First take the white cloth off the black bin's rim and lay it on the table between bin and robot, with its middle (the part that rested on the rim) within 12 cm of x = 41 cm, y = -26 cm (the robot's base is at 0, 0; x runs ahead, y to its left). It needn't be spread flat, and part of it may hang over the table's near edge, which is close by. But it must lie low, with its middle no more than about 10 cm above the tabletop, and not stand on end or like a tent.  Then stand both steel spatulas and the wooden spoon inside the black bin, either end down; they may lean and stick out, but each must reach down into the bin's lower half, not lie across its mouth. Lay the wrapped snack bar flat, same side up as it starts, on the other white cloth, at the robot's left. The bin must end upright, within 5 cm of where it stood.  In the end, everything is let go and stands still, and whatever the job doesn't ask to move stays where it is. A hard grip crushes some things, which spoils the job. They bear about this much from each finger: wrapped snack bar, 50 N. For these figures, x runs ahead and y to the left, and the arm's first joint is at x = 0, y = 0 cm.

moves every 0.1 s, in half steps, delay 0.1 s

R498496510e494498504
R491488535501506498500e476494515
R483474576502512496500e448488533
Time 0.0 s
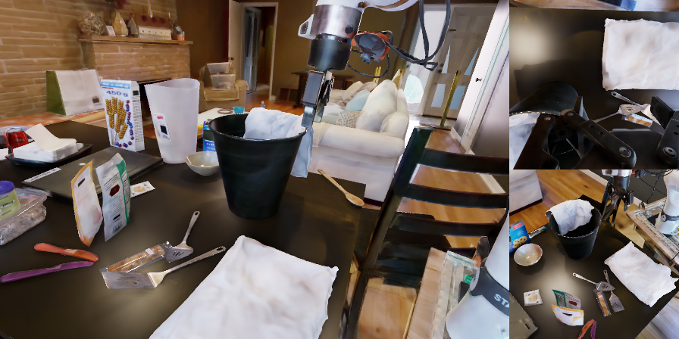C524 R527543396489599493459489409088e620450322

R474462626502518495500e413482557
R468458672502524490500e380482586
R469462705501528487500e359488614
R471472726501532483500e346500637
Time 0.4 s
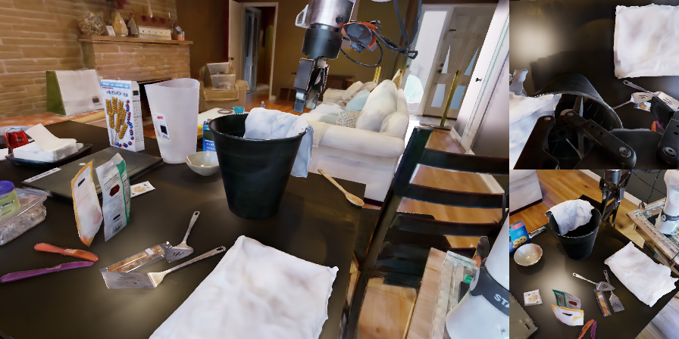C524 R525537412488599497452491413088e612449327

R477486735499532482500e346518652
R485500732499530482500e356534659
R494510719499528482500e373548656
R499516693498524484500e394556643
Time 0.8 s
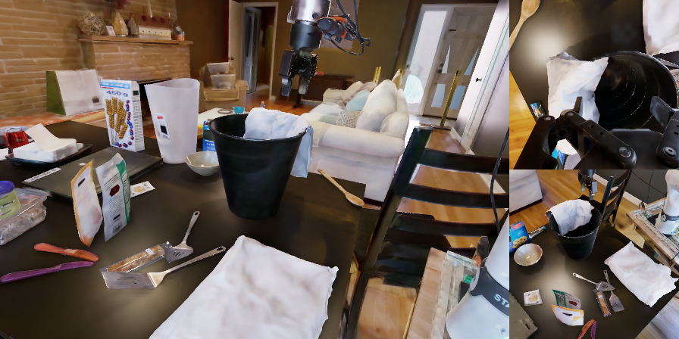C524 R523535443493600500440495420088e595450344

R502516657499520487500e417556621
R500510612499514488500e442546590
R498502567500510491500e464532556
R497492536501506494500
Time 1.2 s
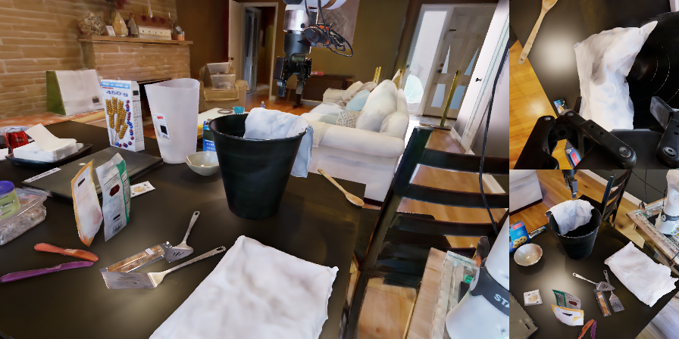C524 R524539464498600500433499426088e584456359

R496488518500504496500
R500486511
R501488507
R501492507
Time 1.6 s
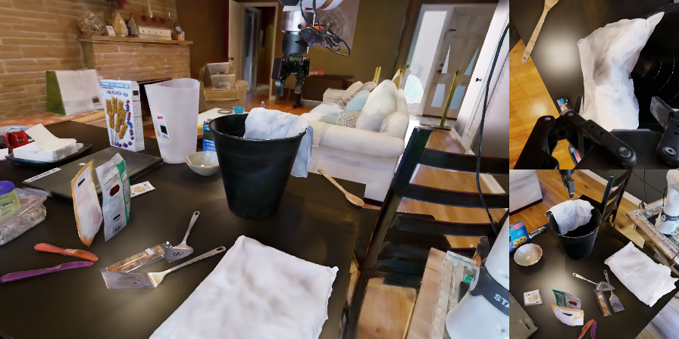C524 R523538466499600500432499427088e582457362

R501494507
R501498507
R502500505
hold
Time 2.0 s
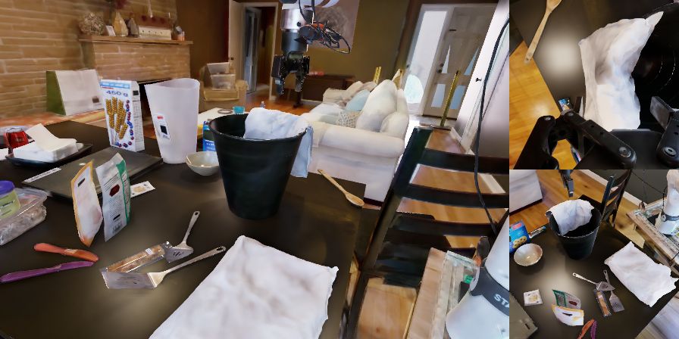C524 R523537467500600500431500427088e581458362

hold
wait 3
R499516497
R498534499
R498552499
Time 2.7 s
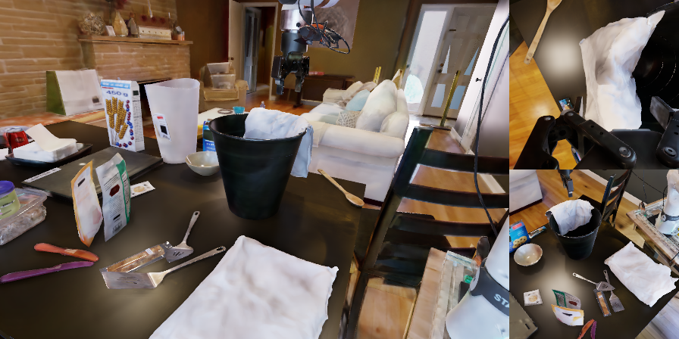C524 R523538467500600499431500428088e581458363

R497566501
R497572503
R497574503
R497568501
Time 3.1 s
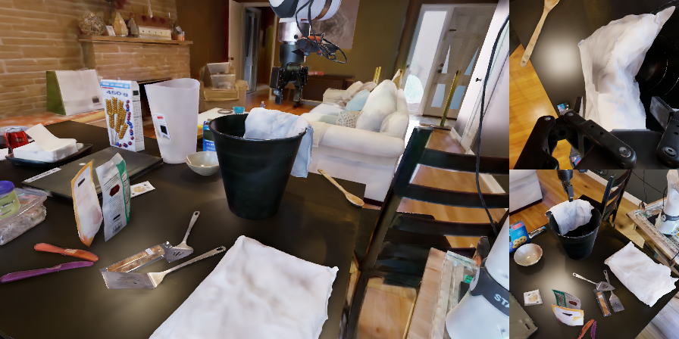C524 R523546468502600498431500428088e580459365

R496562500
R496542498503498503460
R496524498503498503460
R498510499505498504460
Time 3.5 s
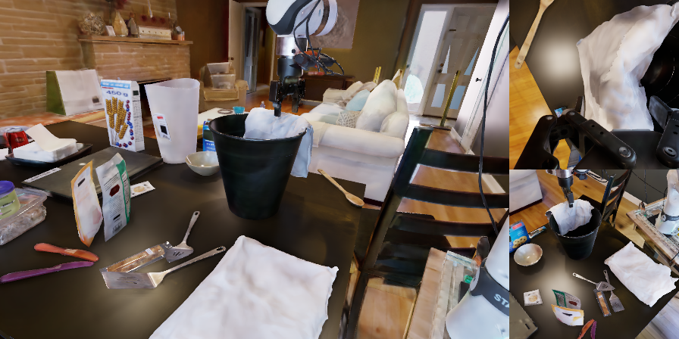C524 R523554468502600498431500427080e578461366

R498504499504498506460
R501504498504498506460
R502506496503498503460
R501506494503498503460
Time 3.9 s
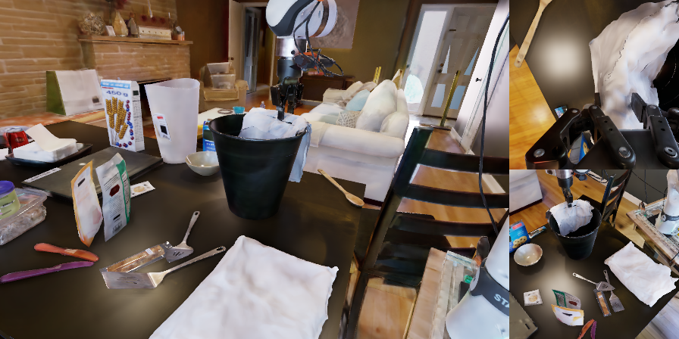C524 R522555469502600499431501427042e578461366

R501506492501498503462
R501504492499498502462
R501504492499498502462
R501506494
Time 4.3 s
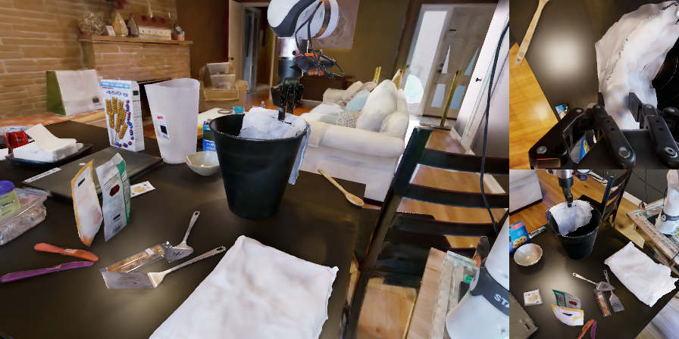C524 R522555469500600501431501427038e579460365

R501506494
R500506496
R500506496
R501504498
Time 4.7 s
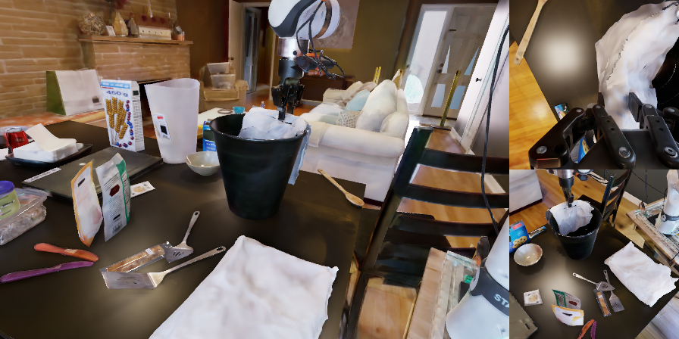C524 R522555468500600501432500427038e579460365

R501504498
R501504498
R503504499
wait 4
R503480499
R503456499
R503416497
R503376499
R503342503
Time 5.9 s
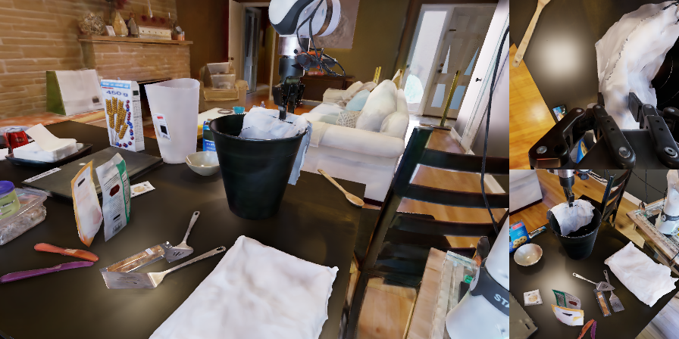C524 R523552466500600499432499427037e580459364

R503324508
R506322505
R509326504
R514332504
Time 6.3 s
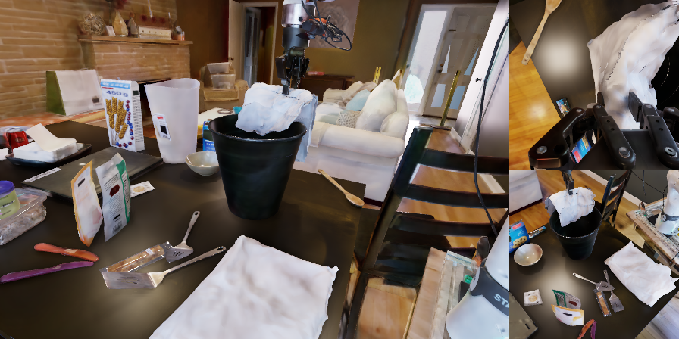C524 R524532465499600498432498426037e582457361

R516336503
R517360506
R516380507
R512416512
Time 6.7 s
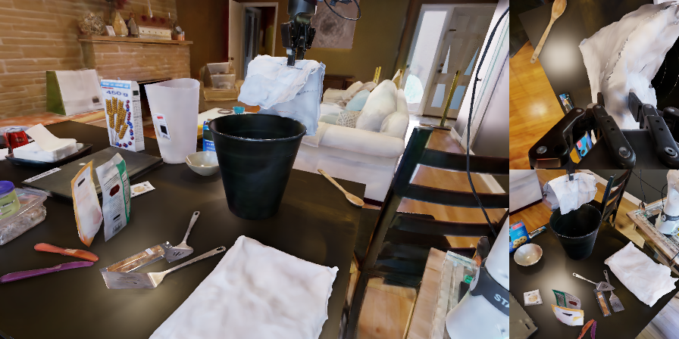C524 R525513462499600498433498426037e584456359

R510444516
R508462517
R507468519
R507470519
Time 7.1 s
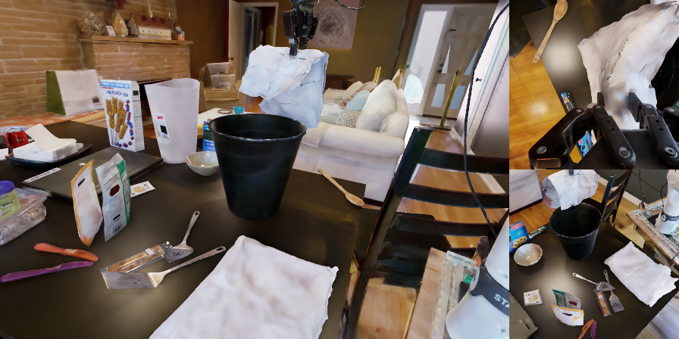C524 R526508462499600498433498426037e584456359

R505470518
R505470518
R502474516
R501480513
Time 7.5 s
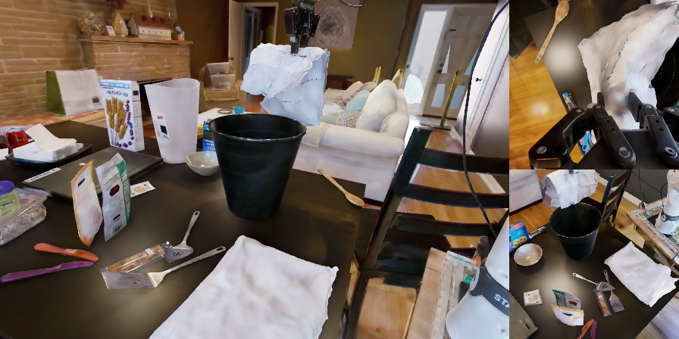C524 R527506463499600498432499426037e584456360

R499488508
R498496504
hold
hold
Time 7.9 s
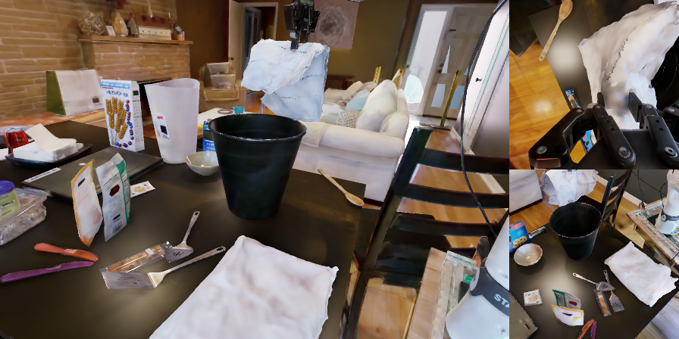C524 R527504464500600500432500426037e583457361

hold
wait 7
R524500495497500501490
R548500495497498503490
R575500494496496505490
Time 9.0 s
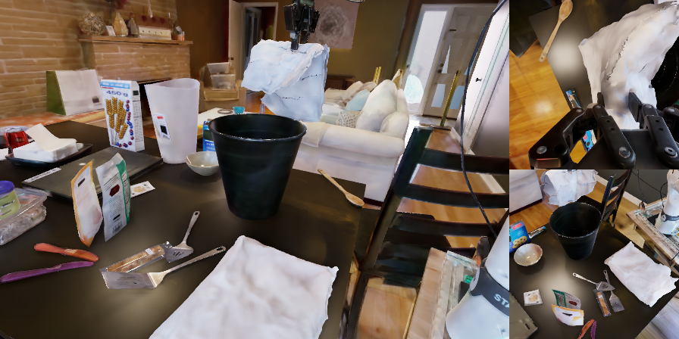C524 R527504465500600500431500427037e583457361

R593500489495492506490
R600502483492488507490
R598504478491486509490
R594508472491486511490
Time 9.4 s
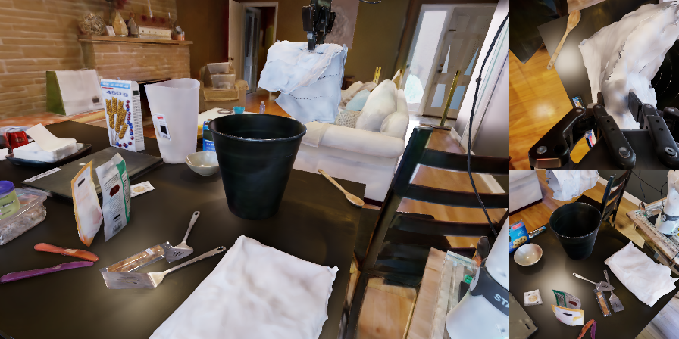C524 R541504466500600498432499427037e587455359

R588512470491486511490
R585516466490486513490
R583518463492484514490
R582522460491484516490
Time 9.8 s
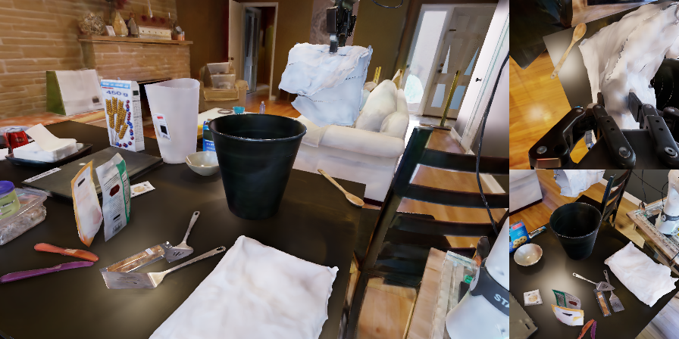C524 R555505464499600494435495424037e593453356

R579526457491482516490
R574532452489482515490
R570538448488482517490
R561546442488482517490
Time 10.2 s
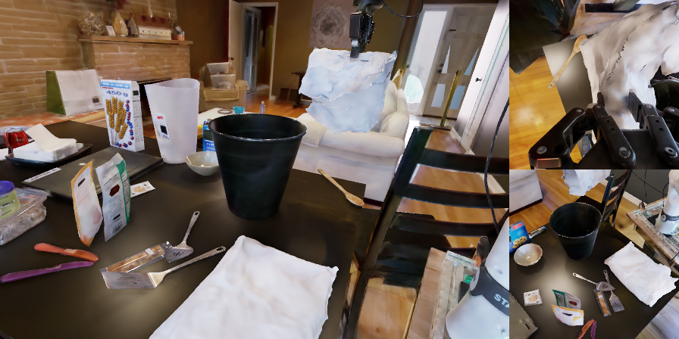C524 R569508460496599489439489421037e597451351

R555550437488480517490
R545556430488480517490
R533562427487480518490
R518566425489480519490
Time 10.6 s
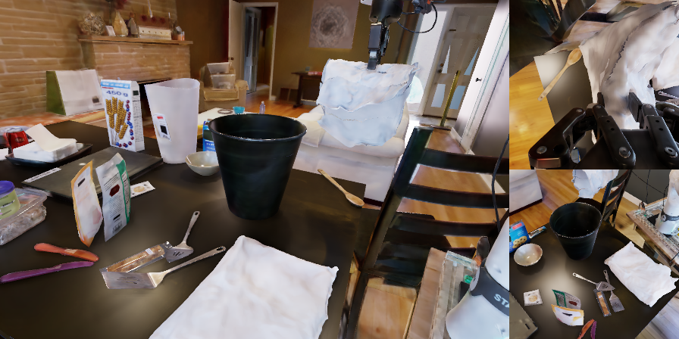C524 R579516453494598482446481418037e601450348

R510570425490480517490
R498572427493482516490
R491572428493482516490
R482572428493484516490
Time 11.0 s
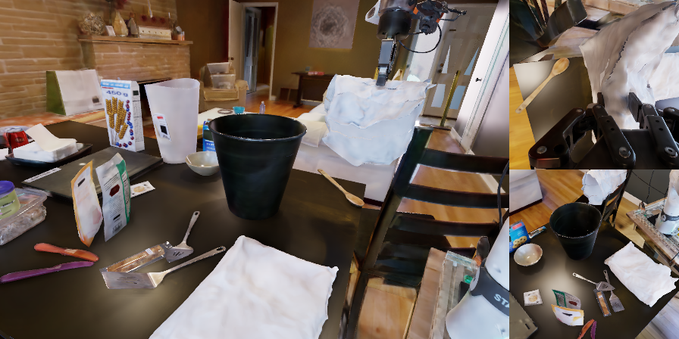C524 R582525443492596473453473416037e603449343

R477572428494484517490
R472574430495484515490
R468574431495484515490
R465576432493484515490
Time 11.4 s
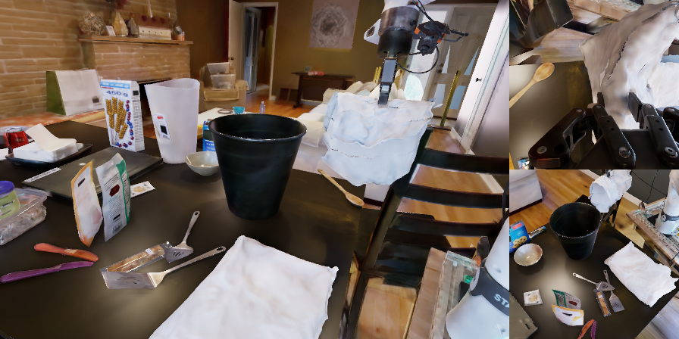C524 R581536434490594467459466415037e605449340

R466576434493484515490
R467580441493484515490
R467582446493484515490
R467586452492486514490
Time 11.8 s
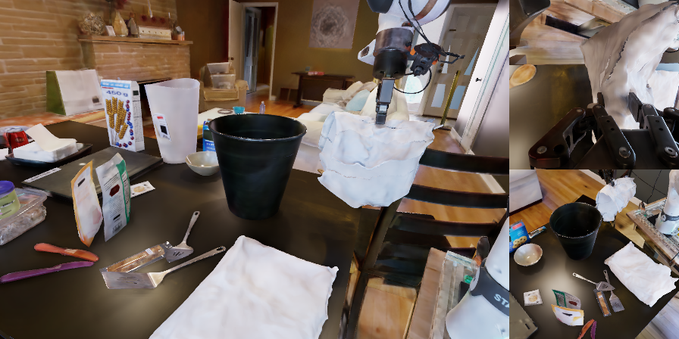C524 R578547425490591461466460415037e605449340

R468588459492486514490
R469594477490488513490
R469598491490488513490
R473598516491492511490
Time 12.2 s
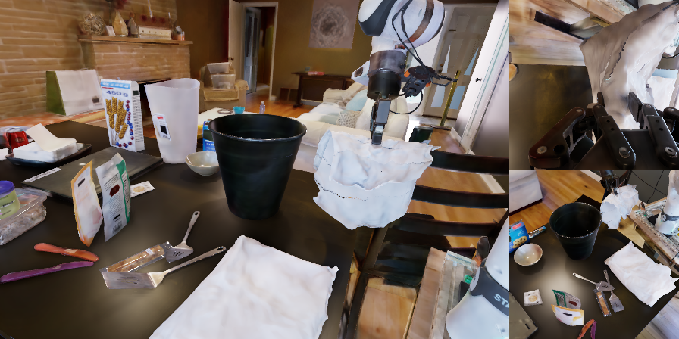C524 R575559419490589455472454416037e603449343

R475594535491494511490
R482586555491496509490
R484576574494498508490
R487574582494500508490
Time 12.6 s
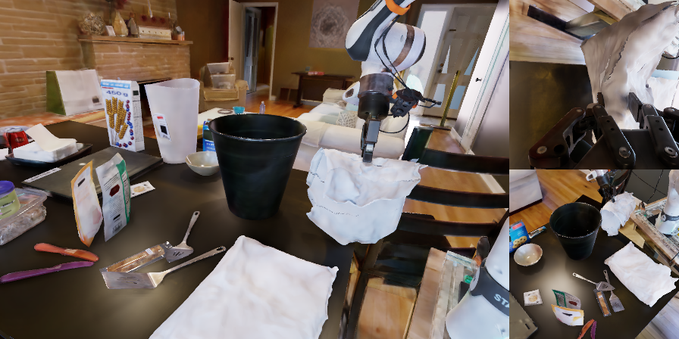C524 R572572422489586450475449417037e597452353

R491576584494500508490
R492580580496500509490
R492586576496502509490
R491590568497502507490
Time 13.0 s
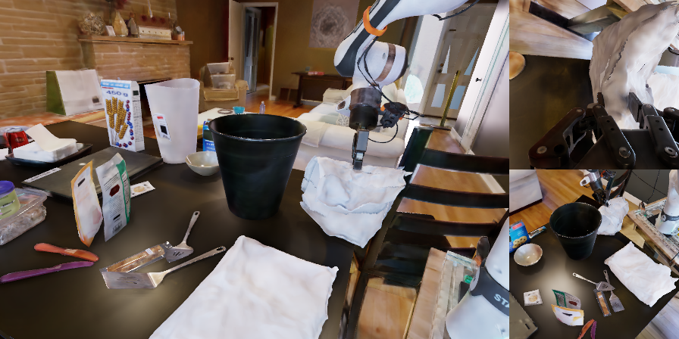C524 R571582431488585448475447419037e591458367

R492590562497502507490
R492568547499500508490
R489564539500500509490
R487564529501500507490
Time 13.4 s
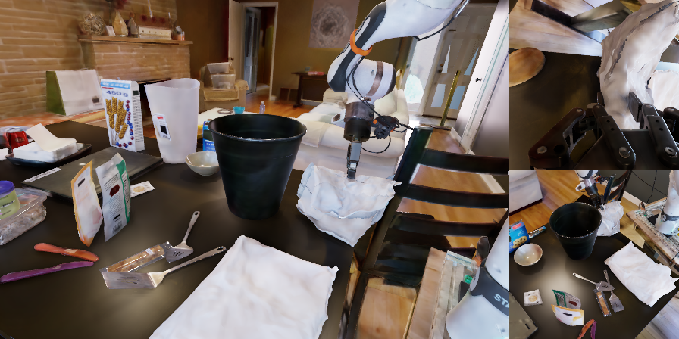C524 R572592438487584447474445420037e586465377

R485566524499500506490
R486558520499500506490
R488548521501500507490
R491538520500500509490
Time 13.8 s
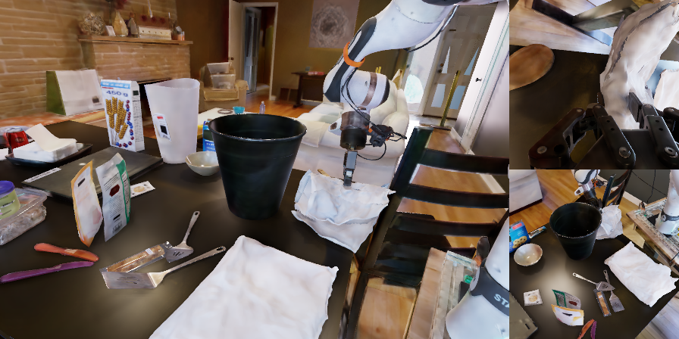C524 R571599440487583446474444421037e584469382

R493532521502502510490
R492528518502502510490
R493526516503502508490
R491526516503500508490
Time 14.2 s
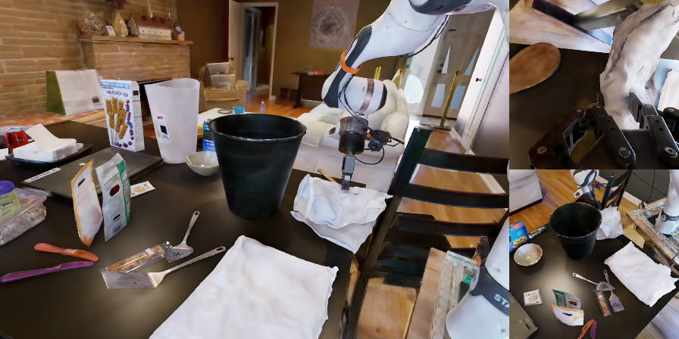C524 R571603442487583445474444422037e584472385

R491526516503500508490
R490522513503500508540
R491518511503500508540
R491514509503500508540
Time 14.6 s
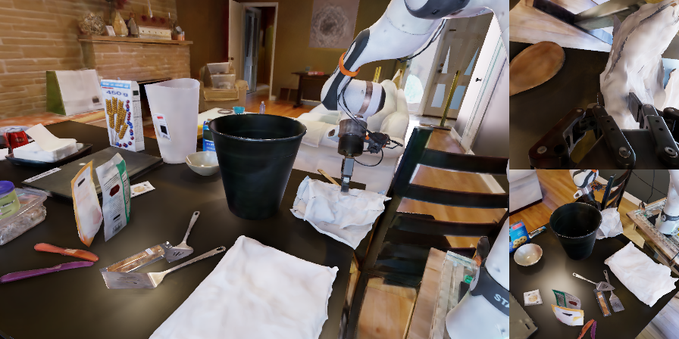C524 R571605442487583445474444422041e583474386

R491512509503500508534
R493510510503502508525
R493510510503502508515
R496510509501500507506
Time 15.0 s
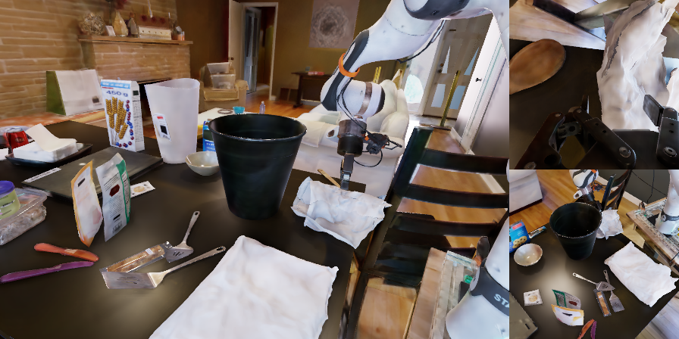C524 R570606443486583446474444421077e583474386

R498508505
R498504504
hold
hold
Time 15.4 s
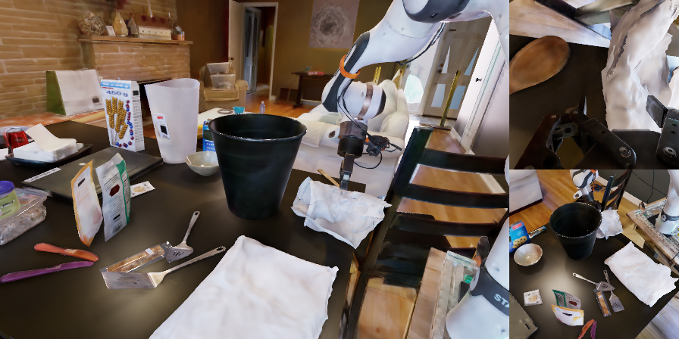C524 R570607444483582446476443421080e584475387

hold
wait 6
R505476513
R509452528
R517424549501502498500
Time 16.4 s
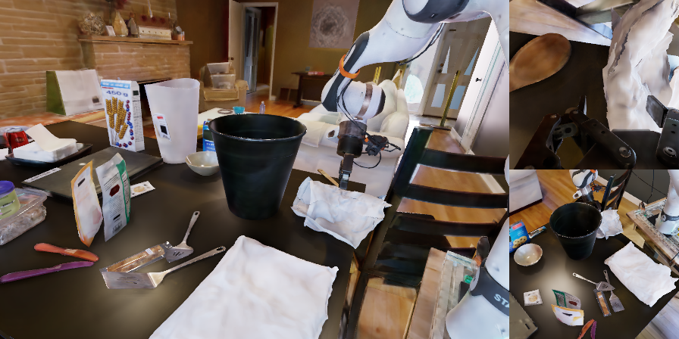C524 R570606445483583446476444421080e584475388

R523402565500504496500
R522424573500514485475
R516456575500522476475
R511490577503530473469
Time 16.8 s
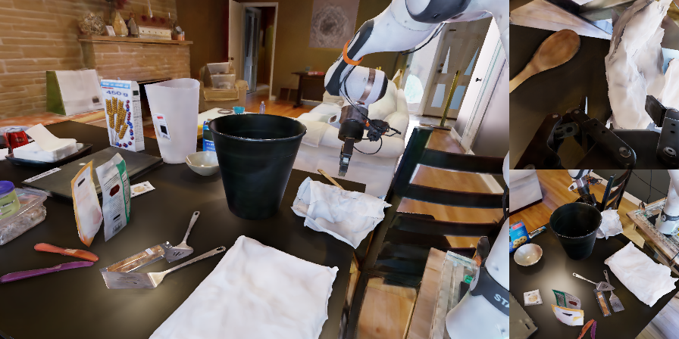C524 R571595455482584449473446420072e585475388

R509516583509536471480
R511528588510540472486
R509532596515542472500
R506532599517544472495
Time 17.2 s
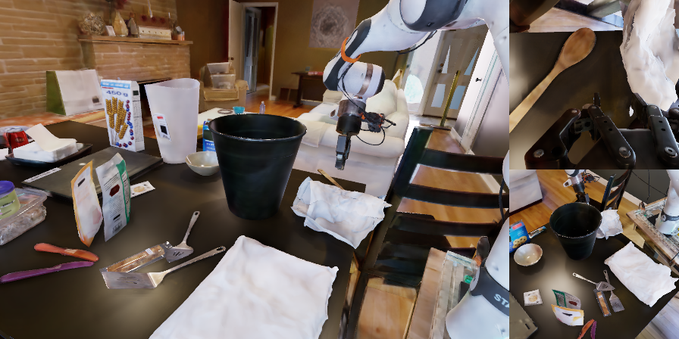C524 R572595466483588456454454424045e585478391

R503530600517546472500
R501528601517546472500
R501528601515546472500
R500528603514546469500
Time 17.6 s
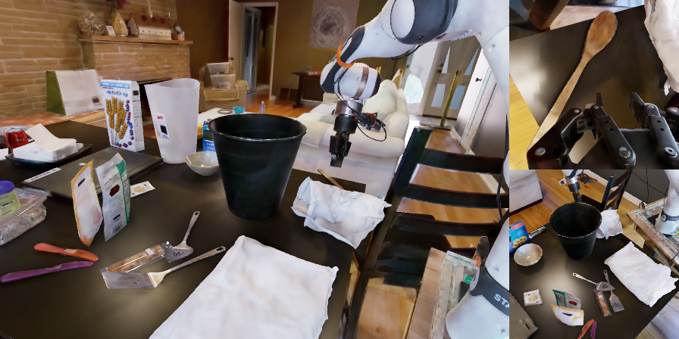C524 R572599480485593467434466433042e583483394

R500530603514548469500
R501532606512548468500
R501530601510544467500
R501524580507534475500
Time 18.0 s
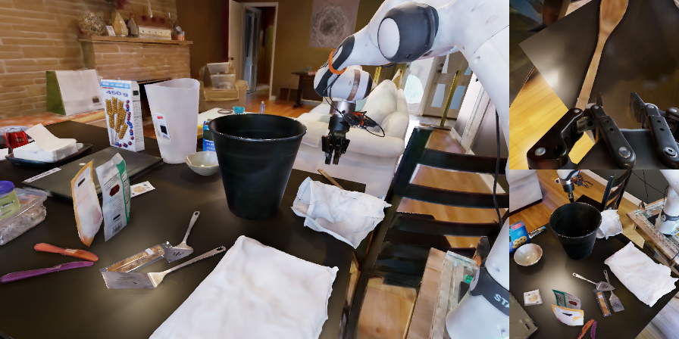C524 R573602493491597476417479448042e580491398

R501522571506528476500
R502518558504526477500
R503512552503524479500
R504508546502522481500
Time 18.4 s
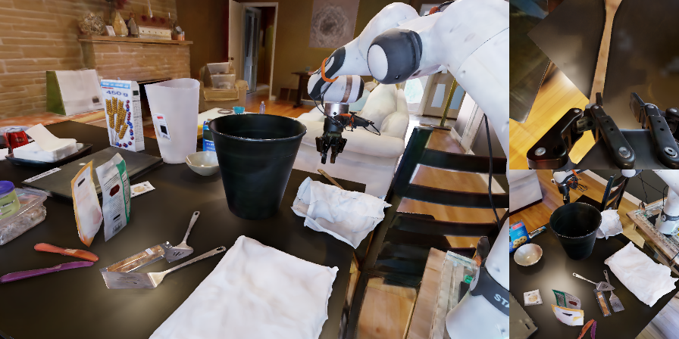C524 R572606502496598480409488460042e579500402

R505506537501518483500
R508506532500516485500
R508504530499514487500
R509504528499512487500
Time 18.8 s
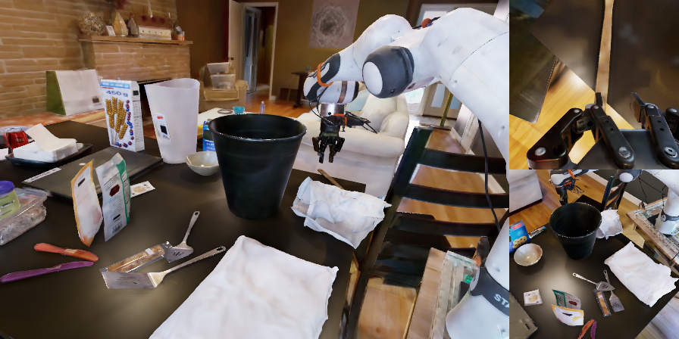C524 R572607507500598481406493467042e579506404

R509504528499512487500
R510504526499512487500
R510504522500510489500
R510502516500508489500
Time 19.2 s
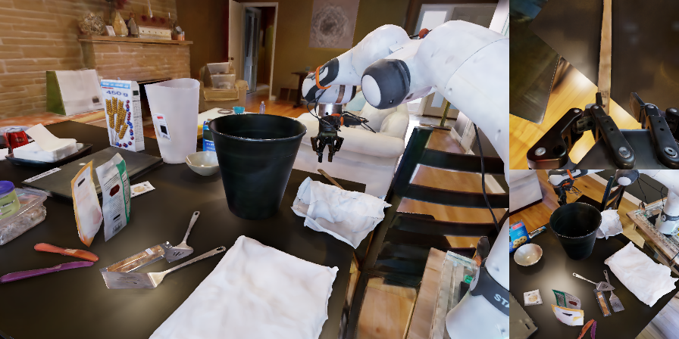C524 R572607510501598481404496472042e580512406

R511500509500506491500
R510496507500504491500
R509496504500504491500
R509494504500504491500
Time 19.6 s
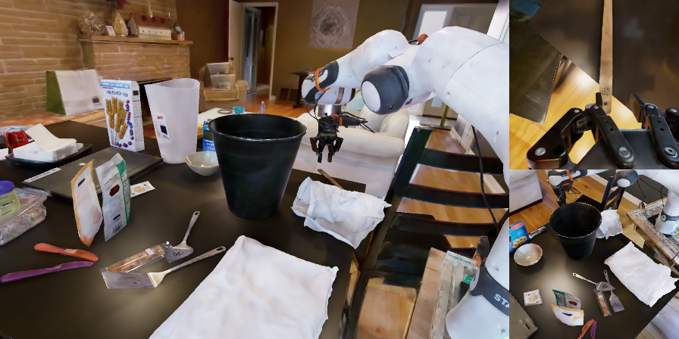C524 R572608511502598481404497473042e580514407

R510496502499502493500
R506498501
R504500502
hold
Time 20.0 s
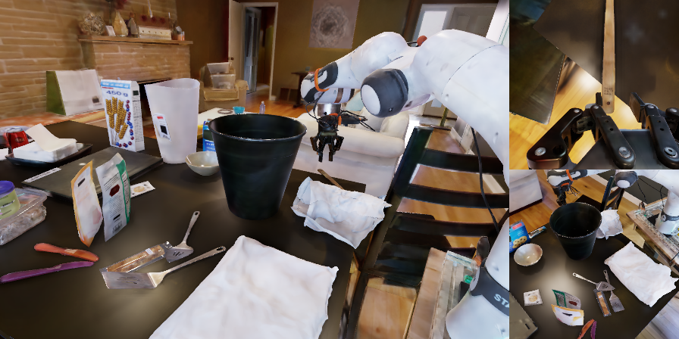C524 R573607511505598481403499474042e581516407

hold
hold
hold
hold
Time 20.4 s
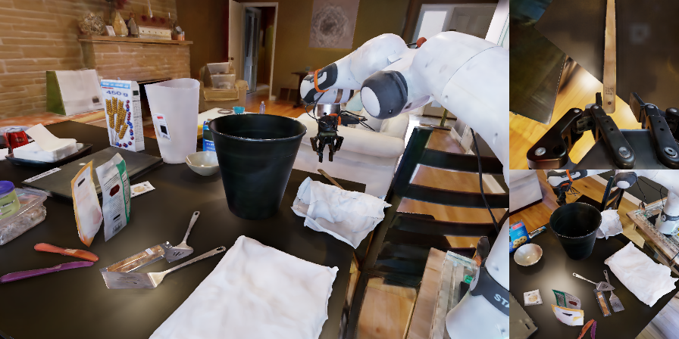C524 R573608512505598481403500474042e581517408

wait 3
R500524496
R501544494
R501546494
R500552496
R498550499
R496544500
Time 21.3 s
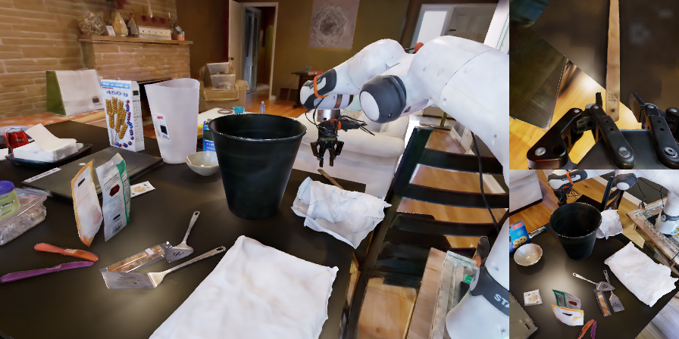C524 R574613510506598479403501474042e581519408

R496538500
R494532499
R493524501505500504500
R493522501505500504500
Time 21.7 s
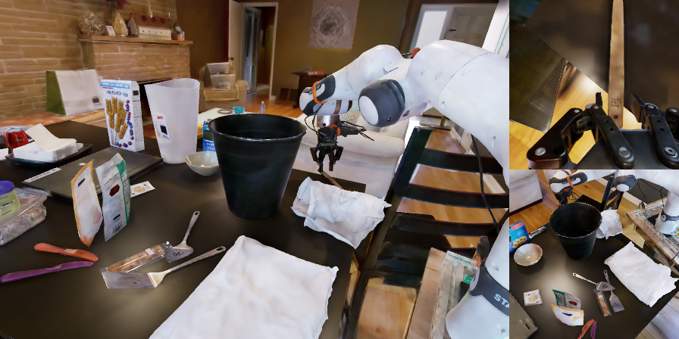C524 R574618510507598479403501474042e580521408

R494520499
R494520499
R492518499
R492518499
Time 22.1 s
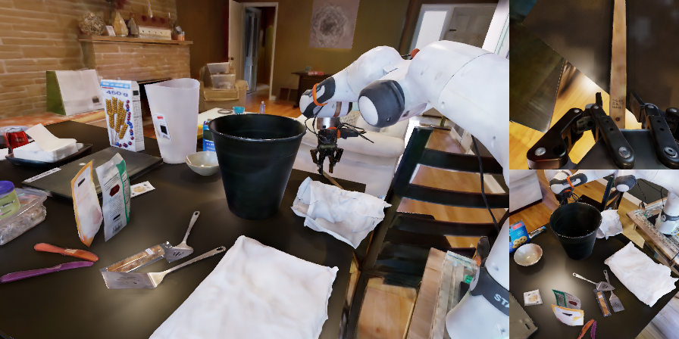C524 R575620510507598480403501475042e580522408

R492518499
R492516499
R492516499
R491514500
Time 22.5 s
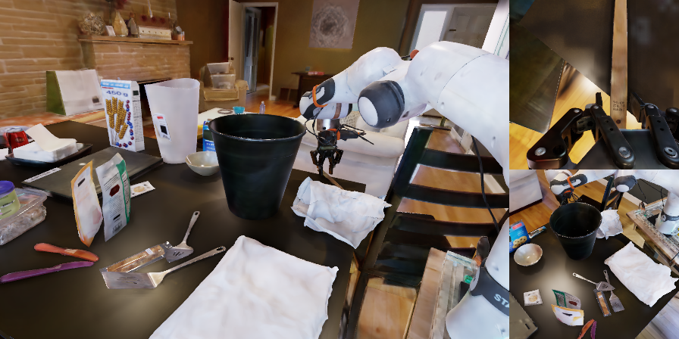C524 R575621510507598480403501475042e580522408

R491510500
R491510500
R491510500
R491510500
R492510499
R493510497
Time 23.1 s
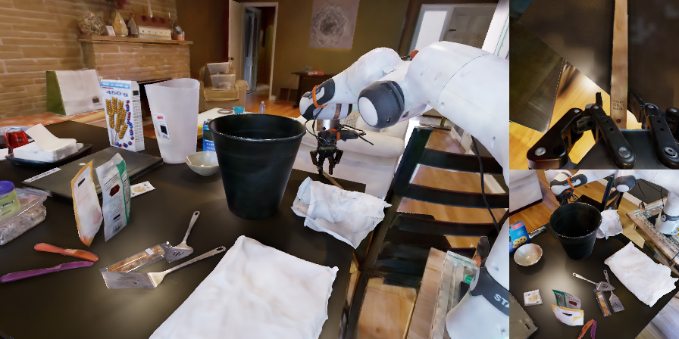C524 R575622510506598481403501475042e580522408

R494510495
R494510495
R494510495
R494510495
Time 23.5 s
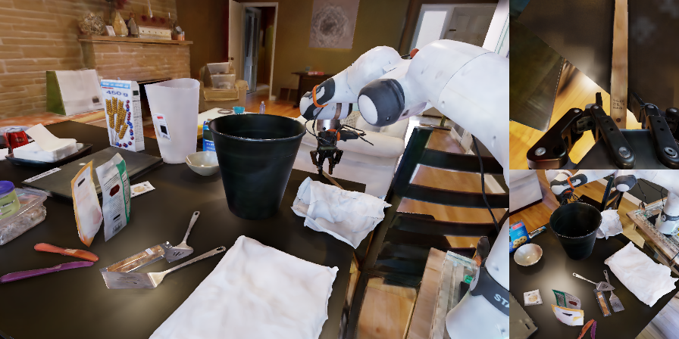C524 R575622510506598482403501475042e580521408

R494510495
R494510495
R494506495499498502488
R494504495499498502488
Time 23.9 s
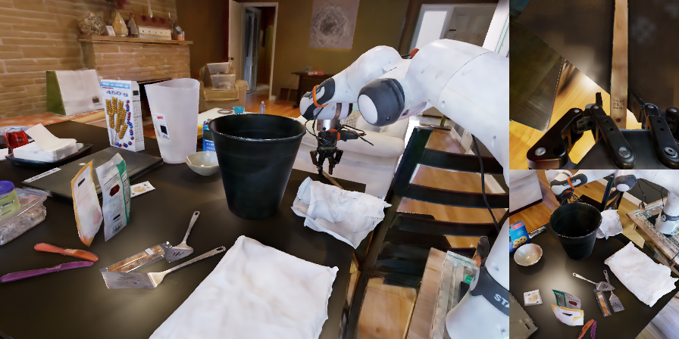C524 R574622510506598482403501475040e580521408

R495504496499498502460
R501502494499500502470
R502502495497500501471
R507502494498500499480
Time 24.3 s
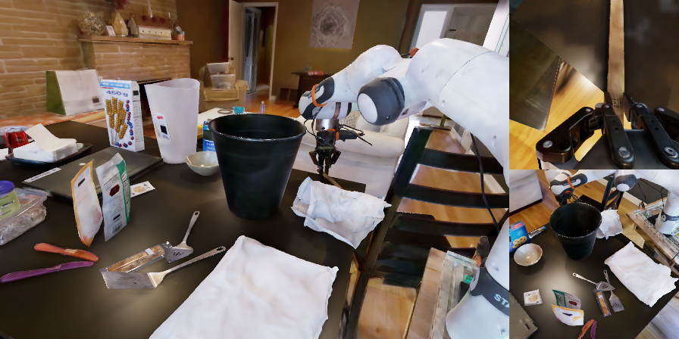C524 R573621510505598482403500474020e580520408

R507502494498500499480
R507502494498500499480
R507502494
R507502494
R507502494
R507502494
R507502494
R507502494
R504476495
R502450496
R494406493
R485364489
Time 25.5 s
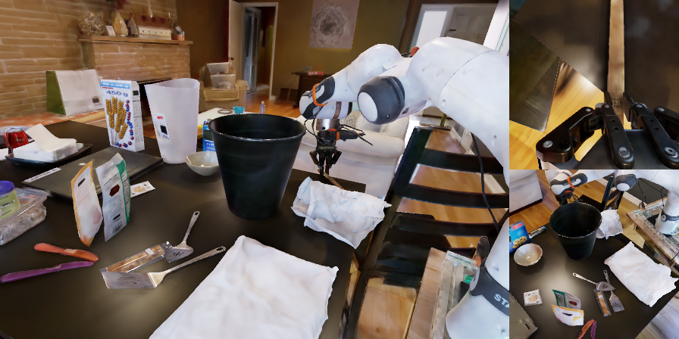C524 R573620510505598482403500475020e579519407

R477334474496496498490
R482362472495496498490
R480364461493496497490
R479370449494498495490
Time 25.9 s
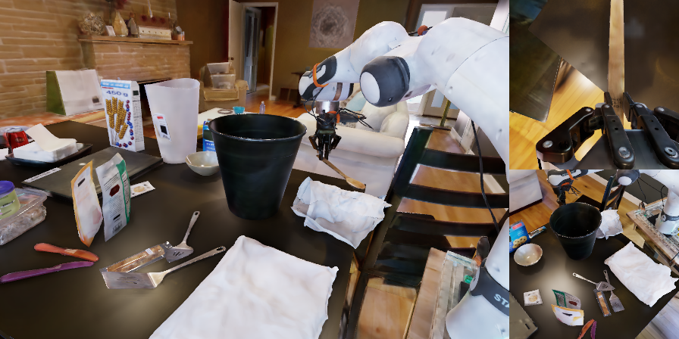C524 R569603509504598482404499474020e578509405

R476362441494498495490
R465352432496500494490
R457344426498504495490
R449344422501512494490
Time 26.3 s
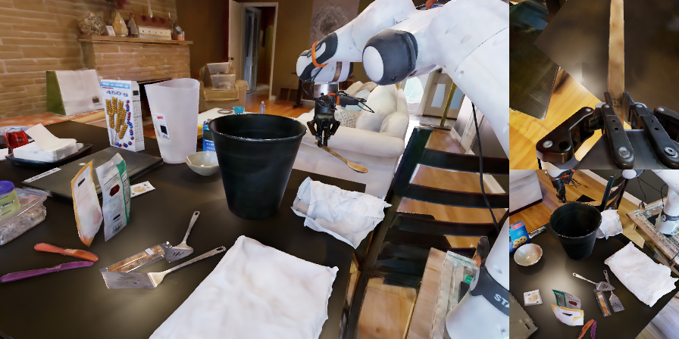C524 R564586504505598481404499471020e575497399

R443348422502518495490
R440354423505524494490
R439360426507526494490
R435362429510530493490
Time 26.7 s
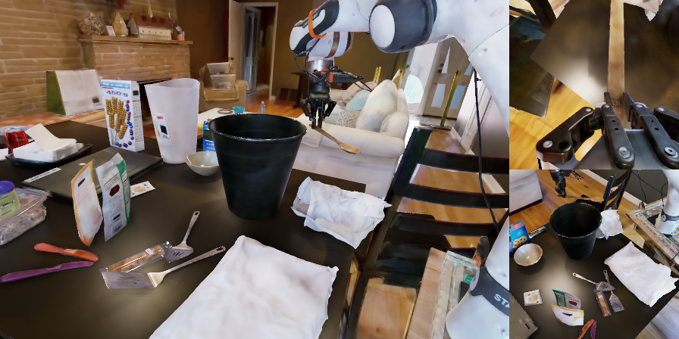C524 R554567495504599483403500477020e572483389

R435364431510532492490
R433366435513534491490
R430366436513536491490
R429370438516538490490
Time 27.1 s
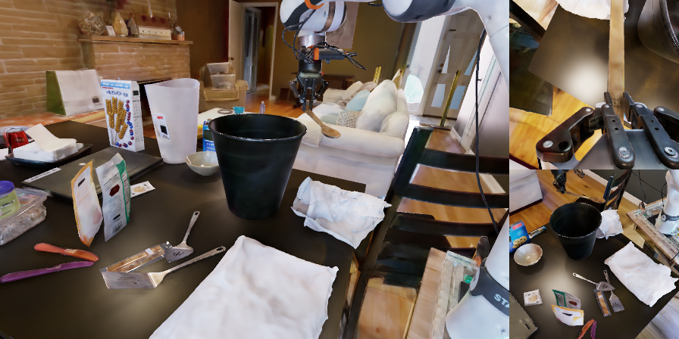C524 R541550487505599489400504491020e570473379

R429372439517540488490
R440392449516536490490
R452410456516532490490
R479438473510524492490
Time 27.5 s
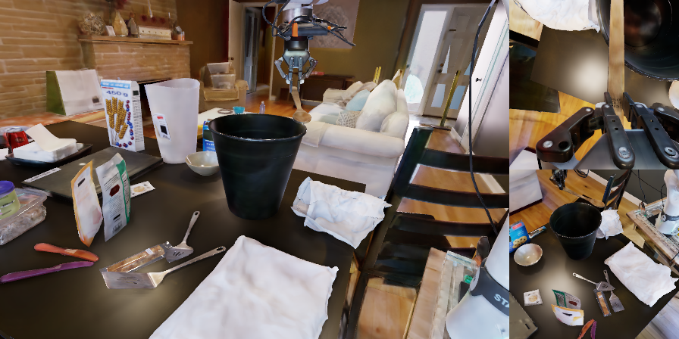C524 R528534479507600496400507507020e569467371

R500460485505518494490
R513472495502512495490
R521476498500510496490
R518476499502508496490
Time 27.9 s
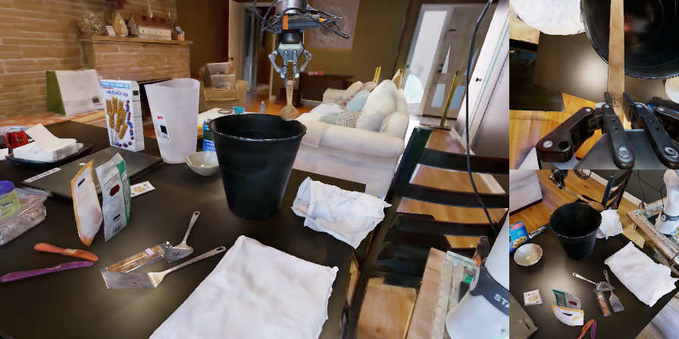C524 R525531477508600499401508513020e569466368

R514474498502506496490
R508476497502504496490
R503480497
R498486499
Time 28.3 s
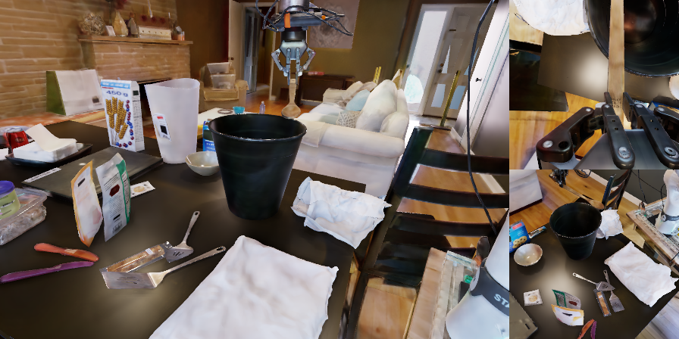C524 R527529476509600499402509516020e569465367

R497494501
hold
R498502504
R500502504
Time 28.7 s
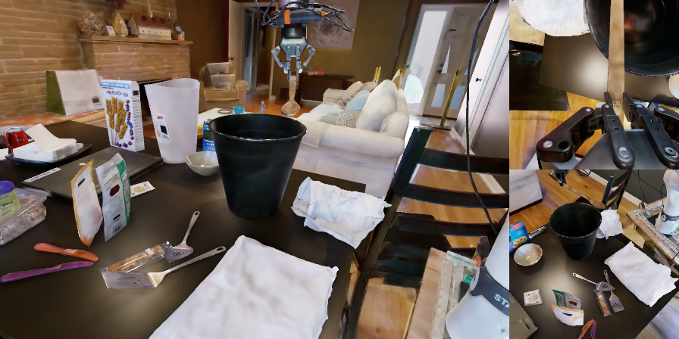C524 R526528476509600499402509516020e569465367

R500502504
R500502504
R500504504
R498504504
R498502504
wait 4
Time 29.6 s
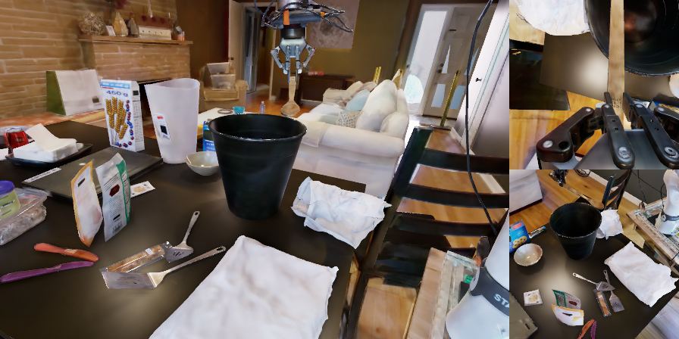C524 R526528476510599499402510516020e569465367

hold
R484494491505508498490
R467486481512514497490
R446492469525522494490
R430500460536526492490
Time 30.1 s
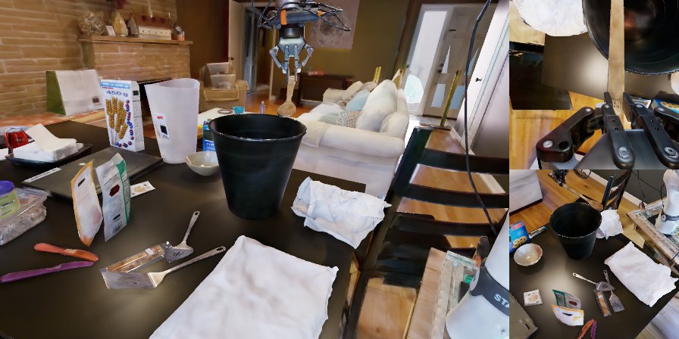C524 R524527476512599502403511520020e568465366

R435530455544526491490
R446556449543524493490
R467582452540518494490
R482596457537514497490
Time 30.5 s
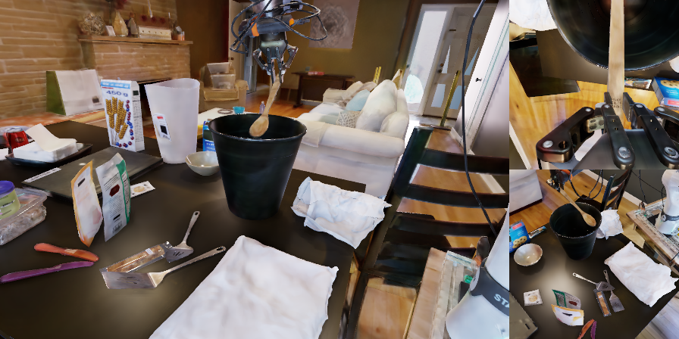C524 R514529473522595521407513535020e565462358

R493602462534510498490
R497604463533508500490
R499604464531506499490
R498602466529504500490
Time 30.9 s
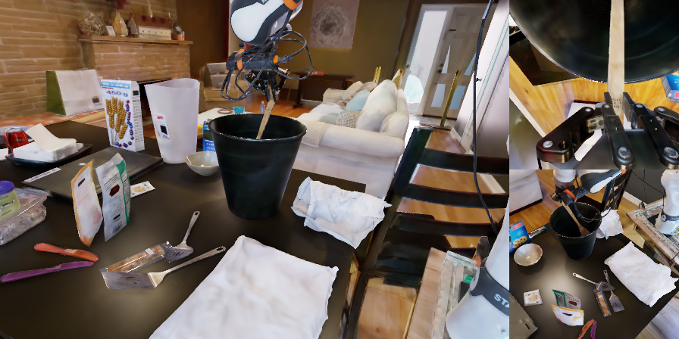C524 R511543471530588538411511545020e564461353

R499576469519500502490
R498568475514500502490
R498562479514500502490
R498560484514498502490
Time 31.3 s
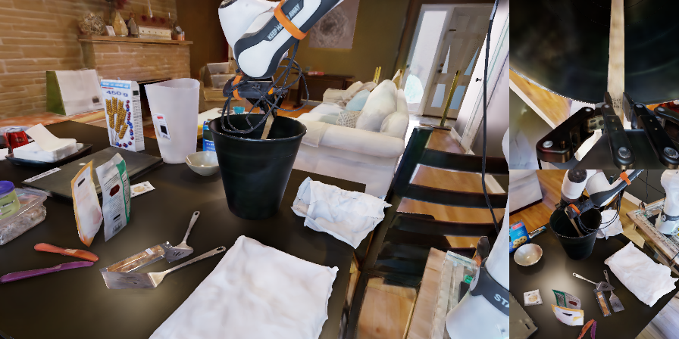C524 R512554468534582547413508548020e562461351

R497556483512498503490
R495552482508498501490
R495546482507498503490
R494540484505496502490
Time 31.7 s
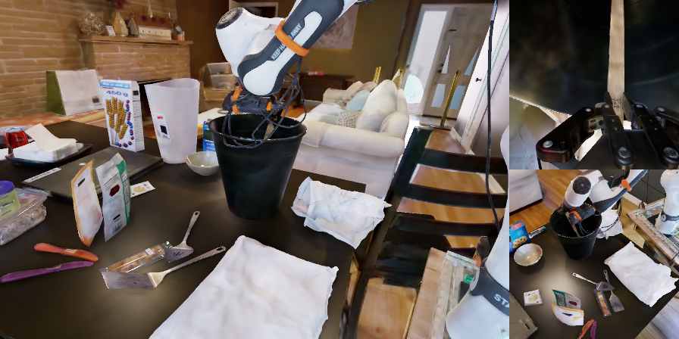C524 R512560468536578552413507550020e560462350

R494538484505496502490
R495536482505496502490
R495538482505496502490
R497540483
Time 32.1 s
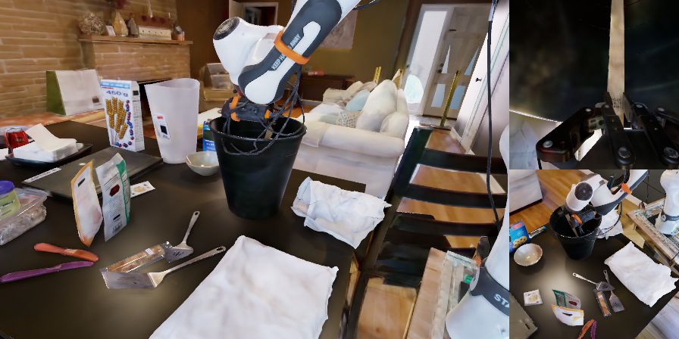C524 R512562468537575554414506550020e558464349

R497536483501496503522
R498530484500496504522
R498522486500496504522
R498520486499496506514
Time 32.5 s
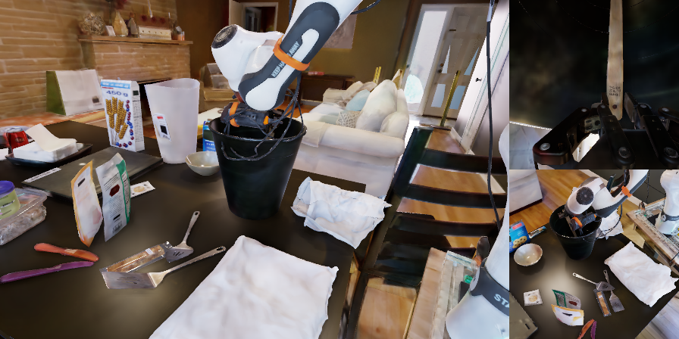C524 R512565468538574555414506551033e556465349

R497518483498496505500
R496520480498496505500
R497516481498496504500
R498510484
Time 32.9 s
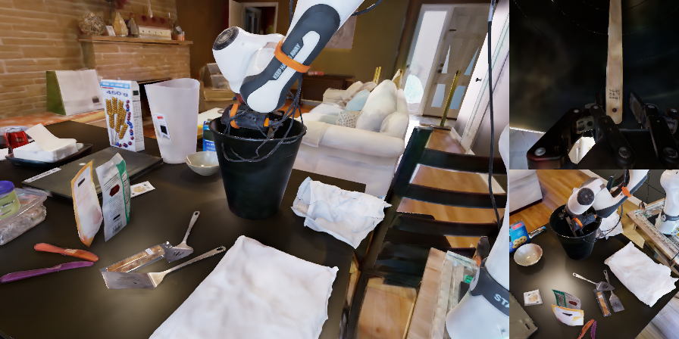C524 R512566468536575556414505550042e556465349

R500502489
R501496494
R501494498
R503494499
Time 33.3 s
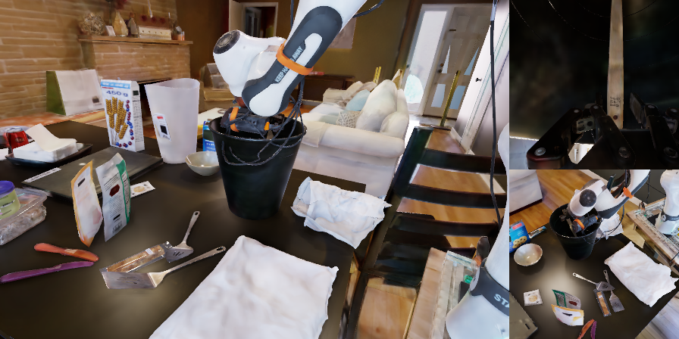C524 R511568466535575556413504549042e557464348

hold
hold
hold
hold
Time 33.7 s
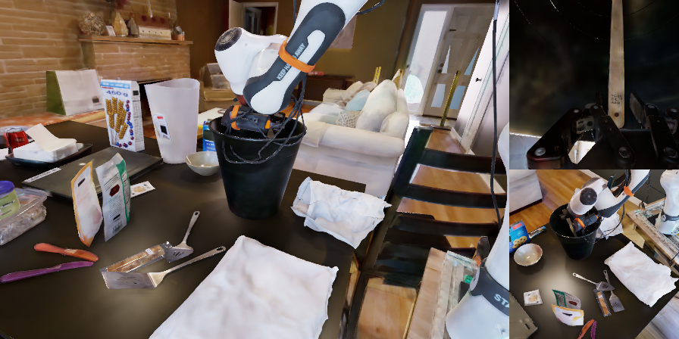C524 R512567466535575556413503549042e558463348

hold
R489480486499500502500
R478460470498498504500
R463428442493496510500
R456402419488494517500
R453388400482492525500
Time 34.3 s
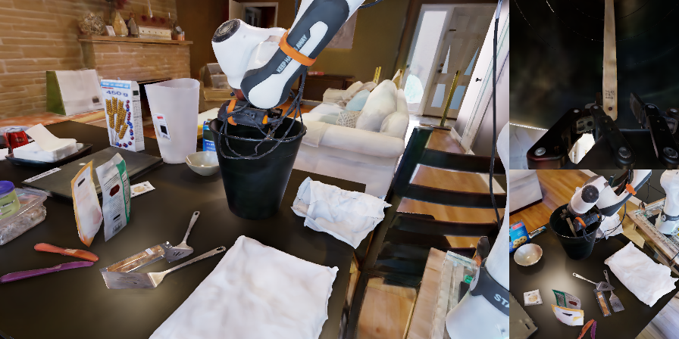C524 R507562463531576556412501548042e561461347

R455386390477488531500
R461408392474486528500
R465430397475486526500
R465456403479484517500
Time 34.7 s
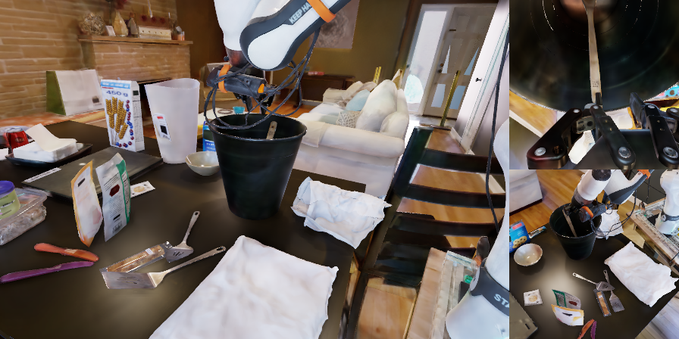C524 R499545450516583553410490543042e576454344

R459474405482484511500
R454490407485484504500
R449498409488486501500
R447508413493486497500
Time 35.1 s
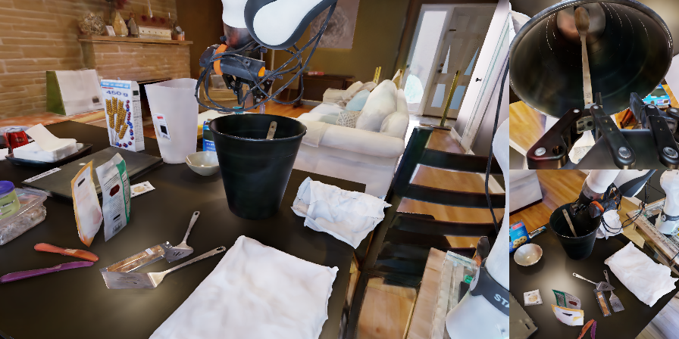C524 R492540438505587549408485536042e584451342

R446512416494488493500
R446520421497490492494
R446524425500492491494
R445532431500492489494
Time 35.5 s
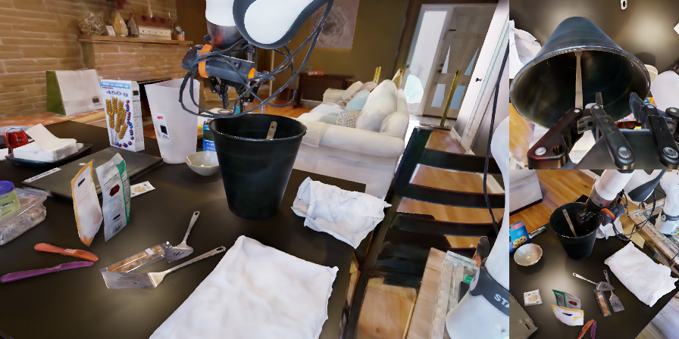C524 R483541426502588548405487528038e584451341

R444538435504494486500
R445548442506494487500
R445552447508494486500
R445558456510494487500
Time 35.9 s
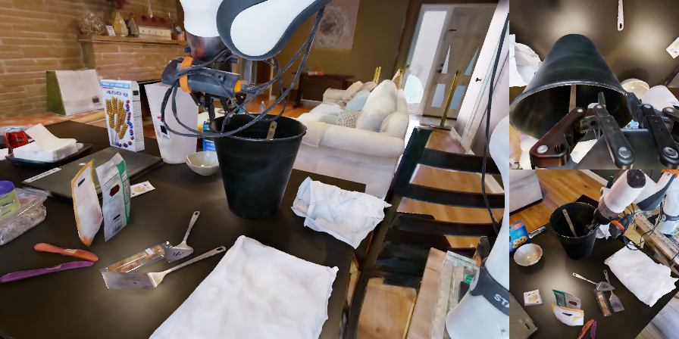C524 R476546414502587549403490522035e579452339

R446562460509494489500
R447568467510496492500
R445572471510494493500
R448578474510494493500
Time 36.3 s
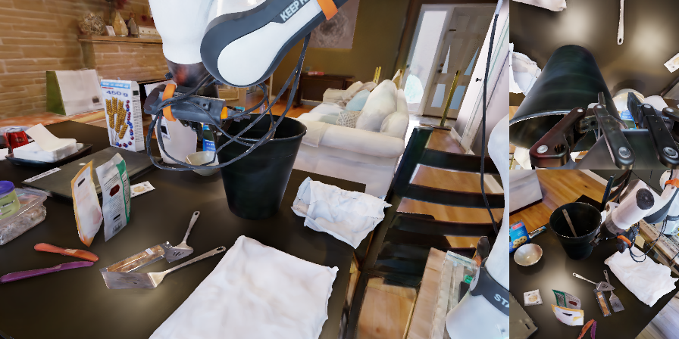C524 R470555406504585552402495517035e572454336

R450582475510494493500
R453584479509494495500
R454586479509494495500
R457590483508496497500
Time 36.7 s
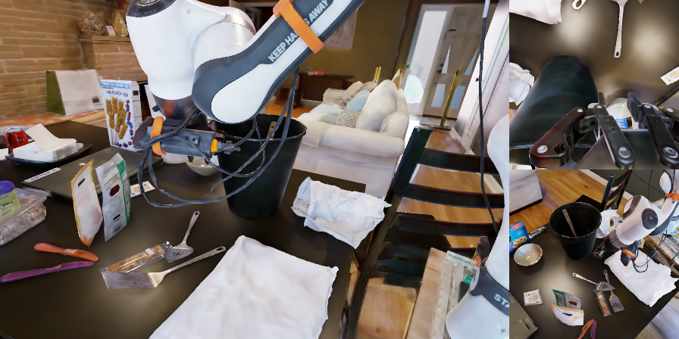C524 R466567401504584554401497512035e564457334

R459592484508496497500
R461592485508496497500
R461594485508496497500
R462596487506496496500
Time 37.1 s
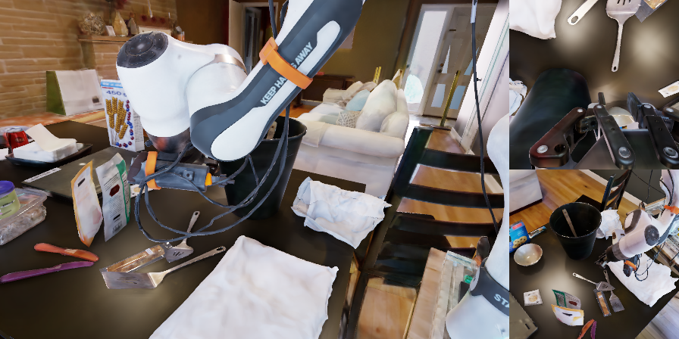C524 R463580397504582556400499509035e556462332

R463594490505496498500
R467570496505498498500
R470564498506498501500
R472558498
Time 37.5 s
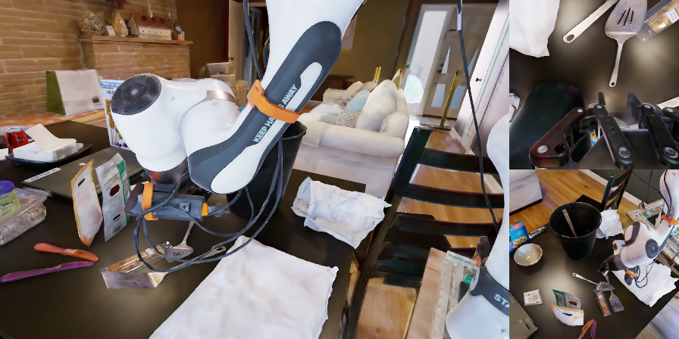C524 R461592394504582558400500506035e549467330

R473556497504498500500
R476550500
R476544500
R478538501
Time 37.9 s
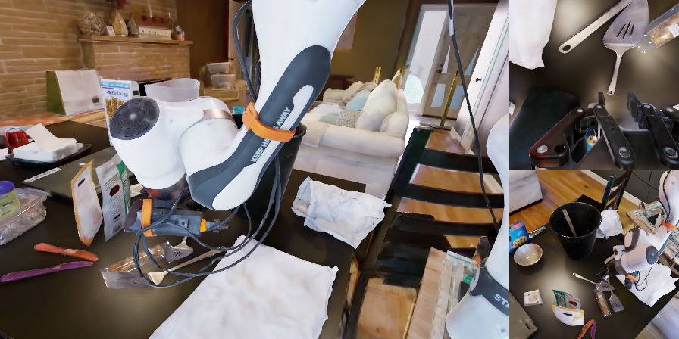C524 R460598393503581558400500504035e545471329

R478534501504500502500
R479532502
R479532502
R481532503504500500500
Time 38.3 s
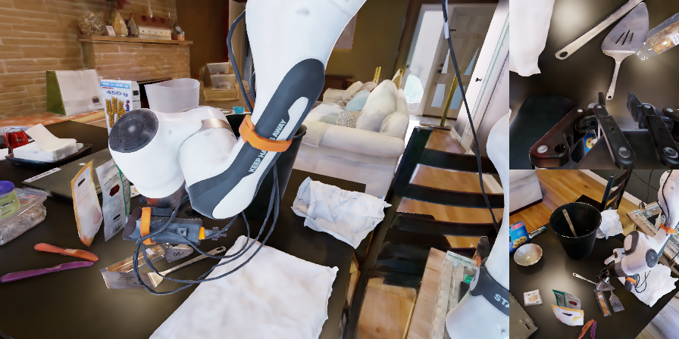C524 R459602393502581559400500504035e543473329

R481530503
R481524503
R481520503
R483516503
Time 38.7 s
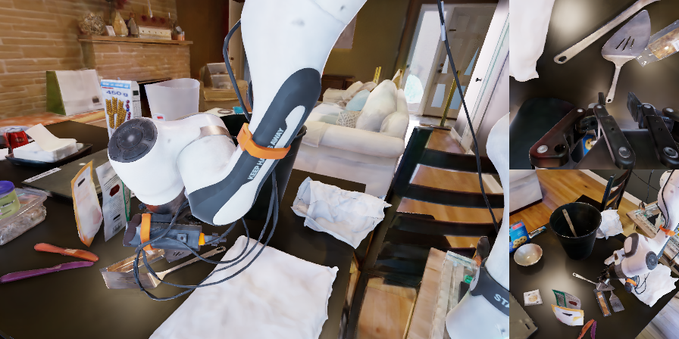C524 R459604392503580559400501503035e542474328

R483512503
R485512504
R485512504
R488512503
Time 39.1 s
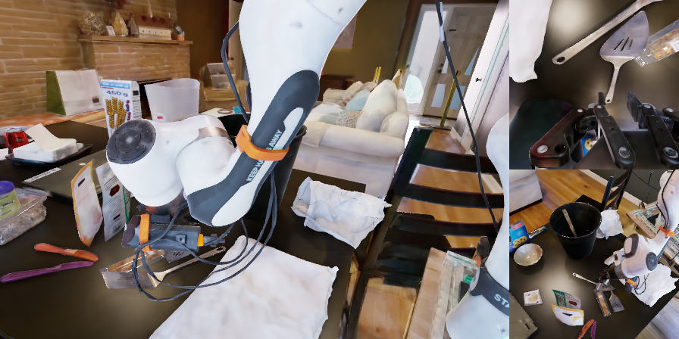C524 R458604392502580560400500503035e541475328

R490510502
R495506502
hold
hold
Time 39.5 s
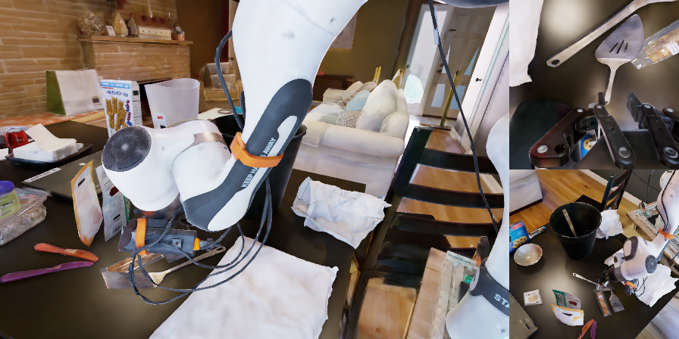C524 R456606393502580561400500504035e540477328

R502496501
R504496500
R504498500
R504498500
R504498500
R504498500
R504498500
R504498500
R503498497
R503498497
R503496497
R503496497
R504496500
R504498500
R504500500
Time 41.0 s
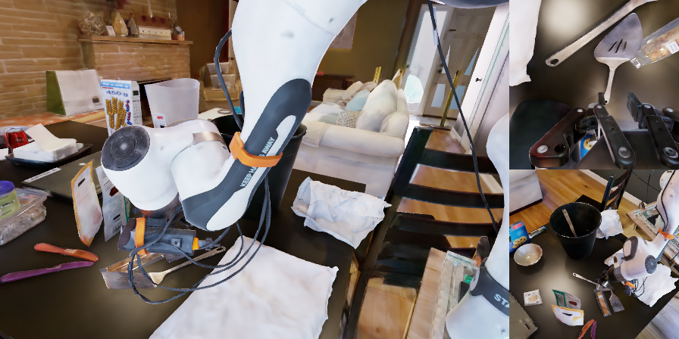C524 R456606393502580561400500504035e540477328

R504502500
R503502499
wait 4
R496524514
R492544523
R489550524
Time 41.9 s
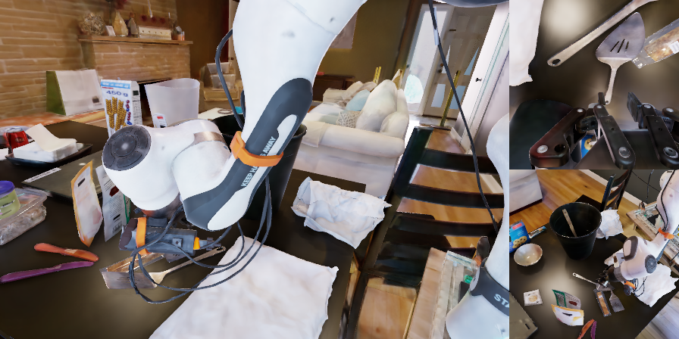C524 R457606393503580560400500504035e539477328

R485558528
R479560528
R475556526
R473550525
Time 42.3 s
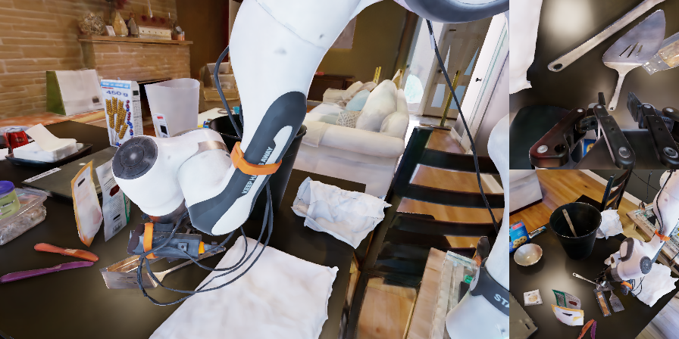C524 R459612396504580560400502505035e537480330

R473544521
R473534516
R474530514
R474528514
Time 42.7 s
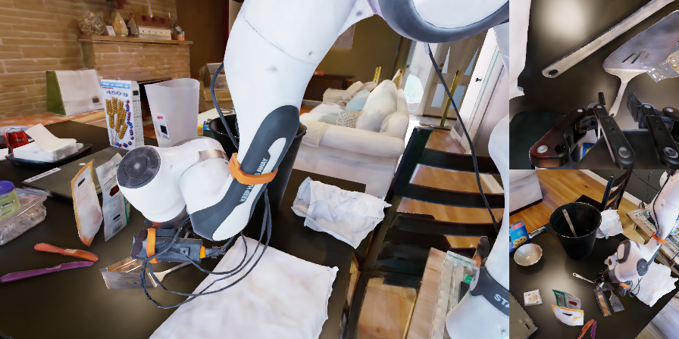C524 R459616398505580560400502505035e535483330

R476528515
R476528513
R476528513
R476526513
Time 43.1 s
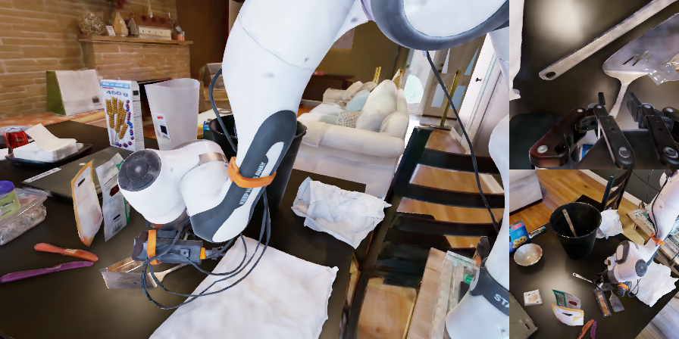C524 R458618399505580560400502504035e534484331

R477524512
R477524512
R478522510
R476520509
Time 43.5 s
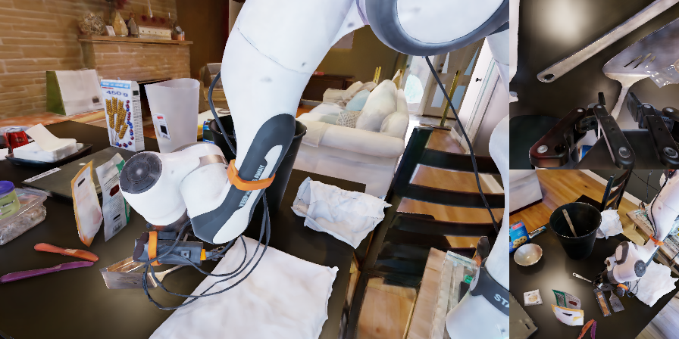C524 R458619400505580560400502504035e533485331

R476518509
R476516509
R477516507
R479516508
R481514507
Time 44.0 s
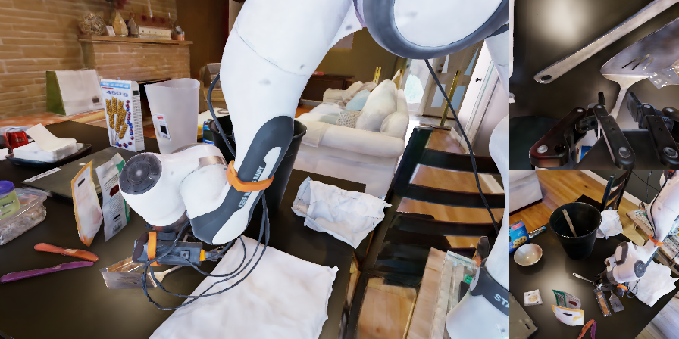C524 R457620400504580560400502504035e533486331

R488512508
R493506506
R496500505
hold
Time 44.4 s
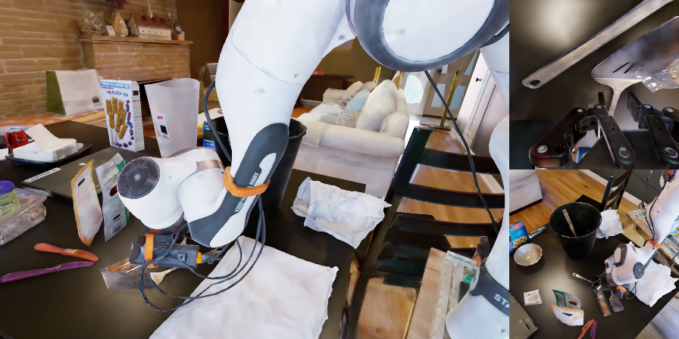C524 R455621401503580560400500504035e532488331

hold
R503500497
R503500497
R503500497
R503500497
R503500497
R503500497
R503500497
R503500497500498500484
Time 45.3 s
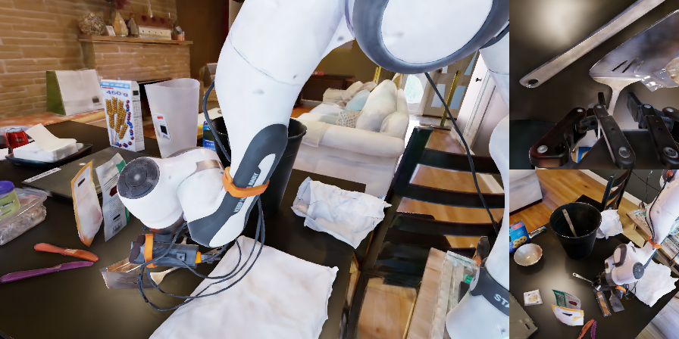C524 R455621401502580560400500504035e531488331

R503500497500498500484
R503500497498498499487
R505500498
R505500498
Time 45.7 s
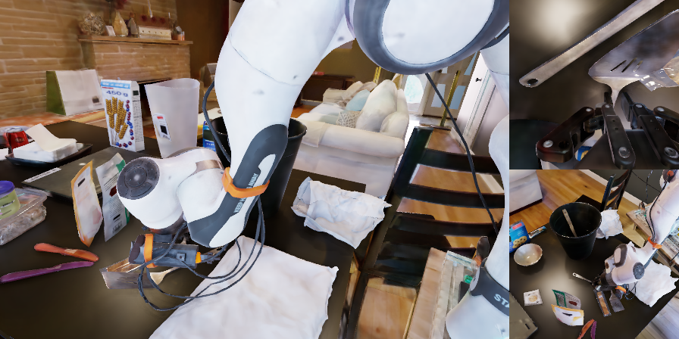C524 R455621401502579561400500503019e531488331

R505500498
R505500498
R505500498
R505500498
R505500498
R505500498
R505500498498500499480
R505500498498500499480
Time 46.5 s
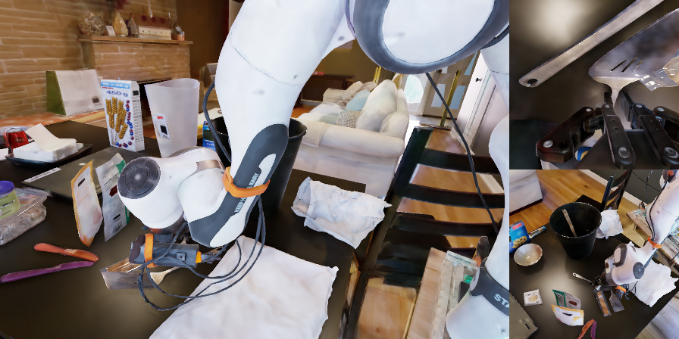C524 R455621401502580560400500503018e531488331

R505500498498500499482
R503500499500500500489
R503472503500500500489
R502444510500500500489
R498398523501498498490
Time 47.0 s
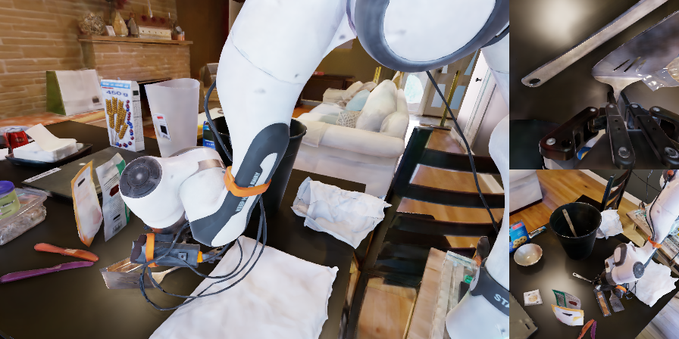C524 R456621401502580560400500503011e532487331

R494356537
R494328548505500498490
R501364536
R504366535503500497490
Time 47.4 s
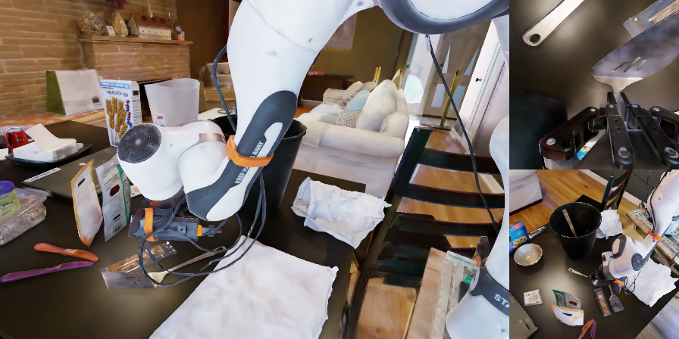C524 R454606406500579561400500501011e537480333

R505366537503500497490
R502352549506500496490
R502338558506500496490
R501330562506498496490
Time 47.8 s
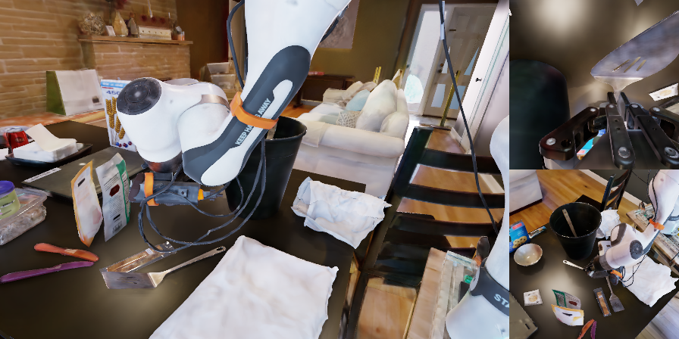C524 R454588412500578562400500499011e545472335

R504328563
R509330563
R523334561496504498490
R536338560490508498490
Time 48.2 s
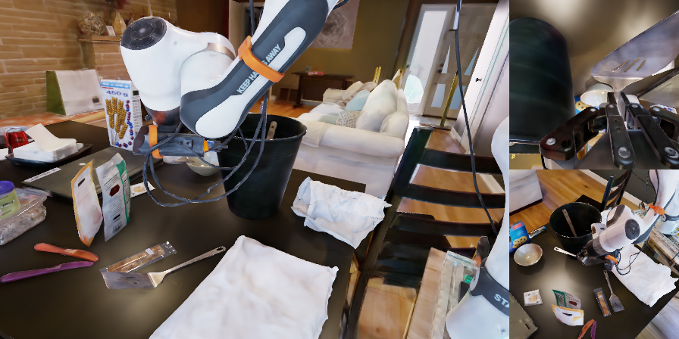C524 R454566421499578563400501497011e553464338

R558346557481512498490
R574354551474514499490
R581378539469514501490
R582400528468514503490
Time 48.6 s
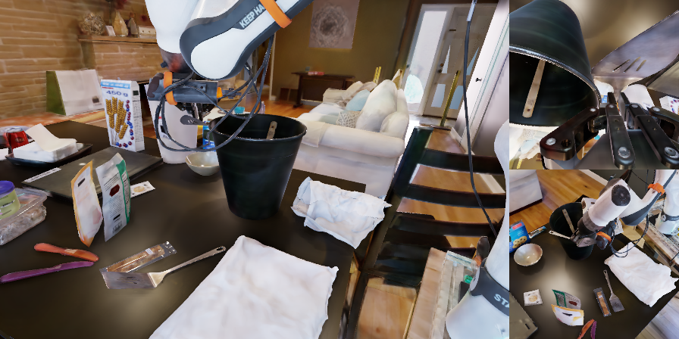C524 R463546430502583555400501502011e563459341

R573436518469512501490
R559462509471510500490
R544480504474506499490
R534488502478506499490
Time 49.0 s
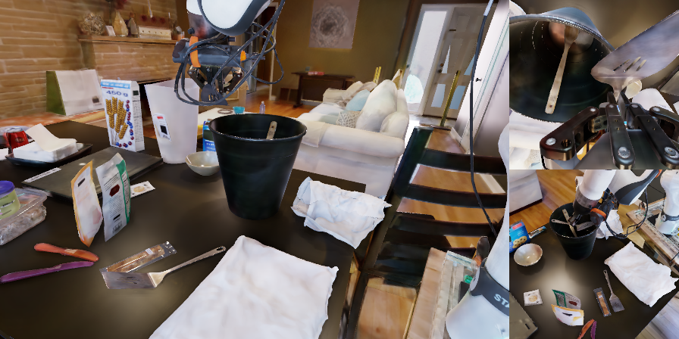C524 R475538434503591541400500508011e572455343

R522488499485504500490
R516488498487504499490
R513488495487502499490
R515490496487502499490
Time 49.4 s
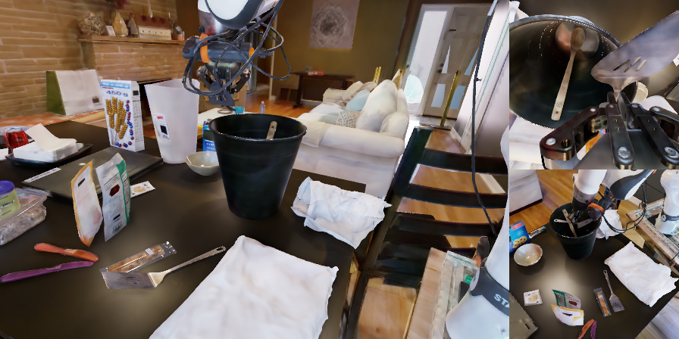C524 R478540435503594534400500509011e573455344

R514492498487502499490
R515492500487504499490
R513492499489502500490
R509490500492502499490
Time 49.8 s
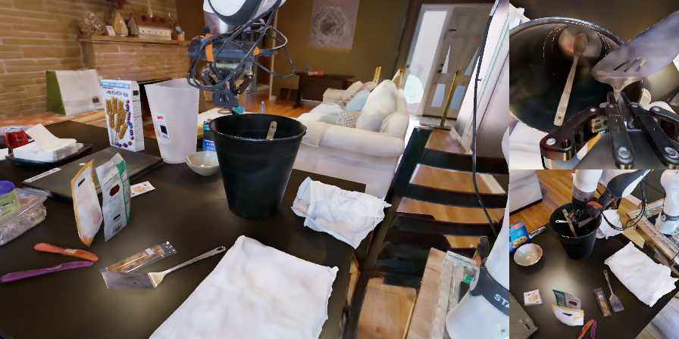C524 R480541435503596529400500509011e573455345

R503488497
R500486496
R500486496
R500486496
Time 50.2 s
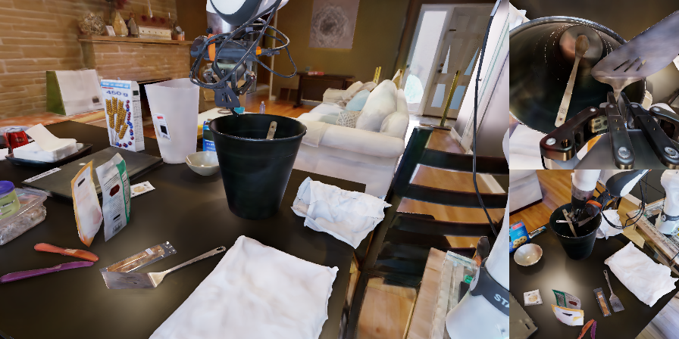C524 R481541436502596527400500509011e573455345

R499484497
R496484500
R497488501
R499496502
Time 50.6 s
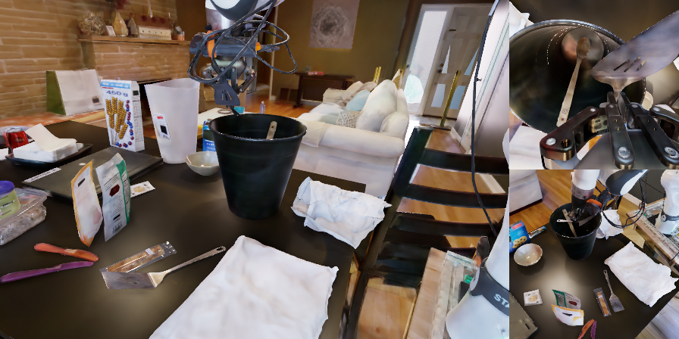C524 R481540435503597526401501510011e573455345

R499500502
hold
hold
hold
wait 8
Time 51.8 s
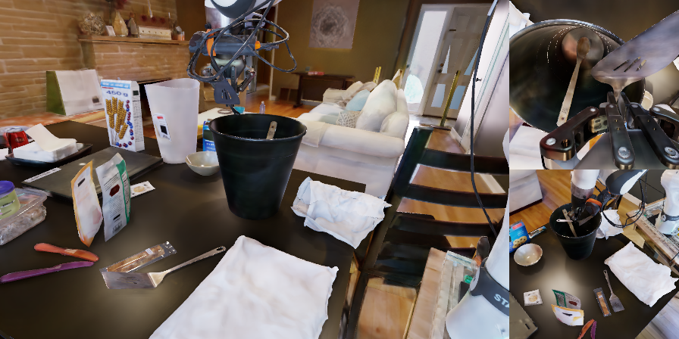C524 R481539435504597526401501510011e573455346

hold
R507520508491502500490
R517540512482504501490
R528562521473506501490
R534574531471506502490
R534582531471506500490
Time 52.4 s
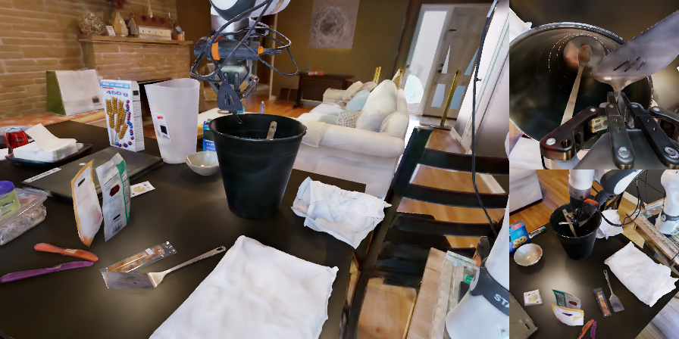C524 R484545436503599516401501512011e571456348

R532584527473504501490
R525586518476502500490
R518588508476502500490
R516590503474502499490
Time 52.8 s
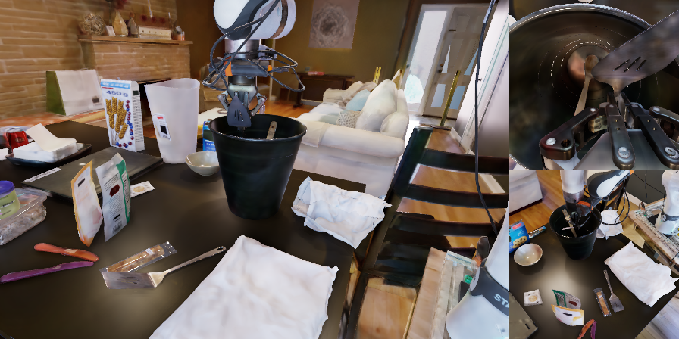C524 R489559440502600502401501514011e566460353

R514590502474502499490
R514590502474504499490
R514588504474504499490
R509562504481502498490
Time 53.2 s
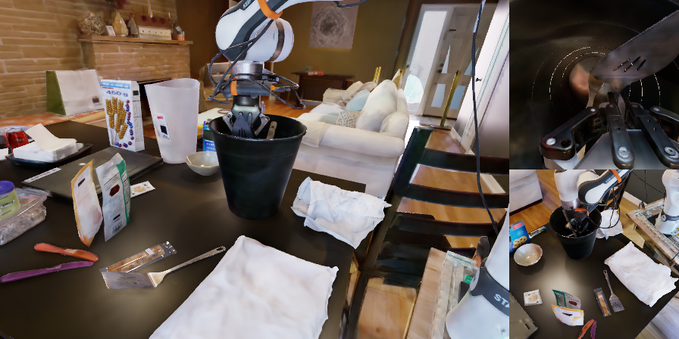C524 R492573440501599488401503515011e561465359

R507554503483502499490
R504544502485502500490
R504540500485502500490
R506534501487502499490
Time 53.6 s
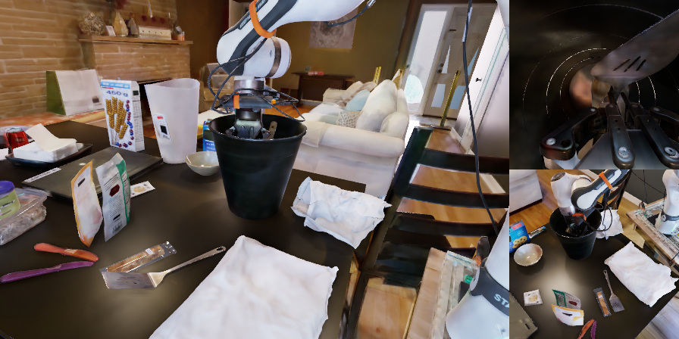C524 R494583440501598479401505516011e558470364

R505530502489502500490
R504524502491502500490
R504520502494502499490
R504516500494502499490
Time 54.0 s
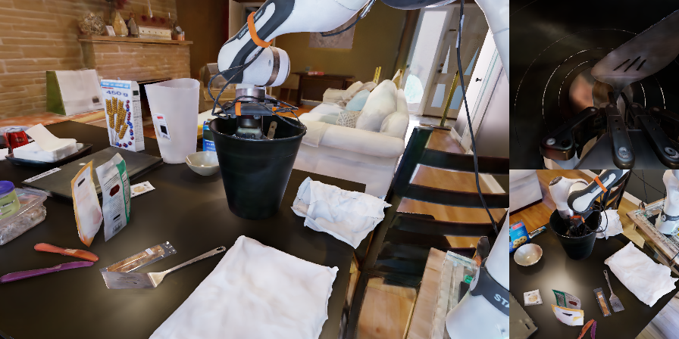C524 R495588440501596474401505516011e556473367

R504514500494502499490
R504514500494502499490
R504514500494502499490
R504510500495502498521
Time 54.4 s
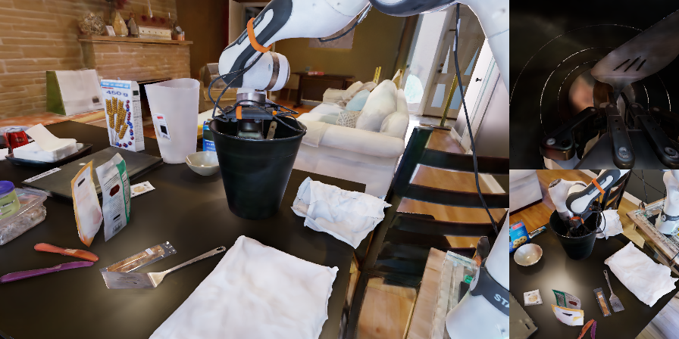C524 R495591440500596471402505516011e555475368

R503504499496502498521
R502498501498502499521
R502496501498502499511
R503496499
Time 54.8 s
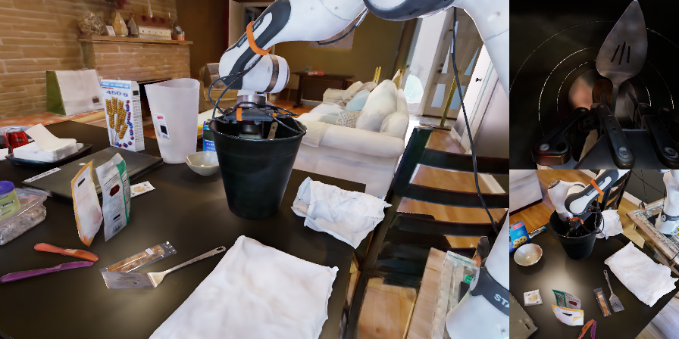C524 R495592440500595470402506517031e555476369

R503498499
hold
hold
hold
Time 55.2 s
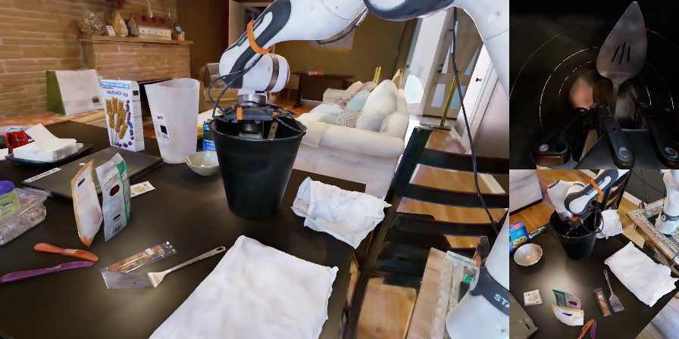C524 R495592440500595469402506517032e555476370

hold
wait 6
R499472502503502499500
R496444505
R488400497507506499500
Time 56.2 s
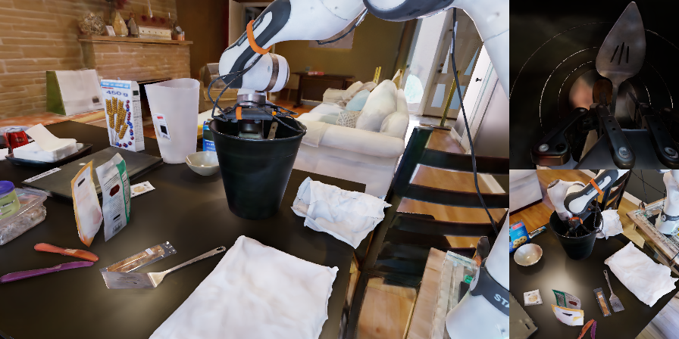C524 R495591440500595469402506518032e555476369

R483366488511508496500
R480344471516512494500
R476338456519514493500
R472344441520516489500
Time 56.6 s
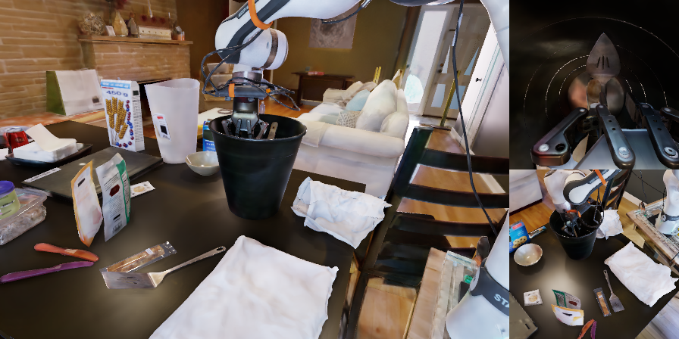C524 R490574440499596473403505523032e558471366

R473354433520516489500
R471380428521518488500
R470402430524520487500
R468438429524520487506
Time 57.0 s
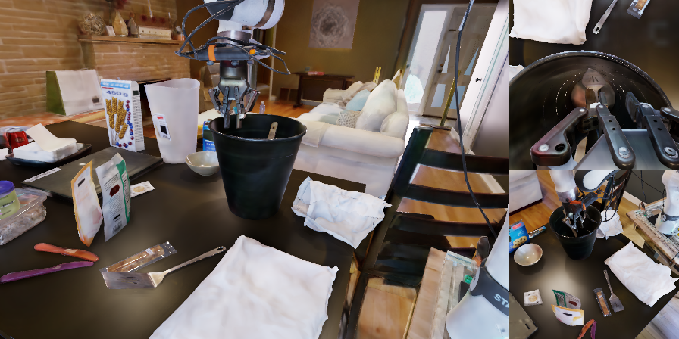C524 R482552430501598482406507532032e563463357

R467464428523520484506
R468496429521520483512
R468516431521520483507
R470534436519518482511
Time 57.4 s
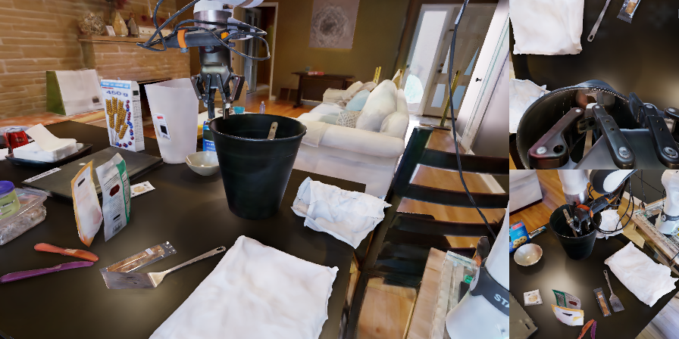C524 R474546419506599492410509543042e563461350

R468548440518518484506
R467562446517516486509
R467568452517514486505
R465572456517512488508
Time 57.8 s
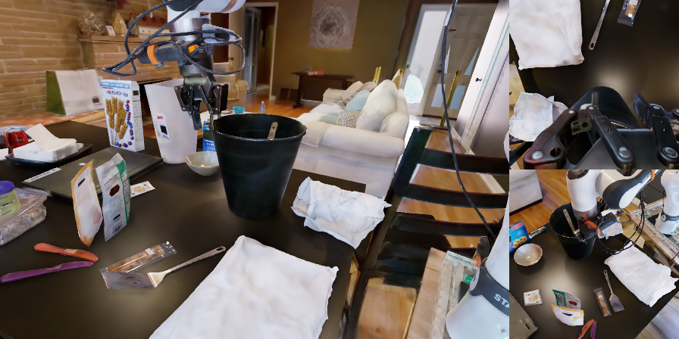C524 R469551409514599497416514553053e558463347

R464572458517510488505
R460570458518510490507
R457568459518510490500
R455564458519510493507
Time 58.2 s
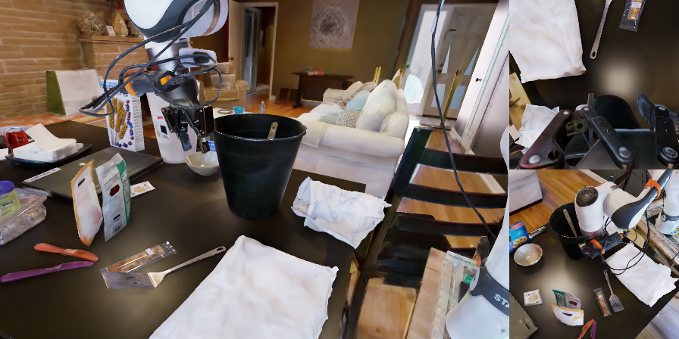C524 R464562400521598501422516560061e552466344

R454562457518508495500
R452562456520508496507
R453560454519508497500
R451560454519506497506
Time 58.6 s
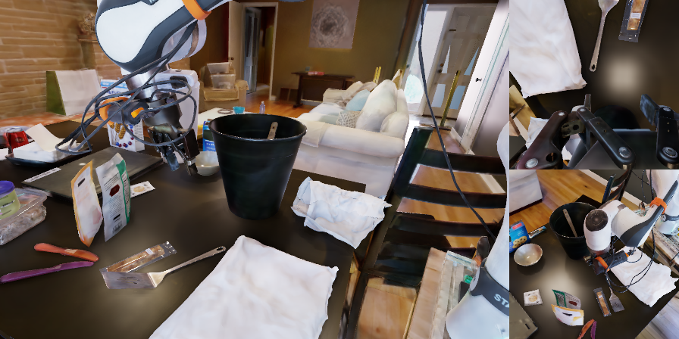C524 R459572392525597505427516566069e546471341

R452558452518506499500
R452558452520506500505
R452556452520506500500
R450556449520506500500
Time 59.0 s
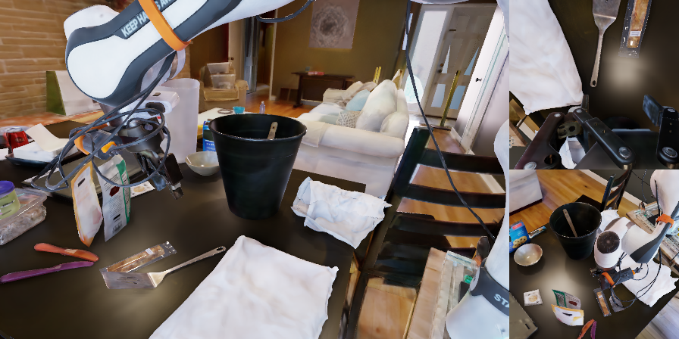C524 R453581383528596510431513571075e540477337

R449554448521506503500
R447554448521504503500
R447554448520504505500
R448552446522504505500
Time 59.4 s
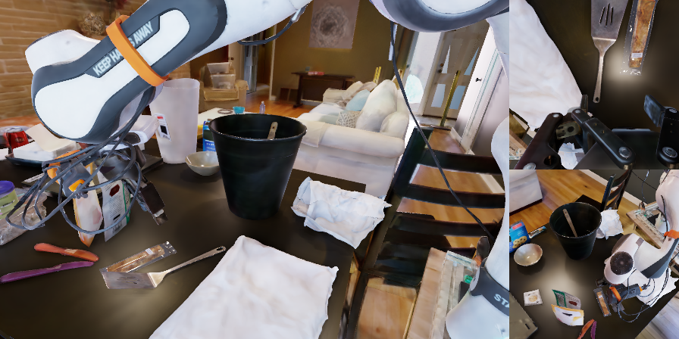C524 R447589373529594515435508575076e535483332

R449550448522504505500
R458536466517502506500
R460530471515500505500
R462524476515500507500
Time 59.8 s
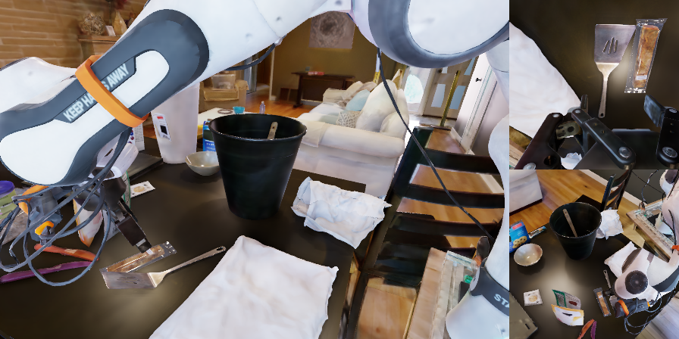C524 R442597364529593521438502579076e531489328

R463522479515500507500
R469518482513498506500
R472516483514498504500
R475512487511496505500
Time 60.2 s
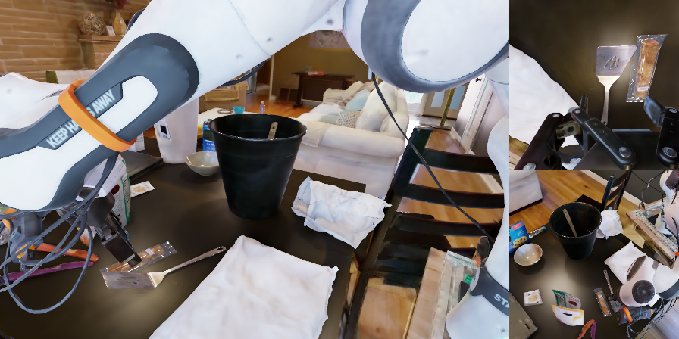C524 R439601360529593523440498580076e529493325

R476510489511496505500
R477506492511496505500
R479506493511496505500
R479506493510496502500
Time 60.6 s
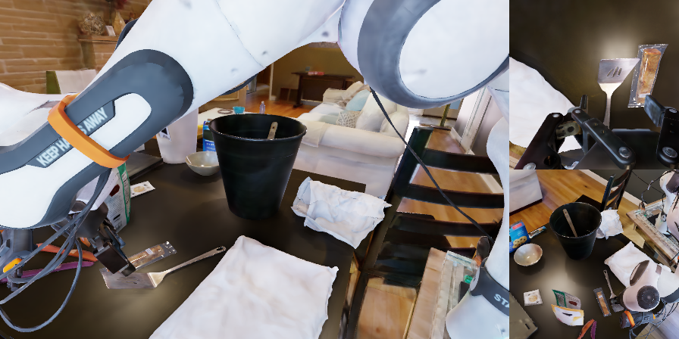C524 R437603357528592525441496581076e528495324

R481506494510496502500
R483502499510496502500
R488498501508496501500
R489494504508496501500
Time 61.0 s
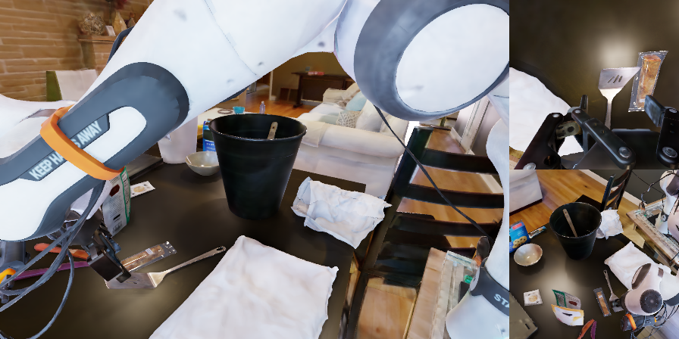C524 R436605356528592526442494581076e527497323

R491492505506494501500
R493490506506494501500
R495492506506494501500
R496494505506496501500
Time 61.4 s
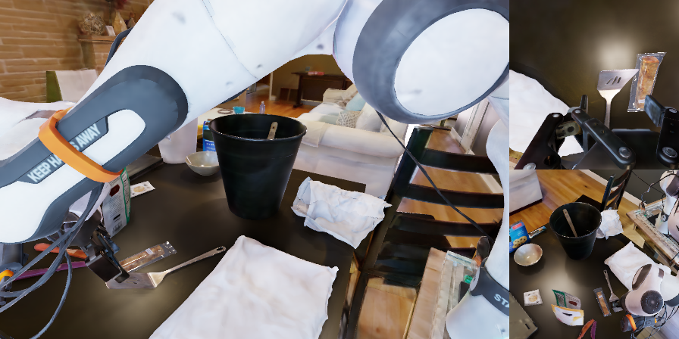C524 R435605356527592527441493581076e527498323

R497496503
hold
hold
hold
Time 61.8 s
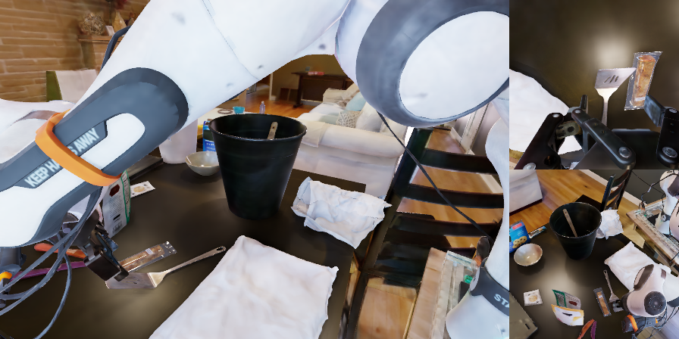C524 R435604356527591530440491580076e527498322

hold
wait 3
R503524503
R508548506
R514572513
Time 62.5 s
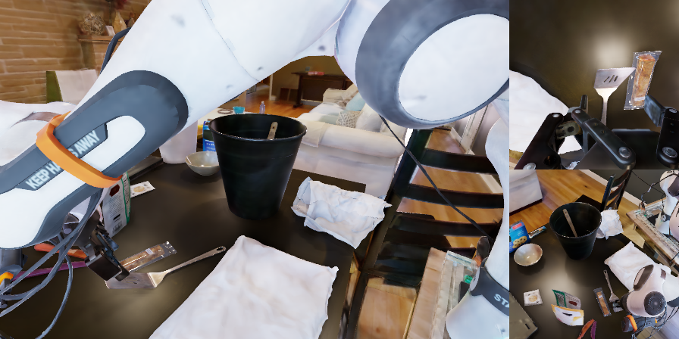C524 R435605356527591531440491580076e527498322

R519588517
R519576517
R517558512
R511536505
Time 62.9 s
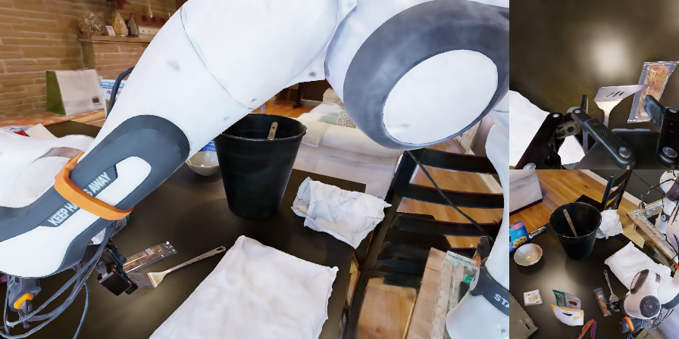C524 R437616359527591532439491579076e525502322

R508522501
R506510496495502502460
R506506496495502502460
R507504494495502502460
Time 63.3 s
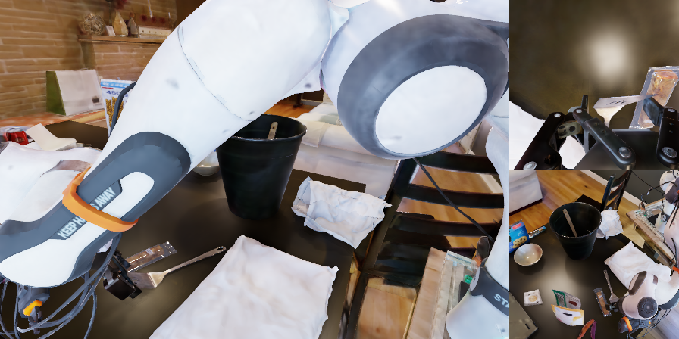C524 R437619360527591532439490579068e525504322

R507504494495502502460
R507504494495502502460
R507504494495502502460
R514476498495504502460
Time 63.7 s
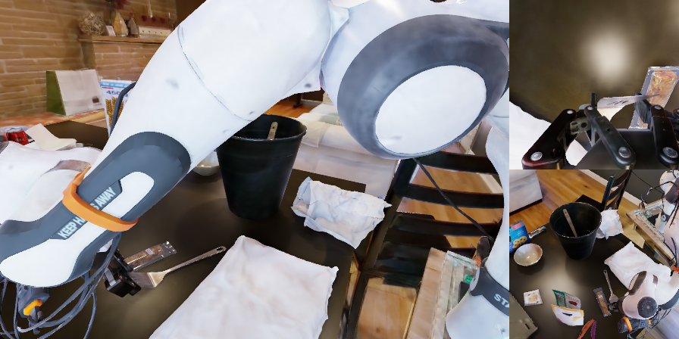C524 R437619360527591532439490579053e525504322

R522450501496504500490
R539410511495508498490
R552374517495512496490
R571350528497518492490
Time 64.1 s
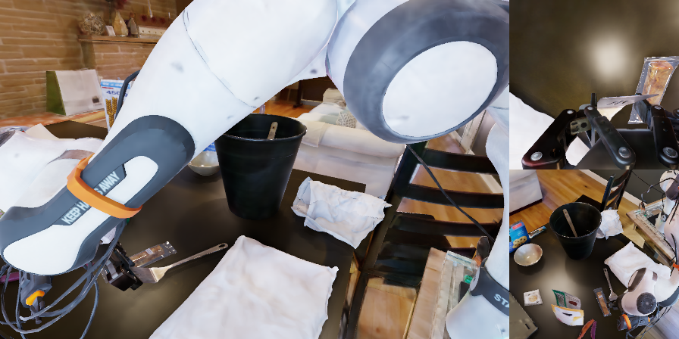C524 R438615362526591531441490580053e526499323

R586342534496522489490
R595348538495526487490
R600356541496528485490
R604366542496530485490
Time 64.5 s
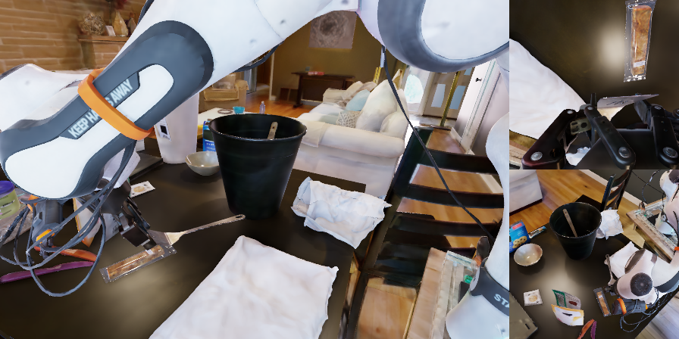C524 R447594368533591527449493586053e533487325

R603372544496532485490
R599374547495530487490
R596374550492528488490
R589374555490522493490
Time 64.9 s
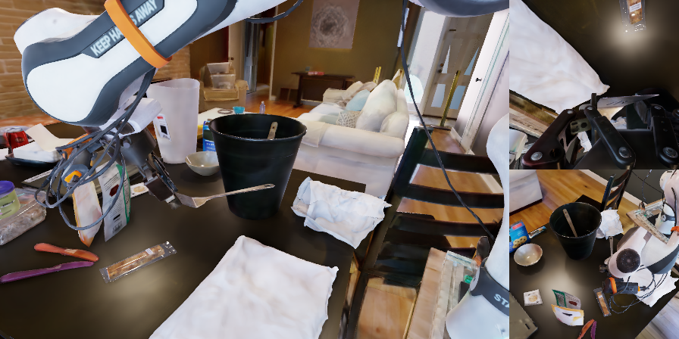C524 R460576377542589520461497592053e539477329

R584372557489516495490
R579372564487506499490
R574372569486498502490
R567374576484486506490
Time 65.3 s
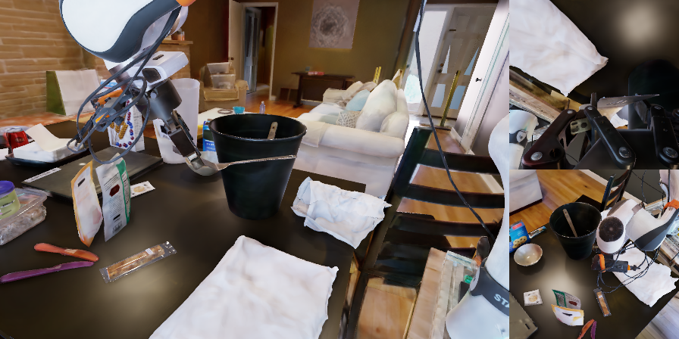C524 R470559388543589513469501595053e547470334

R560374582482478510490
R549394571484476510490
R541412560484476510490
R529444533489482504490
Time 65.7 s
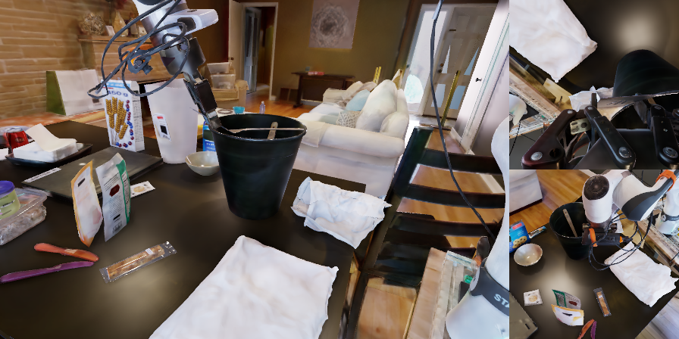C524 R476543401536593509462506592053e555463339

R521468512494488499490
R514486498497492497490
R510492492498494495490
R510492493498496495490
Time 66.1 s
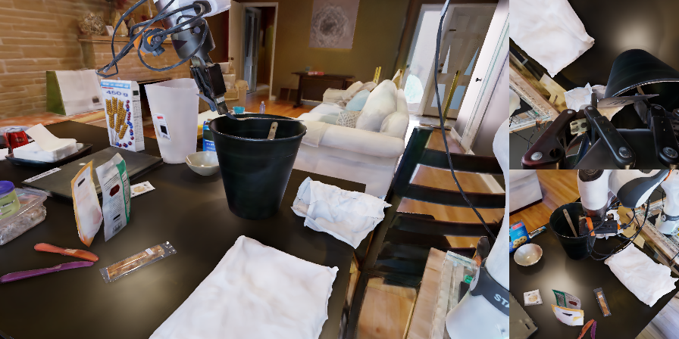C524 R478538405533594508457507590053e558461340

R508490493500496496490
R507490494
R506490496
R505490498
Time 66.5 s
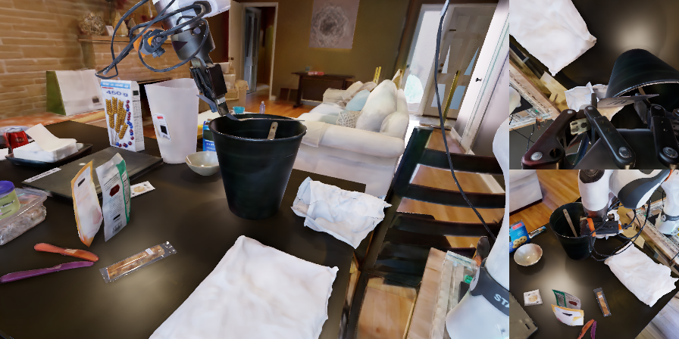C524 R478538404534594508456508589053e558461340

R504490502
R503492503
R501496503
hold
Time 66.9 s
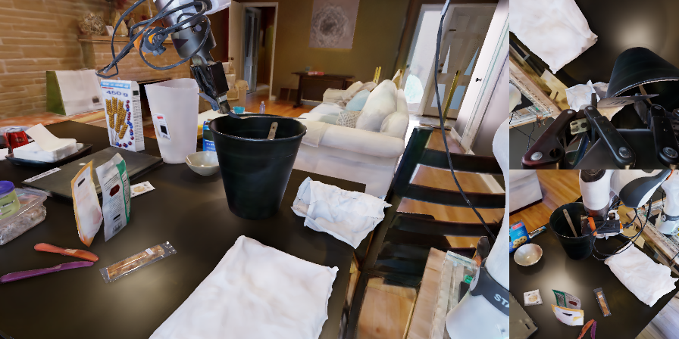C524 R479537404534594508456508589053e559461340

hold
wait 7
R499500522498494505490
R501496542493488510490
R505492568489482515490
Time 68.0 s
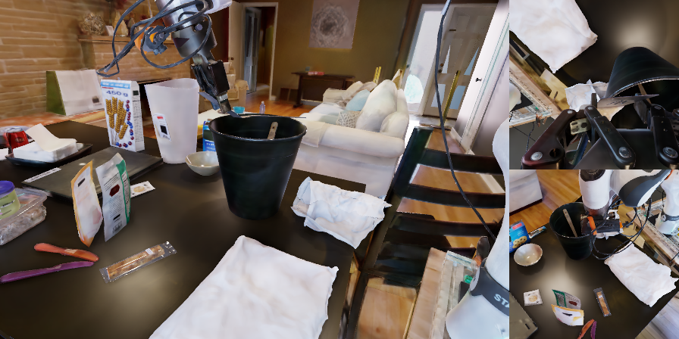C524 R479537405534594508455509589053e559461340

R507488582484478521490
R509502583480480530490
R509516578476484538490
R511538564474492543490
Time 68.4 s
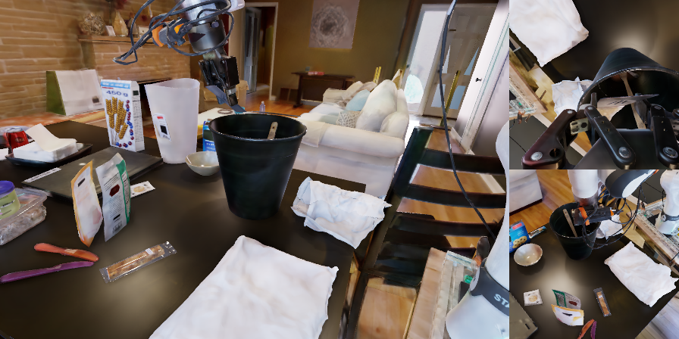C524 R482536417526596505445510583053e561461344

R515558549472498547490
R517572534473506549490
R519578526474510552490
R519580517474512552490
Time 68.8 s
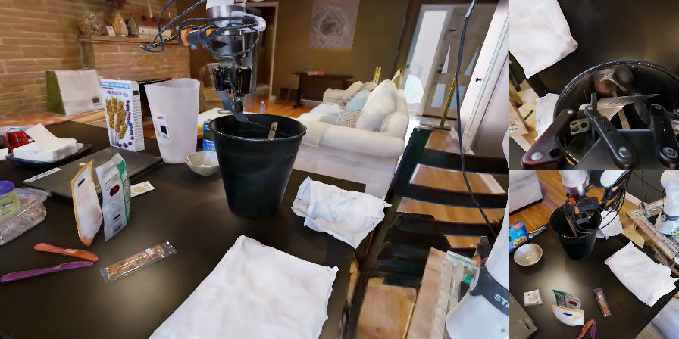C524 R484544428506600493442509581053e565460349

R520578514477514551490
R521578512479516552490
R518572508480516548490
R514552502485514537490
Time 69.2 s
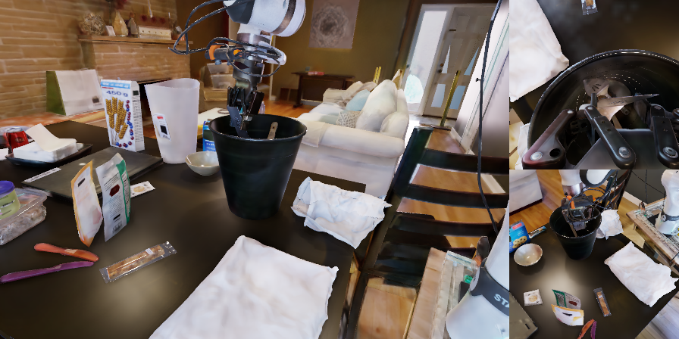C524 R487556433482597482445505583053e568459353

R510542498488512532490
R502536496491512529490
R499534497492512527490
R503532499494512524490
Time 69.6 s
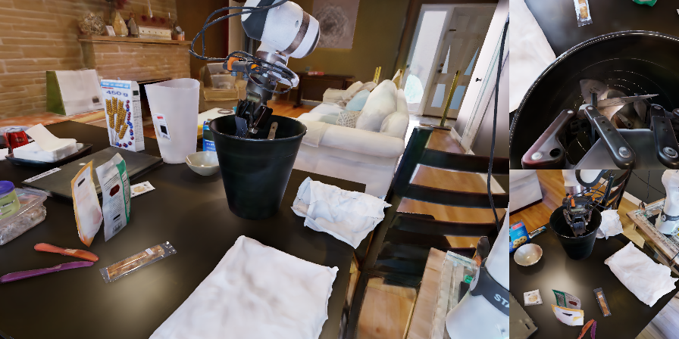C524 R489563435467592477448503585053e570459355

R504528502495510520490
R503524503495510515490
R501524503496510514490
R500524504496510514490
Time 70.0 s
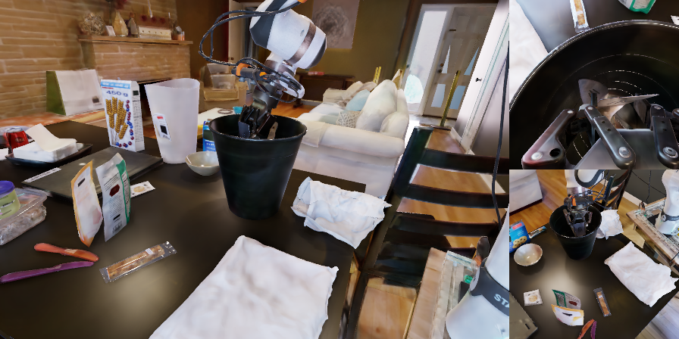C524 R490567435459588475450501586053e571459356

R500526504496510514490
R500526504496510514490
R500522504498508510523
R499516502499508506523
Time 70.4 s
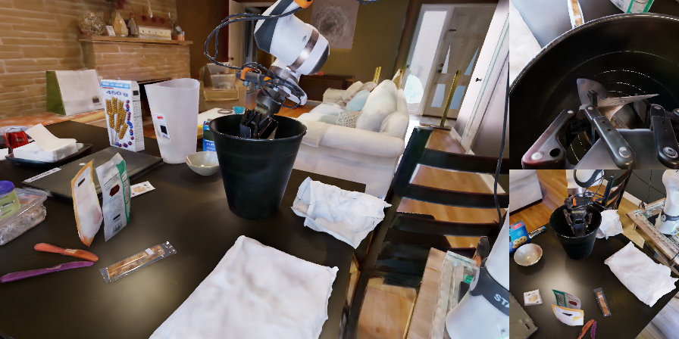C524 R491569435454585474451501587053e570459357

R497510501500508504523
R496508500500508504517
R498508499500508504507
R500508500500506504500
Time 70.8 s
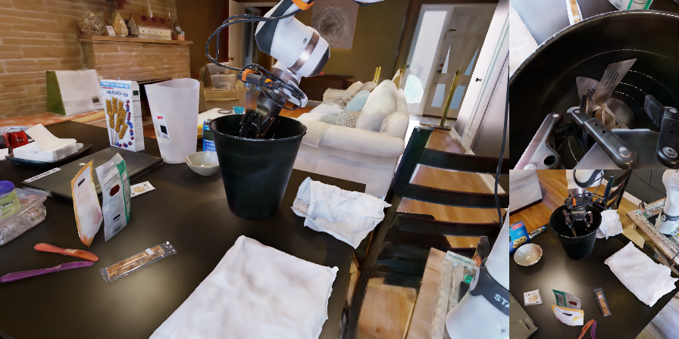C524 R490570436453584474451500587076e570460358

R503508499
R503504497
hold
R499496497
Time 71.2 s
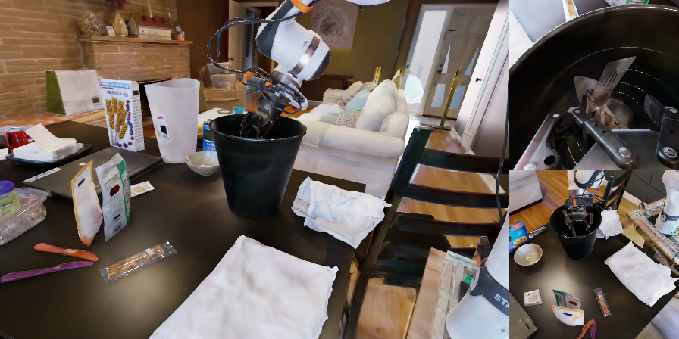C524 R491572436452584475453499588076e570460358

R499494497
R499494497
R501496498
hold
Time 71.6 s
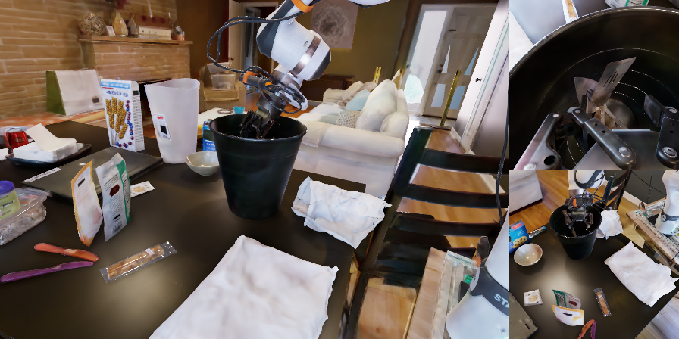C524 R490571436451584475454499589076e571460358

hold
hold
hold
R507474503502500496500
R513446506
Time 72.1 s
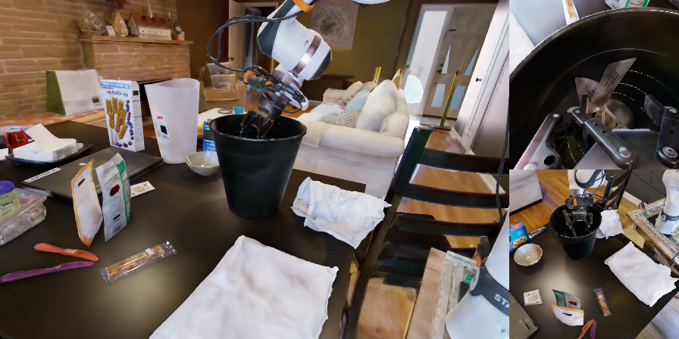C524 R490571436451584475454499589076e572459357

R495408491505496489500
R473380477507494484500
R446380458507492479500
R428394446508490477500
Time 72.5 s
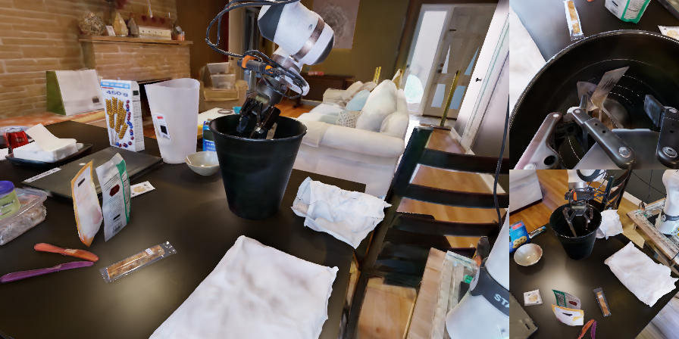C524 R489559435454586478451496587076e575456354

R424428444509492475500
R429458448509492475500
R434488451507494475500
R436506452508494473500
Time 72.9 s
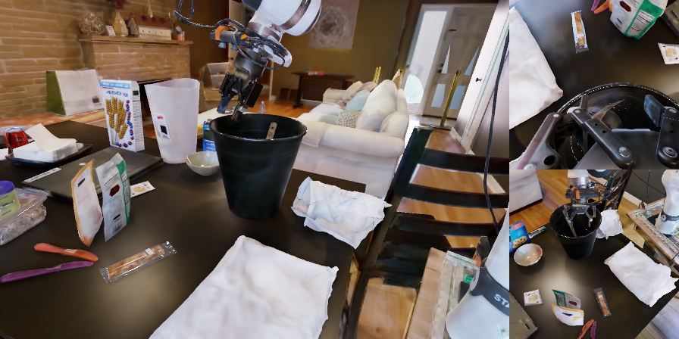C524 R477546425462590480445495584076e577455350

R440528453508496473500
R441542456510496474500
R443558461509496475493
R443566466510498478493
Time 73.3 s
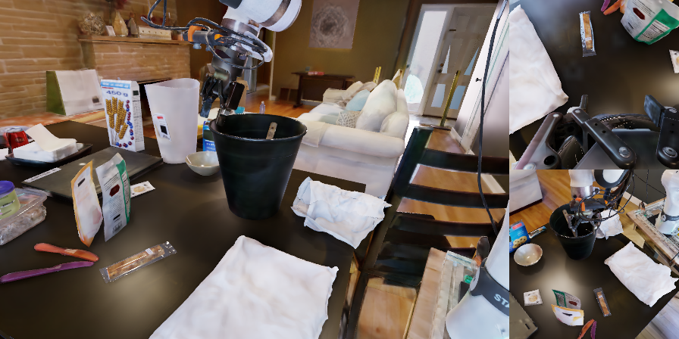C524 R469549415471594482441497581075e573456348

R445572471511498481493
R448576474511498481500
R451578473511498481500
R452578476511500481500
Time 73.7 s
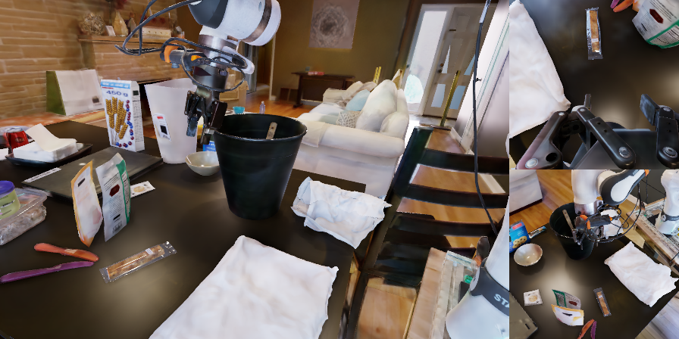C524 R463558408478596484438499578067e566458347

R452580476510500483500
R450580475512500483500
R451580473511498485495
R449580473511498485495
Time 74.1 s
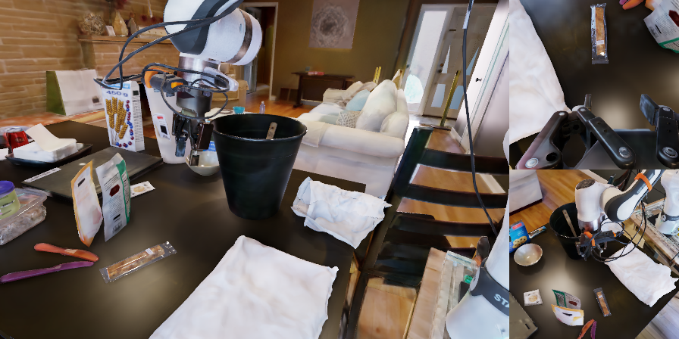C524 R457569401485598486436501577067e559462346

R449580473511498485494
R449580473513500486500
R447578472513500486500
R445578471513500486500
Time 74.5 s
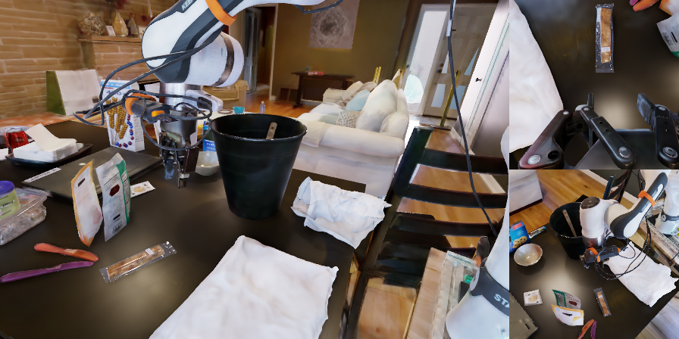C524 R452580394490599488434502575060e552467344

R443578470513500486500
R441578469514500489500
R440578468514500489500
R441576469513500491500
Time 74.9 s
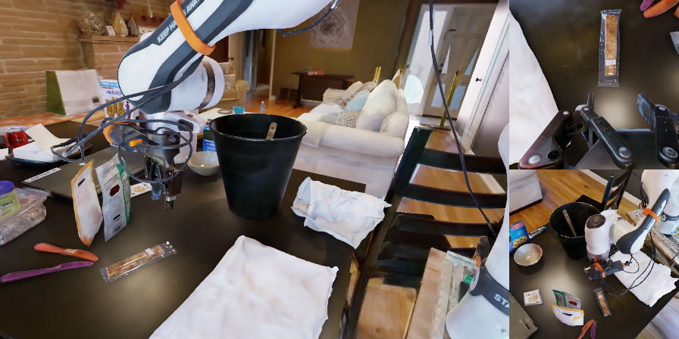C524 R446590387494599491433502574060e545473342

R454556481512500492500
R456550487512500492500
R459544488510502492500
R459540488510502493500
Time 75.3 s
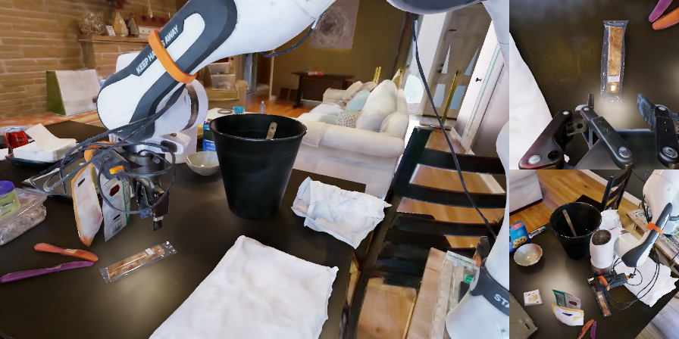C524 R440598381497600494432502573060e539478340

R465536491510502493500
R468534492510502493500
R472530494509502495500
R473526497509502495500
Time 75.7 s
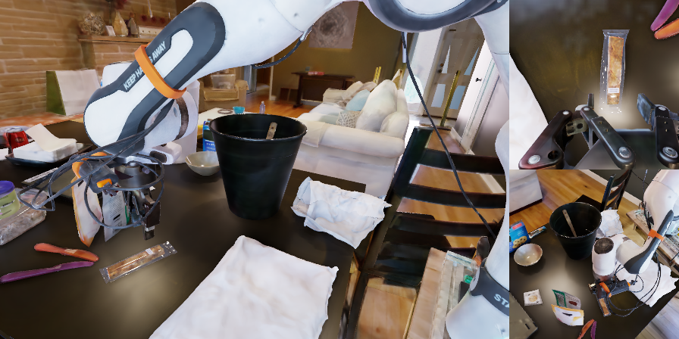C524 R437602378498600496431502573060e536482339

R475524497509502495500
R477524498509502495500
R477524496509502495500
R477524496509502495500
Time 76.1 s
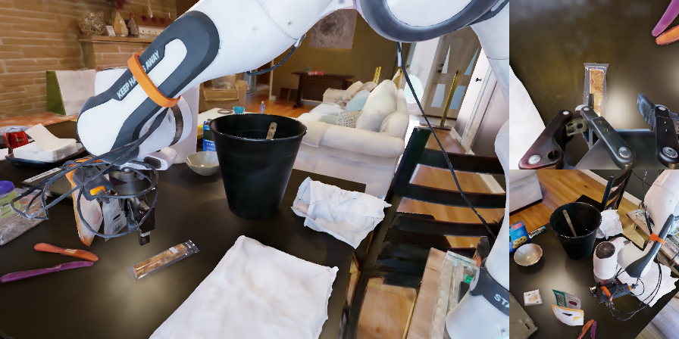C524 R435604377498600496431501573060e535484338

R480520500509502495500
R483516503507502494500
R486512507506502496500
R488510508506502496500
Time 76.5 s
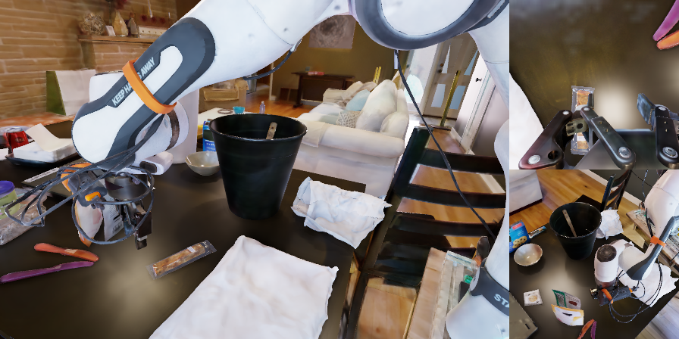C524 R434606376499600497431501572060e534486338

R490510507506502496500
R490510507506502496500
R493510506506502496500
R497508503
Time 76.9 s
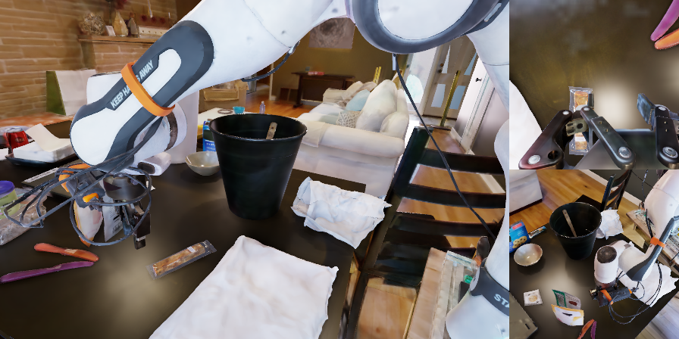C524 R433606376499600499431500573060e533487337

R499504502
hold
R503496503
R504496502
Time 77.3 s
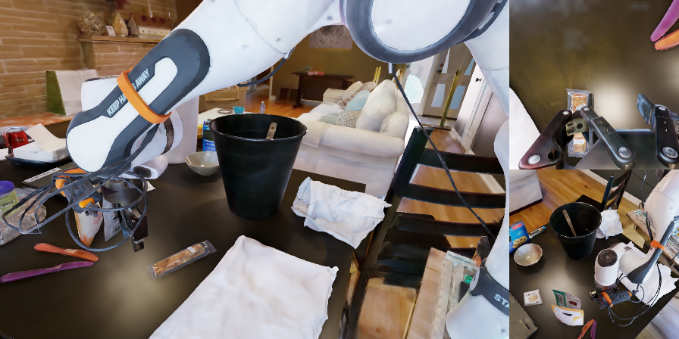C524 R432607376500600500432500573060e532488337

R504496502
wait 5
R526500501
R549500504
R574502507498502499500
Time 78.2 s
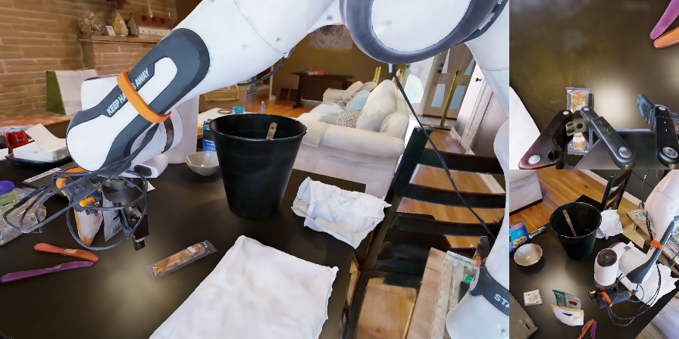C524 R433607377501600501432500573060e532488337

R588498509
R598496507
R603496505498500504500
R596512501
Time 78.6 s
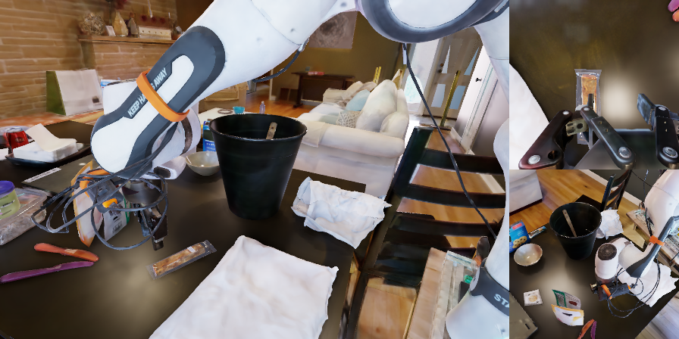C524 R444609380503600500434502575060e535483337

R589528498499498506500
R563548496499496506500
R541560492499496506500
R520554489498496505500
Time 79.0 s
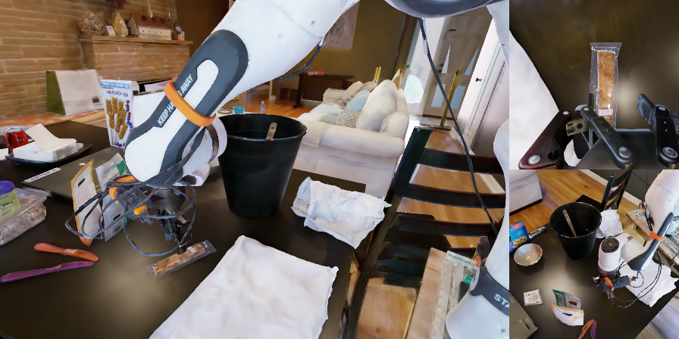C524 R455614381503600501435501576060e538479337

R505546489497496507500
R497536492497496507500
R494530495497496507500
R493520497497496507460
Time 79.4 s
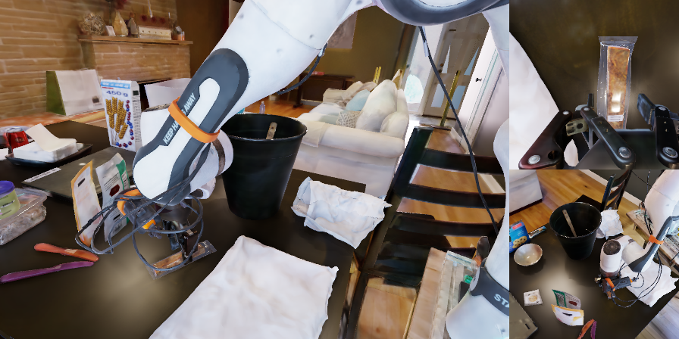C524 R457620380503600501435501576060e537480337

R493514497497496507460
R493510497497496507460
R493508497497496507460
R493508497497496507463
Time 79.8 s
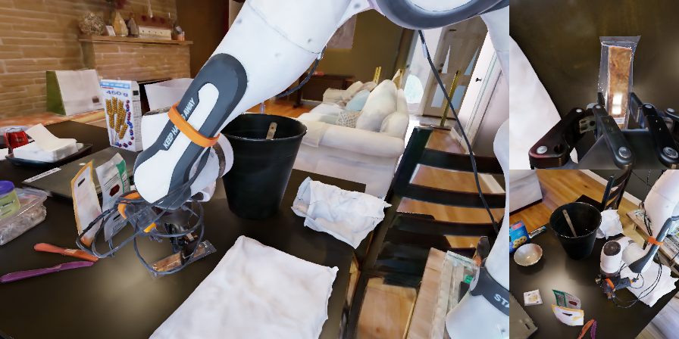C524 R458621380503600501435501576032e537481337

R493508497497496507473
R495508498498498505477
R499508497498498504477
R502508496499500502477
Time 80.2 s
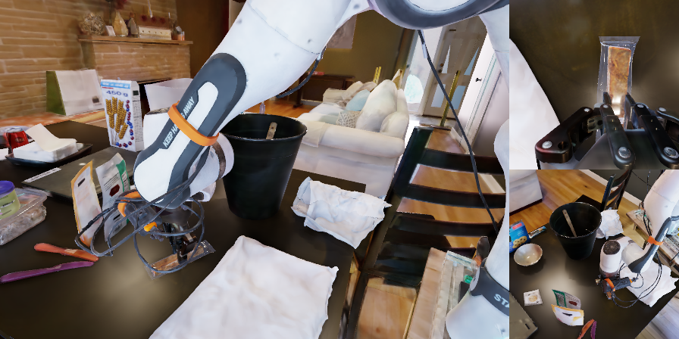C524 R456621380501600500434500575022e537481337

R502508496
R502508496
R502508496
R502508496
R502508496
R502506496
R502506496
R502506496
R503506497
R503506497
R510482492
R519460487
R535422476
R549386465
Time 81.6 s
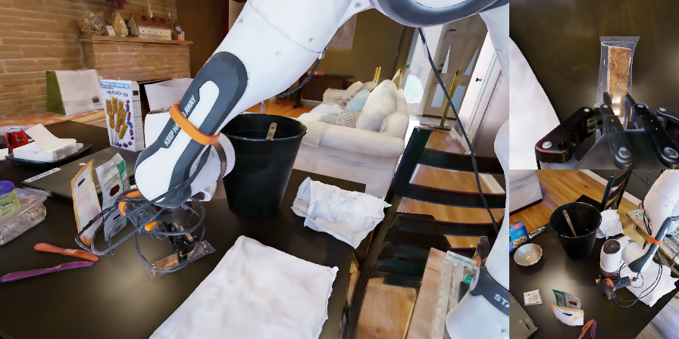C524 R457620380500600500434500575022e538479337

R557378462
R566386462
R560420470
R550452481501504494490
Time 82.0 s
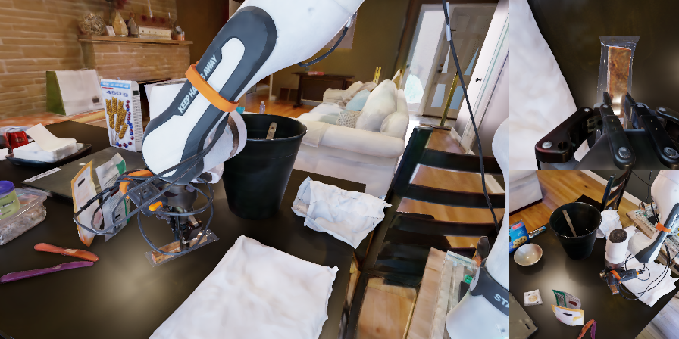C524 R460607376498600500433499574022e546471335

R537474490501504494490
R529486498501504492490
R522488501502504495490
R515486500
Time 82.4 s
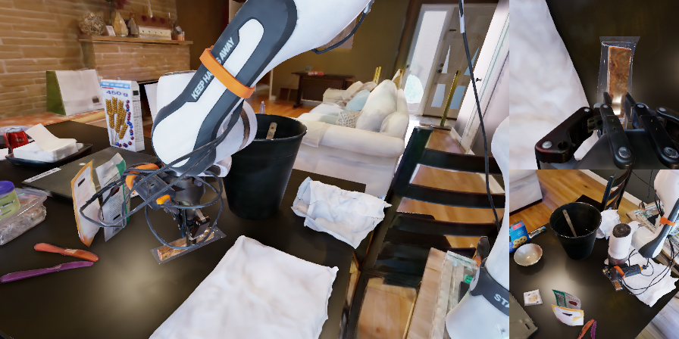C524 R464604374499600499433500574022e550467335

R508486497
R503490497
R501494498
hold
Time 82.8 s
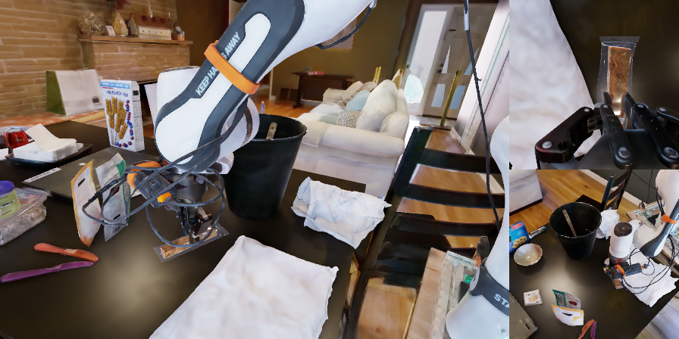C524 R466602374500600500434500575022e551466334

hold
R499504502
R499504502
R497502501
R497502503
R497502503
R497502503
R497502503
R513496491
R532488477
R552488462
R567486449
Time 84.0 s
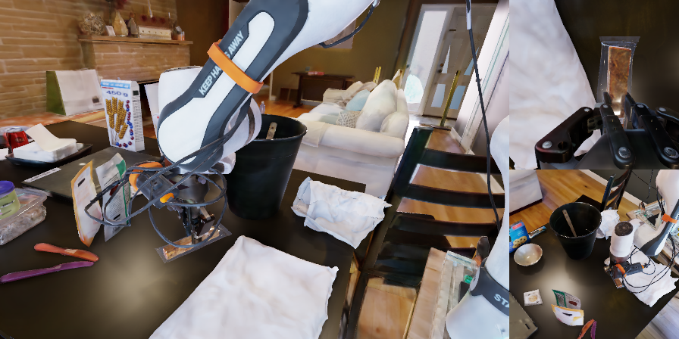C524 R468602373501600500434501575022e553465334

R575486441
R580486439
R580488439
R580488439
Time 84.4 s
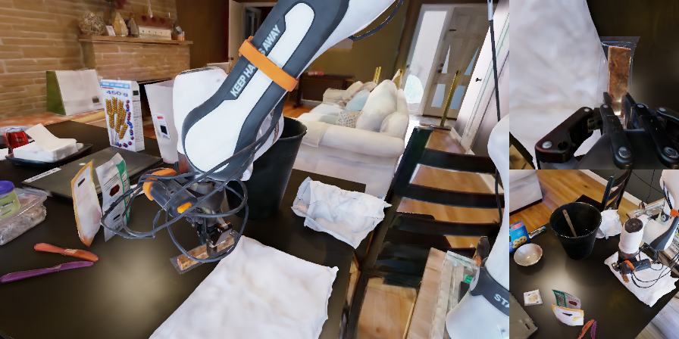C524 R477602365502600500434501575022e559460332

R580492439
R577494440
R574510443
R568522447
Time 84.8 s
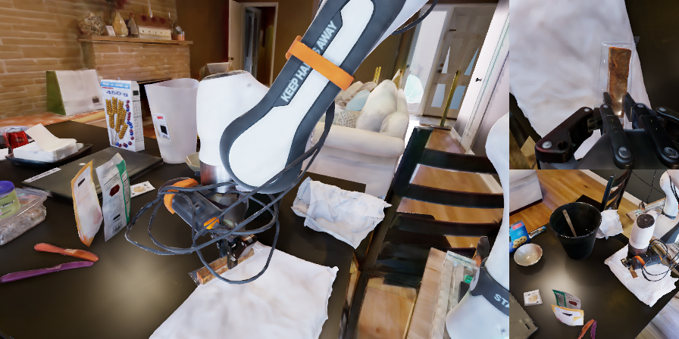C524 R488602357502600500433501575022e567456332

R556544457
R543558467
R526560477
R511558485
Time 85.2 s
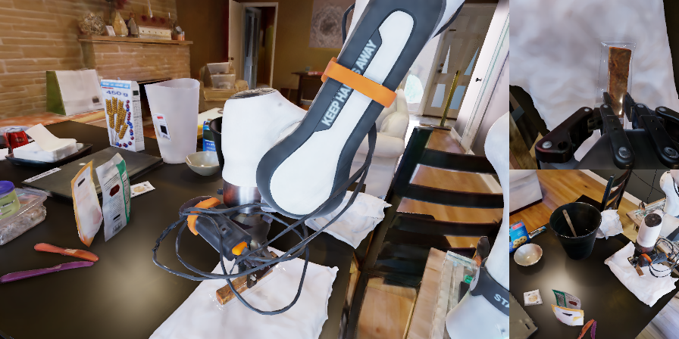C524 R497608351501600500434501575022e569455331

R501550494
R495544502
R493532506499498502527
R492520507499498502527
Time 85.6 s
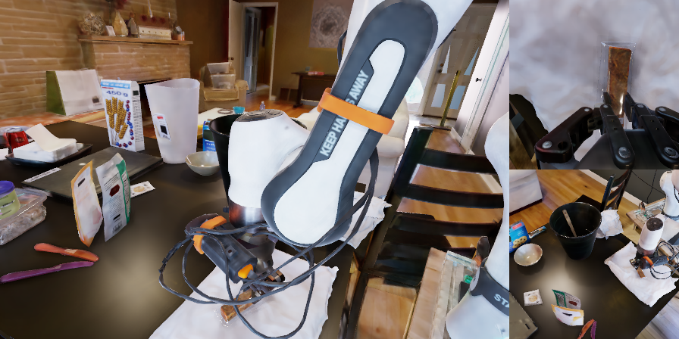C524 R499614348501600500435501576022e565457329

R488510508499498502527
R486506507500498504519
R485506504500498504509
R487506505
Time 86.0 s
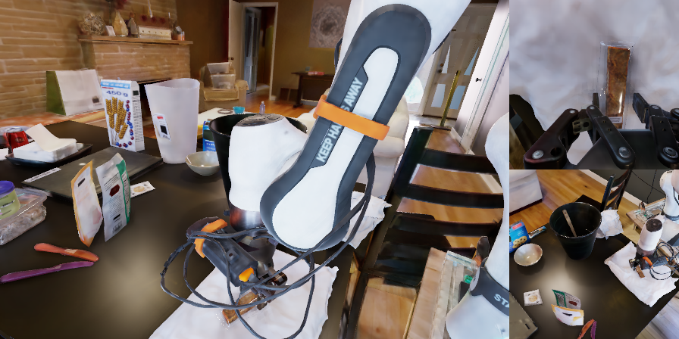C524 R500615349501600500435501576049e563458329

R491506505
R494506504
R497504503
hold
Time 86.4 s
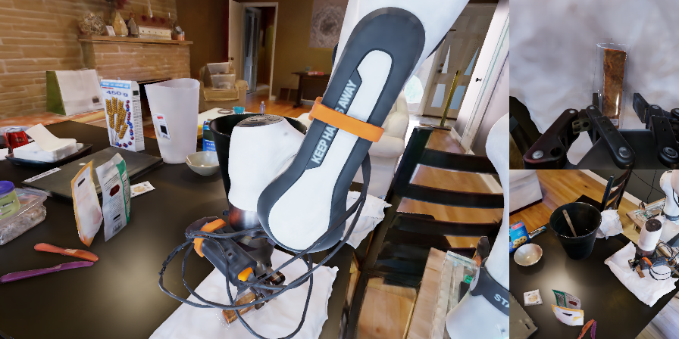C524 R498616349500600500434500575050e562458329

hold
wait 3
R500478500
R500456500
R501418498498500499510
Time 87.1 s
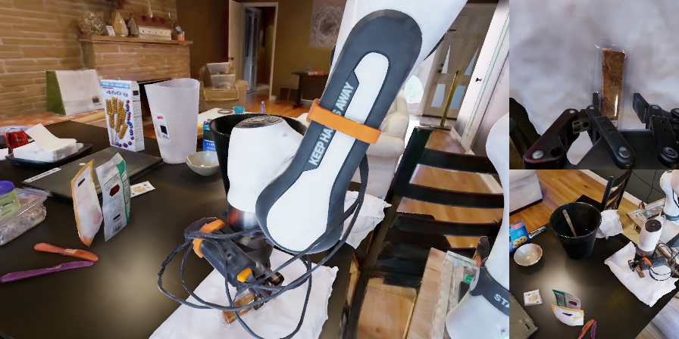C524 R498616350500600500434499575050e563458329

R506386496499500497510
R510362492499502497525
R516354490498504499517
R520372489496504498527
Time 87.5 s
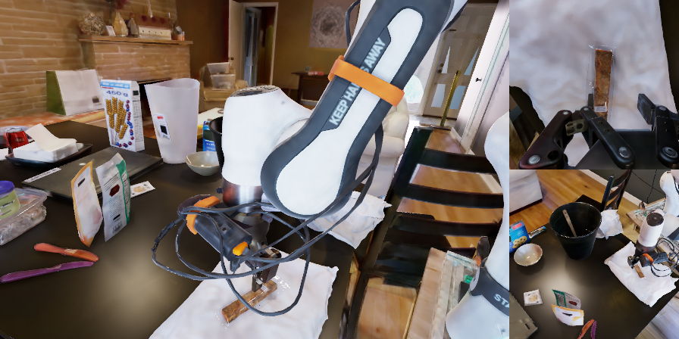C524 R496603351500600501432499573066e573454332

R523396488496506498517
R524434491499504497509
R524466495
R522486499502504496500
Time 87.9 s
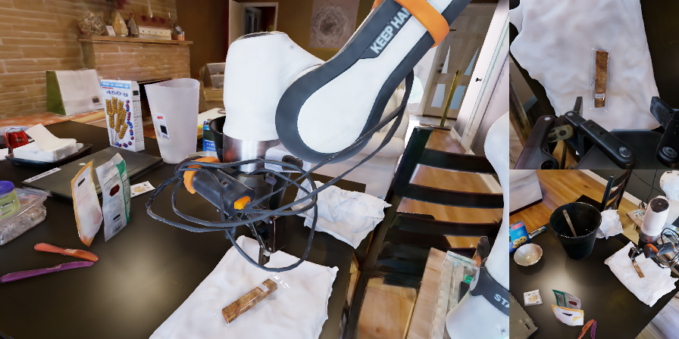C524 R495588350498600499432499574088e587450336

R524498500502504495500
R524500500502504495500
R522500499502504495500
R518498499
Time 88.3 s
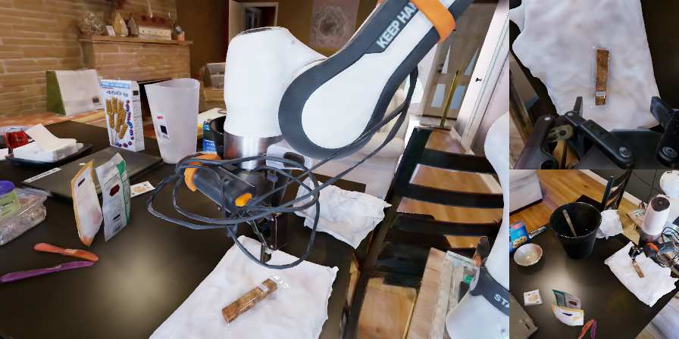C524 R496588350499600500433500574088e588449336

R512494497
R506494496
R502496495
hold
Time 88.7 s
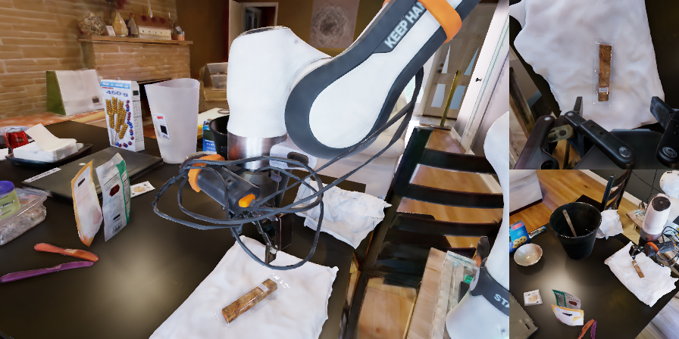C524 R498587350500600500434500575088e590449336

hold
hold
hold
hold
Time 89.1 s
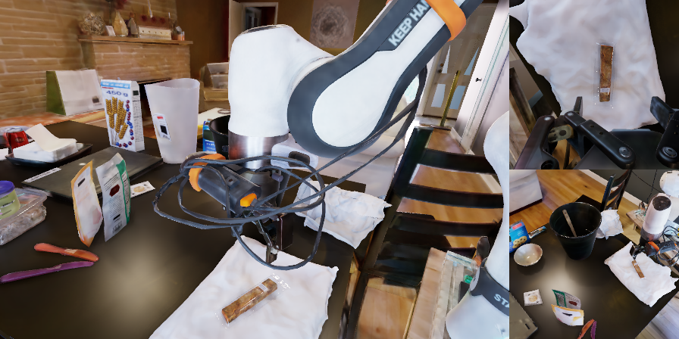C524 R498587349500600500433500575088e590449337

hold
hold
hold
hold
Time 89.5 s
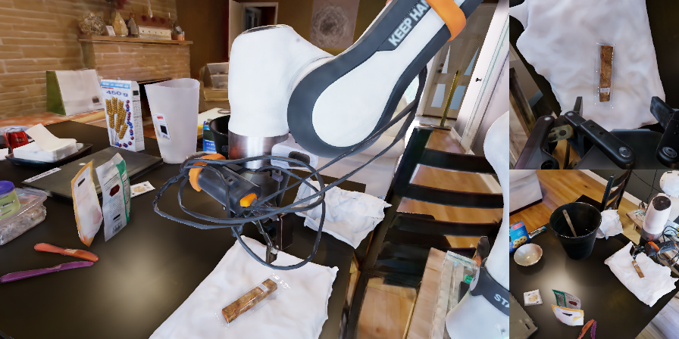C524 R498587349500600500433500575088e590449337

hold
hold
hold
hold
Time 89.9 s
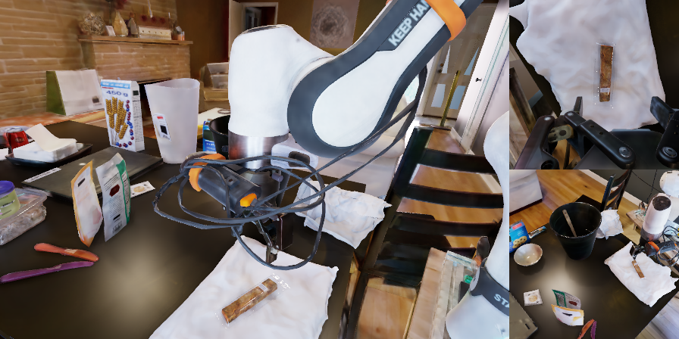C524 R498587349500600500433500575088e590449337

hold
hold
hold
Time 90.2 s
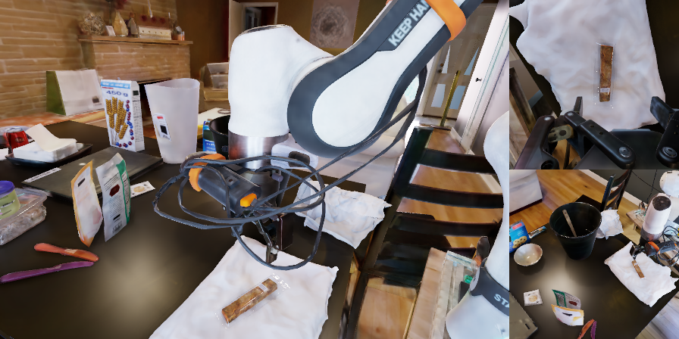C524 R498587349500600500433500575088e590449337

hold
hold
hold
R497498503
done
